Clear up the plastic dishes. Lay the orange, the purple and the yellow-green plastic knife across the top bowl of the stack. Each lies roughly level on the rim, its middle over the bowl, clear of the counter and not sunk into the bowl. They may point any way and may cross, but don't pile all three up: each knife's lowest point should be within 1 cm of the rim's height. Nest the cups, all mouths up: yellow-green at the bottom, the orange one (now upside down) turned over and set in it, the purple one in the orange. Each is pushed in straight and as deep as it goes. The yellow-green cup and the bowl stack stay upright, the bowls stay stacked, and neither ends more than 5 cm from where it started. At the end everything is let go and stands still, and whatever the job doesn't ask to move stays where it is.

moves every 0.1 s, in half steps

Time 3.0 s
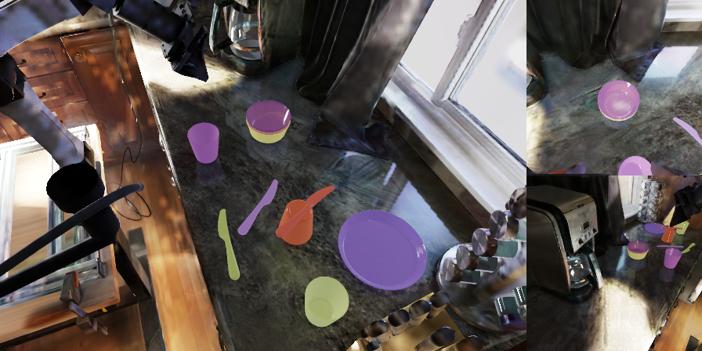C552 R469612404571566524532500405073

R510502485498498501493
R521506468499496503493
R545514429497492504500
R566526404498484505506
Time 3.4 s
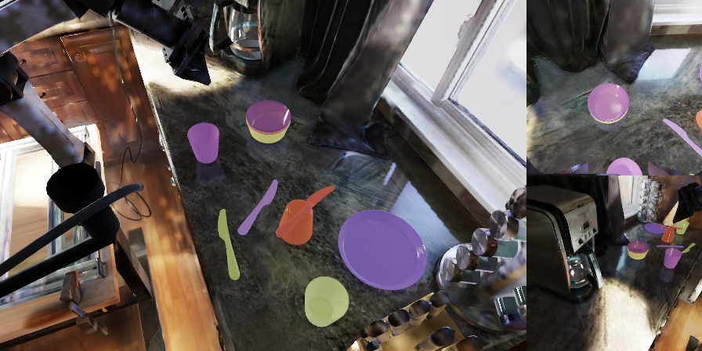C552 R473610396573565522529499404067

R582540393499478507500
R588548394501470506500
R586546400505466502500
R585538402507466496500
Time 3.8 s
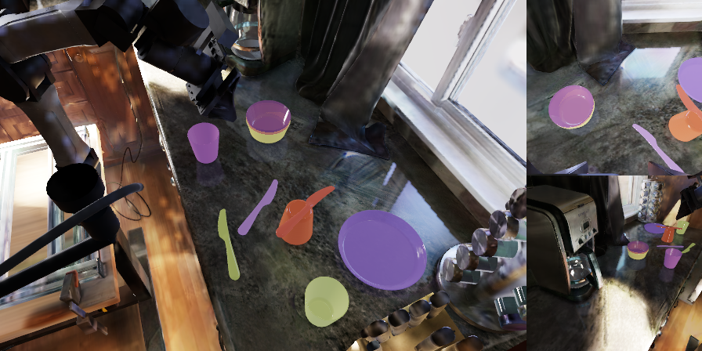C552 R487615373571566525532500405067

R584534401507468492500
R584534401508470489500
R581542403508472486500
R576550403509474488500
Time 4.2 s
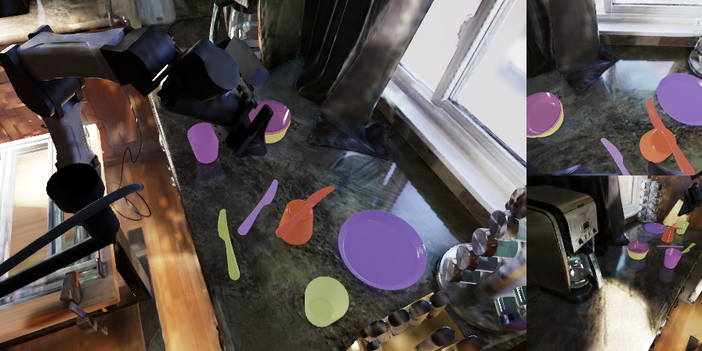C552 R500618354574560532540500408067

R571562410509478488500
R572570415508482489500
R563584424507484492500
R566590425506486490500
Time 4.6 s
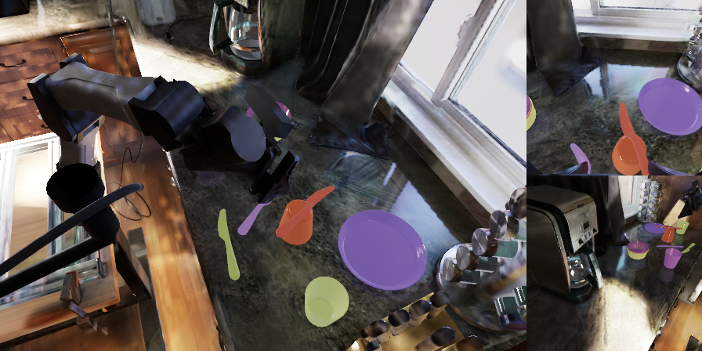C552 R510626339575554537545499410067

R557594434505488493500
R552594441503492494500
R537586463504492495500
R526578481503494496500
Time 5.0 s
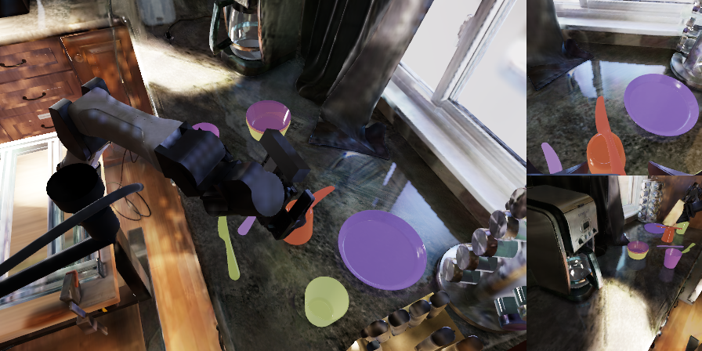C552 R517637330576552539546498411067

R514570492503494498500
R503574498504496503500
R498562501
R497550502
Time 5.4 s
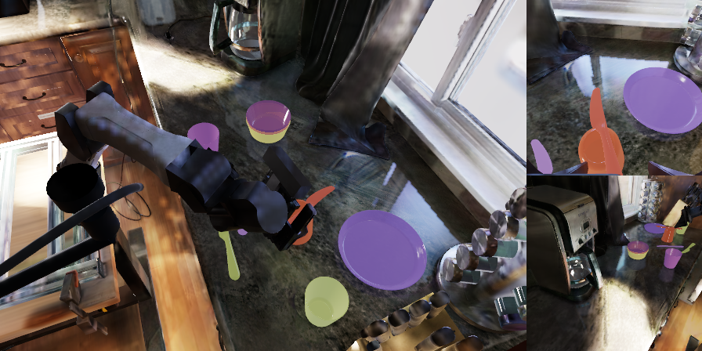C552 R518646330576552540547500412067

R495534503
R494520501
R494508501
R492504502
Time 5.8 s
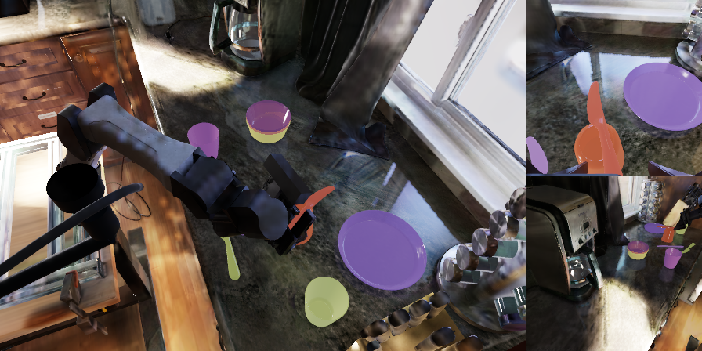C552 R518649329576552540547499412067

R490504503
R491504505
R490504506
R490502503
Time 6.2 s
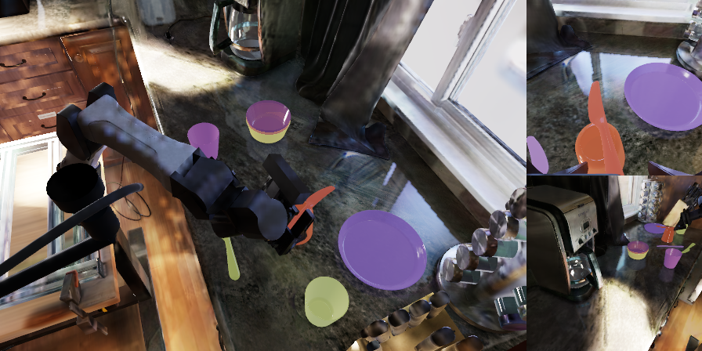C552 R518649330576551541548499412067

R492500502
R496498500
hold
hold
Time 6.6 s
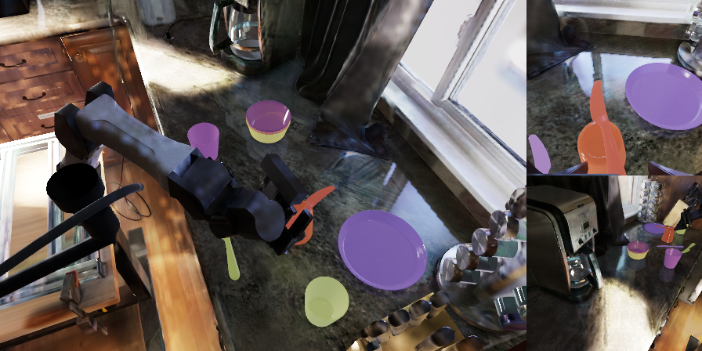C552 R517649330576551541548499412067

hold
hold
R501502502501500502460
R499502503501500502460
R500502500500500500460
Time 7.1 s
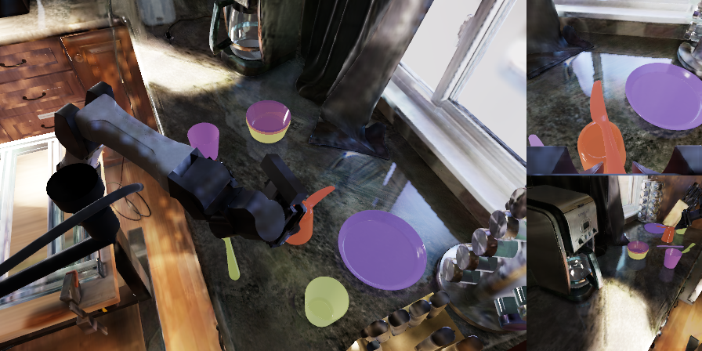C552 R517649330576551541548499412024

R501502502501500502469
R500502500501500502484
R500502500500500500485
R500502500500500500485
R500502500500500500485
R500488500
R498474501
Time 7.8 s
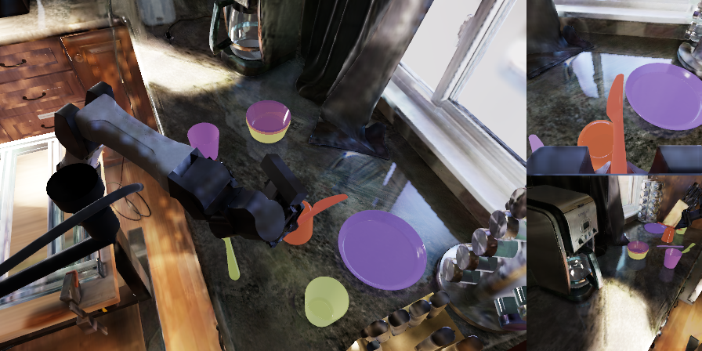C552 R517649330575551541548499412015

R498444501
R500418500
R500428500
R498466501506500506490
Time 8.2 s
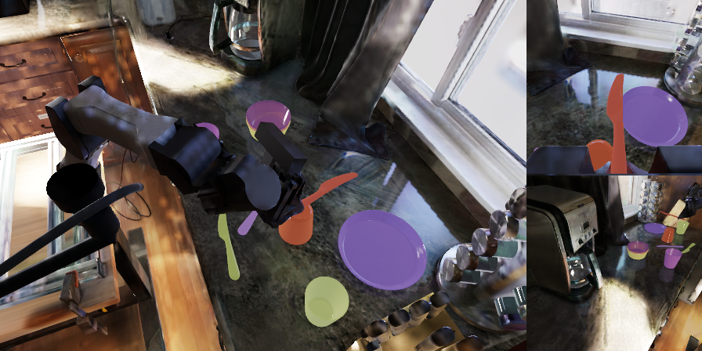C552 R518630329580546539548490413015

R493528504511500517490
R495560503514500522490
R497568502514500522490
R502556499511500517490
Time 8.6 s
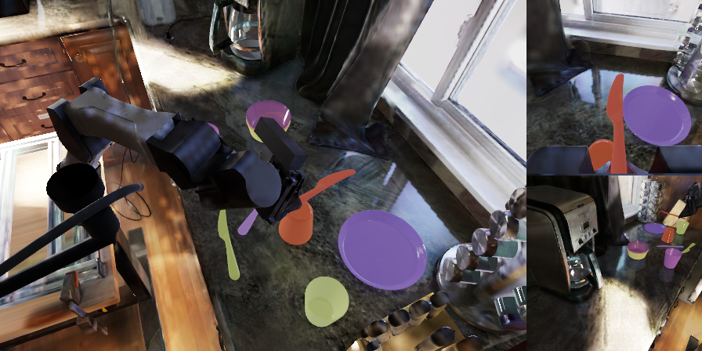C552 R517630330578549540548495413015

R503542496507500512490
R504532495505500509490
R504528495504500507490
R501524497
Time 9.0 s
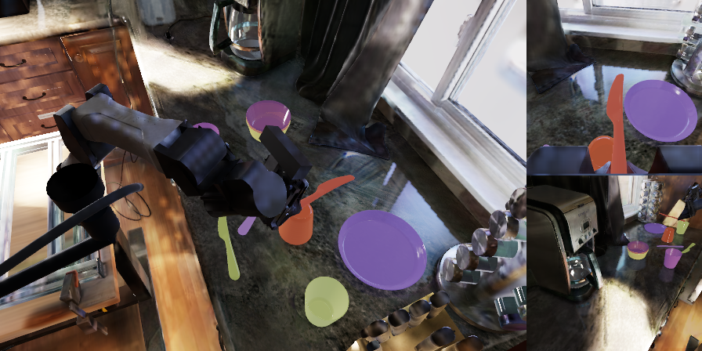C552 R517634330576551541548499413015

R502514499
hold
hold
hold
R488498516498502501490
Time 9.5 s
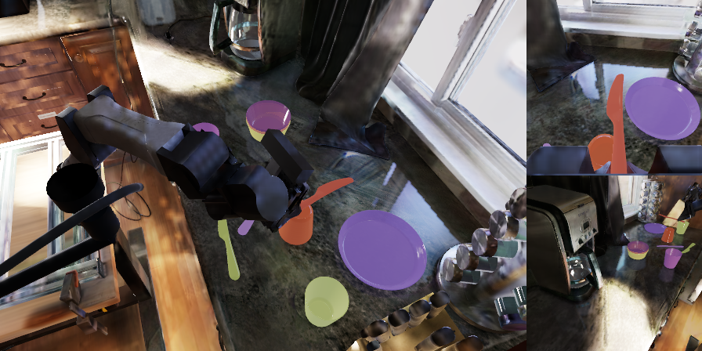C552 R517635330575551542549500413015

R476494531498504505490
R451486573495508512490
R434454600488512511490
R431428635481516506490
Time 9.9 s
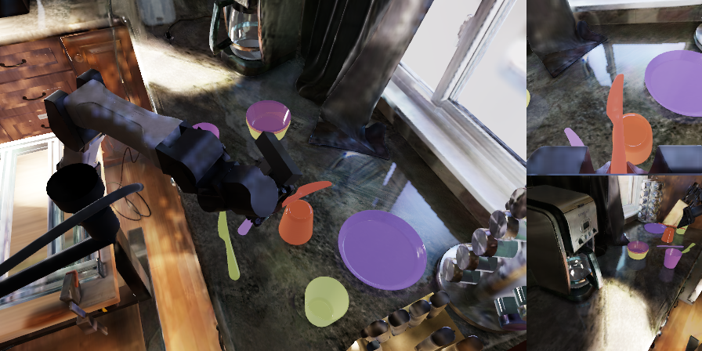C552 R507642340568560542546510412015

R439418646476518502490
R449436643478526498490
R455462630481536499490
R462486626487544498490
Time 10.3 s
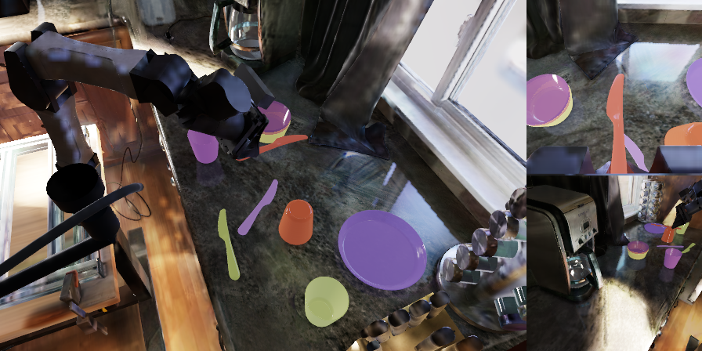C552 R497635368566567534543503410015

R469490625492550493490
R481488623497550483490
R493482618501552477490
R514486607503548473490
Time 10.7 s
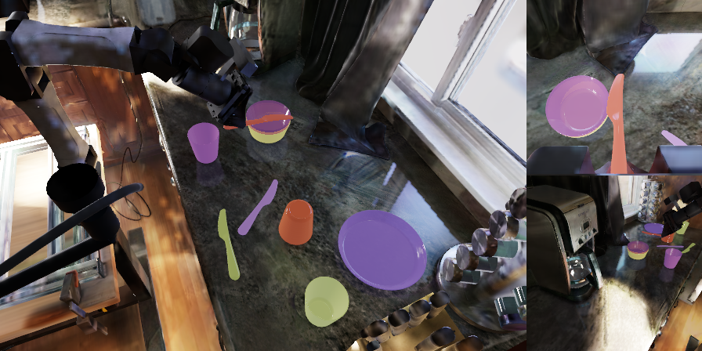C552 R490639393569569523532500405015

R529492601506542474490
R542504589508536477490
R548516583507530480490
R549538560507526484490
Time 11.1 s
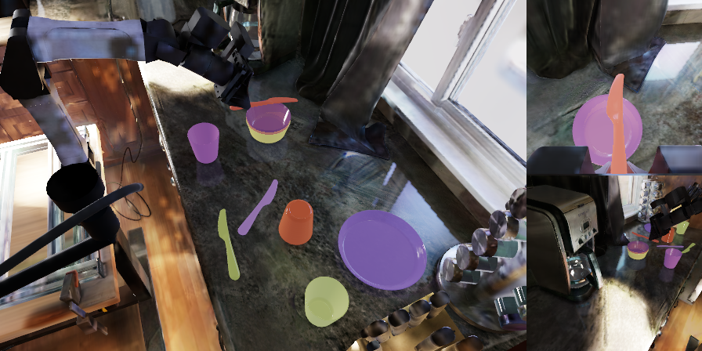C552 R494641410575564517523499403015

R543548540505522488490
R532544517505518488490
R529538507505514488490
R521528504505510488490
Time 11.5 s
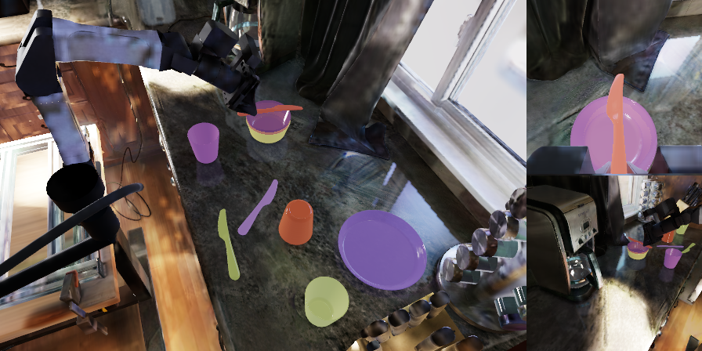C552 R498650413576563513518498402015

R516524507506508490490
R512516505506508490490
R509510504504508491490
R507506505505508493490
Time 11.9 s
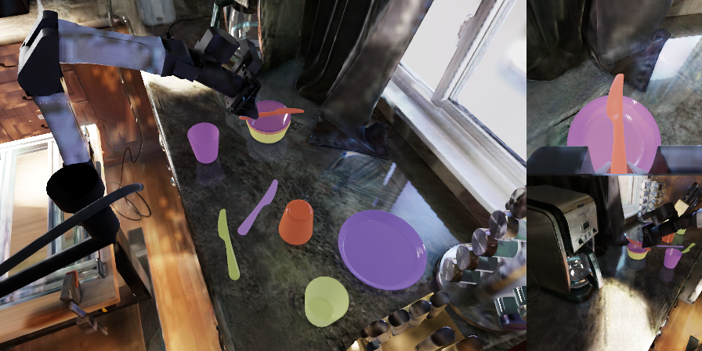C552 R499652413578562513518499402015

R506504503503508494490
R504504503503506494490
R502506503503506496490
R502506503503506496490
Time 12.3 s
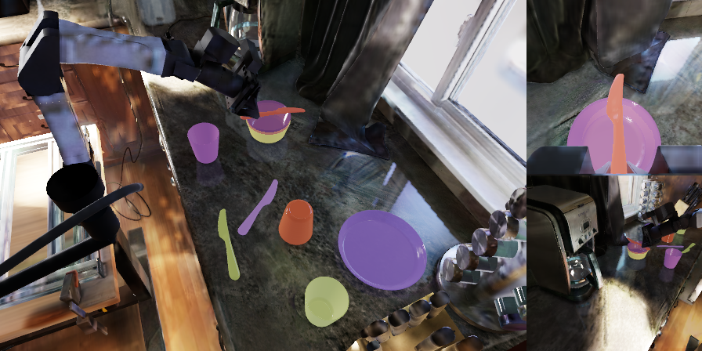C552 R500652413578561513517499402015

R501506502503506496490
R501504502503506496490
R499502503
R500496504
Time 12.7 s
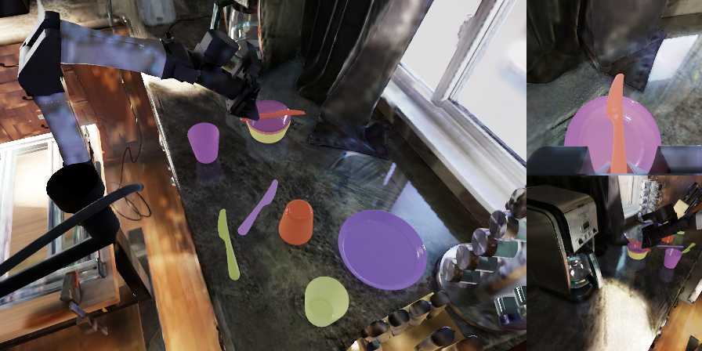C552 R500653413579560512515500401015

R502494503
R500496500
hold
hold
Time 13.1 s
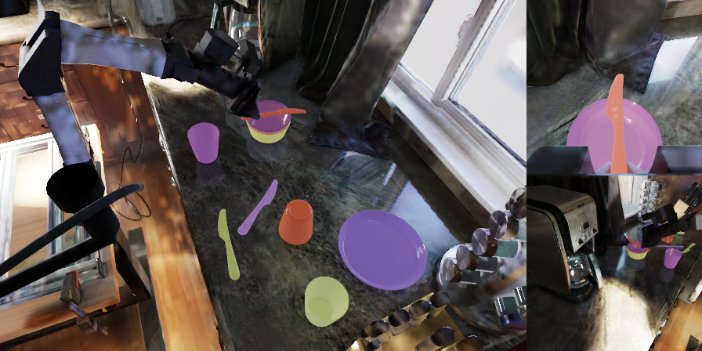C552 R500653413580559512514500401015

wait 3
R497498499500500500514
R497498499500500500512
R498498501500500500512
R500496500
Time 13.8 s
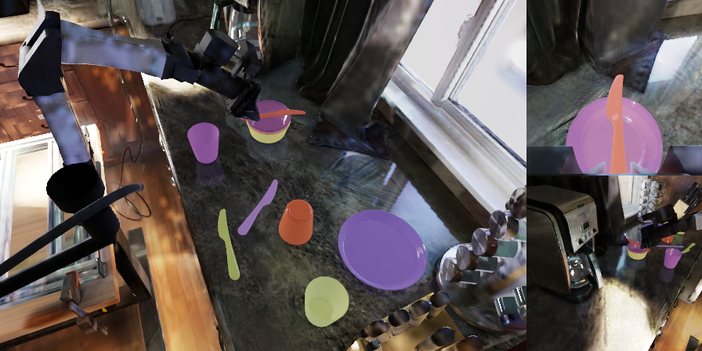C552 R500653413579560512514500401027

R500496500
hold
R500496500
R500486500
R500476500
R500448488493494504519
R499418478489490509519
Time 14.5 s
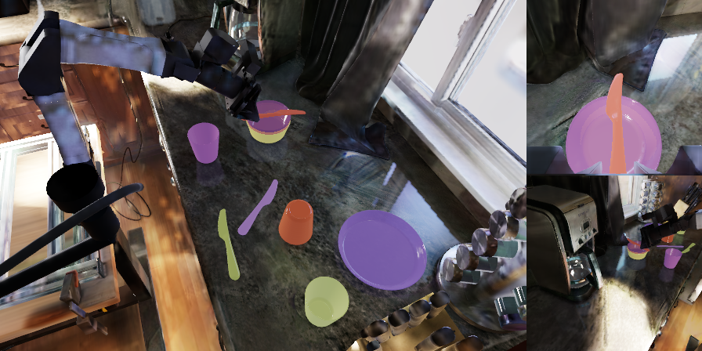C552 R500651413579561511515499401042

R503428435473468522510
R499466395460448536500
R488524355455432550500
R477572351457420563500
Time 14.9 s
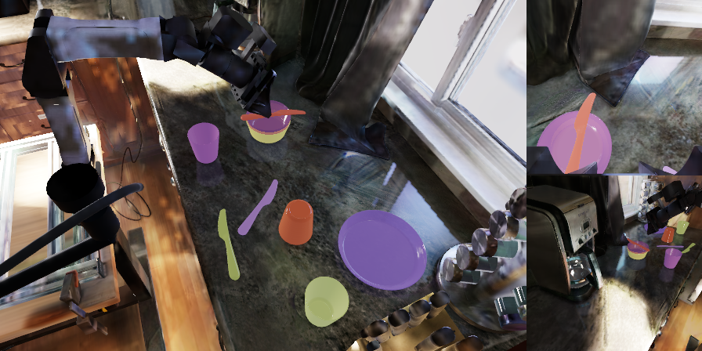C552 R505638396573567513530485406046

R462588366471410564500
R459574381489404554500
R461554389506408536500
R466542393519412522500
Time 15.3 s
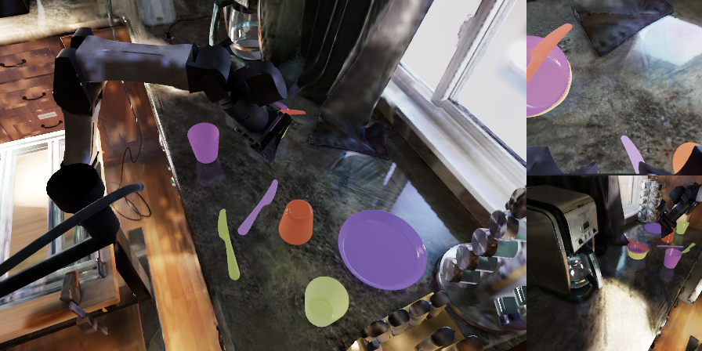C552 R503648371547584527564489424046

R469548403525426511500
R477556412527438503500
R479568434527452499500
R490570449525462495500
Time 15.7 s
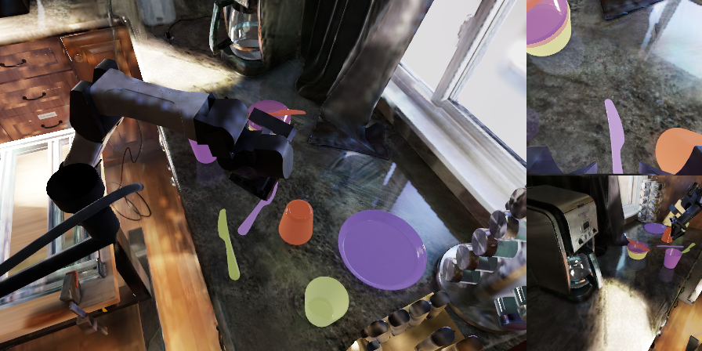C552 R500657353536582544580498440046

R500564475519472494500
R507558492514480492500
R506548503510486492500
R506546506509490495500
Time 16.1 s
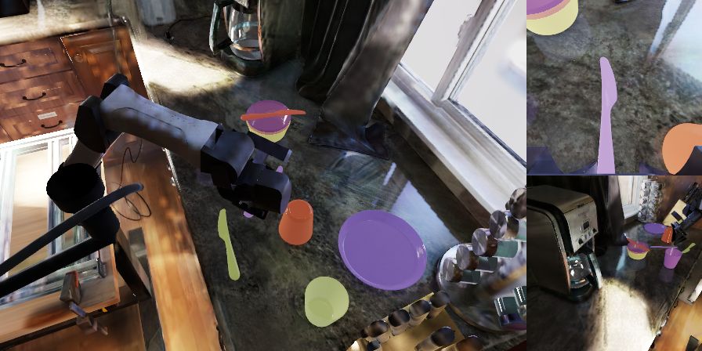C552 R499665350532580551584501446046

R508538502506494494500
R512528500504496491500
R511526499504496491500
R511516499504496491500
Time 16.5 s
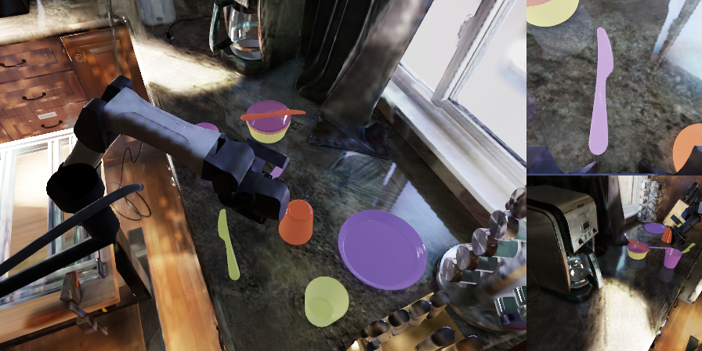C552 R498669350531579552584502446046

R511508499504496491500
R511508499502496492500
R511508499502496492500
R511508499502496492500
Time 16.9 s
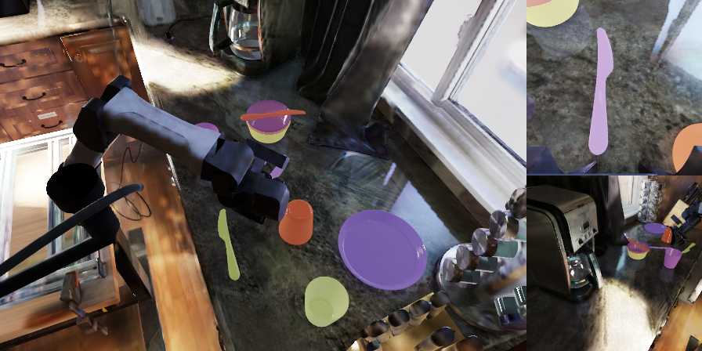C552 R498669350532579552584502446046

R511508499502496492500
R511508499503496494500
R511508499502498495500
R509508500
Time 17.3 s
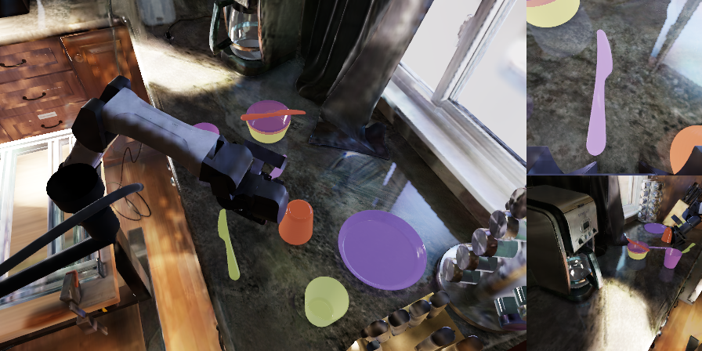C552 R499669350533578553585500447046

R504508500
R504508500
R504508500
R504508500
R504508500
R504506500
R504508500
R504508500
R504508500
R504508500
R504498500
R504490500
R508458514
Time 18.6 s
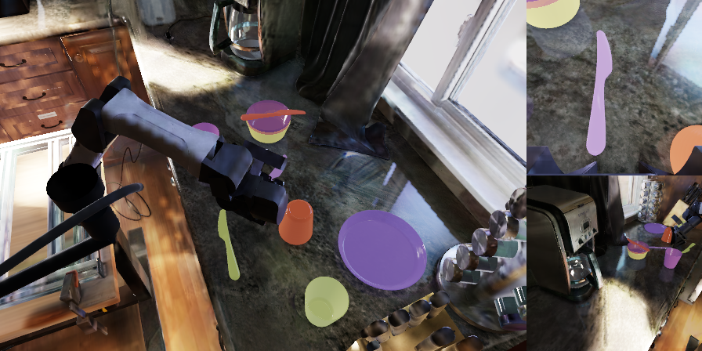C552 R499669350534577554585500447046

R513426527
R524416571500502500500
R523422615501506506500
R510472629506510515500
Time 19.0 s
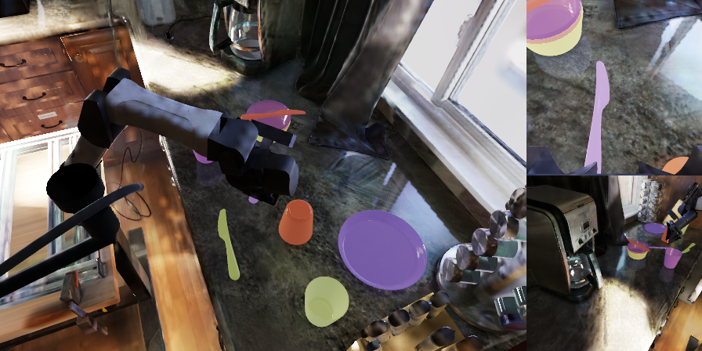C552 R506662361535576555587496450046

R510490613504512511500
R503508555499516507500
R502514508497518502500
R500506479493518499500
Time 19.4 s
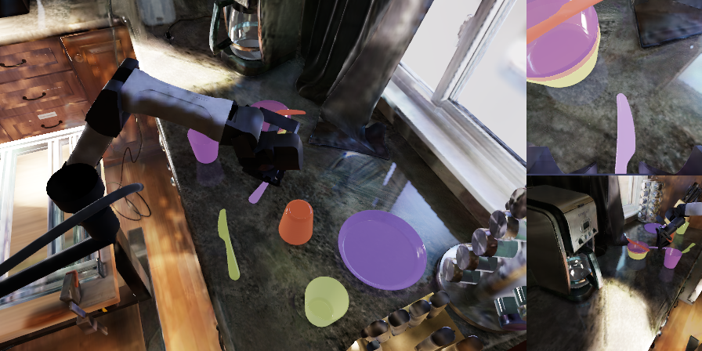C552 R507669375531576558587502451046

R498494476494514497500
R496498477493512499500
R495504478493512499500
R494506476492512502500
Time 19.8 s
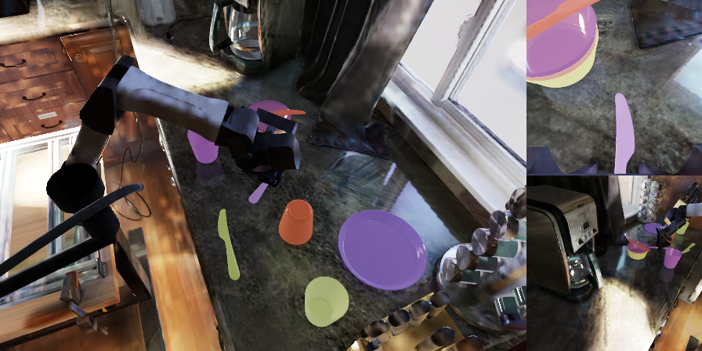C552 R507669375534575557586500449046

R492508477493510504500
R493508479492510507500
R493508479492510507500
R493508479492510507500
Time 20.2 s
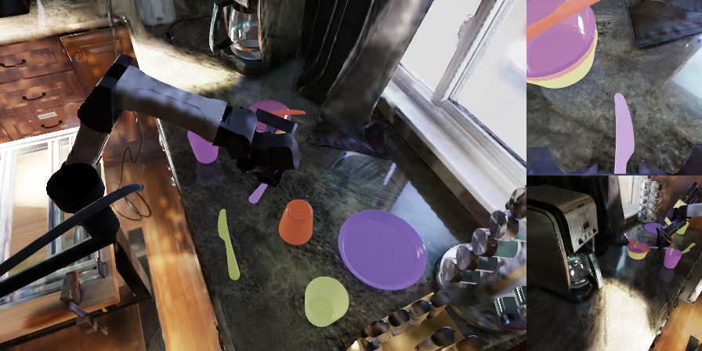C552 R507669375535574557586499448046

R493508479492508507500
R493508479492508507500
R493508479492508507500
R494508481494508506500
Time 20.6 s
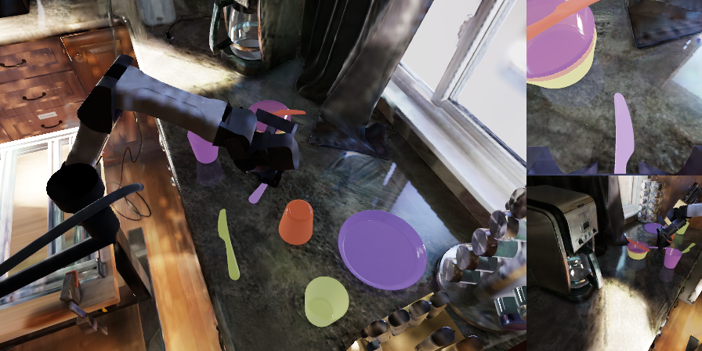C552 R507669375535574557585500448046

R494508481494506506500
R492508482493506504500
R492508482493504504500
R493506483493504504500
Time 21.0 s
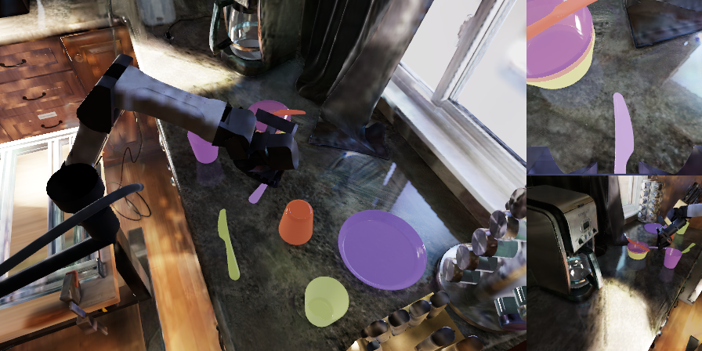C552 R507669375535574557585500447046

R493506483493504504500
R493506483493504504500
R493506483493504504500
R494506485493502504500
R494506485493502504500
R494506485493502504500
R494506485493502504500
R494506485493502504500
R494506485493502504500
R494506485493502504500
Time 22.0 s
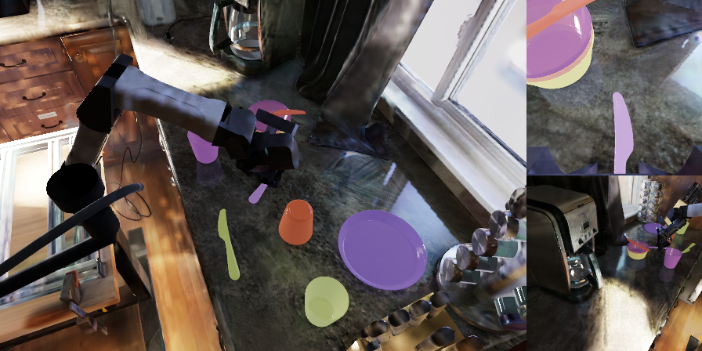C552 R507669375536575556584500447046

R494506485493502504460
R494506485493502504460
R494506490495500503467
R497506499498498501486
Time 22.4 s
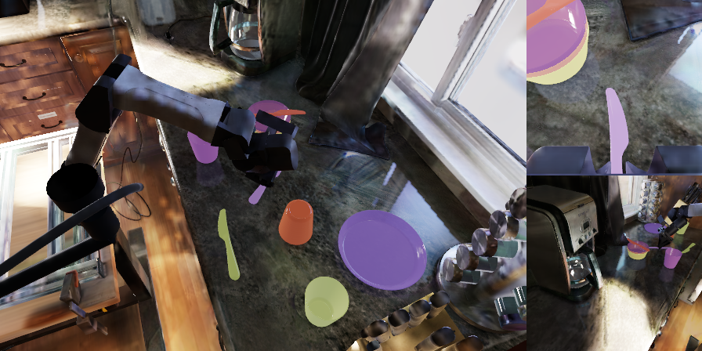C552 R506669373536576554583500444015

R498506501498496501486
R497506499498496501486
R498492501
R499476503
R498442505
R501408513
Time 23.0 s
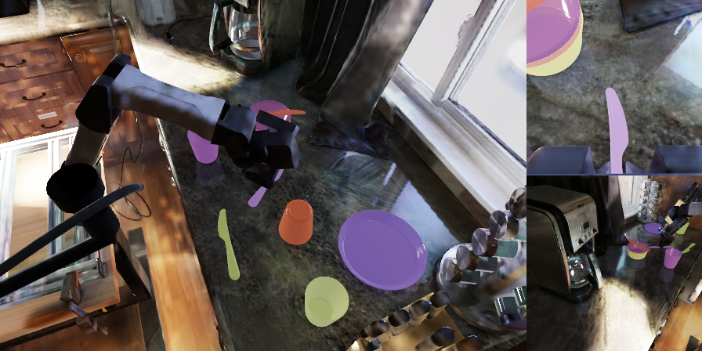C552 R506667369536581547583497444014

R501382531511496499490
R499370544518494499490
R489396550520494503490
R482428554523492508490
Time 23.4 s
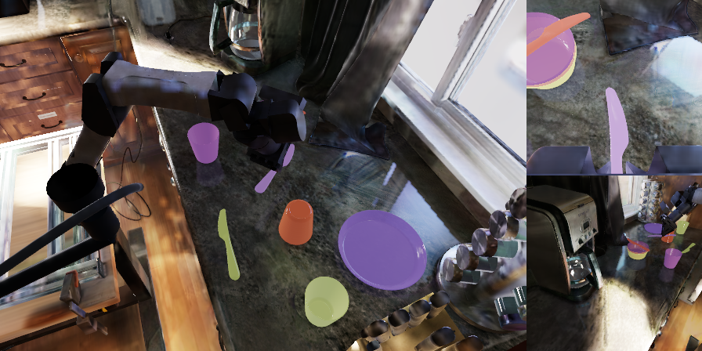C552 R510650367541580544582489443014

R472466557523492512490
R476482557523492512490
R482484554523492508490
R490478551523494504490
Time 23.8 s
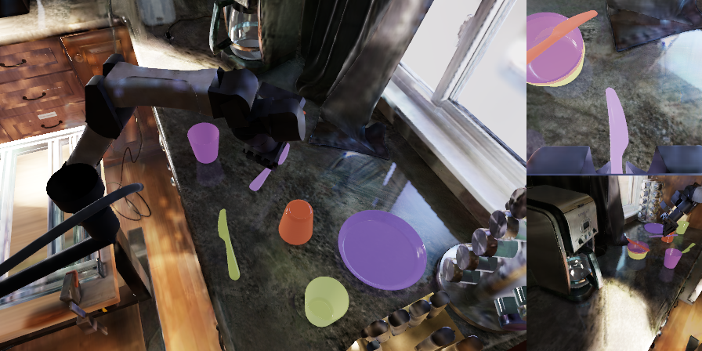C552 R507650367536582545582495443014

R496472550522494499490
R499470551521494497490
R500472546521494497490
R502478545520494498490
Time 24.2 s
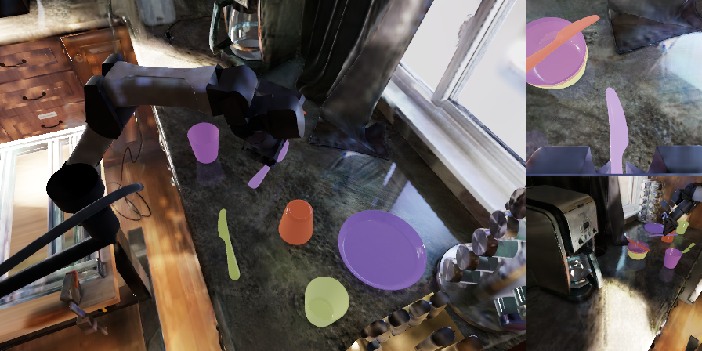C552 R506648368536581546582496443014

R502486540518494499490
R501494534516494500490
R498500522512496500490
R500500509506498499490
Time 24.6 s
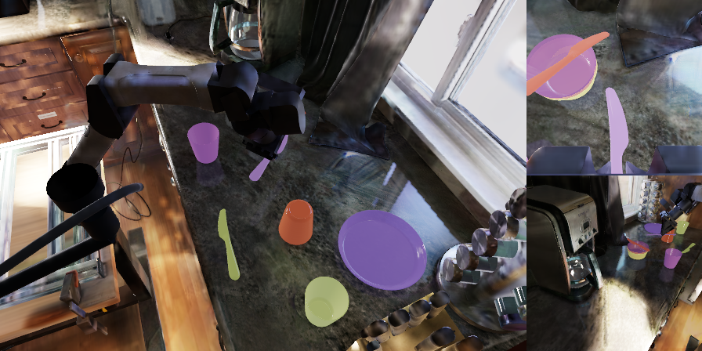C552 R507647373535578552583499445014

hold
hold
hold
R500502496
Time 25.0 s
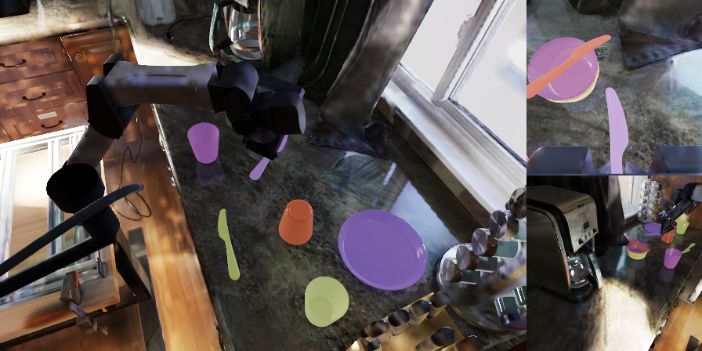C552 R506647373535577553584500445014

R501502497
R503500496
R504494495
R504494495
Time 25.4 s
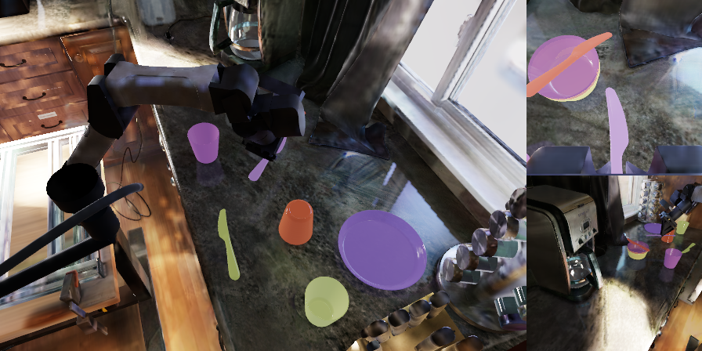C552 R506648374534577553584501445014

R504494495
R503494496
R503492496
R501492497
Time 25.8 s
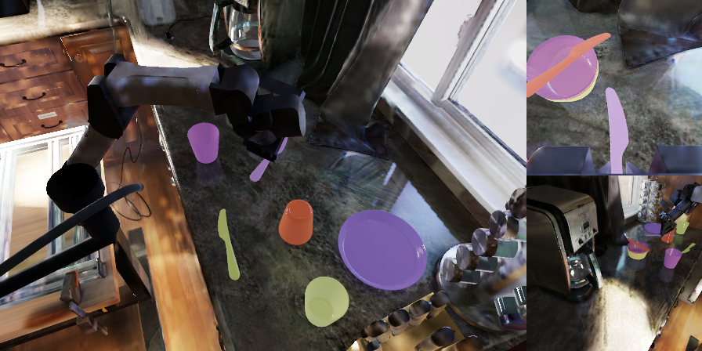C552 R507648373535577553583501445014

R499492498
R499492498
R487482510497504502490
R475470521494510506490
R449446553488522511490
R428424581483534514490
R429420611482550512490
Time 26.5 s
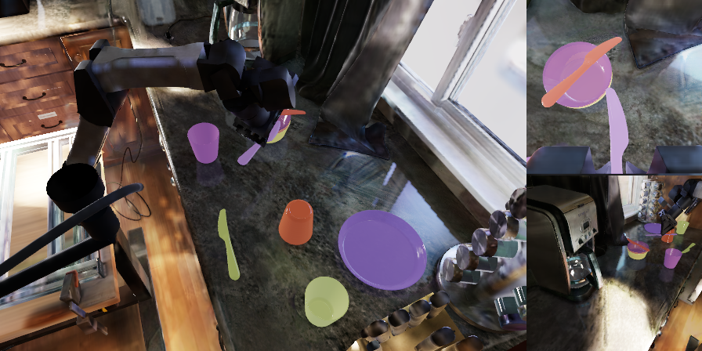C552 R499641382534582545579502438014

R441428620481566511490
R467458621486584503490
R490484618492600498490
R517514605502602492490
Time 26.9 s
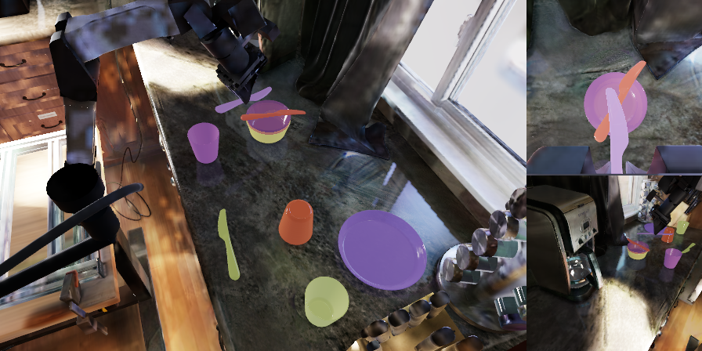C552 R491633407544585528557497418014

R541522594510600481490
R567536571514586476490
R581540560515574473490
R581546542514554476490
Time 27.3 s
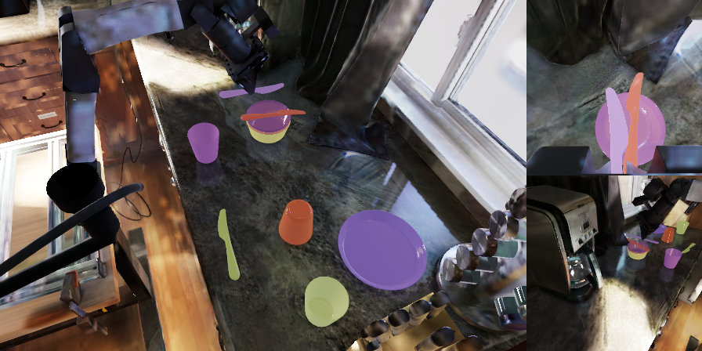C552 R497637420559580513524498403014

R573564533511538483490
R552582519506524494490
R539586513500516500490
R528572510500508500490
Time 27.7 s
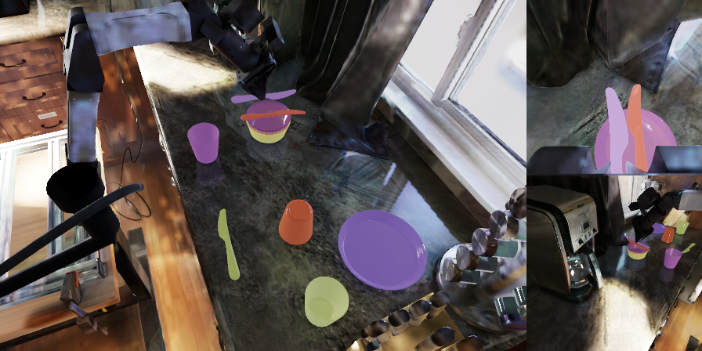C552 R503645422565576508512500401014

R521560509
R516548507
R513538507
R510530506
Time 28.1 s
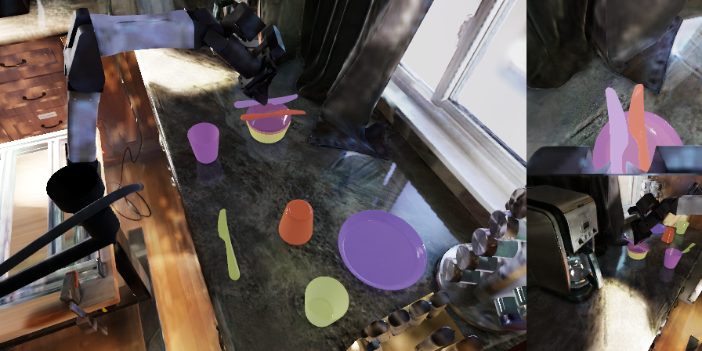C552 R505649422566575508511501401014

R507530505
R505530504497504506490
R502530503497502506490
R502530503497502506490
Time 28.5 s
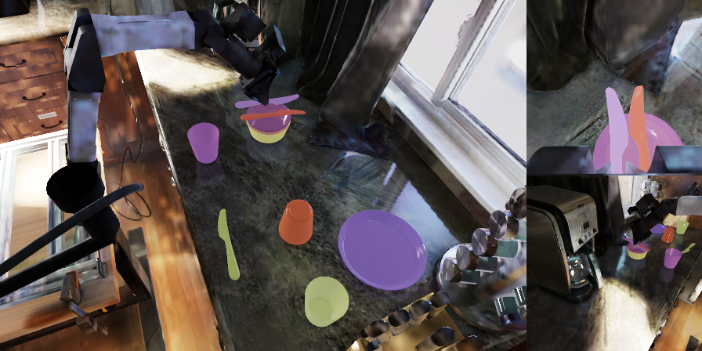C552 R505649422566575508511501401014

R502526503497502506490
R502520503
R499510503
hold
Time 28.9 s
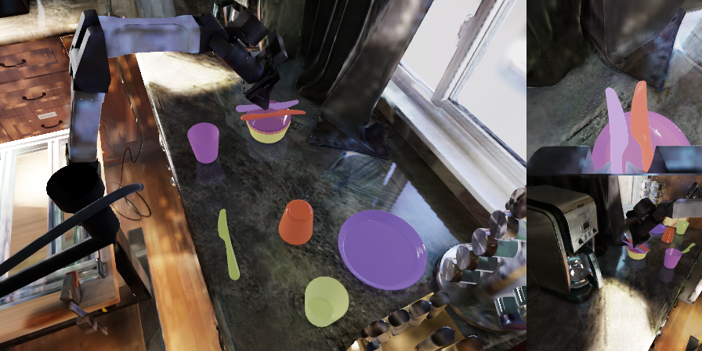C552 R506653423564576506510499400014

R498492501
R498494501
R500494500
R500494500
R500494500
R498494501
R497496499
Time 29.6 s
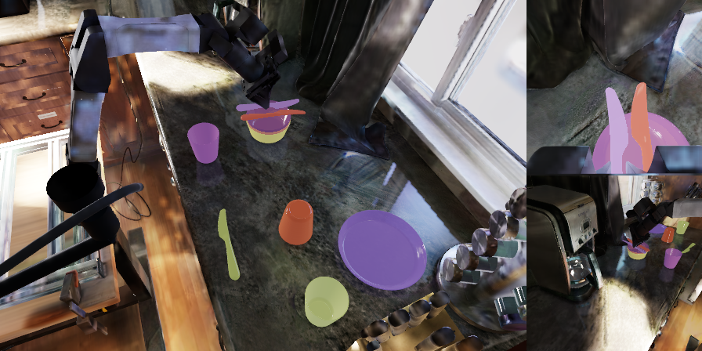C552 R506653423565576506510500400014

hold
hold
hold
hold
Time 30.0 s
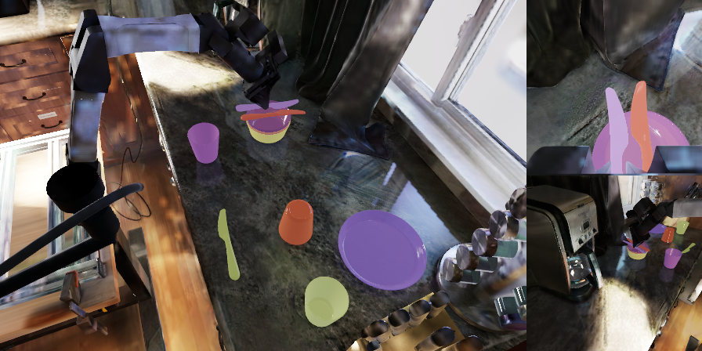C552 R506653423564577506510499400014

hold
hold
R501498502502500499514
R501498502502500499512
R501498502502500499512
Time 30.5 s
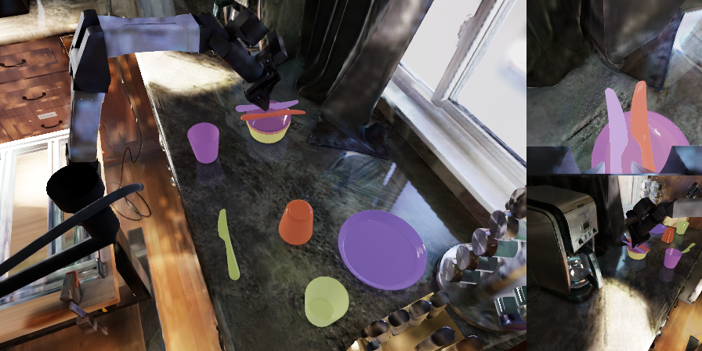C552 R506653423564577506510499400028

hold
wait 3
R501488502
R500478500
R496450484500508500520
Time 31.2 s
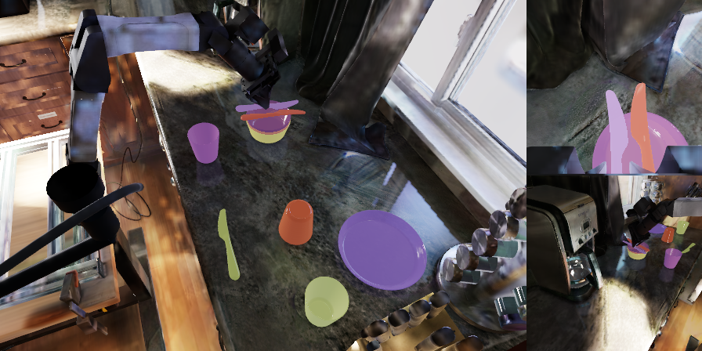C552 R506651423565576506509500400030

R490428466499516503520
R479450413499540507511
R468486364500562512500
R455524319497582520500
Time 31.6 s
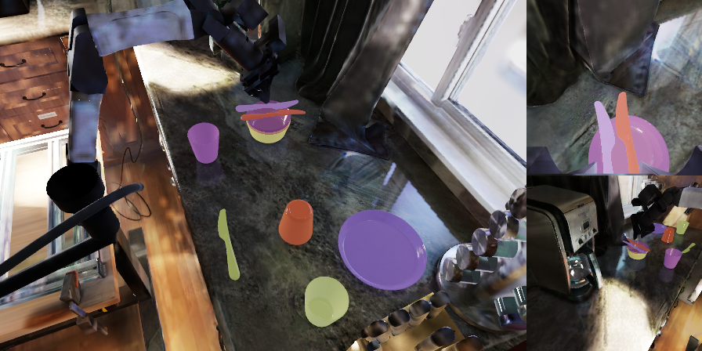C552 R505642415565576499494504400047

R447534298497592520500
R445526302496592514500
R445520313496590509500
R445514318496590505500
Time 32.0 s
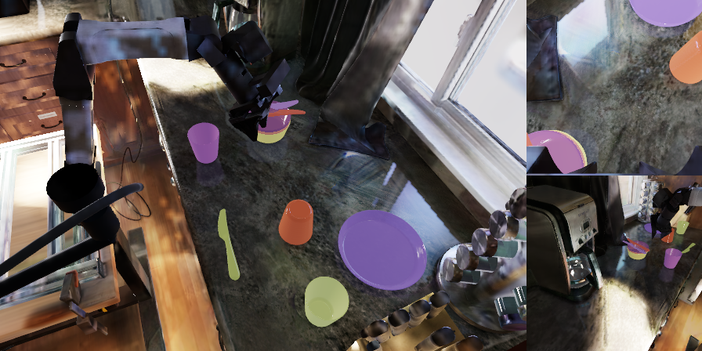C552 R500646386553580472450503413047

R446512320495590503500
R442516322492588502500
R441518324492586502500
R442526333489576501500
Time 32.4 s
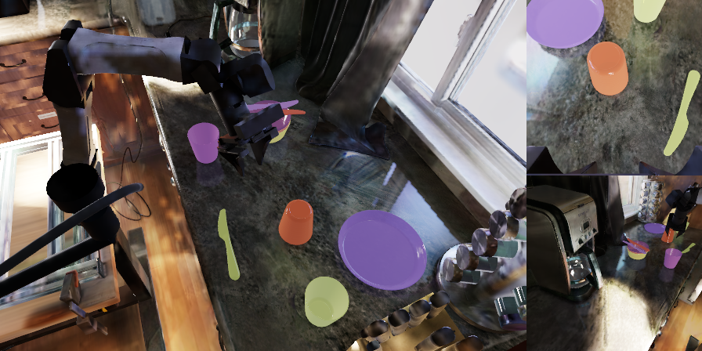C552 R495648359537580452418503443047

R444532341489568501500
R446546354490554503500
R456552362492542502500
R469560378492532502500
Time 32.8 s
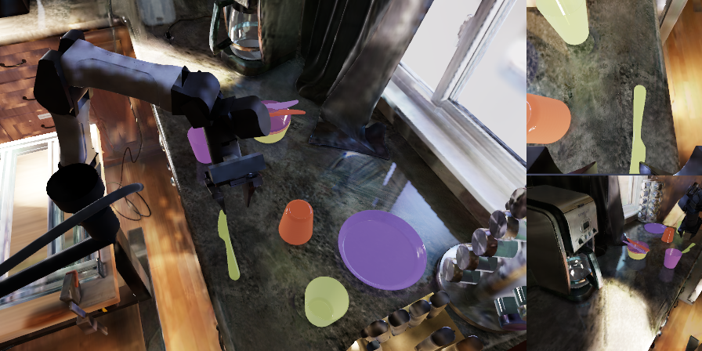C552 R487653337520579442405501468047

R481562392493524499500
R495568425493514499500
R503580452492506502500
R503578476494500506500
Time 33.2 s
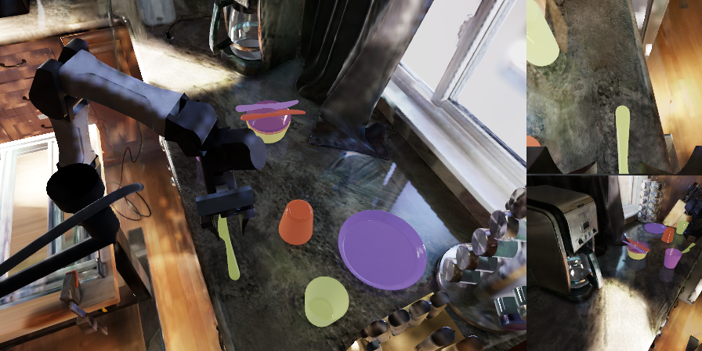C552 R485661327517578440403503477047

R499568482494500506500
R498554485494500506500
R497546486493500504500
R494542485494500506500
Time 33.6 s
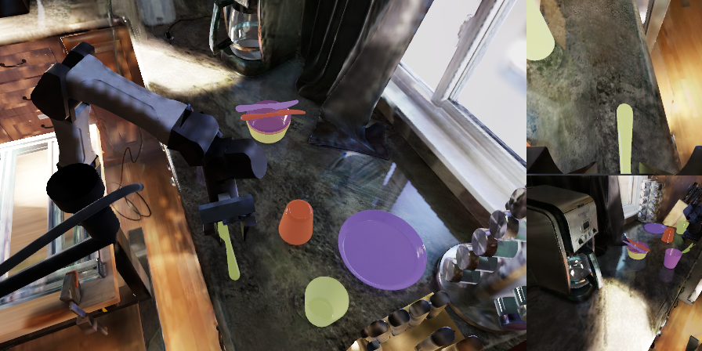C552 R486666327517578440403504477047

R490540487495500507500
R490534487495500507500
R490530487495500507500
R489530488496500509500
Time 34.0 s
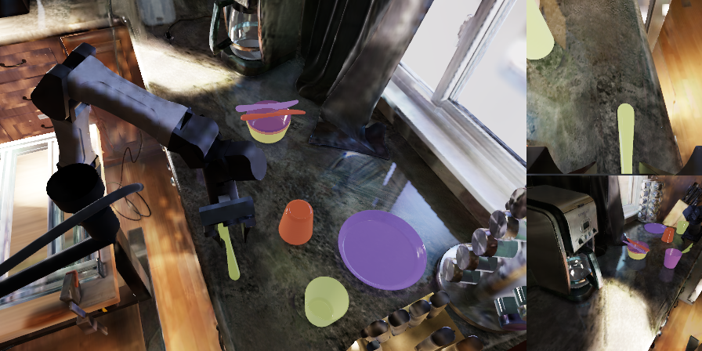C552 R486667327518577439403505477047

R487530489496500509500
R487530489496500509500
R488526491496500509500
R492518493497500506500
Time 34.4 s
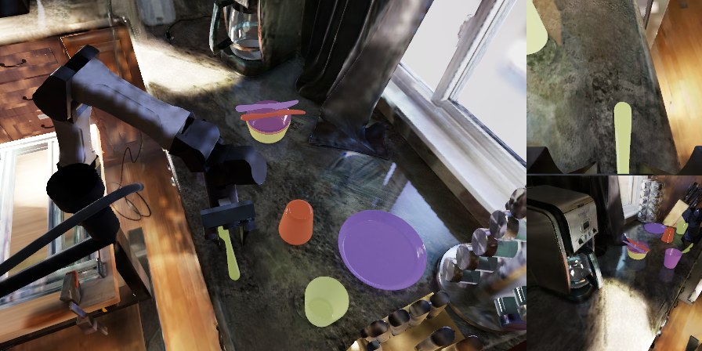C552 R485669326516577438403502476047

R497506495
R496506497
R497506499
R496506500
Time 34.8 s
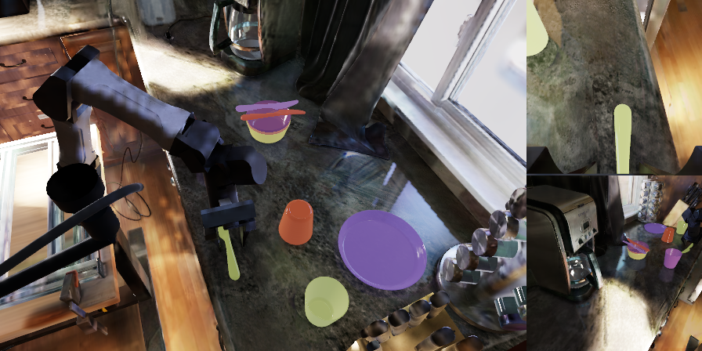C552 R485669326516576437403501476047

R496506500
R497506502
R496506500
R497506502
R497506502
R497506502
R496506500
R497506502503500501460
R497506502503500501460
R499506503503500501467
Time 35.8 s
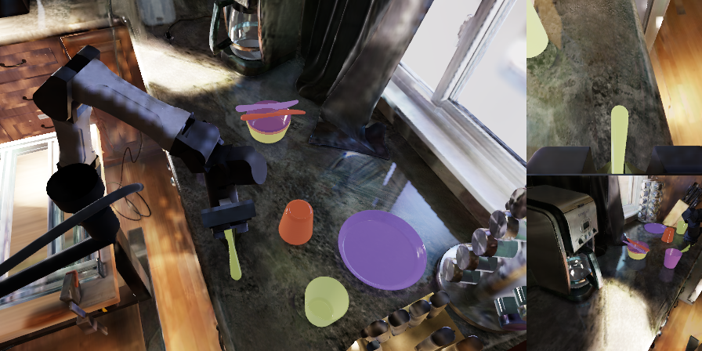C552 R485669325516575436403501476014

R496506505505500502487
R496506505505500502487
R496506505505500502487
R496492505
R497478504
R497448504
R498416505
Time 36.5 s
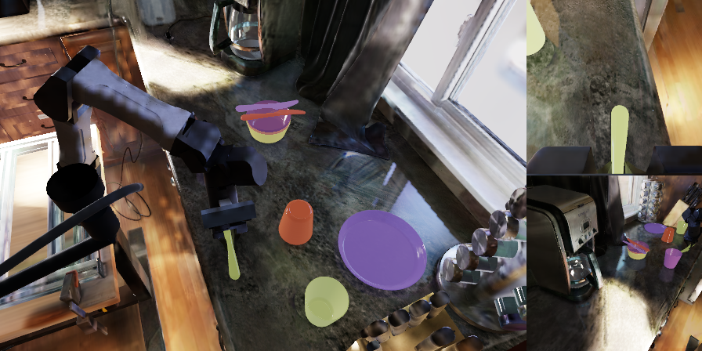C552 R484669325514577438403498476013

R505406504
R508408502
R504434503
R497454504
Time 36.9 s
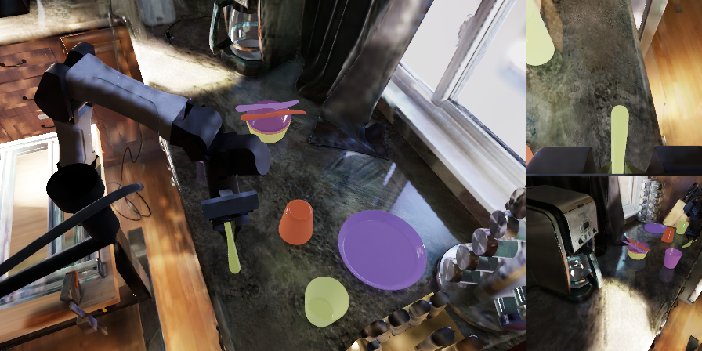C552 R484661326513578439403498476013

R502462503
R507460501498500492490
R511458499497500490490
R512458498497500490490
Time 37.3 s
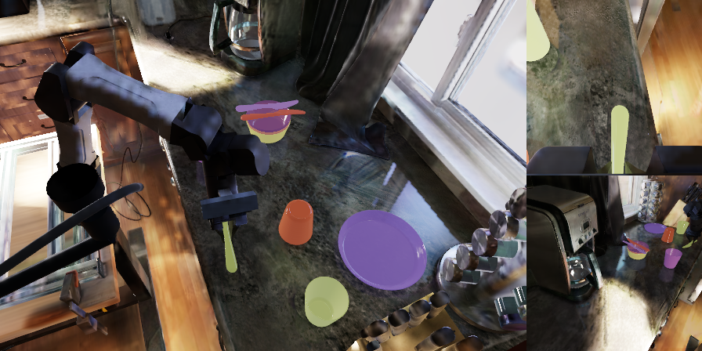C552 R483661326512578439403496476013

R512460498497500490490
R511468499497500490490
R503480501497500495490
R499486503
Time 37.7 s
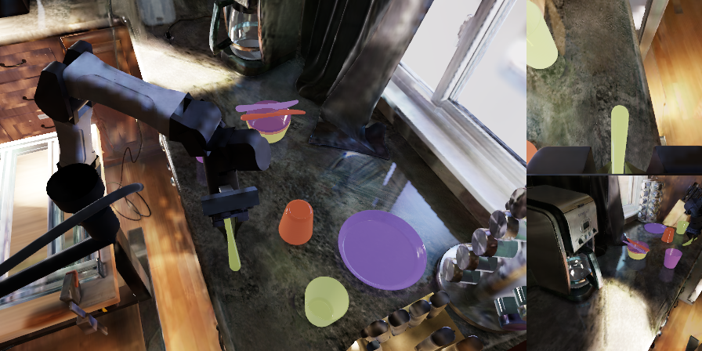C552 R485658325514578438403498476013

R499486503
R499488503
R500486500
R500488500
R499494498
hold
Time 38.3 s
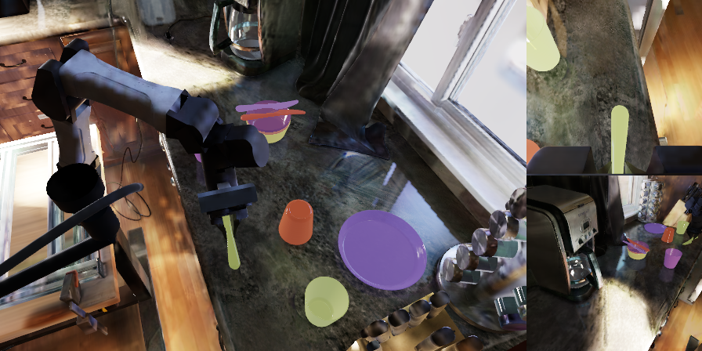C552 R485656325515577438403500476013

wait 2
R506490515503490501490
R510480531504478503490
R522456572506452503490
R537436612509426504490
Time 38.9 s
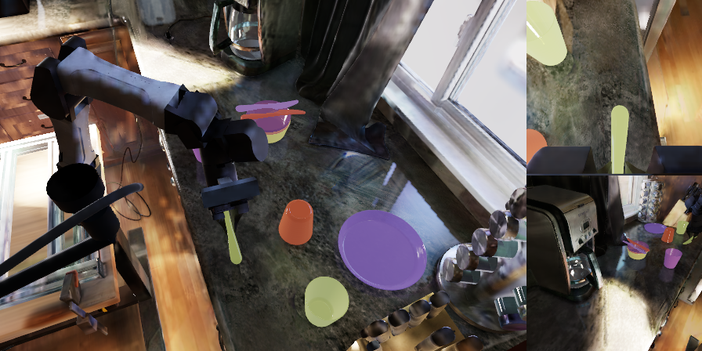C552 R486653330520578441406499467013

R547430643509406504490
R548436652510396506490
R541460651507392508490
R537480649505390509490
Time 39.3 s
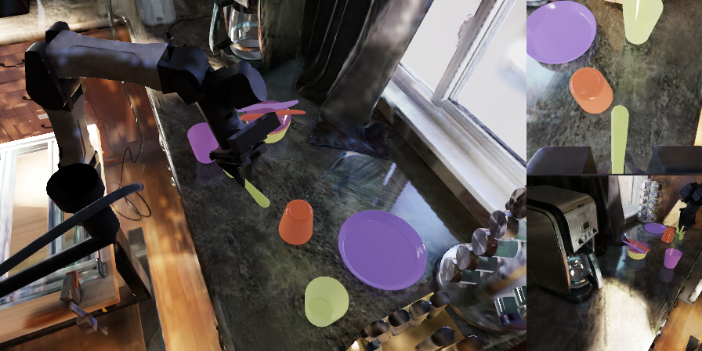C552 R494642352545580459431502428013

R539492652501388506490
R546492653498386501490
R553486653496388493490
R559480652496390484490
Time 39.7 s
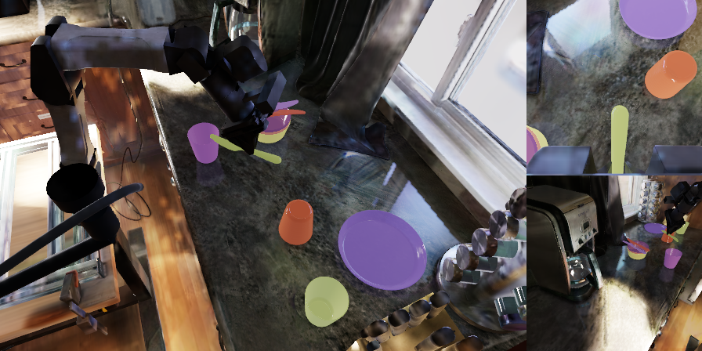C552 R497641375556582486476501403013

R563486650497406483490
R564498648497420483490
R565516638498444488490
R564538627497462495490
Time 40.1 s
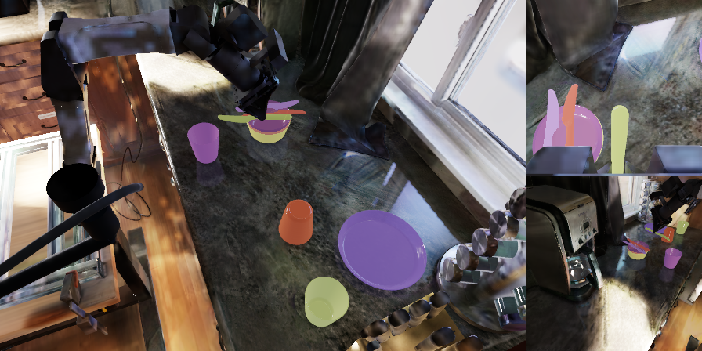C552 R503637396564576508511501401013

R557560594497476499490
R550570566498486501490
R542572534497492499490
R537574518
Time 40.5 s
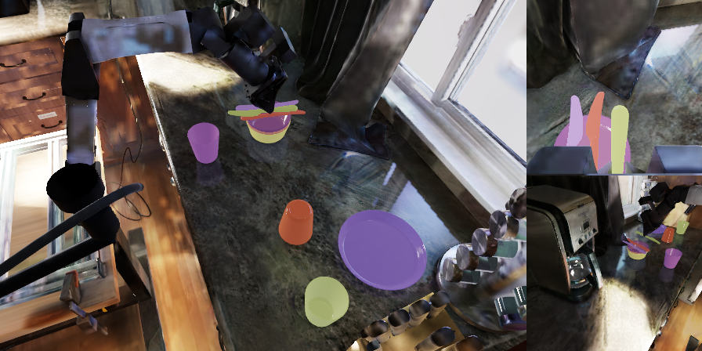C552 R508641406564576512518501402013

R531576515
R523580512
R520568512
R518564513
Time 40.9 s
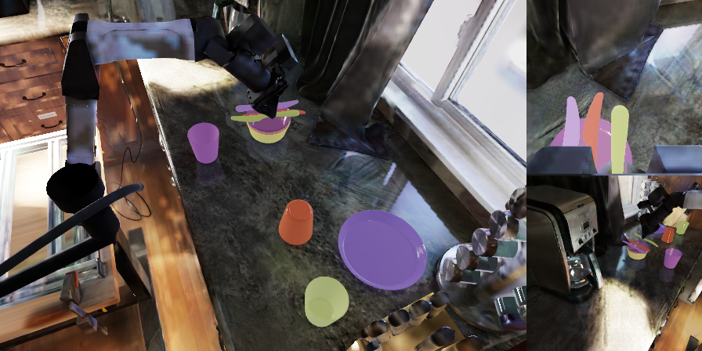C552 R509646406565575512518501402013

R517556511497496504490
R515552510497496504490
R513552511498496505490
R512552509497496506490
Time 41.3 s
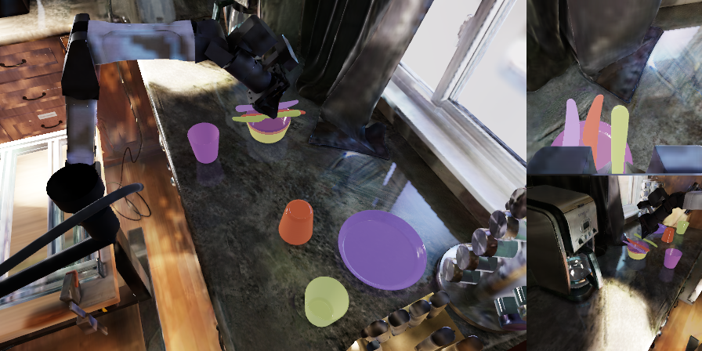C552 R510646406566574513518501402013

R510552510497496506490
R509552509497496506490
R507550508497496506490
R504536507497496506490
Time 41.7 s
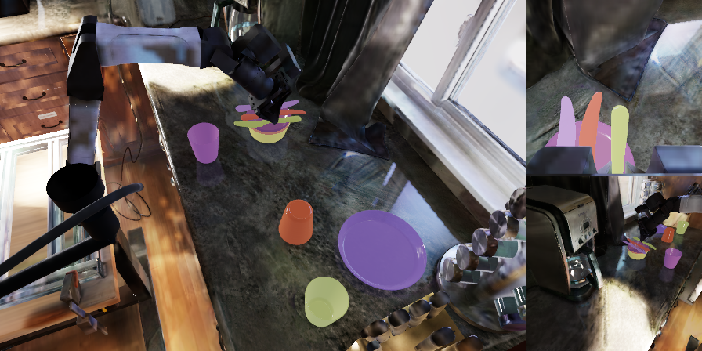C552 R511652406563577512518500402013

R503514505
R503494505
R501492502
R501494502
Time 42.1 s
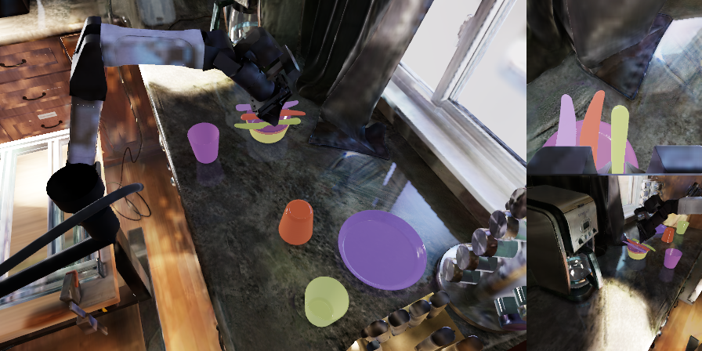C552 R511653407563577512520500402013

R502492499
R502492499
R502494499
R502494499
R502494499
R502494499
R502494499
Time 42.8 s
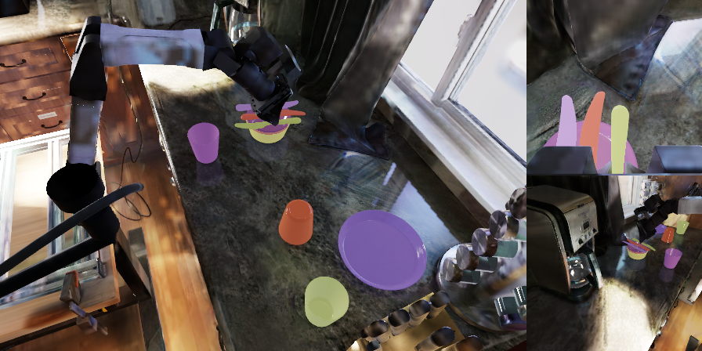C552 R511653407563577512520500402013

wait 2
R497502499
R497502499
R497502499
R497502499
R497504499
R497502499
R497502499
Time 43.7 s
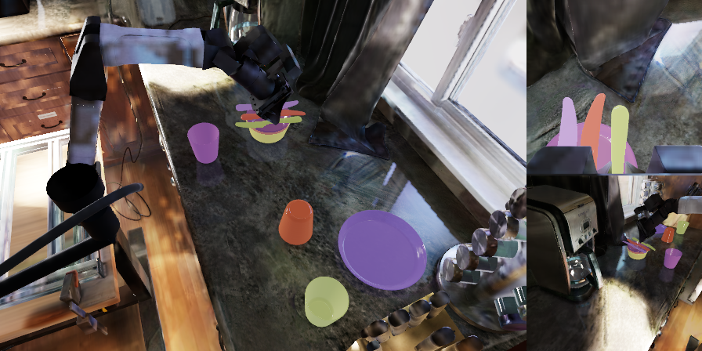C552 R512652407563576513520500402013

R497502499501500502514
R497502499500500500512
R499502498500500500512
hold
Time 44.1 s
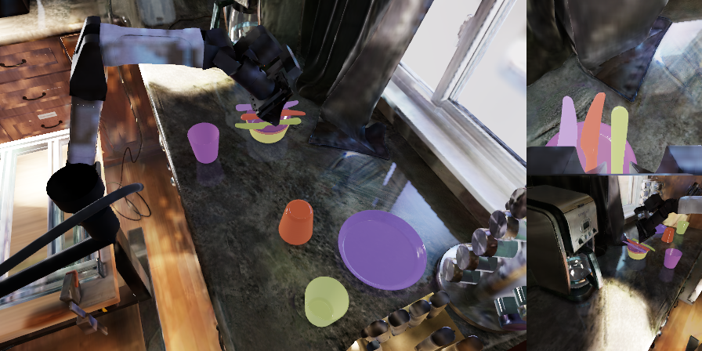C552 R511652407563576513520500402025

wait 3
R499492498
R499482498
R499452478502504495540
R501424456504508486540
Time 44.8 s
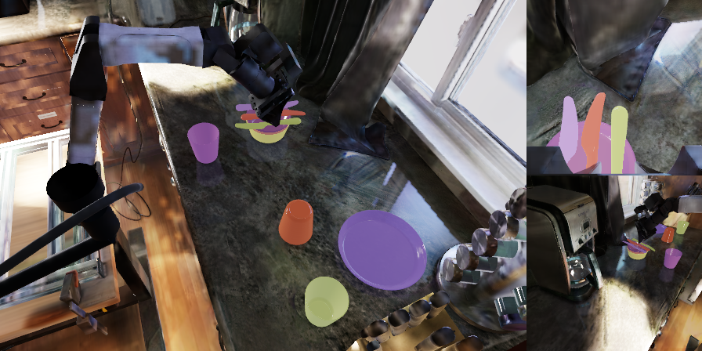C552 R511651407563576512520500402048

R500408418506516474537
R498390382506524462515
R498402352507530446500
R506424346505532435500
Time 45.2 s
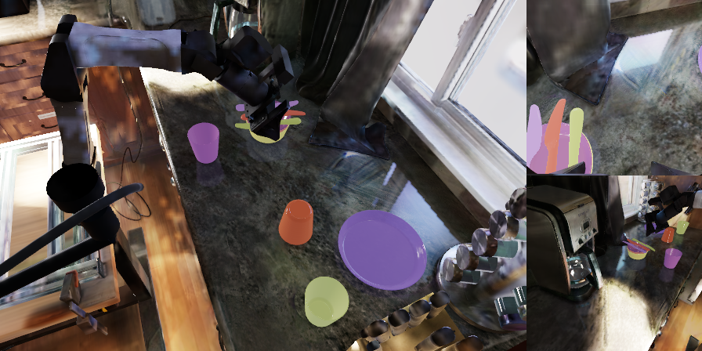C552 R509643388573568504506500400073

R515458345501532428500
R527476348498532423500
R534476351495530421500
R535462353490528416500
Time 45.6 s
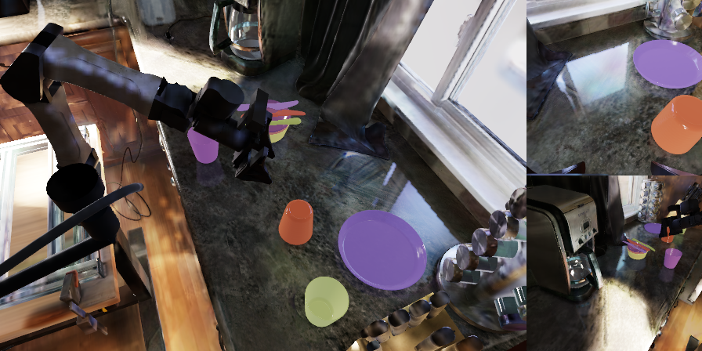C552 R508652362586550487485500401073

R535446366486526416500
R532440377482522418500
R530442410483514432500
R524460436485510449500
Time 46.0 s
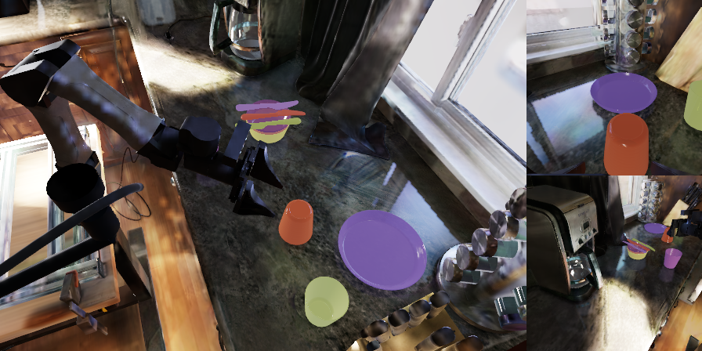C552 R510651343594522472472501404073

R515468469489504467500
R508468489492500477500
R504470495493498483500
R500482496496498489500
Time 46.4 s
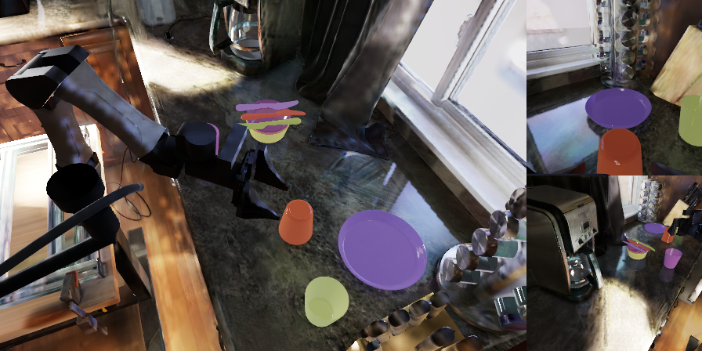C552 R512648341595512471471501404073

R496492497496498493500
R496498497
R496500497
R498498497
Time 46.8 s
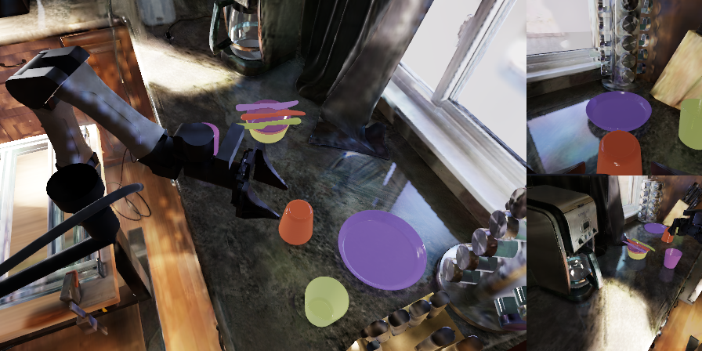C552 R512647341595509471471500404073

hold
hold
hold
hold
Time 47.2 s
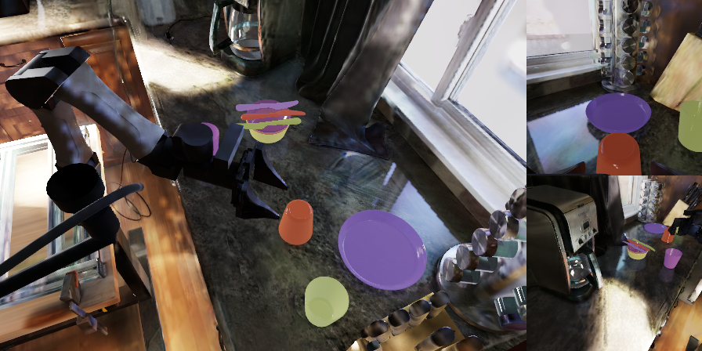C552 R512647341596508472472500404073

hold
R508506498
R516510496
R535522490
R555524483
R563512481
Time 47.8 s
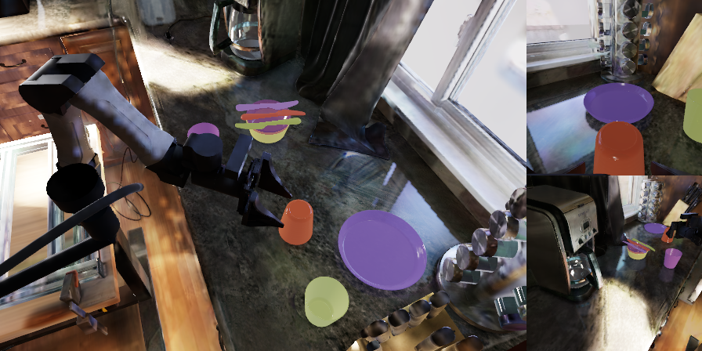C552 R516655340595514472472500404073

R560494480498500492500
R547478485499500489500
R537472489498500488500
R526470493499502489500
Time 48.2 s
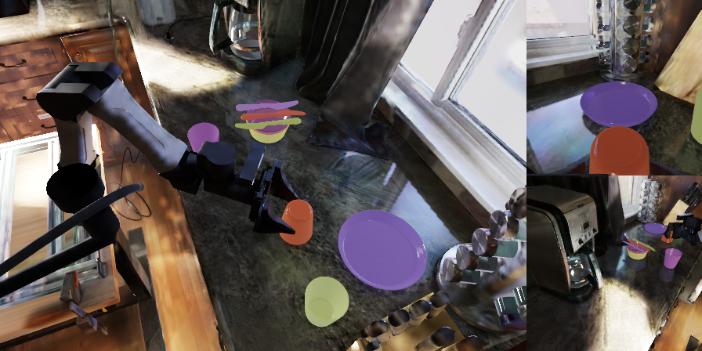C552 R521658338595513472472500404073

R520470496498502492500
R518470495498502492500
R518470495498502492500
R518474495498502492500
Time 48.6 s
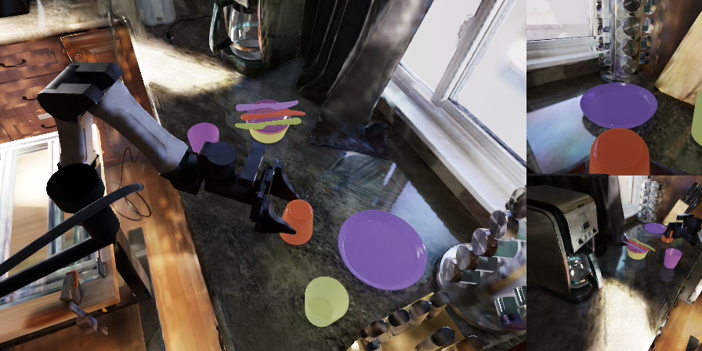C552 R522657338595512472472500404073

R518474495499502494500
R514478497499500494460
R508486498500500496460
R503498501500500500460
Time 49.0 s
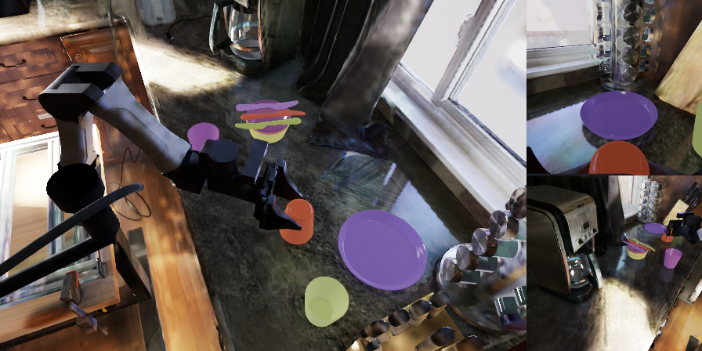C552 R523654337596509472472500404059

R500502500500500500460
R501500502500500500460
R500500500500500500460
R500482500
R500462500
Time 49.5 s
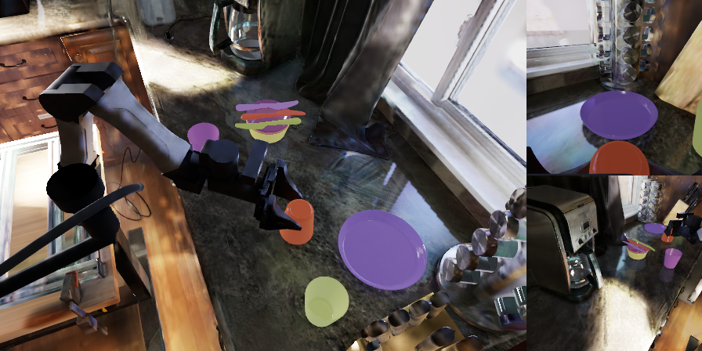C552 R524654337596509472472500404059

R498446501
R495436503
R490444503
R489450504
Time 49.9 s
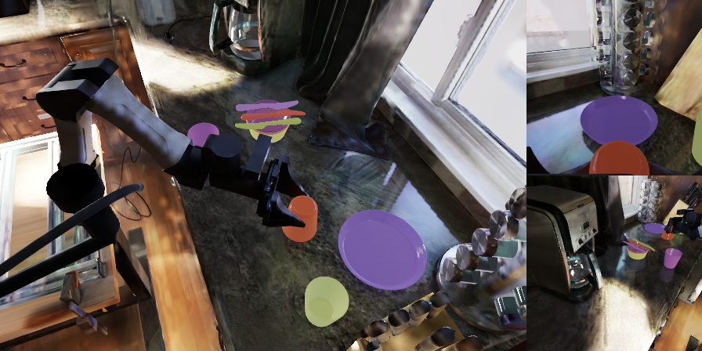C552 R525650337595510472472500404059

R489462504
R489472504
R488472502
R489470504
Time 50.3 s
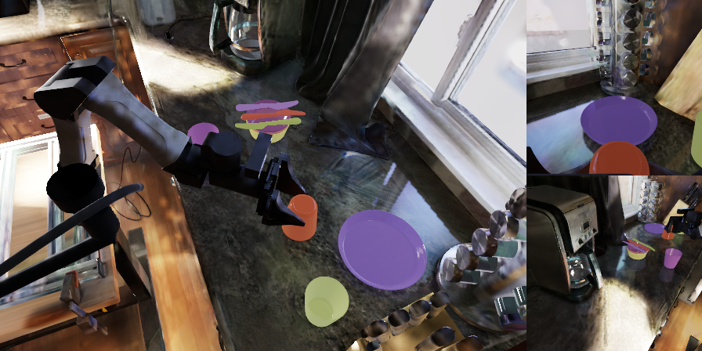C552 R524649337595511472472500404059

R490470503
R494476501
R497492499
R500506500
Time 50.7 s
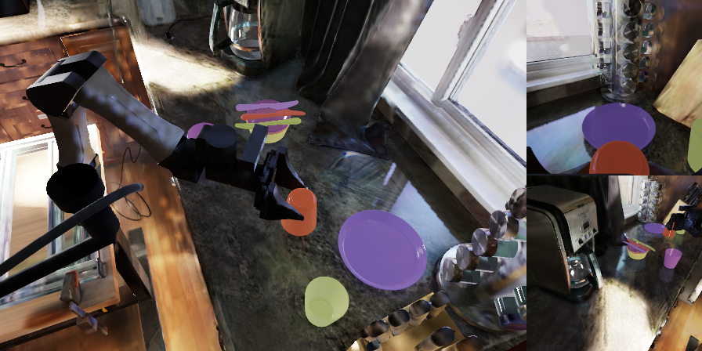C552 R524644337596508472472500404059

R500510500
R500508500
R500506500
R500504500
R502504499
R502504499
R502504499
hold
R500504500
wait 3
R499502503496500509490
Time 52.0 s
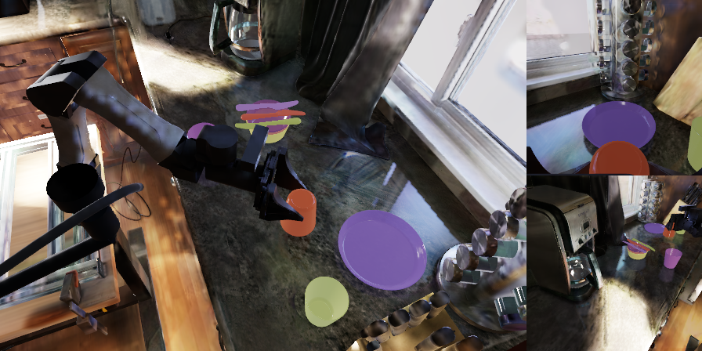C552 R523645337595509472472500404059

R497500504490498519490
R493498508478494542490
R487492514465492561490
R479492523456484573490
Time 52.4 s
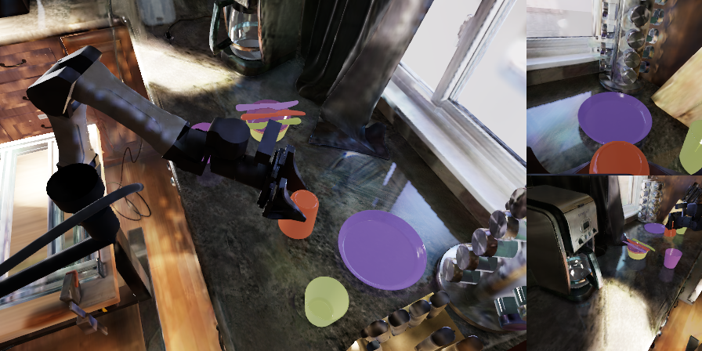C552 R525644337593523472475486404059

R467502532452480582490
R453522531449474590490
R444538527449472594490
R441560521449466597490
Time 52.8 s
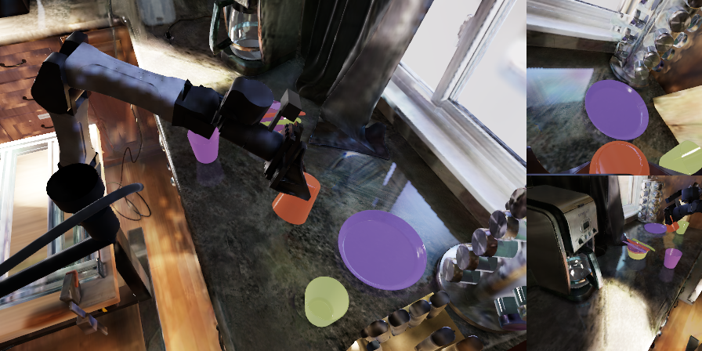C552 R523636342586544475496458410059

R439584522450462603490
R433602523452458607490
R429598524454454606490
R424582524455448600490
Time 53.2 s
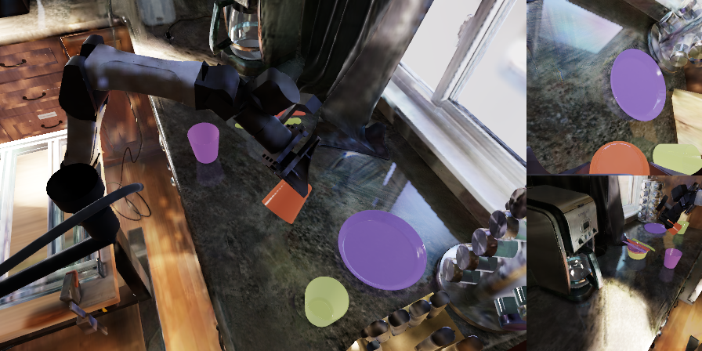C552 R519643345566571477534444424059

R424564519456444598490
R423554518458438594490
R423548518461434595490
R415556520467436594490
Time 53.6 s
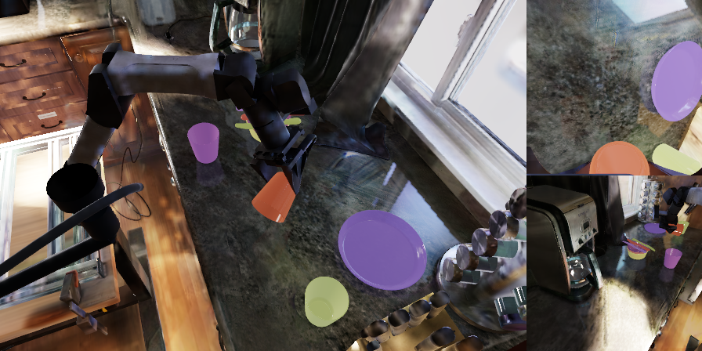C552 R512647348542588477572452450059

R410560523474438592490
R411574522483452580490
R421582519490466565490
R444580510494478542490
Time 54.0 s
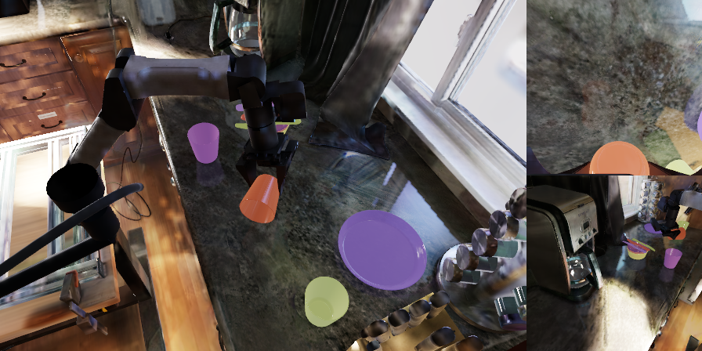C552 R502655351516596477593477470059

R462580505496488530490
R483554503496492514490
R505528502497494499490
R513518502497496495490
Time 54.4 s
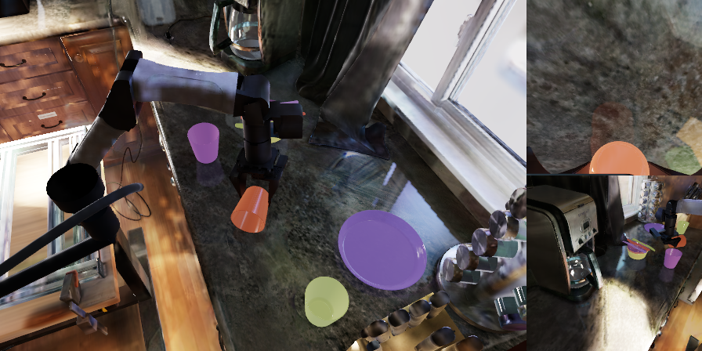C552 R498665352506597478596488473059

R508512502497496495490
R506504503495496496490
R505502504
R503502505
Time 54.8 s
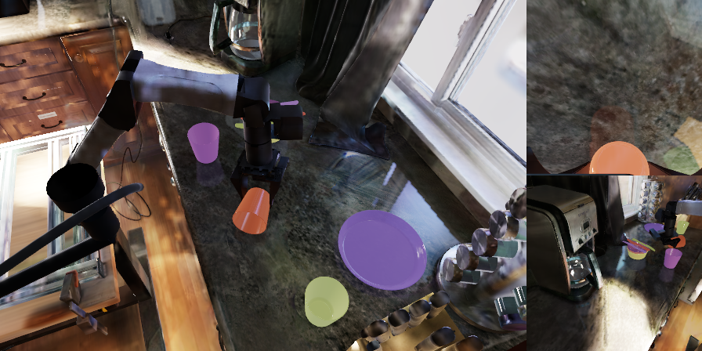C552 R499666351507597477595486473059

R503502505
R500502504
R500502504
R500502504
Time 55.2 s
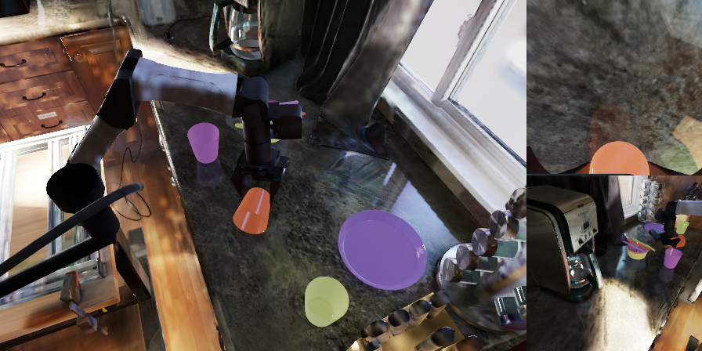C552 R499666351508596475596485475059

R500502504
R500502504
R500502504
R500502504
R500502504
R500502504
R500502504503500501516
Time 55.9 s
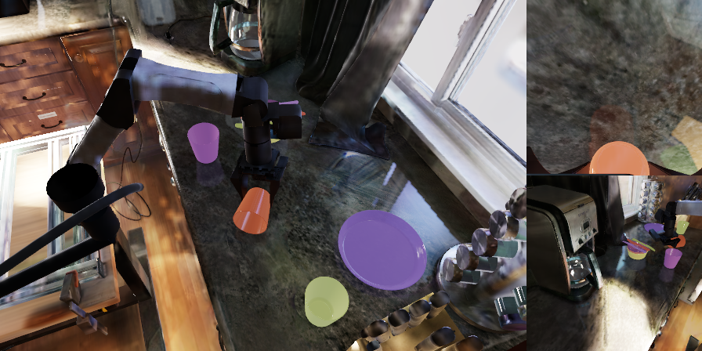C552 R499666351508596475596485475059

R500502504503500501516
R499502503503500501515
hold
hold
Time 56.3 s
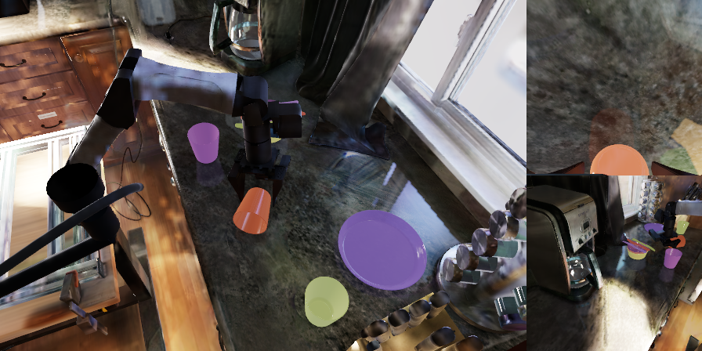C552 R499666353509597476596485476074

R498500497
R497500495
R498500497
R498488497
R498478497
R497446499499502498500
R496416500499502494500
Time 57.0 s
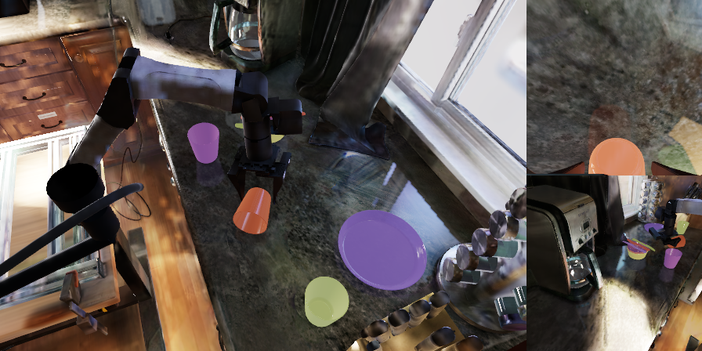C552 R500662353511597476596483476074

R490406499502514487460
R481408499504528482460
R472434490515560478470
R468452483523586471492
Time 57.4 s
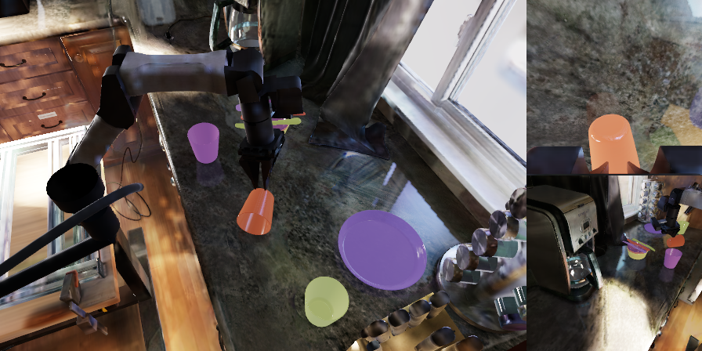C552 R501650353518596477589474463026

R466466480533606468509
R464480472537616468500
R466486471541622470500
R469490476543622474500
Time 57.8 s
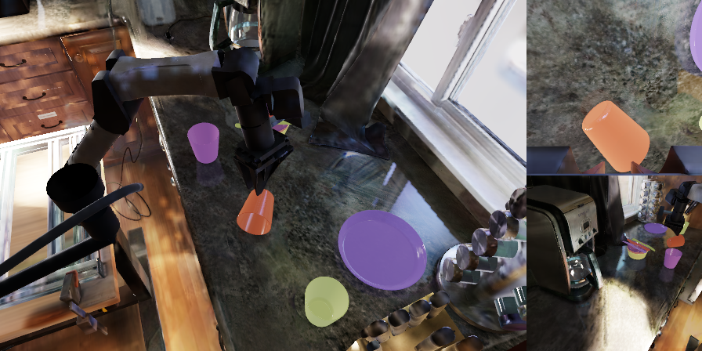C552 R497647348523595481552471420029

R474486482545622475500
R476496486547622478500
R473510485553620484500
R472516486555620488500
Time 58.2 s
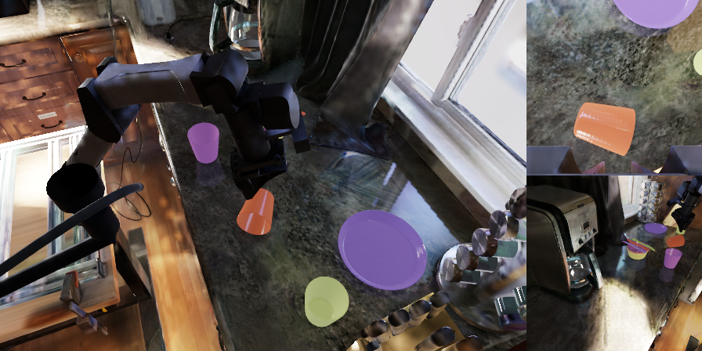C552 R494643343529595486496487401029

R474512487556620490500
R475506489557622491500
R478496489557622491500
R478488489556620490500
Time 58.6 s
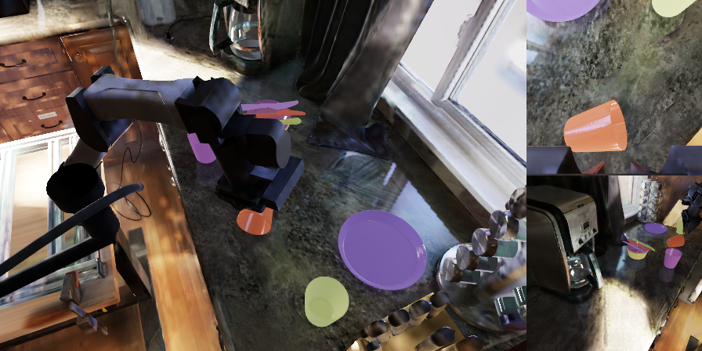C552 R490646338527596494442511420029

R478480489556622494500
R482470487554622495500
R488476482551622497500
R479492482552620503500
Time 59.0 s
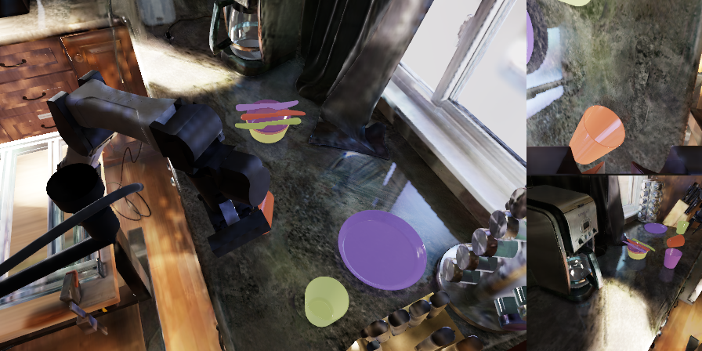C552 R487646335526597503408525469029

R476516477551614510500
R482534467546608513500
R492534465534586511500
R499526469524566510500
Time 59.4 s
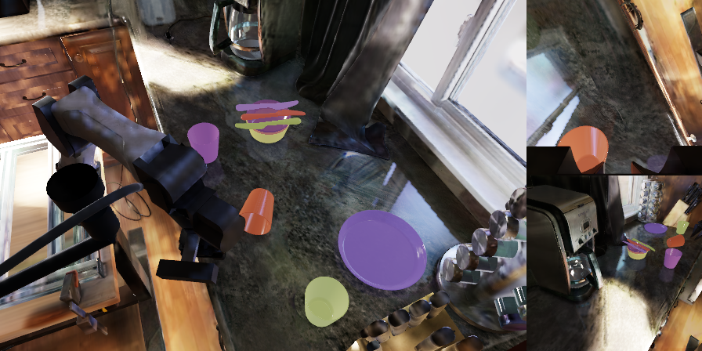C552 R481653331519597514403516520029

R509506479513542502500
R511498487506526499500
R509500491503516498500
R506500490502512499500
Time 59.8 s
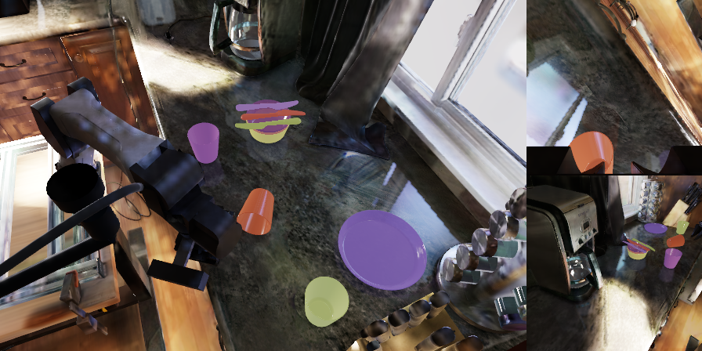C552 R482653330520597515406514531029

R504502491502510499500
R502502492502508499500
R502502492502506499500
R499502494
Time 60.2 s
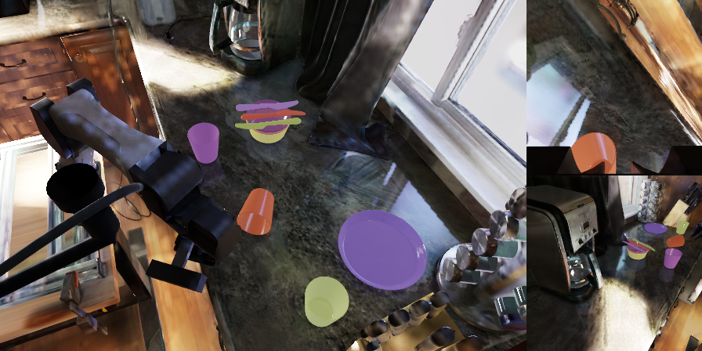C552 R482653330521597515407515534029

R500500496
hold
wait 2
R503508505
R507514508
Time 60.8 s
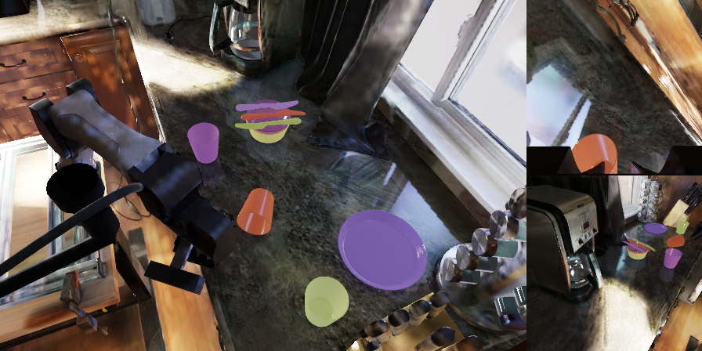C552 R482654329521597515408514535029

R517530518
R526540527497496499500
R533542534
R539538542495494496500
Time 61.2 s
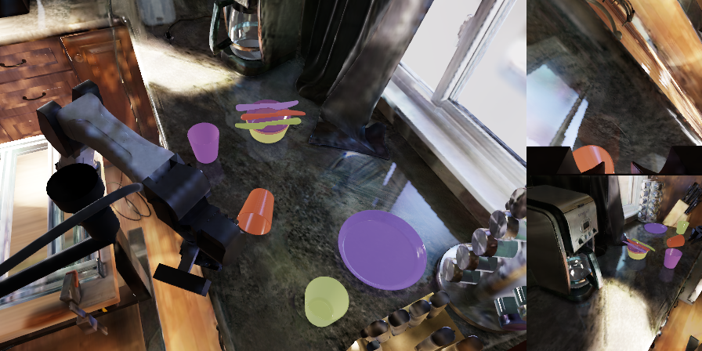C552 R484661332519597517407511536029

R536524540494496494500
R530516534494498494500
R523502524494500494500
R517492518493500492500
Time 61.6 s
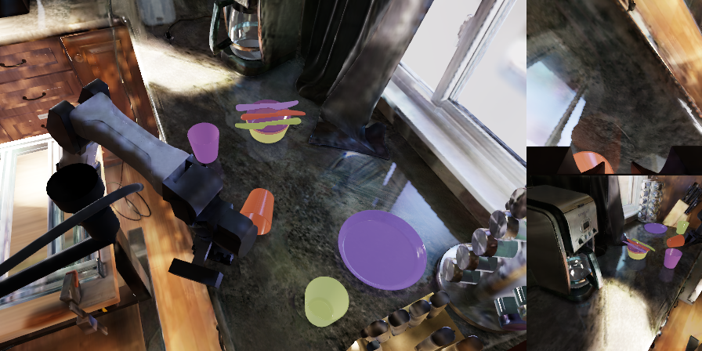C552 R487667337518597518407511535029

R514486513492500493500
R509482509493498495500
R508480507493498495500
R506480506493496495500
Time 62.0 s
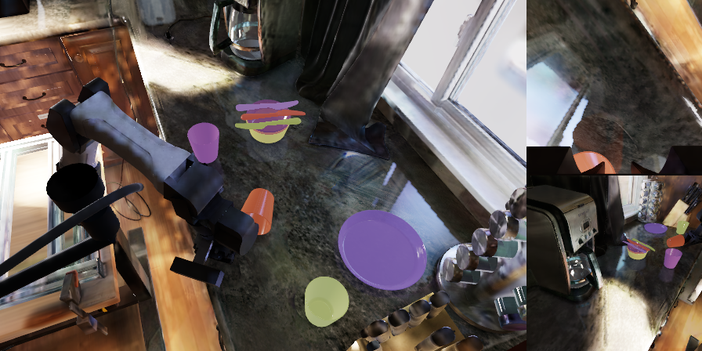C552 R488667338519597517407512536029

R506480506494496497500
R504480507494496497500
R504482507494498497471
R502486503494498497471
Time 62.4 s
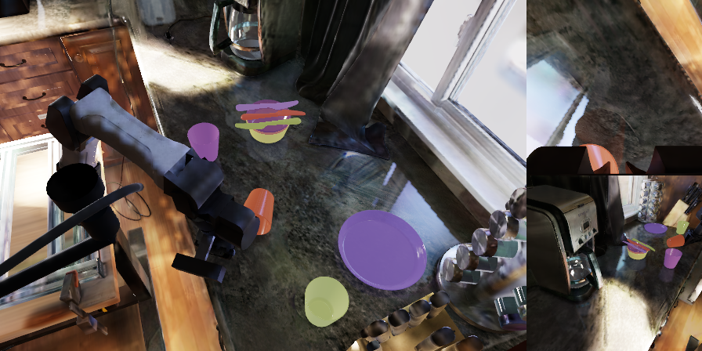C552 R489665339521596516407514534010

R501492497496500497484
R499502494
R497508495
R498508497
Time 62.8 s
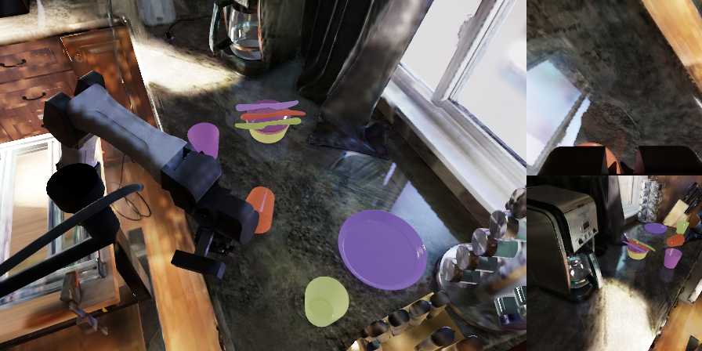C552 R489664339522597514407516534003

R497490495
R497472495
R496454493
R494440494
R490460499503500505498
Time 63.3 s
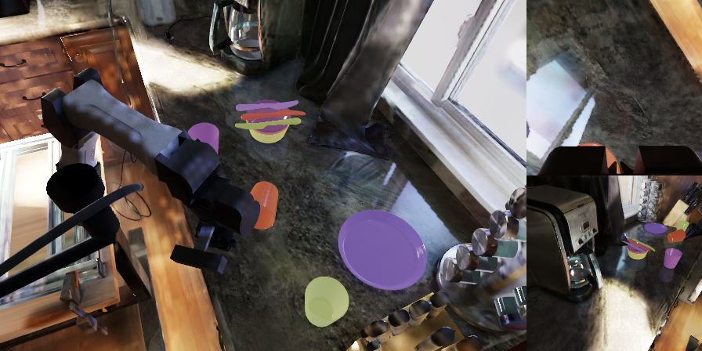C552 R491656338526596512408521533003

R484486504506500510498
R481508506508500514498
R482512505507500512498
R489510501505498509498
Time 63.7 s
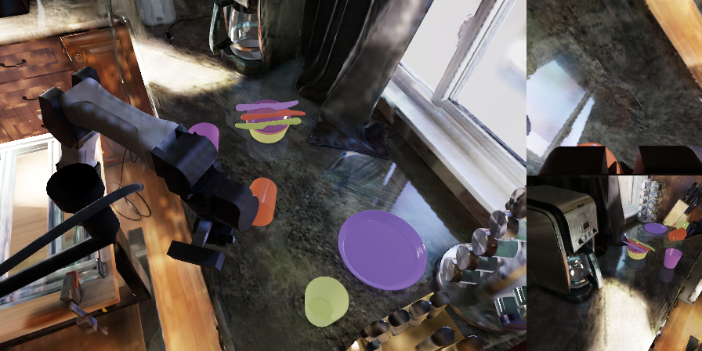C552 R490654338524596512408519534003

R491510500507498508498
R493510499506500506498
R496514500506500506498
R496512500505500504498
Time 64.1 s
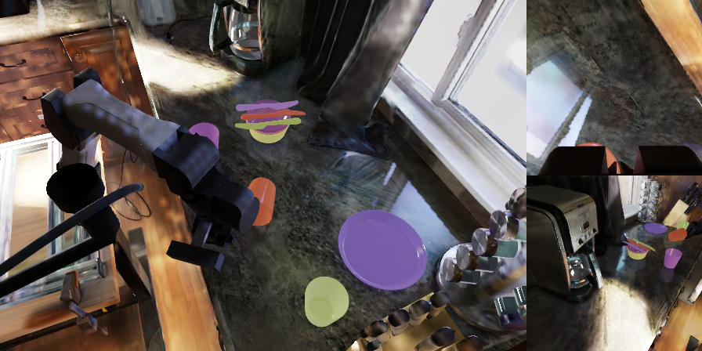C552 R489655339521597514407515534003

R497508499
hold
R502496499
R503496501
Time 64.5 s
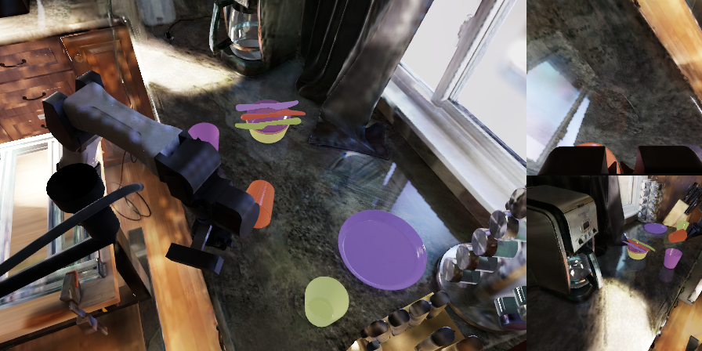C552 R488656338520597515407514534003

R504496503
R504496503
R504496503
R504496503
R503496501
R503496501
R503496501
R511488487492492490498
R519478473487486484498
R542452440469470469498
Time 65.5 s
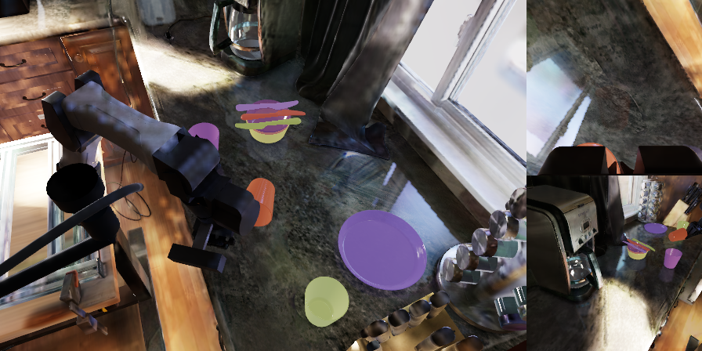C552 R490653337524596513406519529003

R560436414455460456498
R569430398442450452498
R570430395434446455498
R570430399423446456498
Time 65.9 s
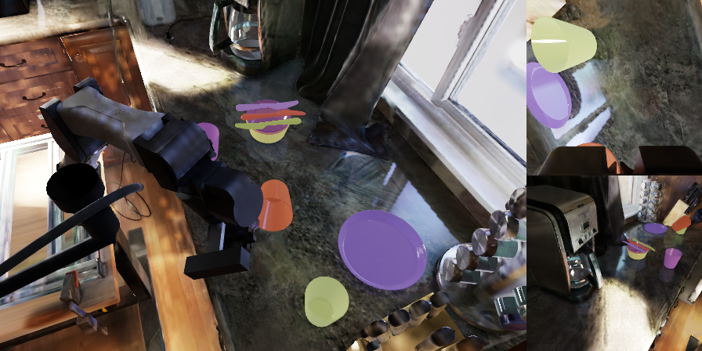C552 R500639323548588496412548499003

R566430404417448457498
R561432409411452463498
R560418407404458464498
R560406410399464467498
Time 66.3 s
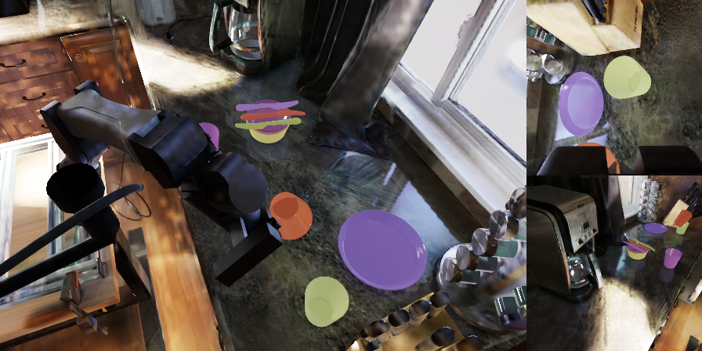C552 R509632312566573481428555458003

R557394413396468469498
R550394422398474472498
R545396425400480476498
R540412428409486477498
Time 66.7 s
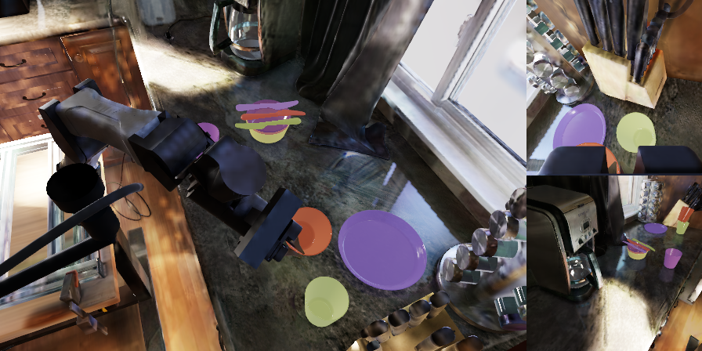C552 R517624300578553465442537427003

R541424429417490478498
R540444428432494481498
R539456421445498483498
R534466429459502484498
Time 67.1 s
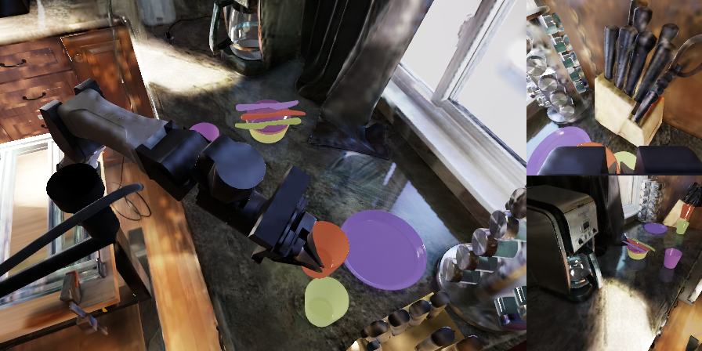C552 R523618292584535458451517415003

R530490435474504489498
R516508450484506495498
R508508466492506498498
R504500479494506497498
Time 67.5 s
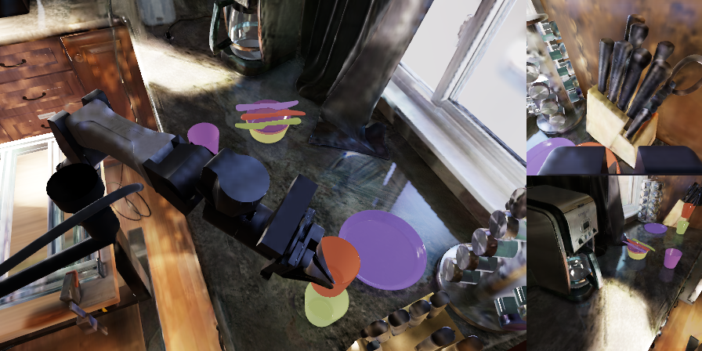C552 R525618287585531456451512414003

R505496484494506497498
R506496485495506496498
R506498485495504496498
R504500486496504497498
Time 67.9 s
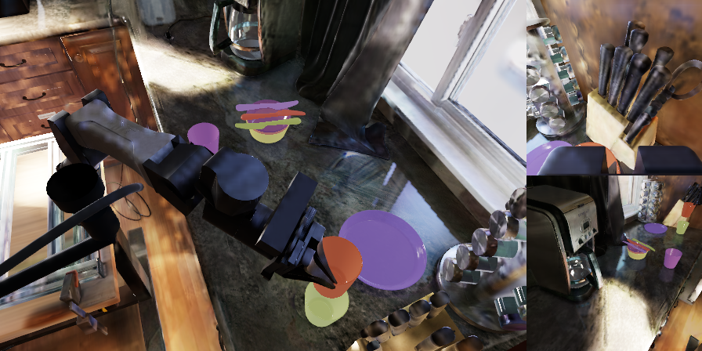C552 R525617286585528456451512414003

R502504487
R501510490
R499508494
hold
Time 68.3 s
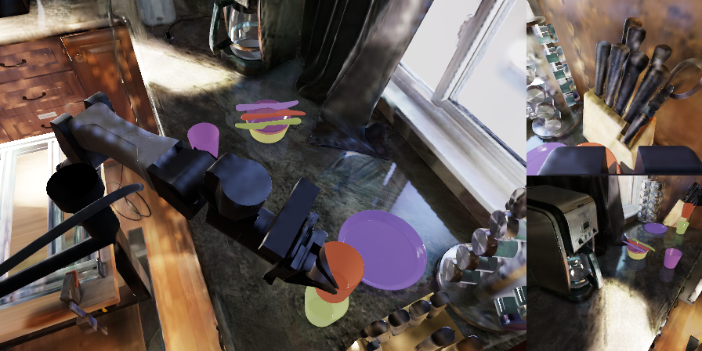C552 R526619285584528454450511414003

R497494499
R498494501
R498494501
R498494501
R498494501
R498494501
R498494501
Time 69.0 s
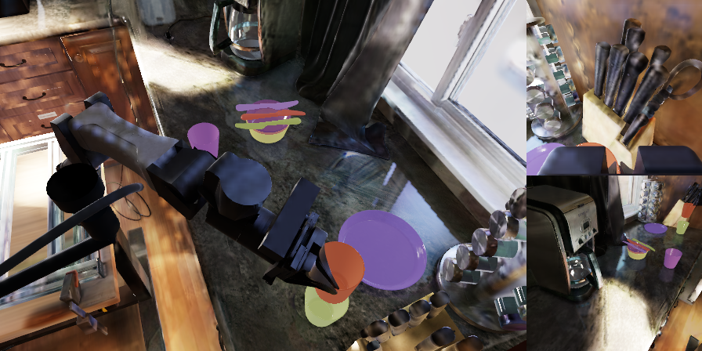C552 R526618285584528454450511414003

R498496501
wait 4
R501508502
R502516499502500503498
R503536498502500508498
R507554496502500512498
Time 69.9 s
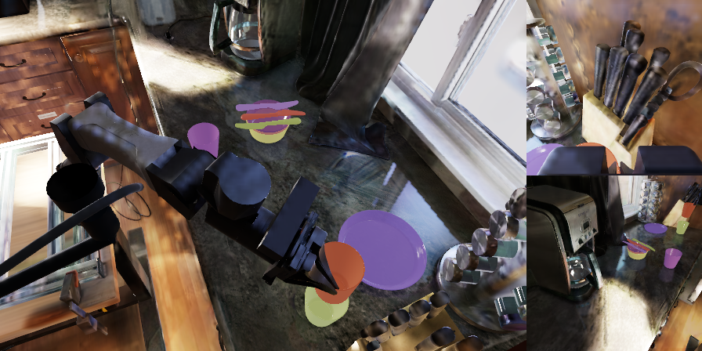C552 R526618284584528454450510414003

R509576495504500516498
R510596494505502518498
R511610496507502517498
R511614499508500514498
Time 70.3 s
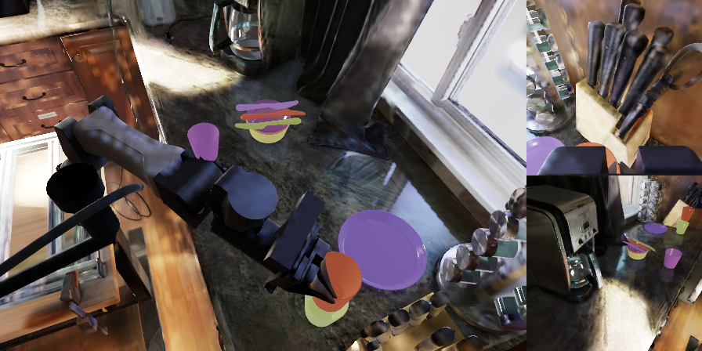C552 R526626283582533454449509415003

R510596501506500510498
R511578503504500507498
R510562501
R513556502
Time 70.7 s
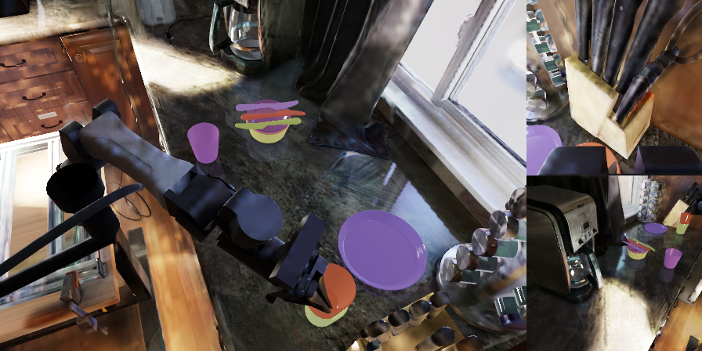C552 R526636283581536454448509415003

R509552504
R507544505
R507540505
R506542506
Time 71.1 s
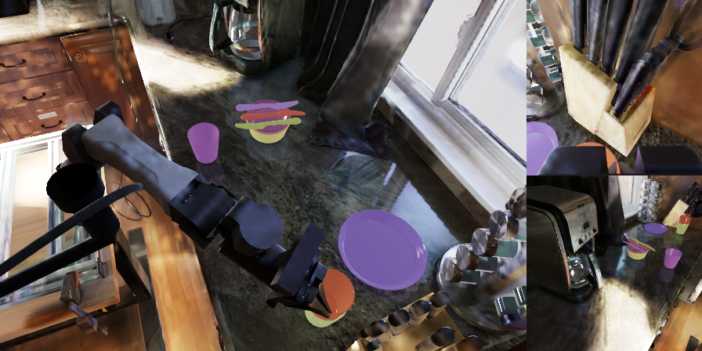C552 R527640283581536454448509415003

R505542509
R505534509
R504530507
R505526509
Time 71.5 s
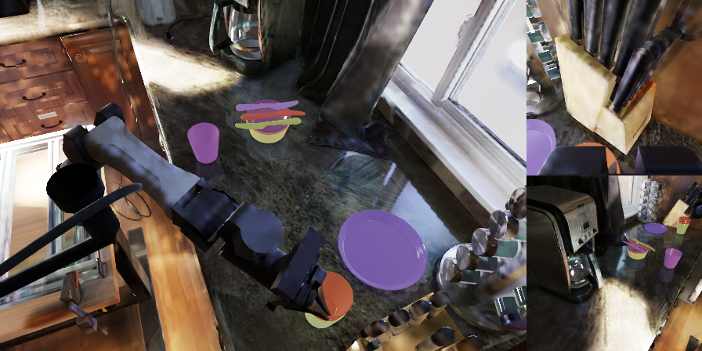C552 R527642282581536454448509415003

R504526507
R503528510
R503528510
R503528510
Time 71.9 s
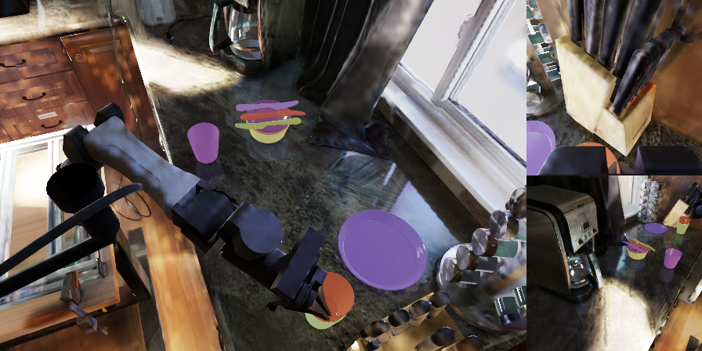C552 R527642282581535454448509415003

R501528511
R501528511
R499524507
R499510503
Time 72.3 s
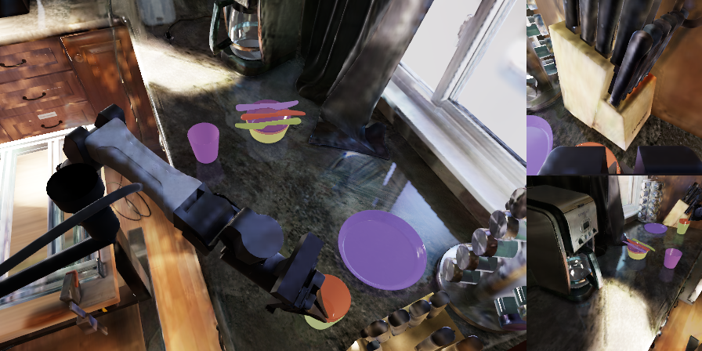C552 R527645282581537454448509415003

hold
hold
hold
hold
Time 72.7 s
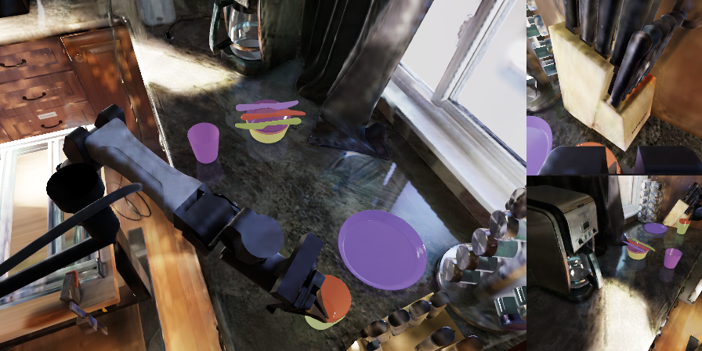C552 R527646282581537454447508415003

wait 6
R499500503501500502520
R499500503501500502520
R499500503501500502517
hold
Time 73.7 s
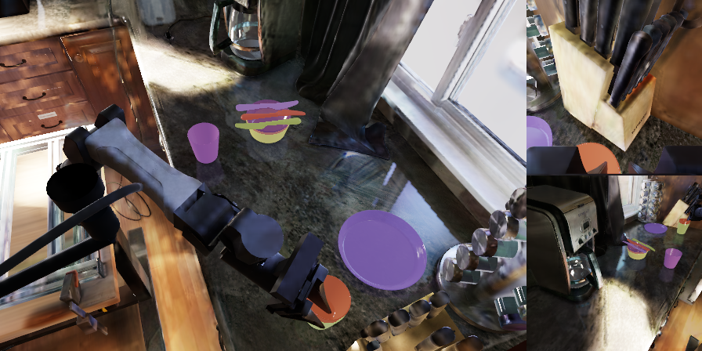C552 R527646282581537454447508415022

hold
hold
hold
hold
R501488502
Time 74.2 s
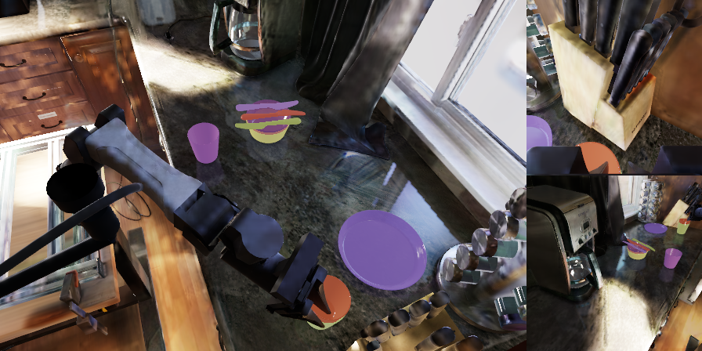C552 R526646282580537454447508415021

R501476502
R496442509499498498509
R490412515498498497509
R467398544499496498505
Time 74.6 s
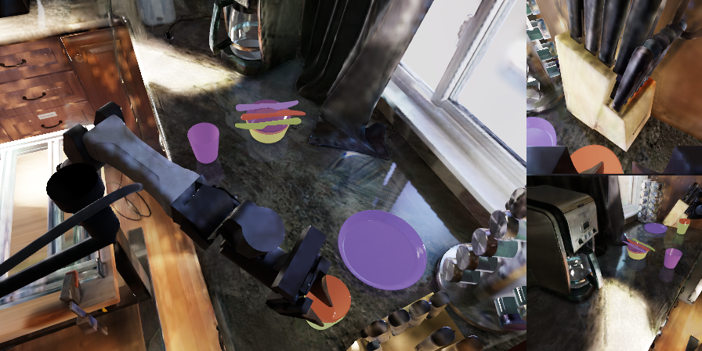C552 R526641283580539454447508415031

R448380570499492498500
R424398606498476497500
R412426629498462492500
R408468643500450491500
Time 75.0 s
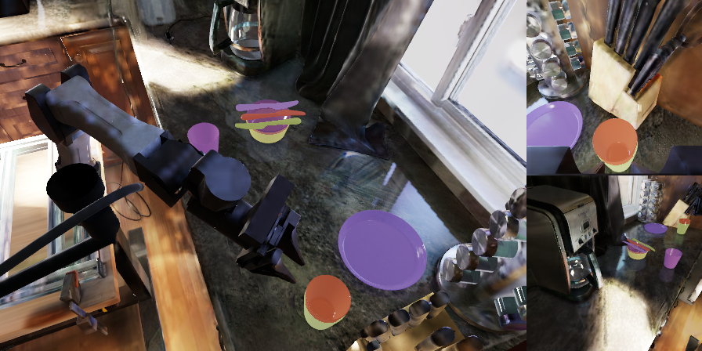C552 R513631299582542462455509411029

R421492642498442488500
R428498643498438485500
R429492644497436481500
R427478645495434475500
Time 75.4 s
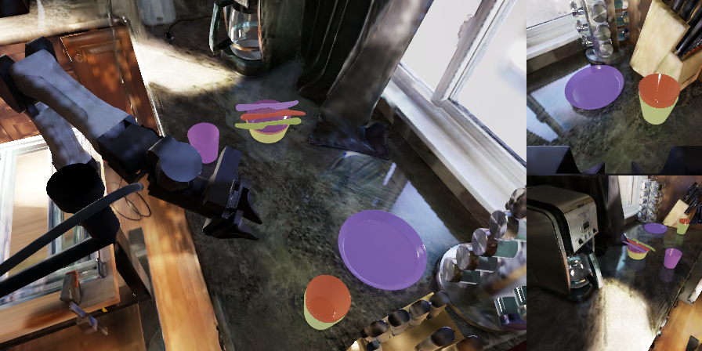C552 R498637322589544487479513403029

R426470646495434471500
R426472646495436471500
R423480646496440472500
R425488645497444474500
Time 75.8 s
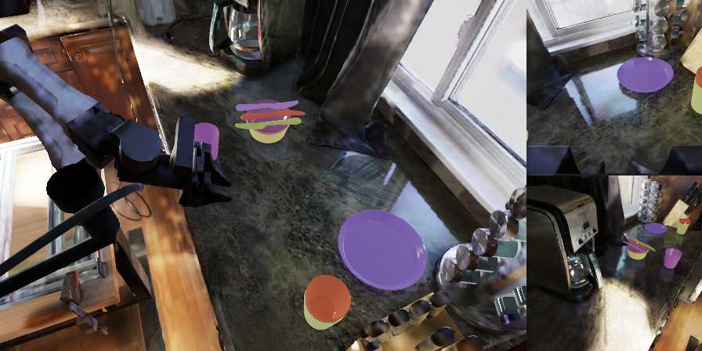C552 R484638343592537512507514401029

R424494647498448476500
R428496643499454478500
R427496637497460479500
R433498626498468480500
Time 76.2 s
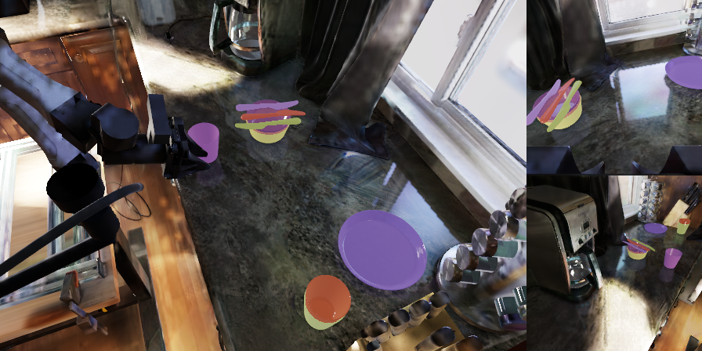C552 R471640366590531531528513405029

R438500619500474484500
R455500589502482487500
R469500560504492491500
R488500523
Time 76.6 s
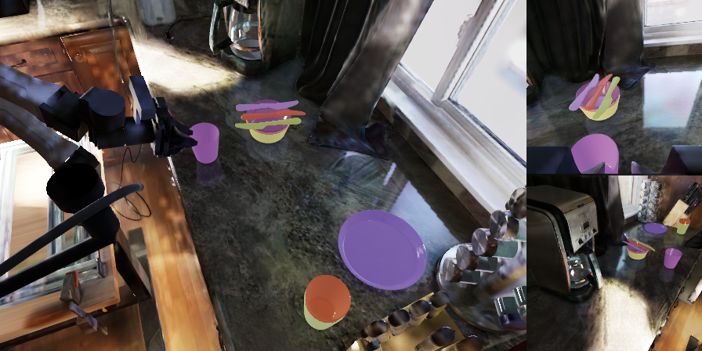C552 R463640381587526541540510409029

R497500506
R503498496503504498500
R503498498
R503496498
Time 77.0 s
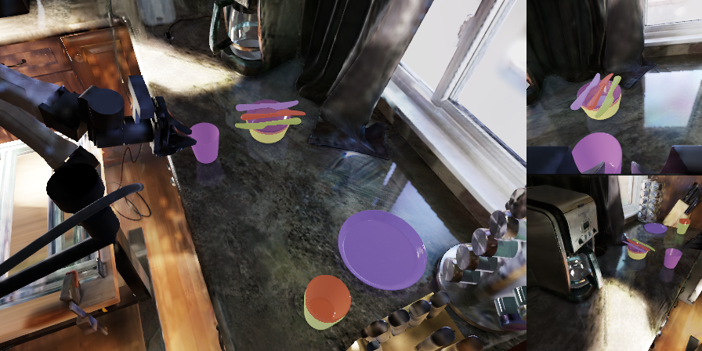C552 R463641382587526541539511409029

R503496498
R502496499
hold
hold
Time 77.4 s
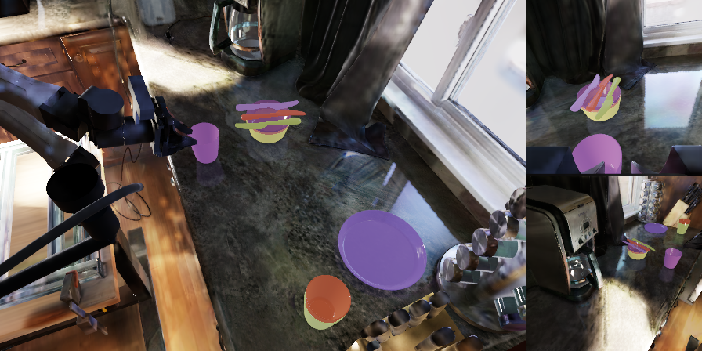C552 R463640382588525541539512409029

hold
hold
hold
hold
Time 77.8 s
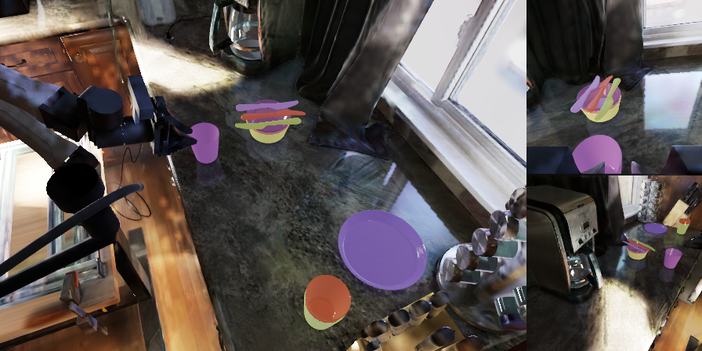C552 R463640382588524541539512409029

hold
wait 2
R509506504
R517512506
R536522515
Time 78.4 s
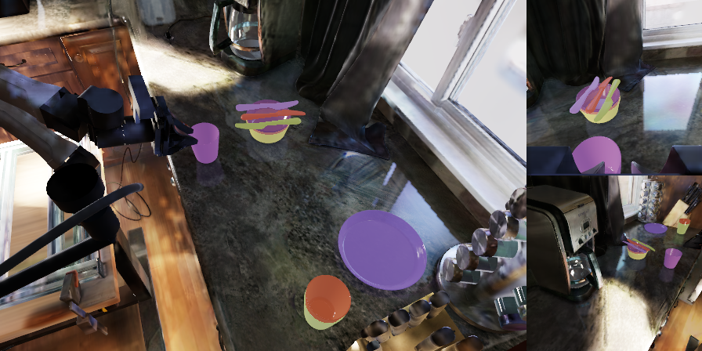C552 R464640382588524540539511409029

R551534522
R549542518
R542542509
R528528501500506496500
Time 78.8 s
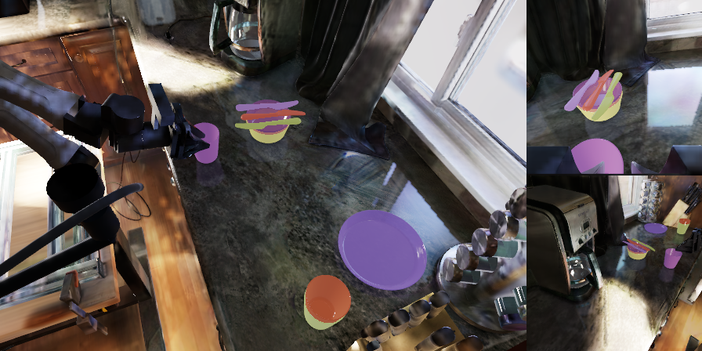C552 R470648385587526541539513409029

R521516500500504496500
R516504500
R513500502
R508502502
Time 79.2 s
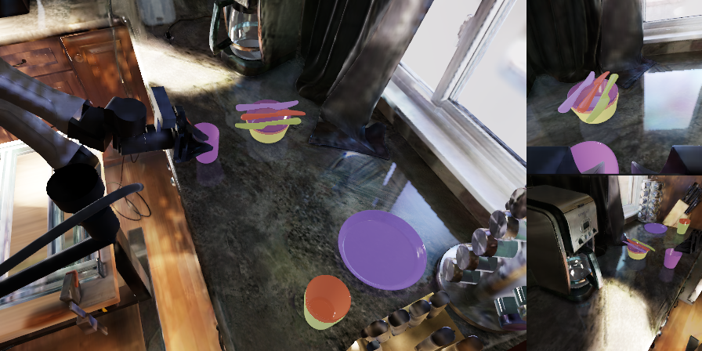C552 R471649385589524540538511408029

R505506504
R505508504501498502471
R503508505501498502471
R503508505501498502484
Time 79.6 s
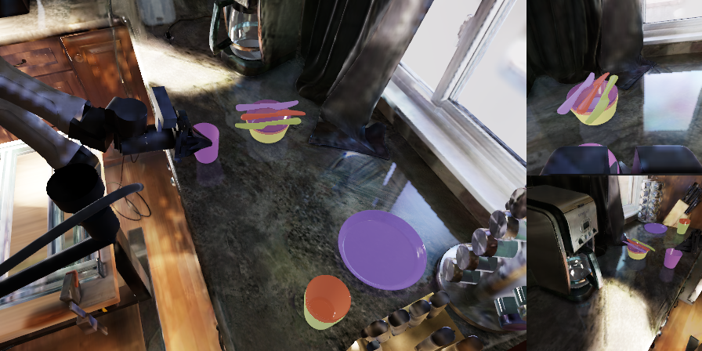C552 R472649385589524540538511408001

R500506504
R499506503
R498506501
R498498501
R498488501
R498468501
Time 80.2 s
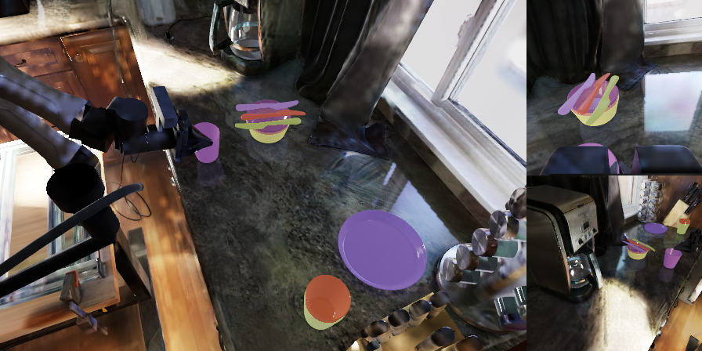C552 R472649385588523540539511408001

R497446502
R498438501
R498432501
R497446502
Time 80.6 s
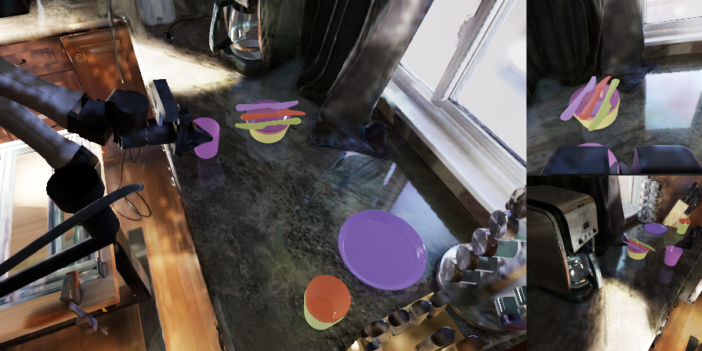C552 R472644385588525540539512409001

R496460500
R496468500
R498466501
R500462500
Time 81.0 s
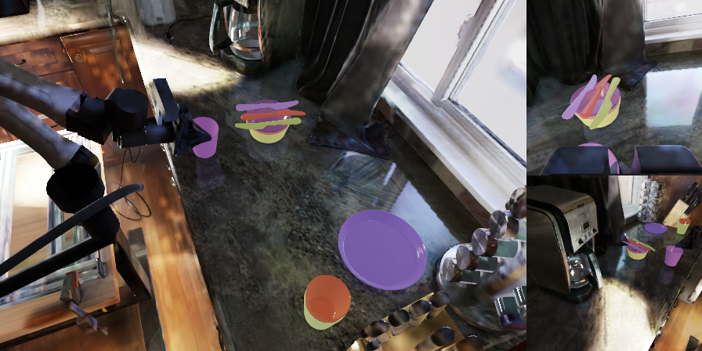C552 R472645385587527541538513409001

R500460500499500494499
R502464499499500494499
R500474500
R500492500
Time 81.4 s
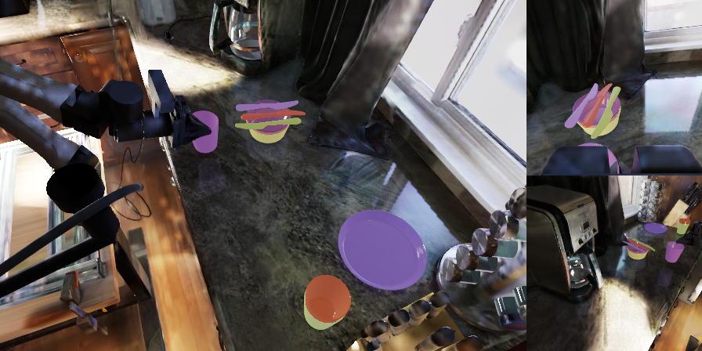C552 R472639385588524540539511409001

R497504499
R498506501
hold
hold
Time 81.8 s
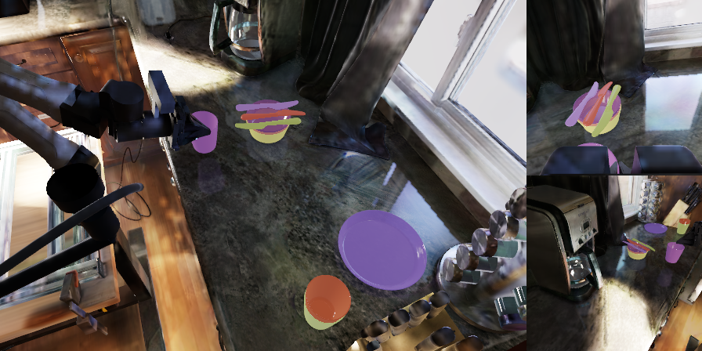C552 R472640385588525540539512409001

hold
R509488483499506498499
R517476465499512498499
R536452425497524499499
R554436392497536499499
R565438366498544501499
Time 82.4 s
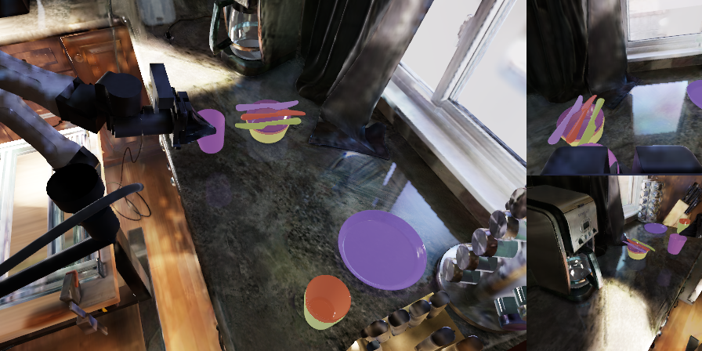C552 R478630375593522530529510405001

R564448359499546503499
R565464357501548506499
R564472355501550506499
R566480351503550505499
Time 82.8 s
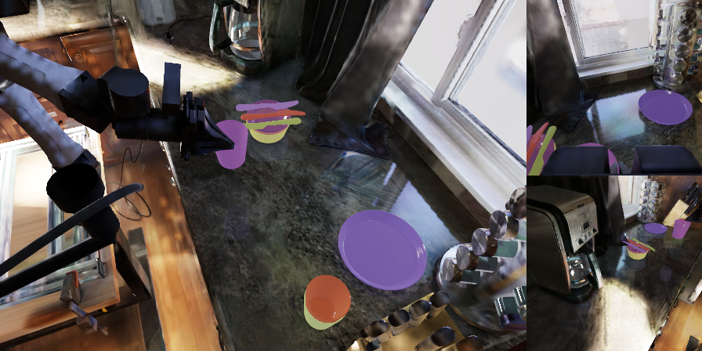C552 R489620354597522508506509401001

R564486348502552503499
R567492344502554503499
R566494342501556502499
R567492341502554499499
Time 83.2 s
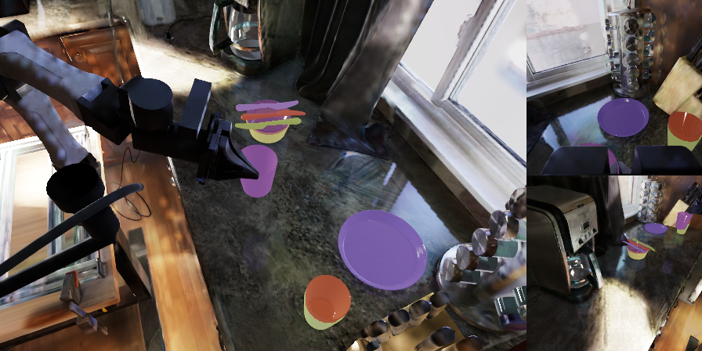C552 R500617333596523484482509402001

R565490341501552497499
R563490342500548496499
R561490347501542497499
R560494352501536497499
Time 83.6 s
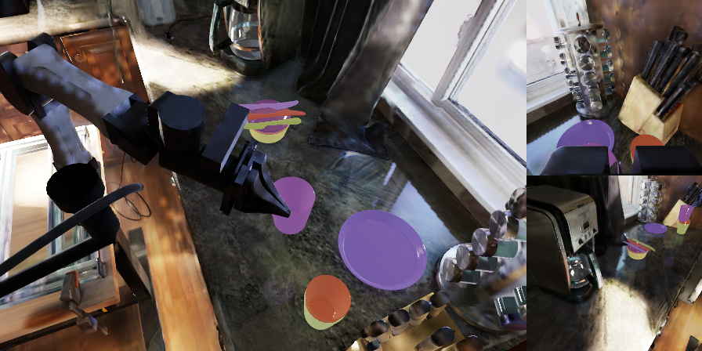C552 R512613311591520464462509408001

R557500356502532499499
R554510362502526503499
R552518371504520507499
R537528397505514509499
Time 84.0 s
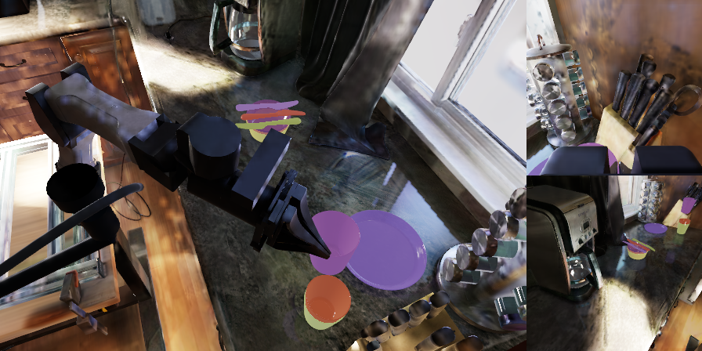C552 R523607291588515454452509412001

R522538424508510510499
R506546453509508511499
R501546470508506510499
R497546479508504510499
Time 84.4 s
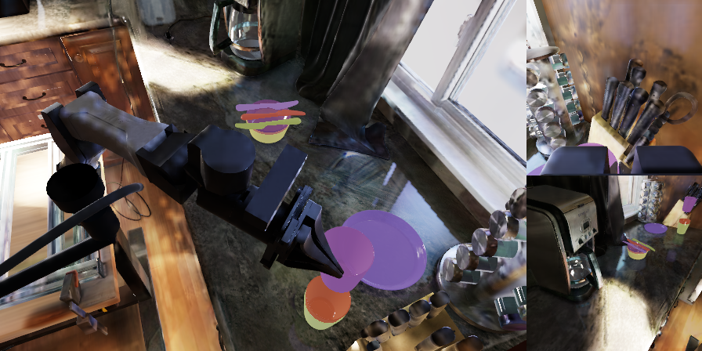C552 R525607286586517452450509414001

R497542479505504509499
R499540478504504507499
R499536478503504505499
R499532478503504505499
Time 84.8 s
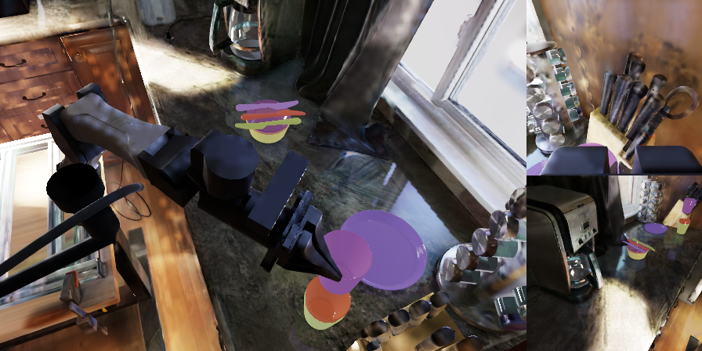C552 R525610285586519452450510414001

R498524480
R499514489
hold
R500490504
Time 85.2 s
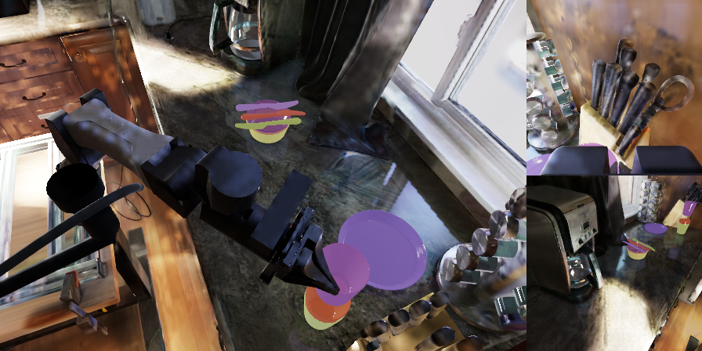C552 R525614283584522451448510415001

R501488506
R500488504
R500488504
R500490504
R500488504
R500490504
R499488503
R499490503
R500498500
R500504500
R500524500499500503499
R502546499500500504499
R500560500501500506499
R499560498
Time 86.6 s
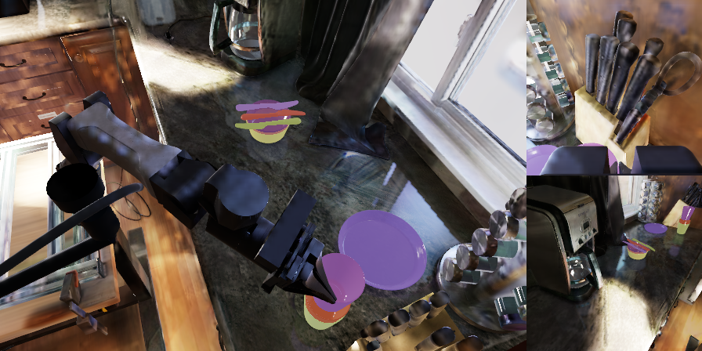C552 R525624282583527452448510415001

R497548499
R497532499493500495499
R497500499491500491499
R499484498488500491499
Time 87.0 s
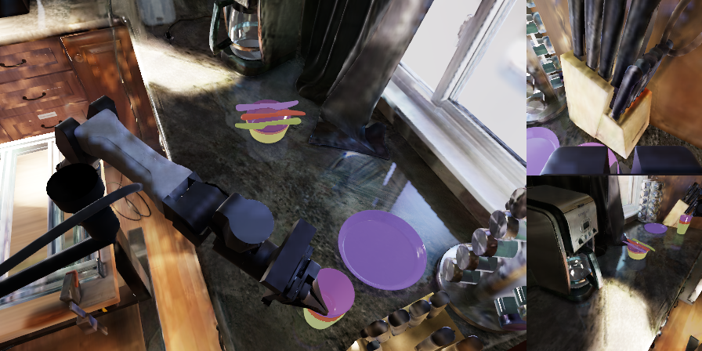C552 R525637282582532453447511416001

R499478498487500489499
R497486499488500491499
R496490500492500493499
R495492498493500495499
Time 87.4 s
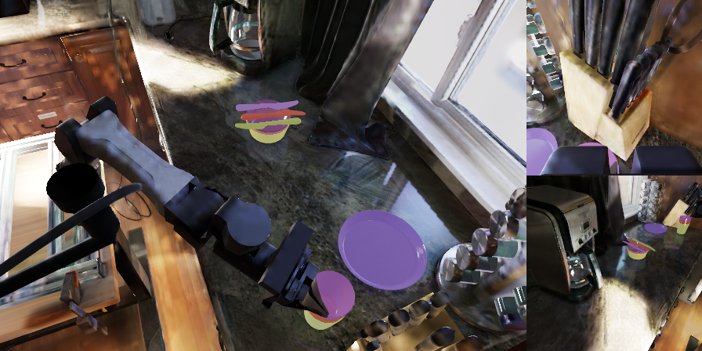C552 R526639282583529452447510416001

R496490500492500493499
R496494500493500495499
R495498503493500495499
R492494502494500497499
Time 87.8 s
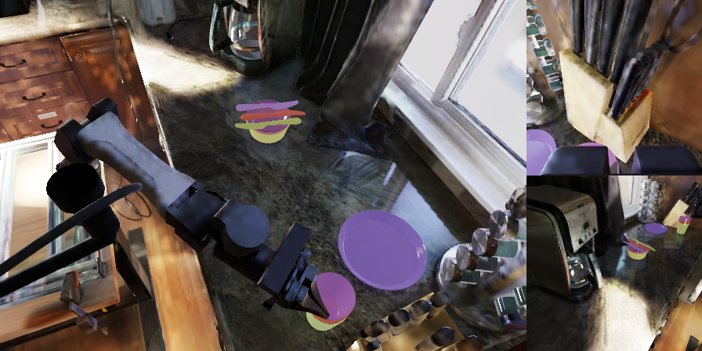C552 R526640282583527452448510415001

R492498502
R492502502
R493502504
R491502505
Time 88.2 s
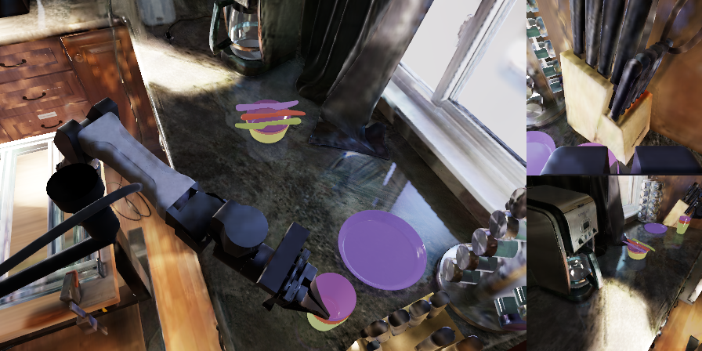C552 R526640282584525451448510415001

R491502505
R490502503
R490502503
R491502505
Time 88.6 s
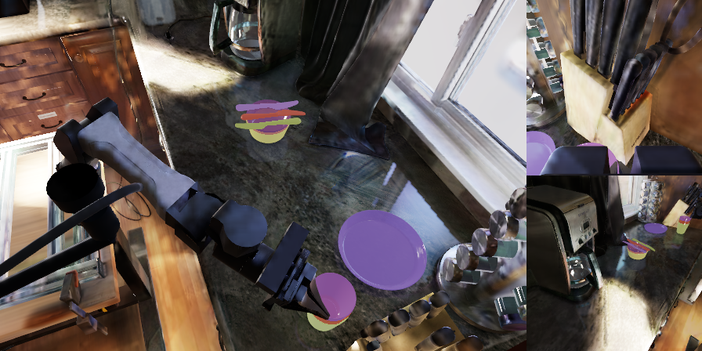C552 R526640282584524451448510415001

R491502505
R493502504
R496502500
hold
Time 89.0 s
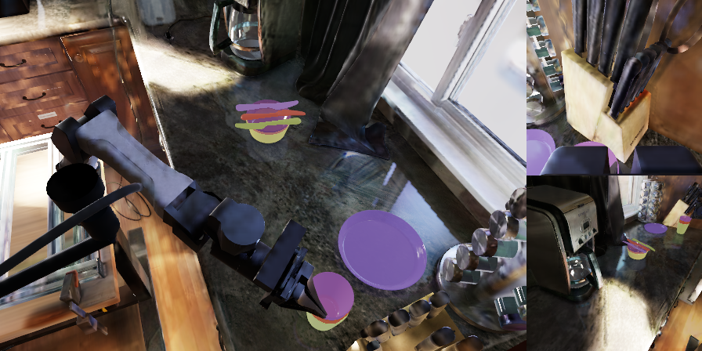C552 R525640282584525451448509415001

hold
R501502502501500502521
R500502500501500502521
R500502500501500502518
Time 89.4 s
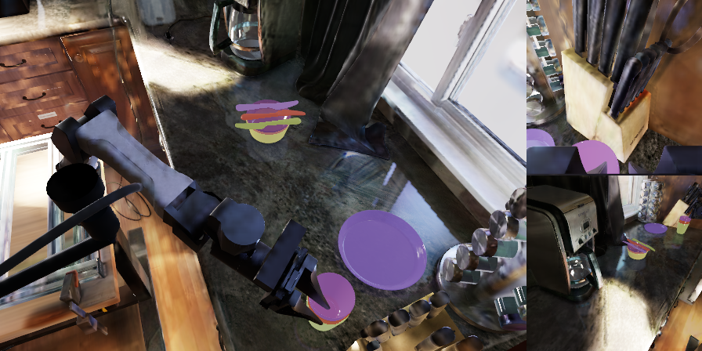C552 R525640282584525451448508415023

hold
hold
hold
hold
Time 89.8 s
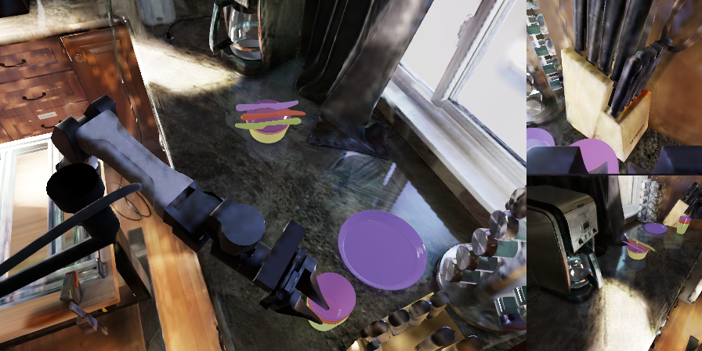C552 R525640282583525451448508415022

hold
R502488499
R502476499
R500450500
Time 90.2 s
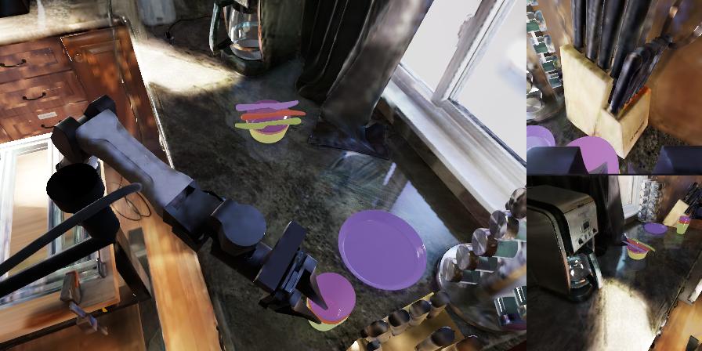C552 R525640283583527451448508415022

R500426500
R489406509
R476398515
R452418533
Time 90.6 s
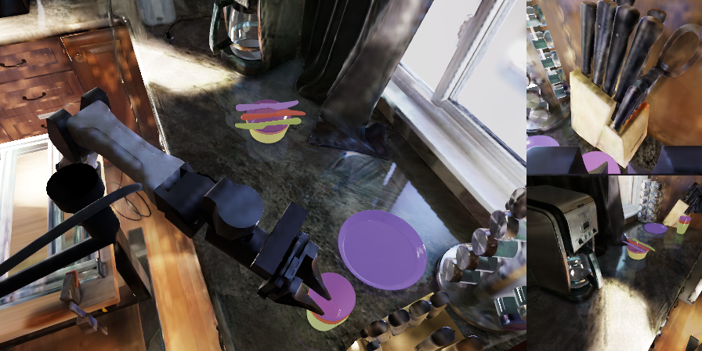C552 R523628283583526451448508415022

R432432547
R423452554
R422474553
R445492537
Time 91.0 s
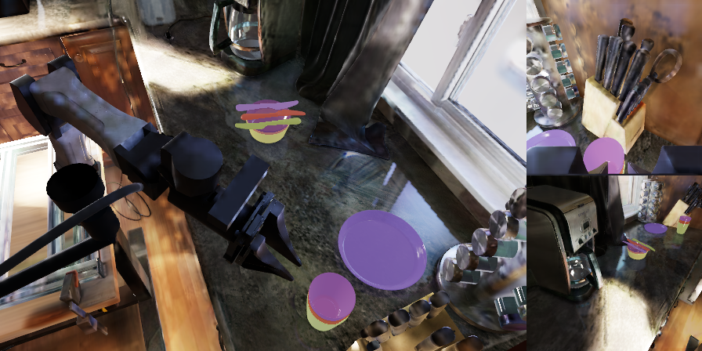C552 R511618293583525451448508415022

R463504525
R485510510
R496512505
R502508499
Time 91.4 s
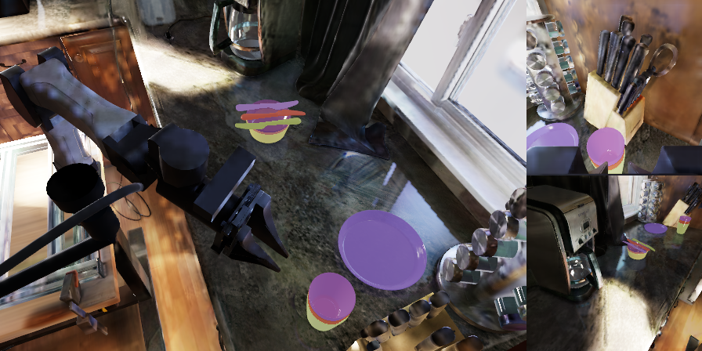C552 R508618295583526451448508415022

R502504499
R502504499
R502504499
hold
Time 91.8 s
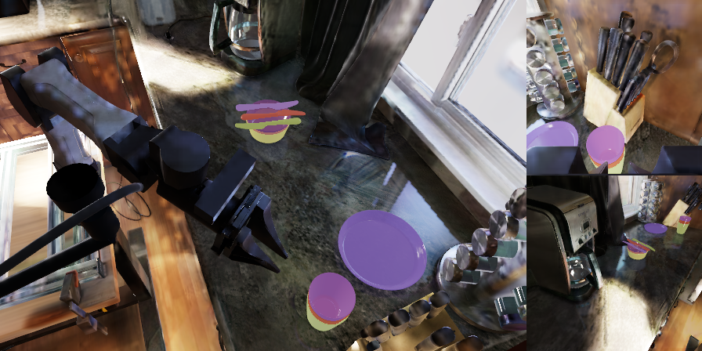C552 R508620295583527451448508415022

R503496498
R503492498
R502492499
R500496500
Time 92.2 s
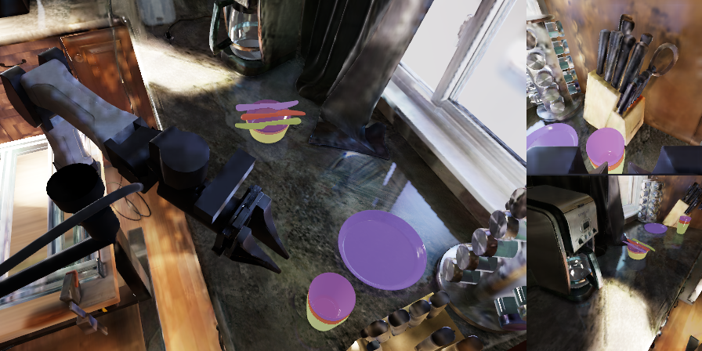C552 R508619295583526451448508415022

hold
hold
hold
hold
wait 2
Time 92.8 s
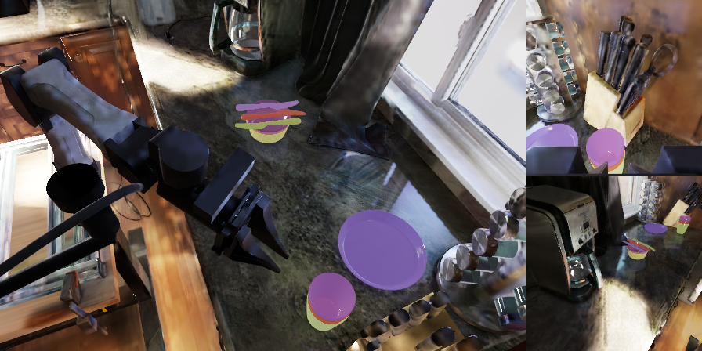C552 R508619295583525451448508415022

hold
hold
hold
hold
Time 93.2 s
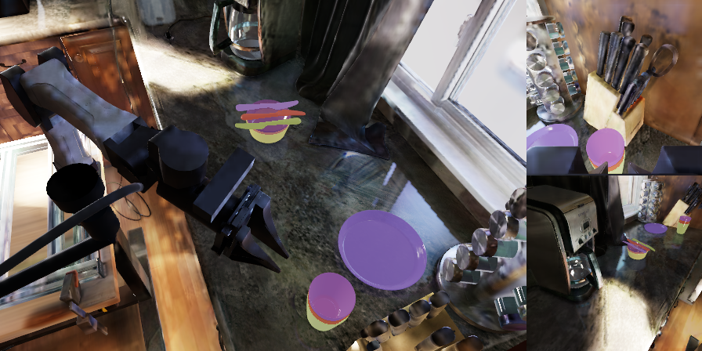C552 R508619295583525451448508415022

hold
hold
hold
hold
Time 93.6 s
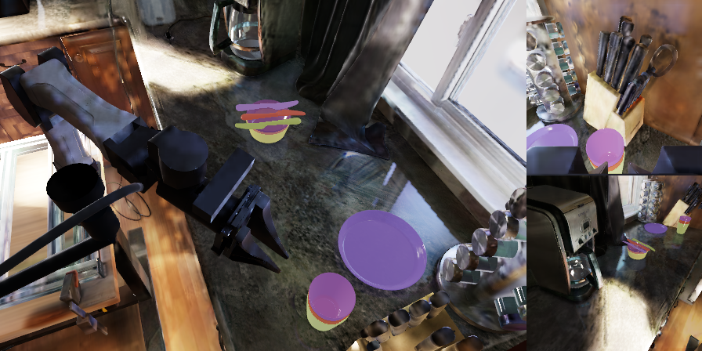C552 R508619295583525451448508415022

done
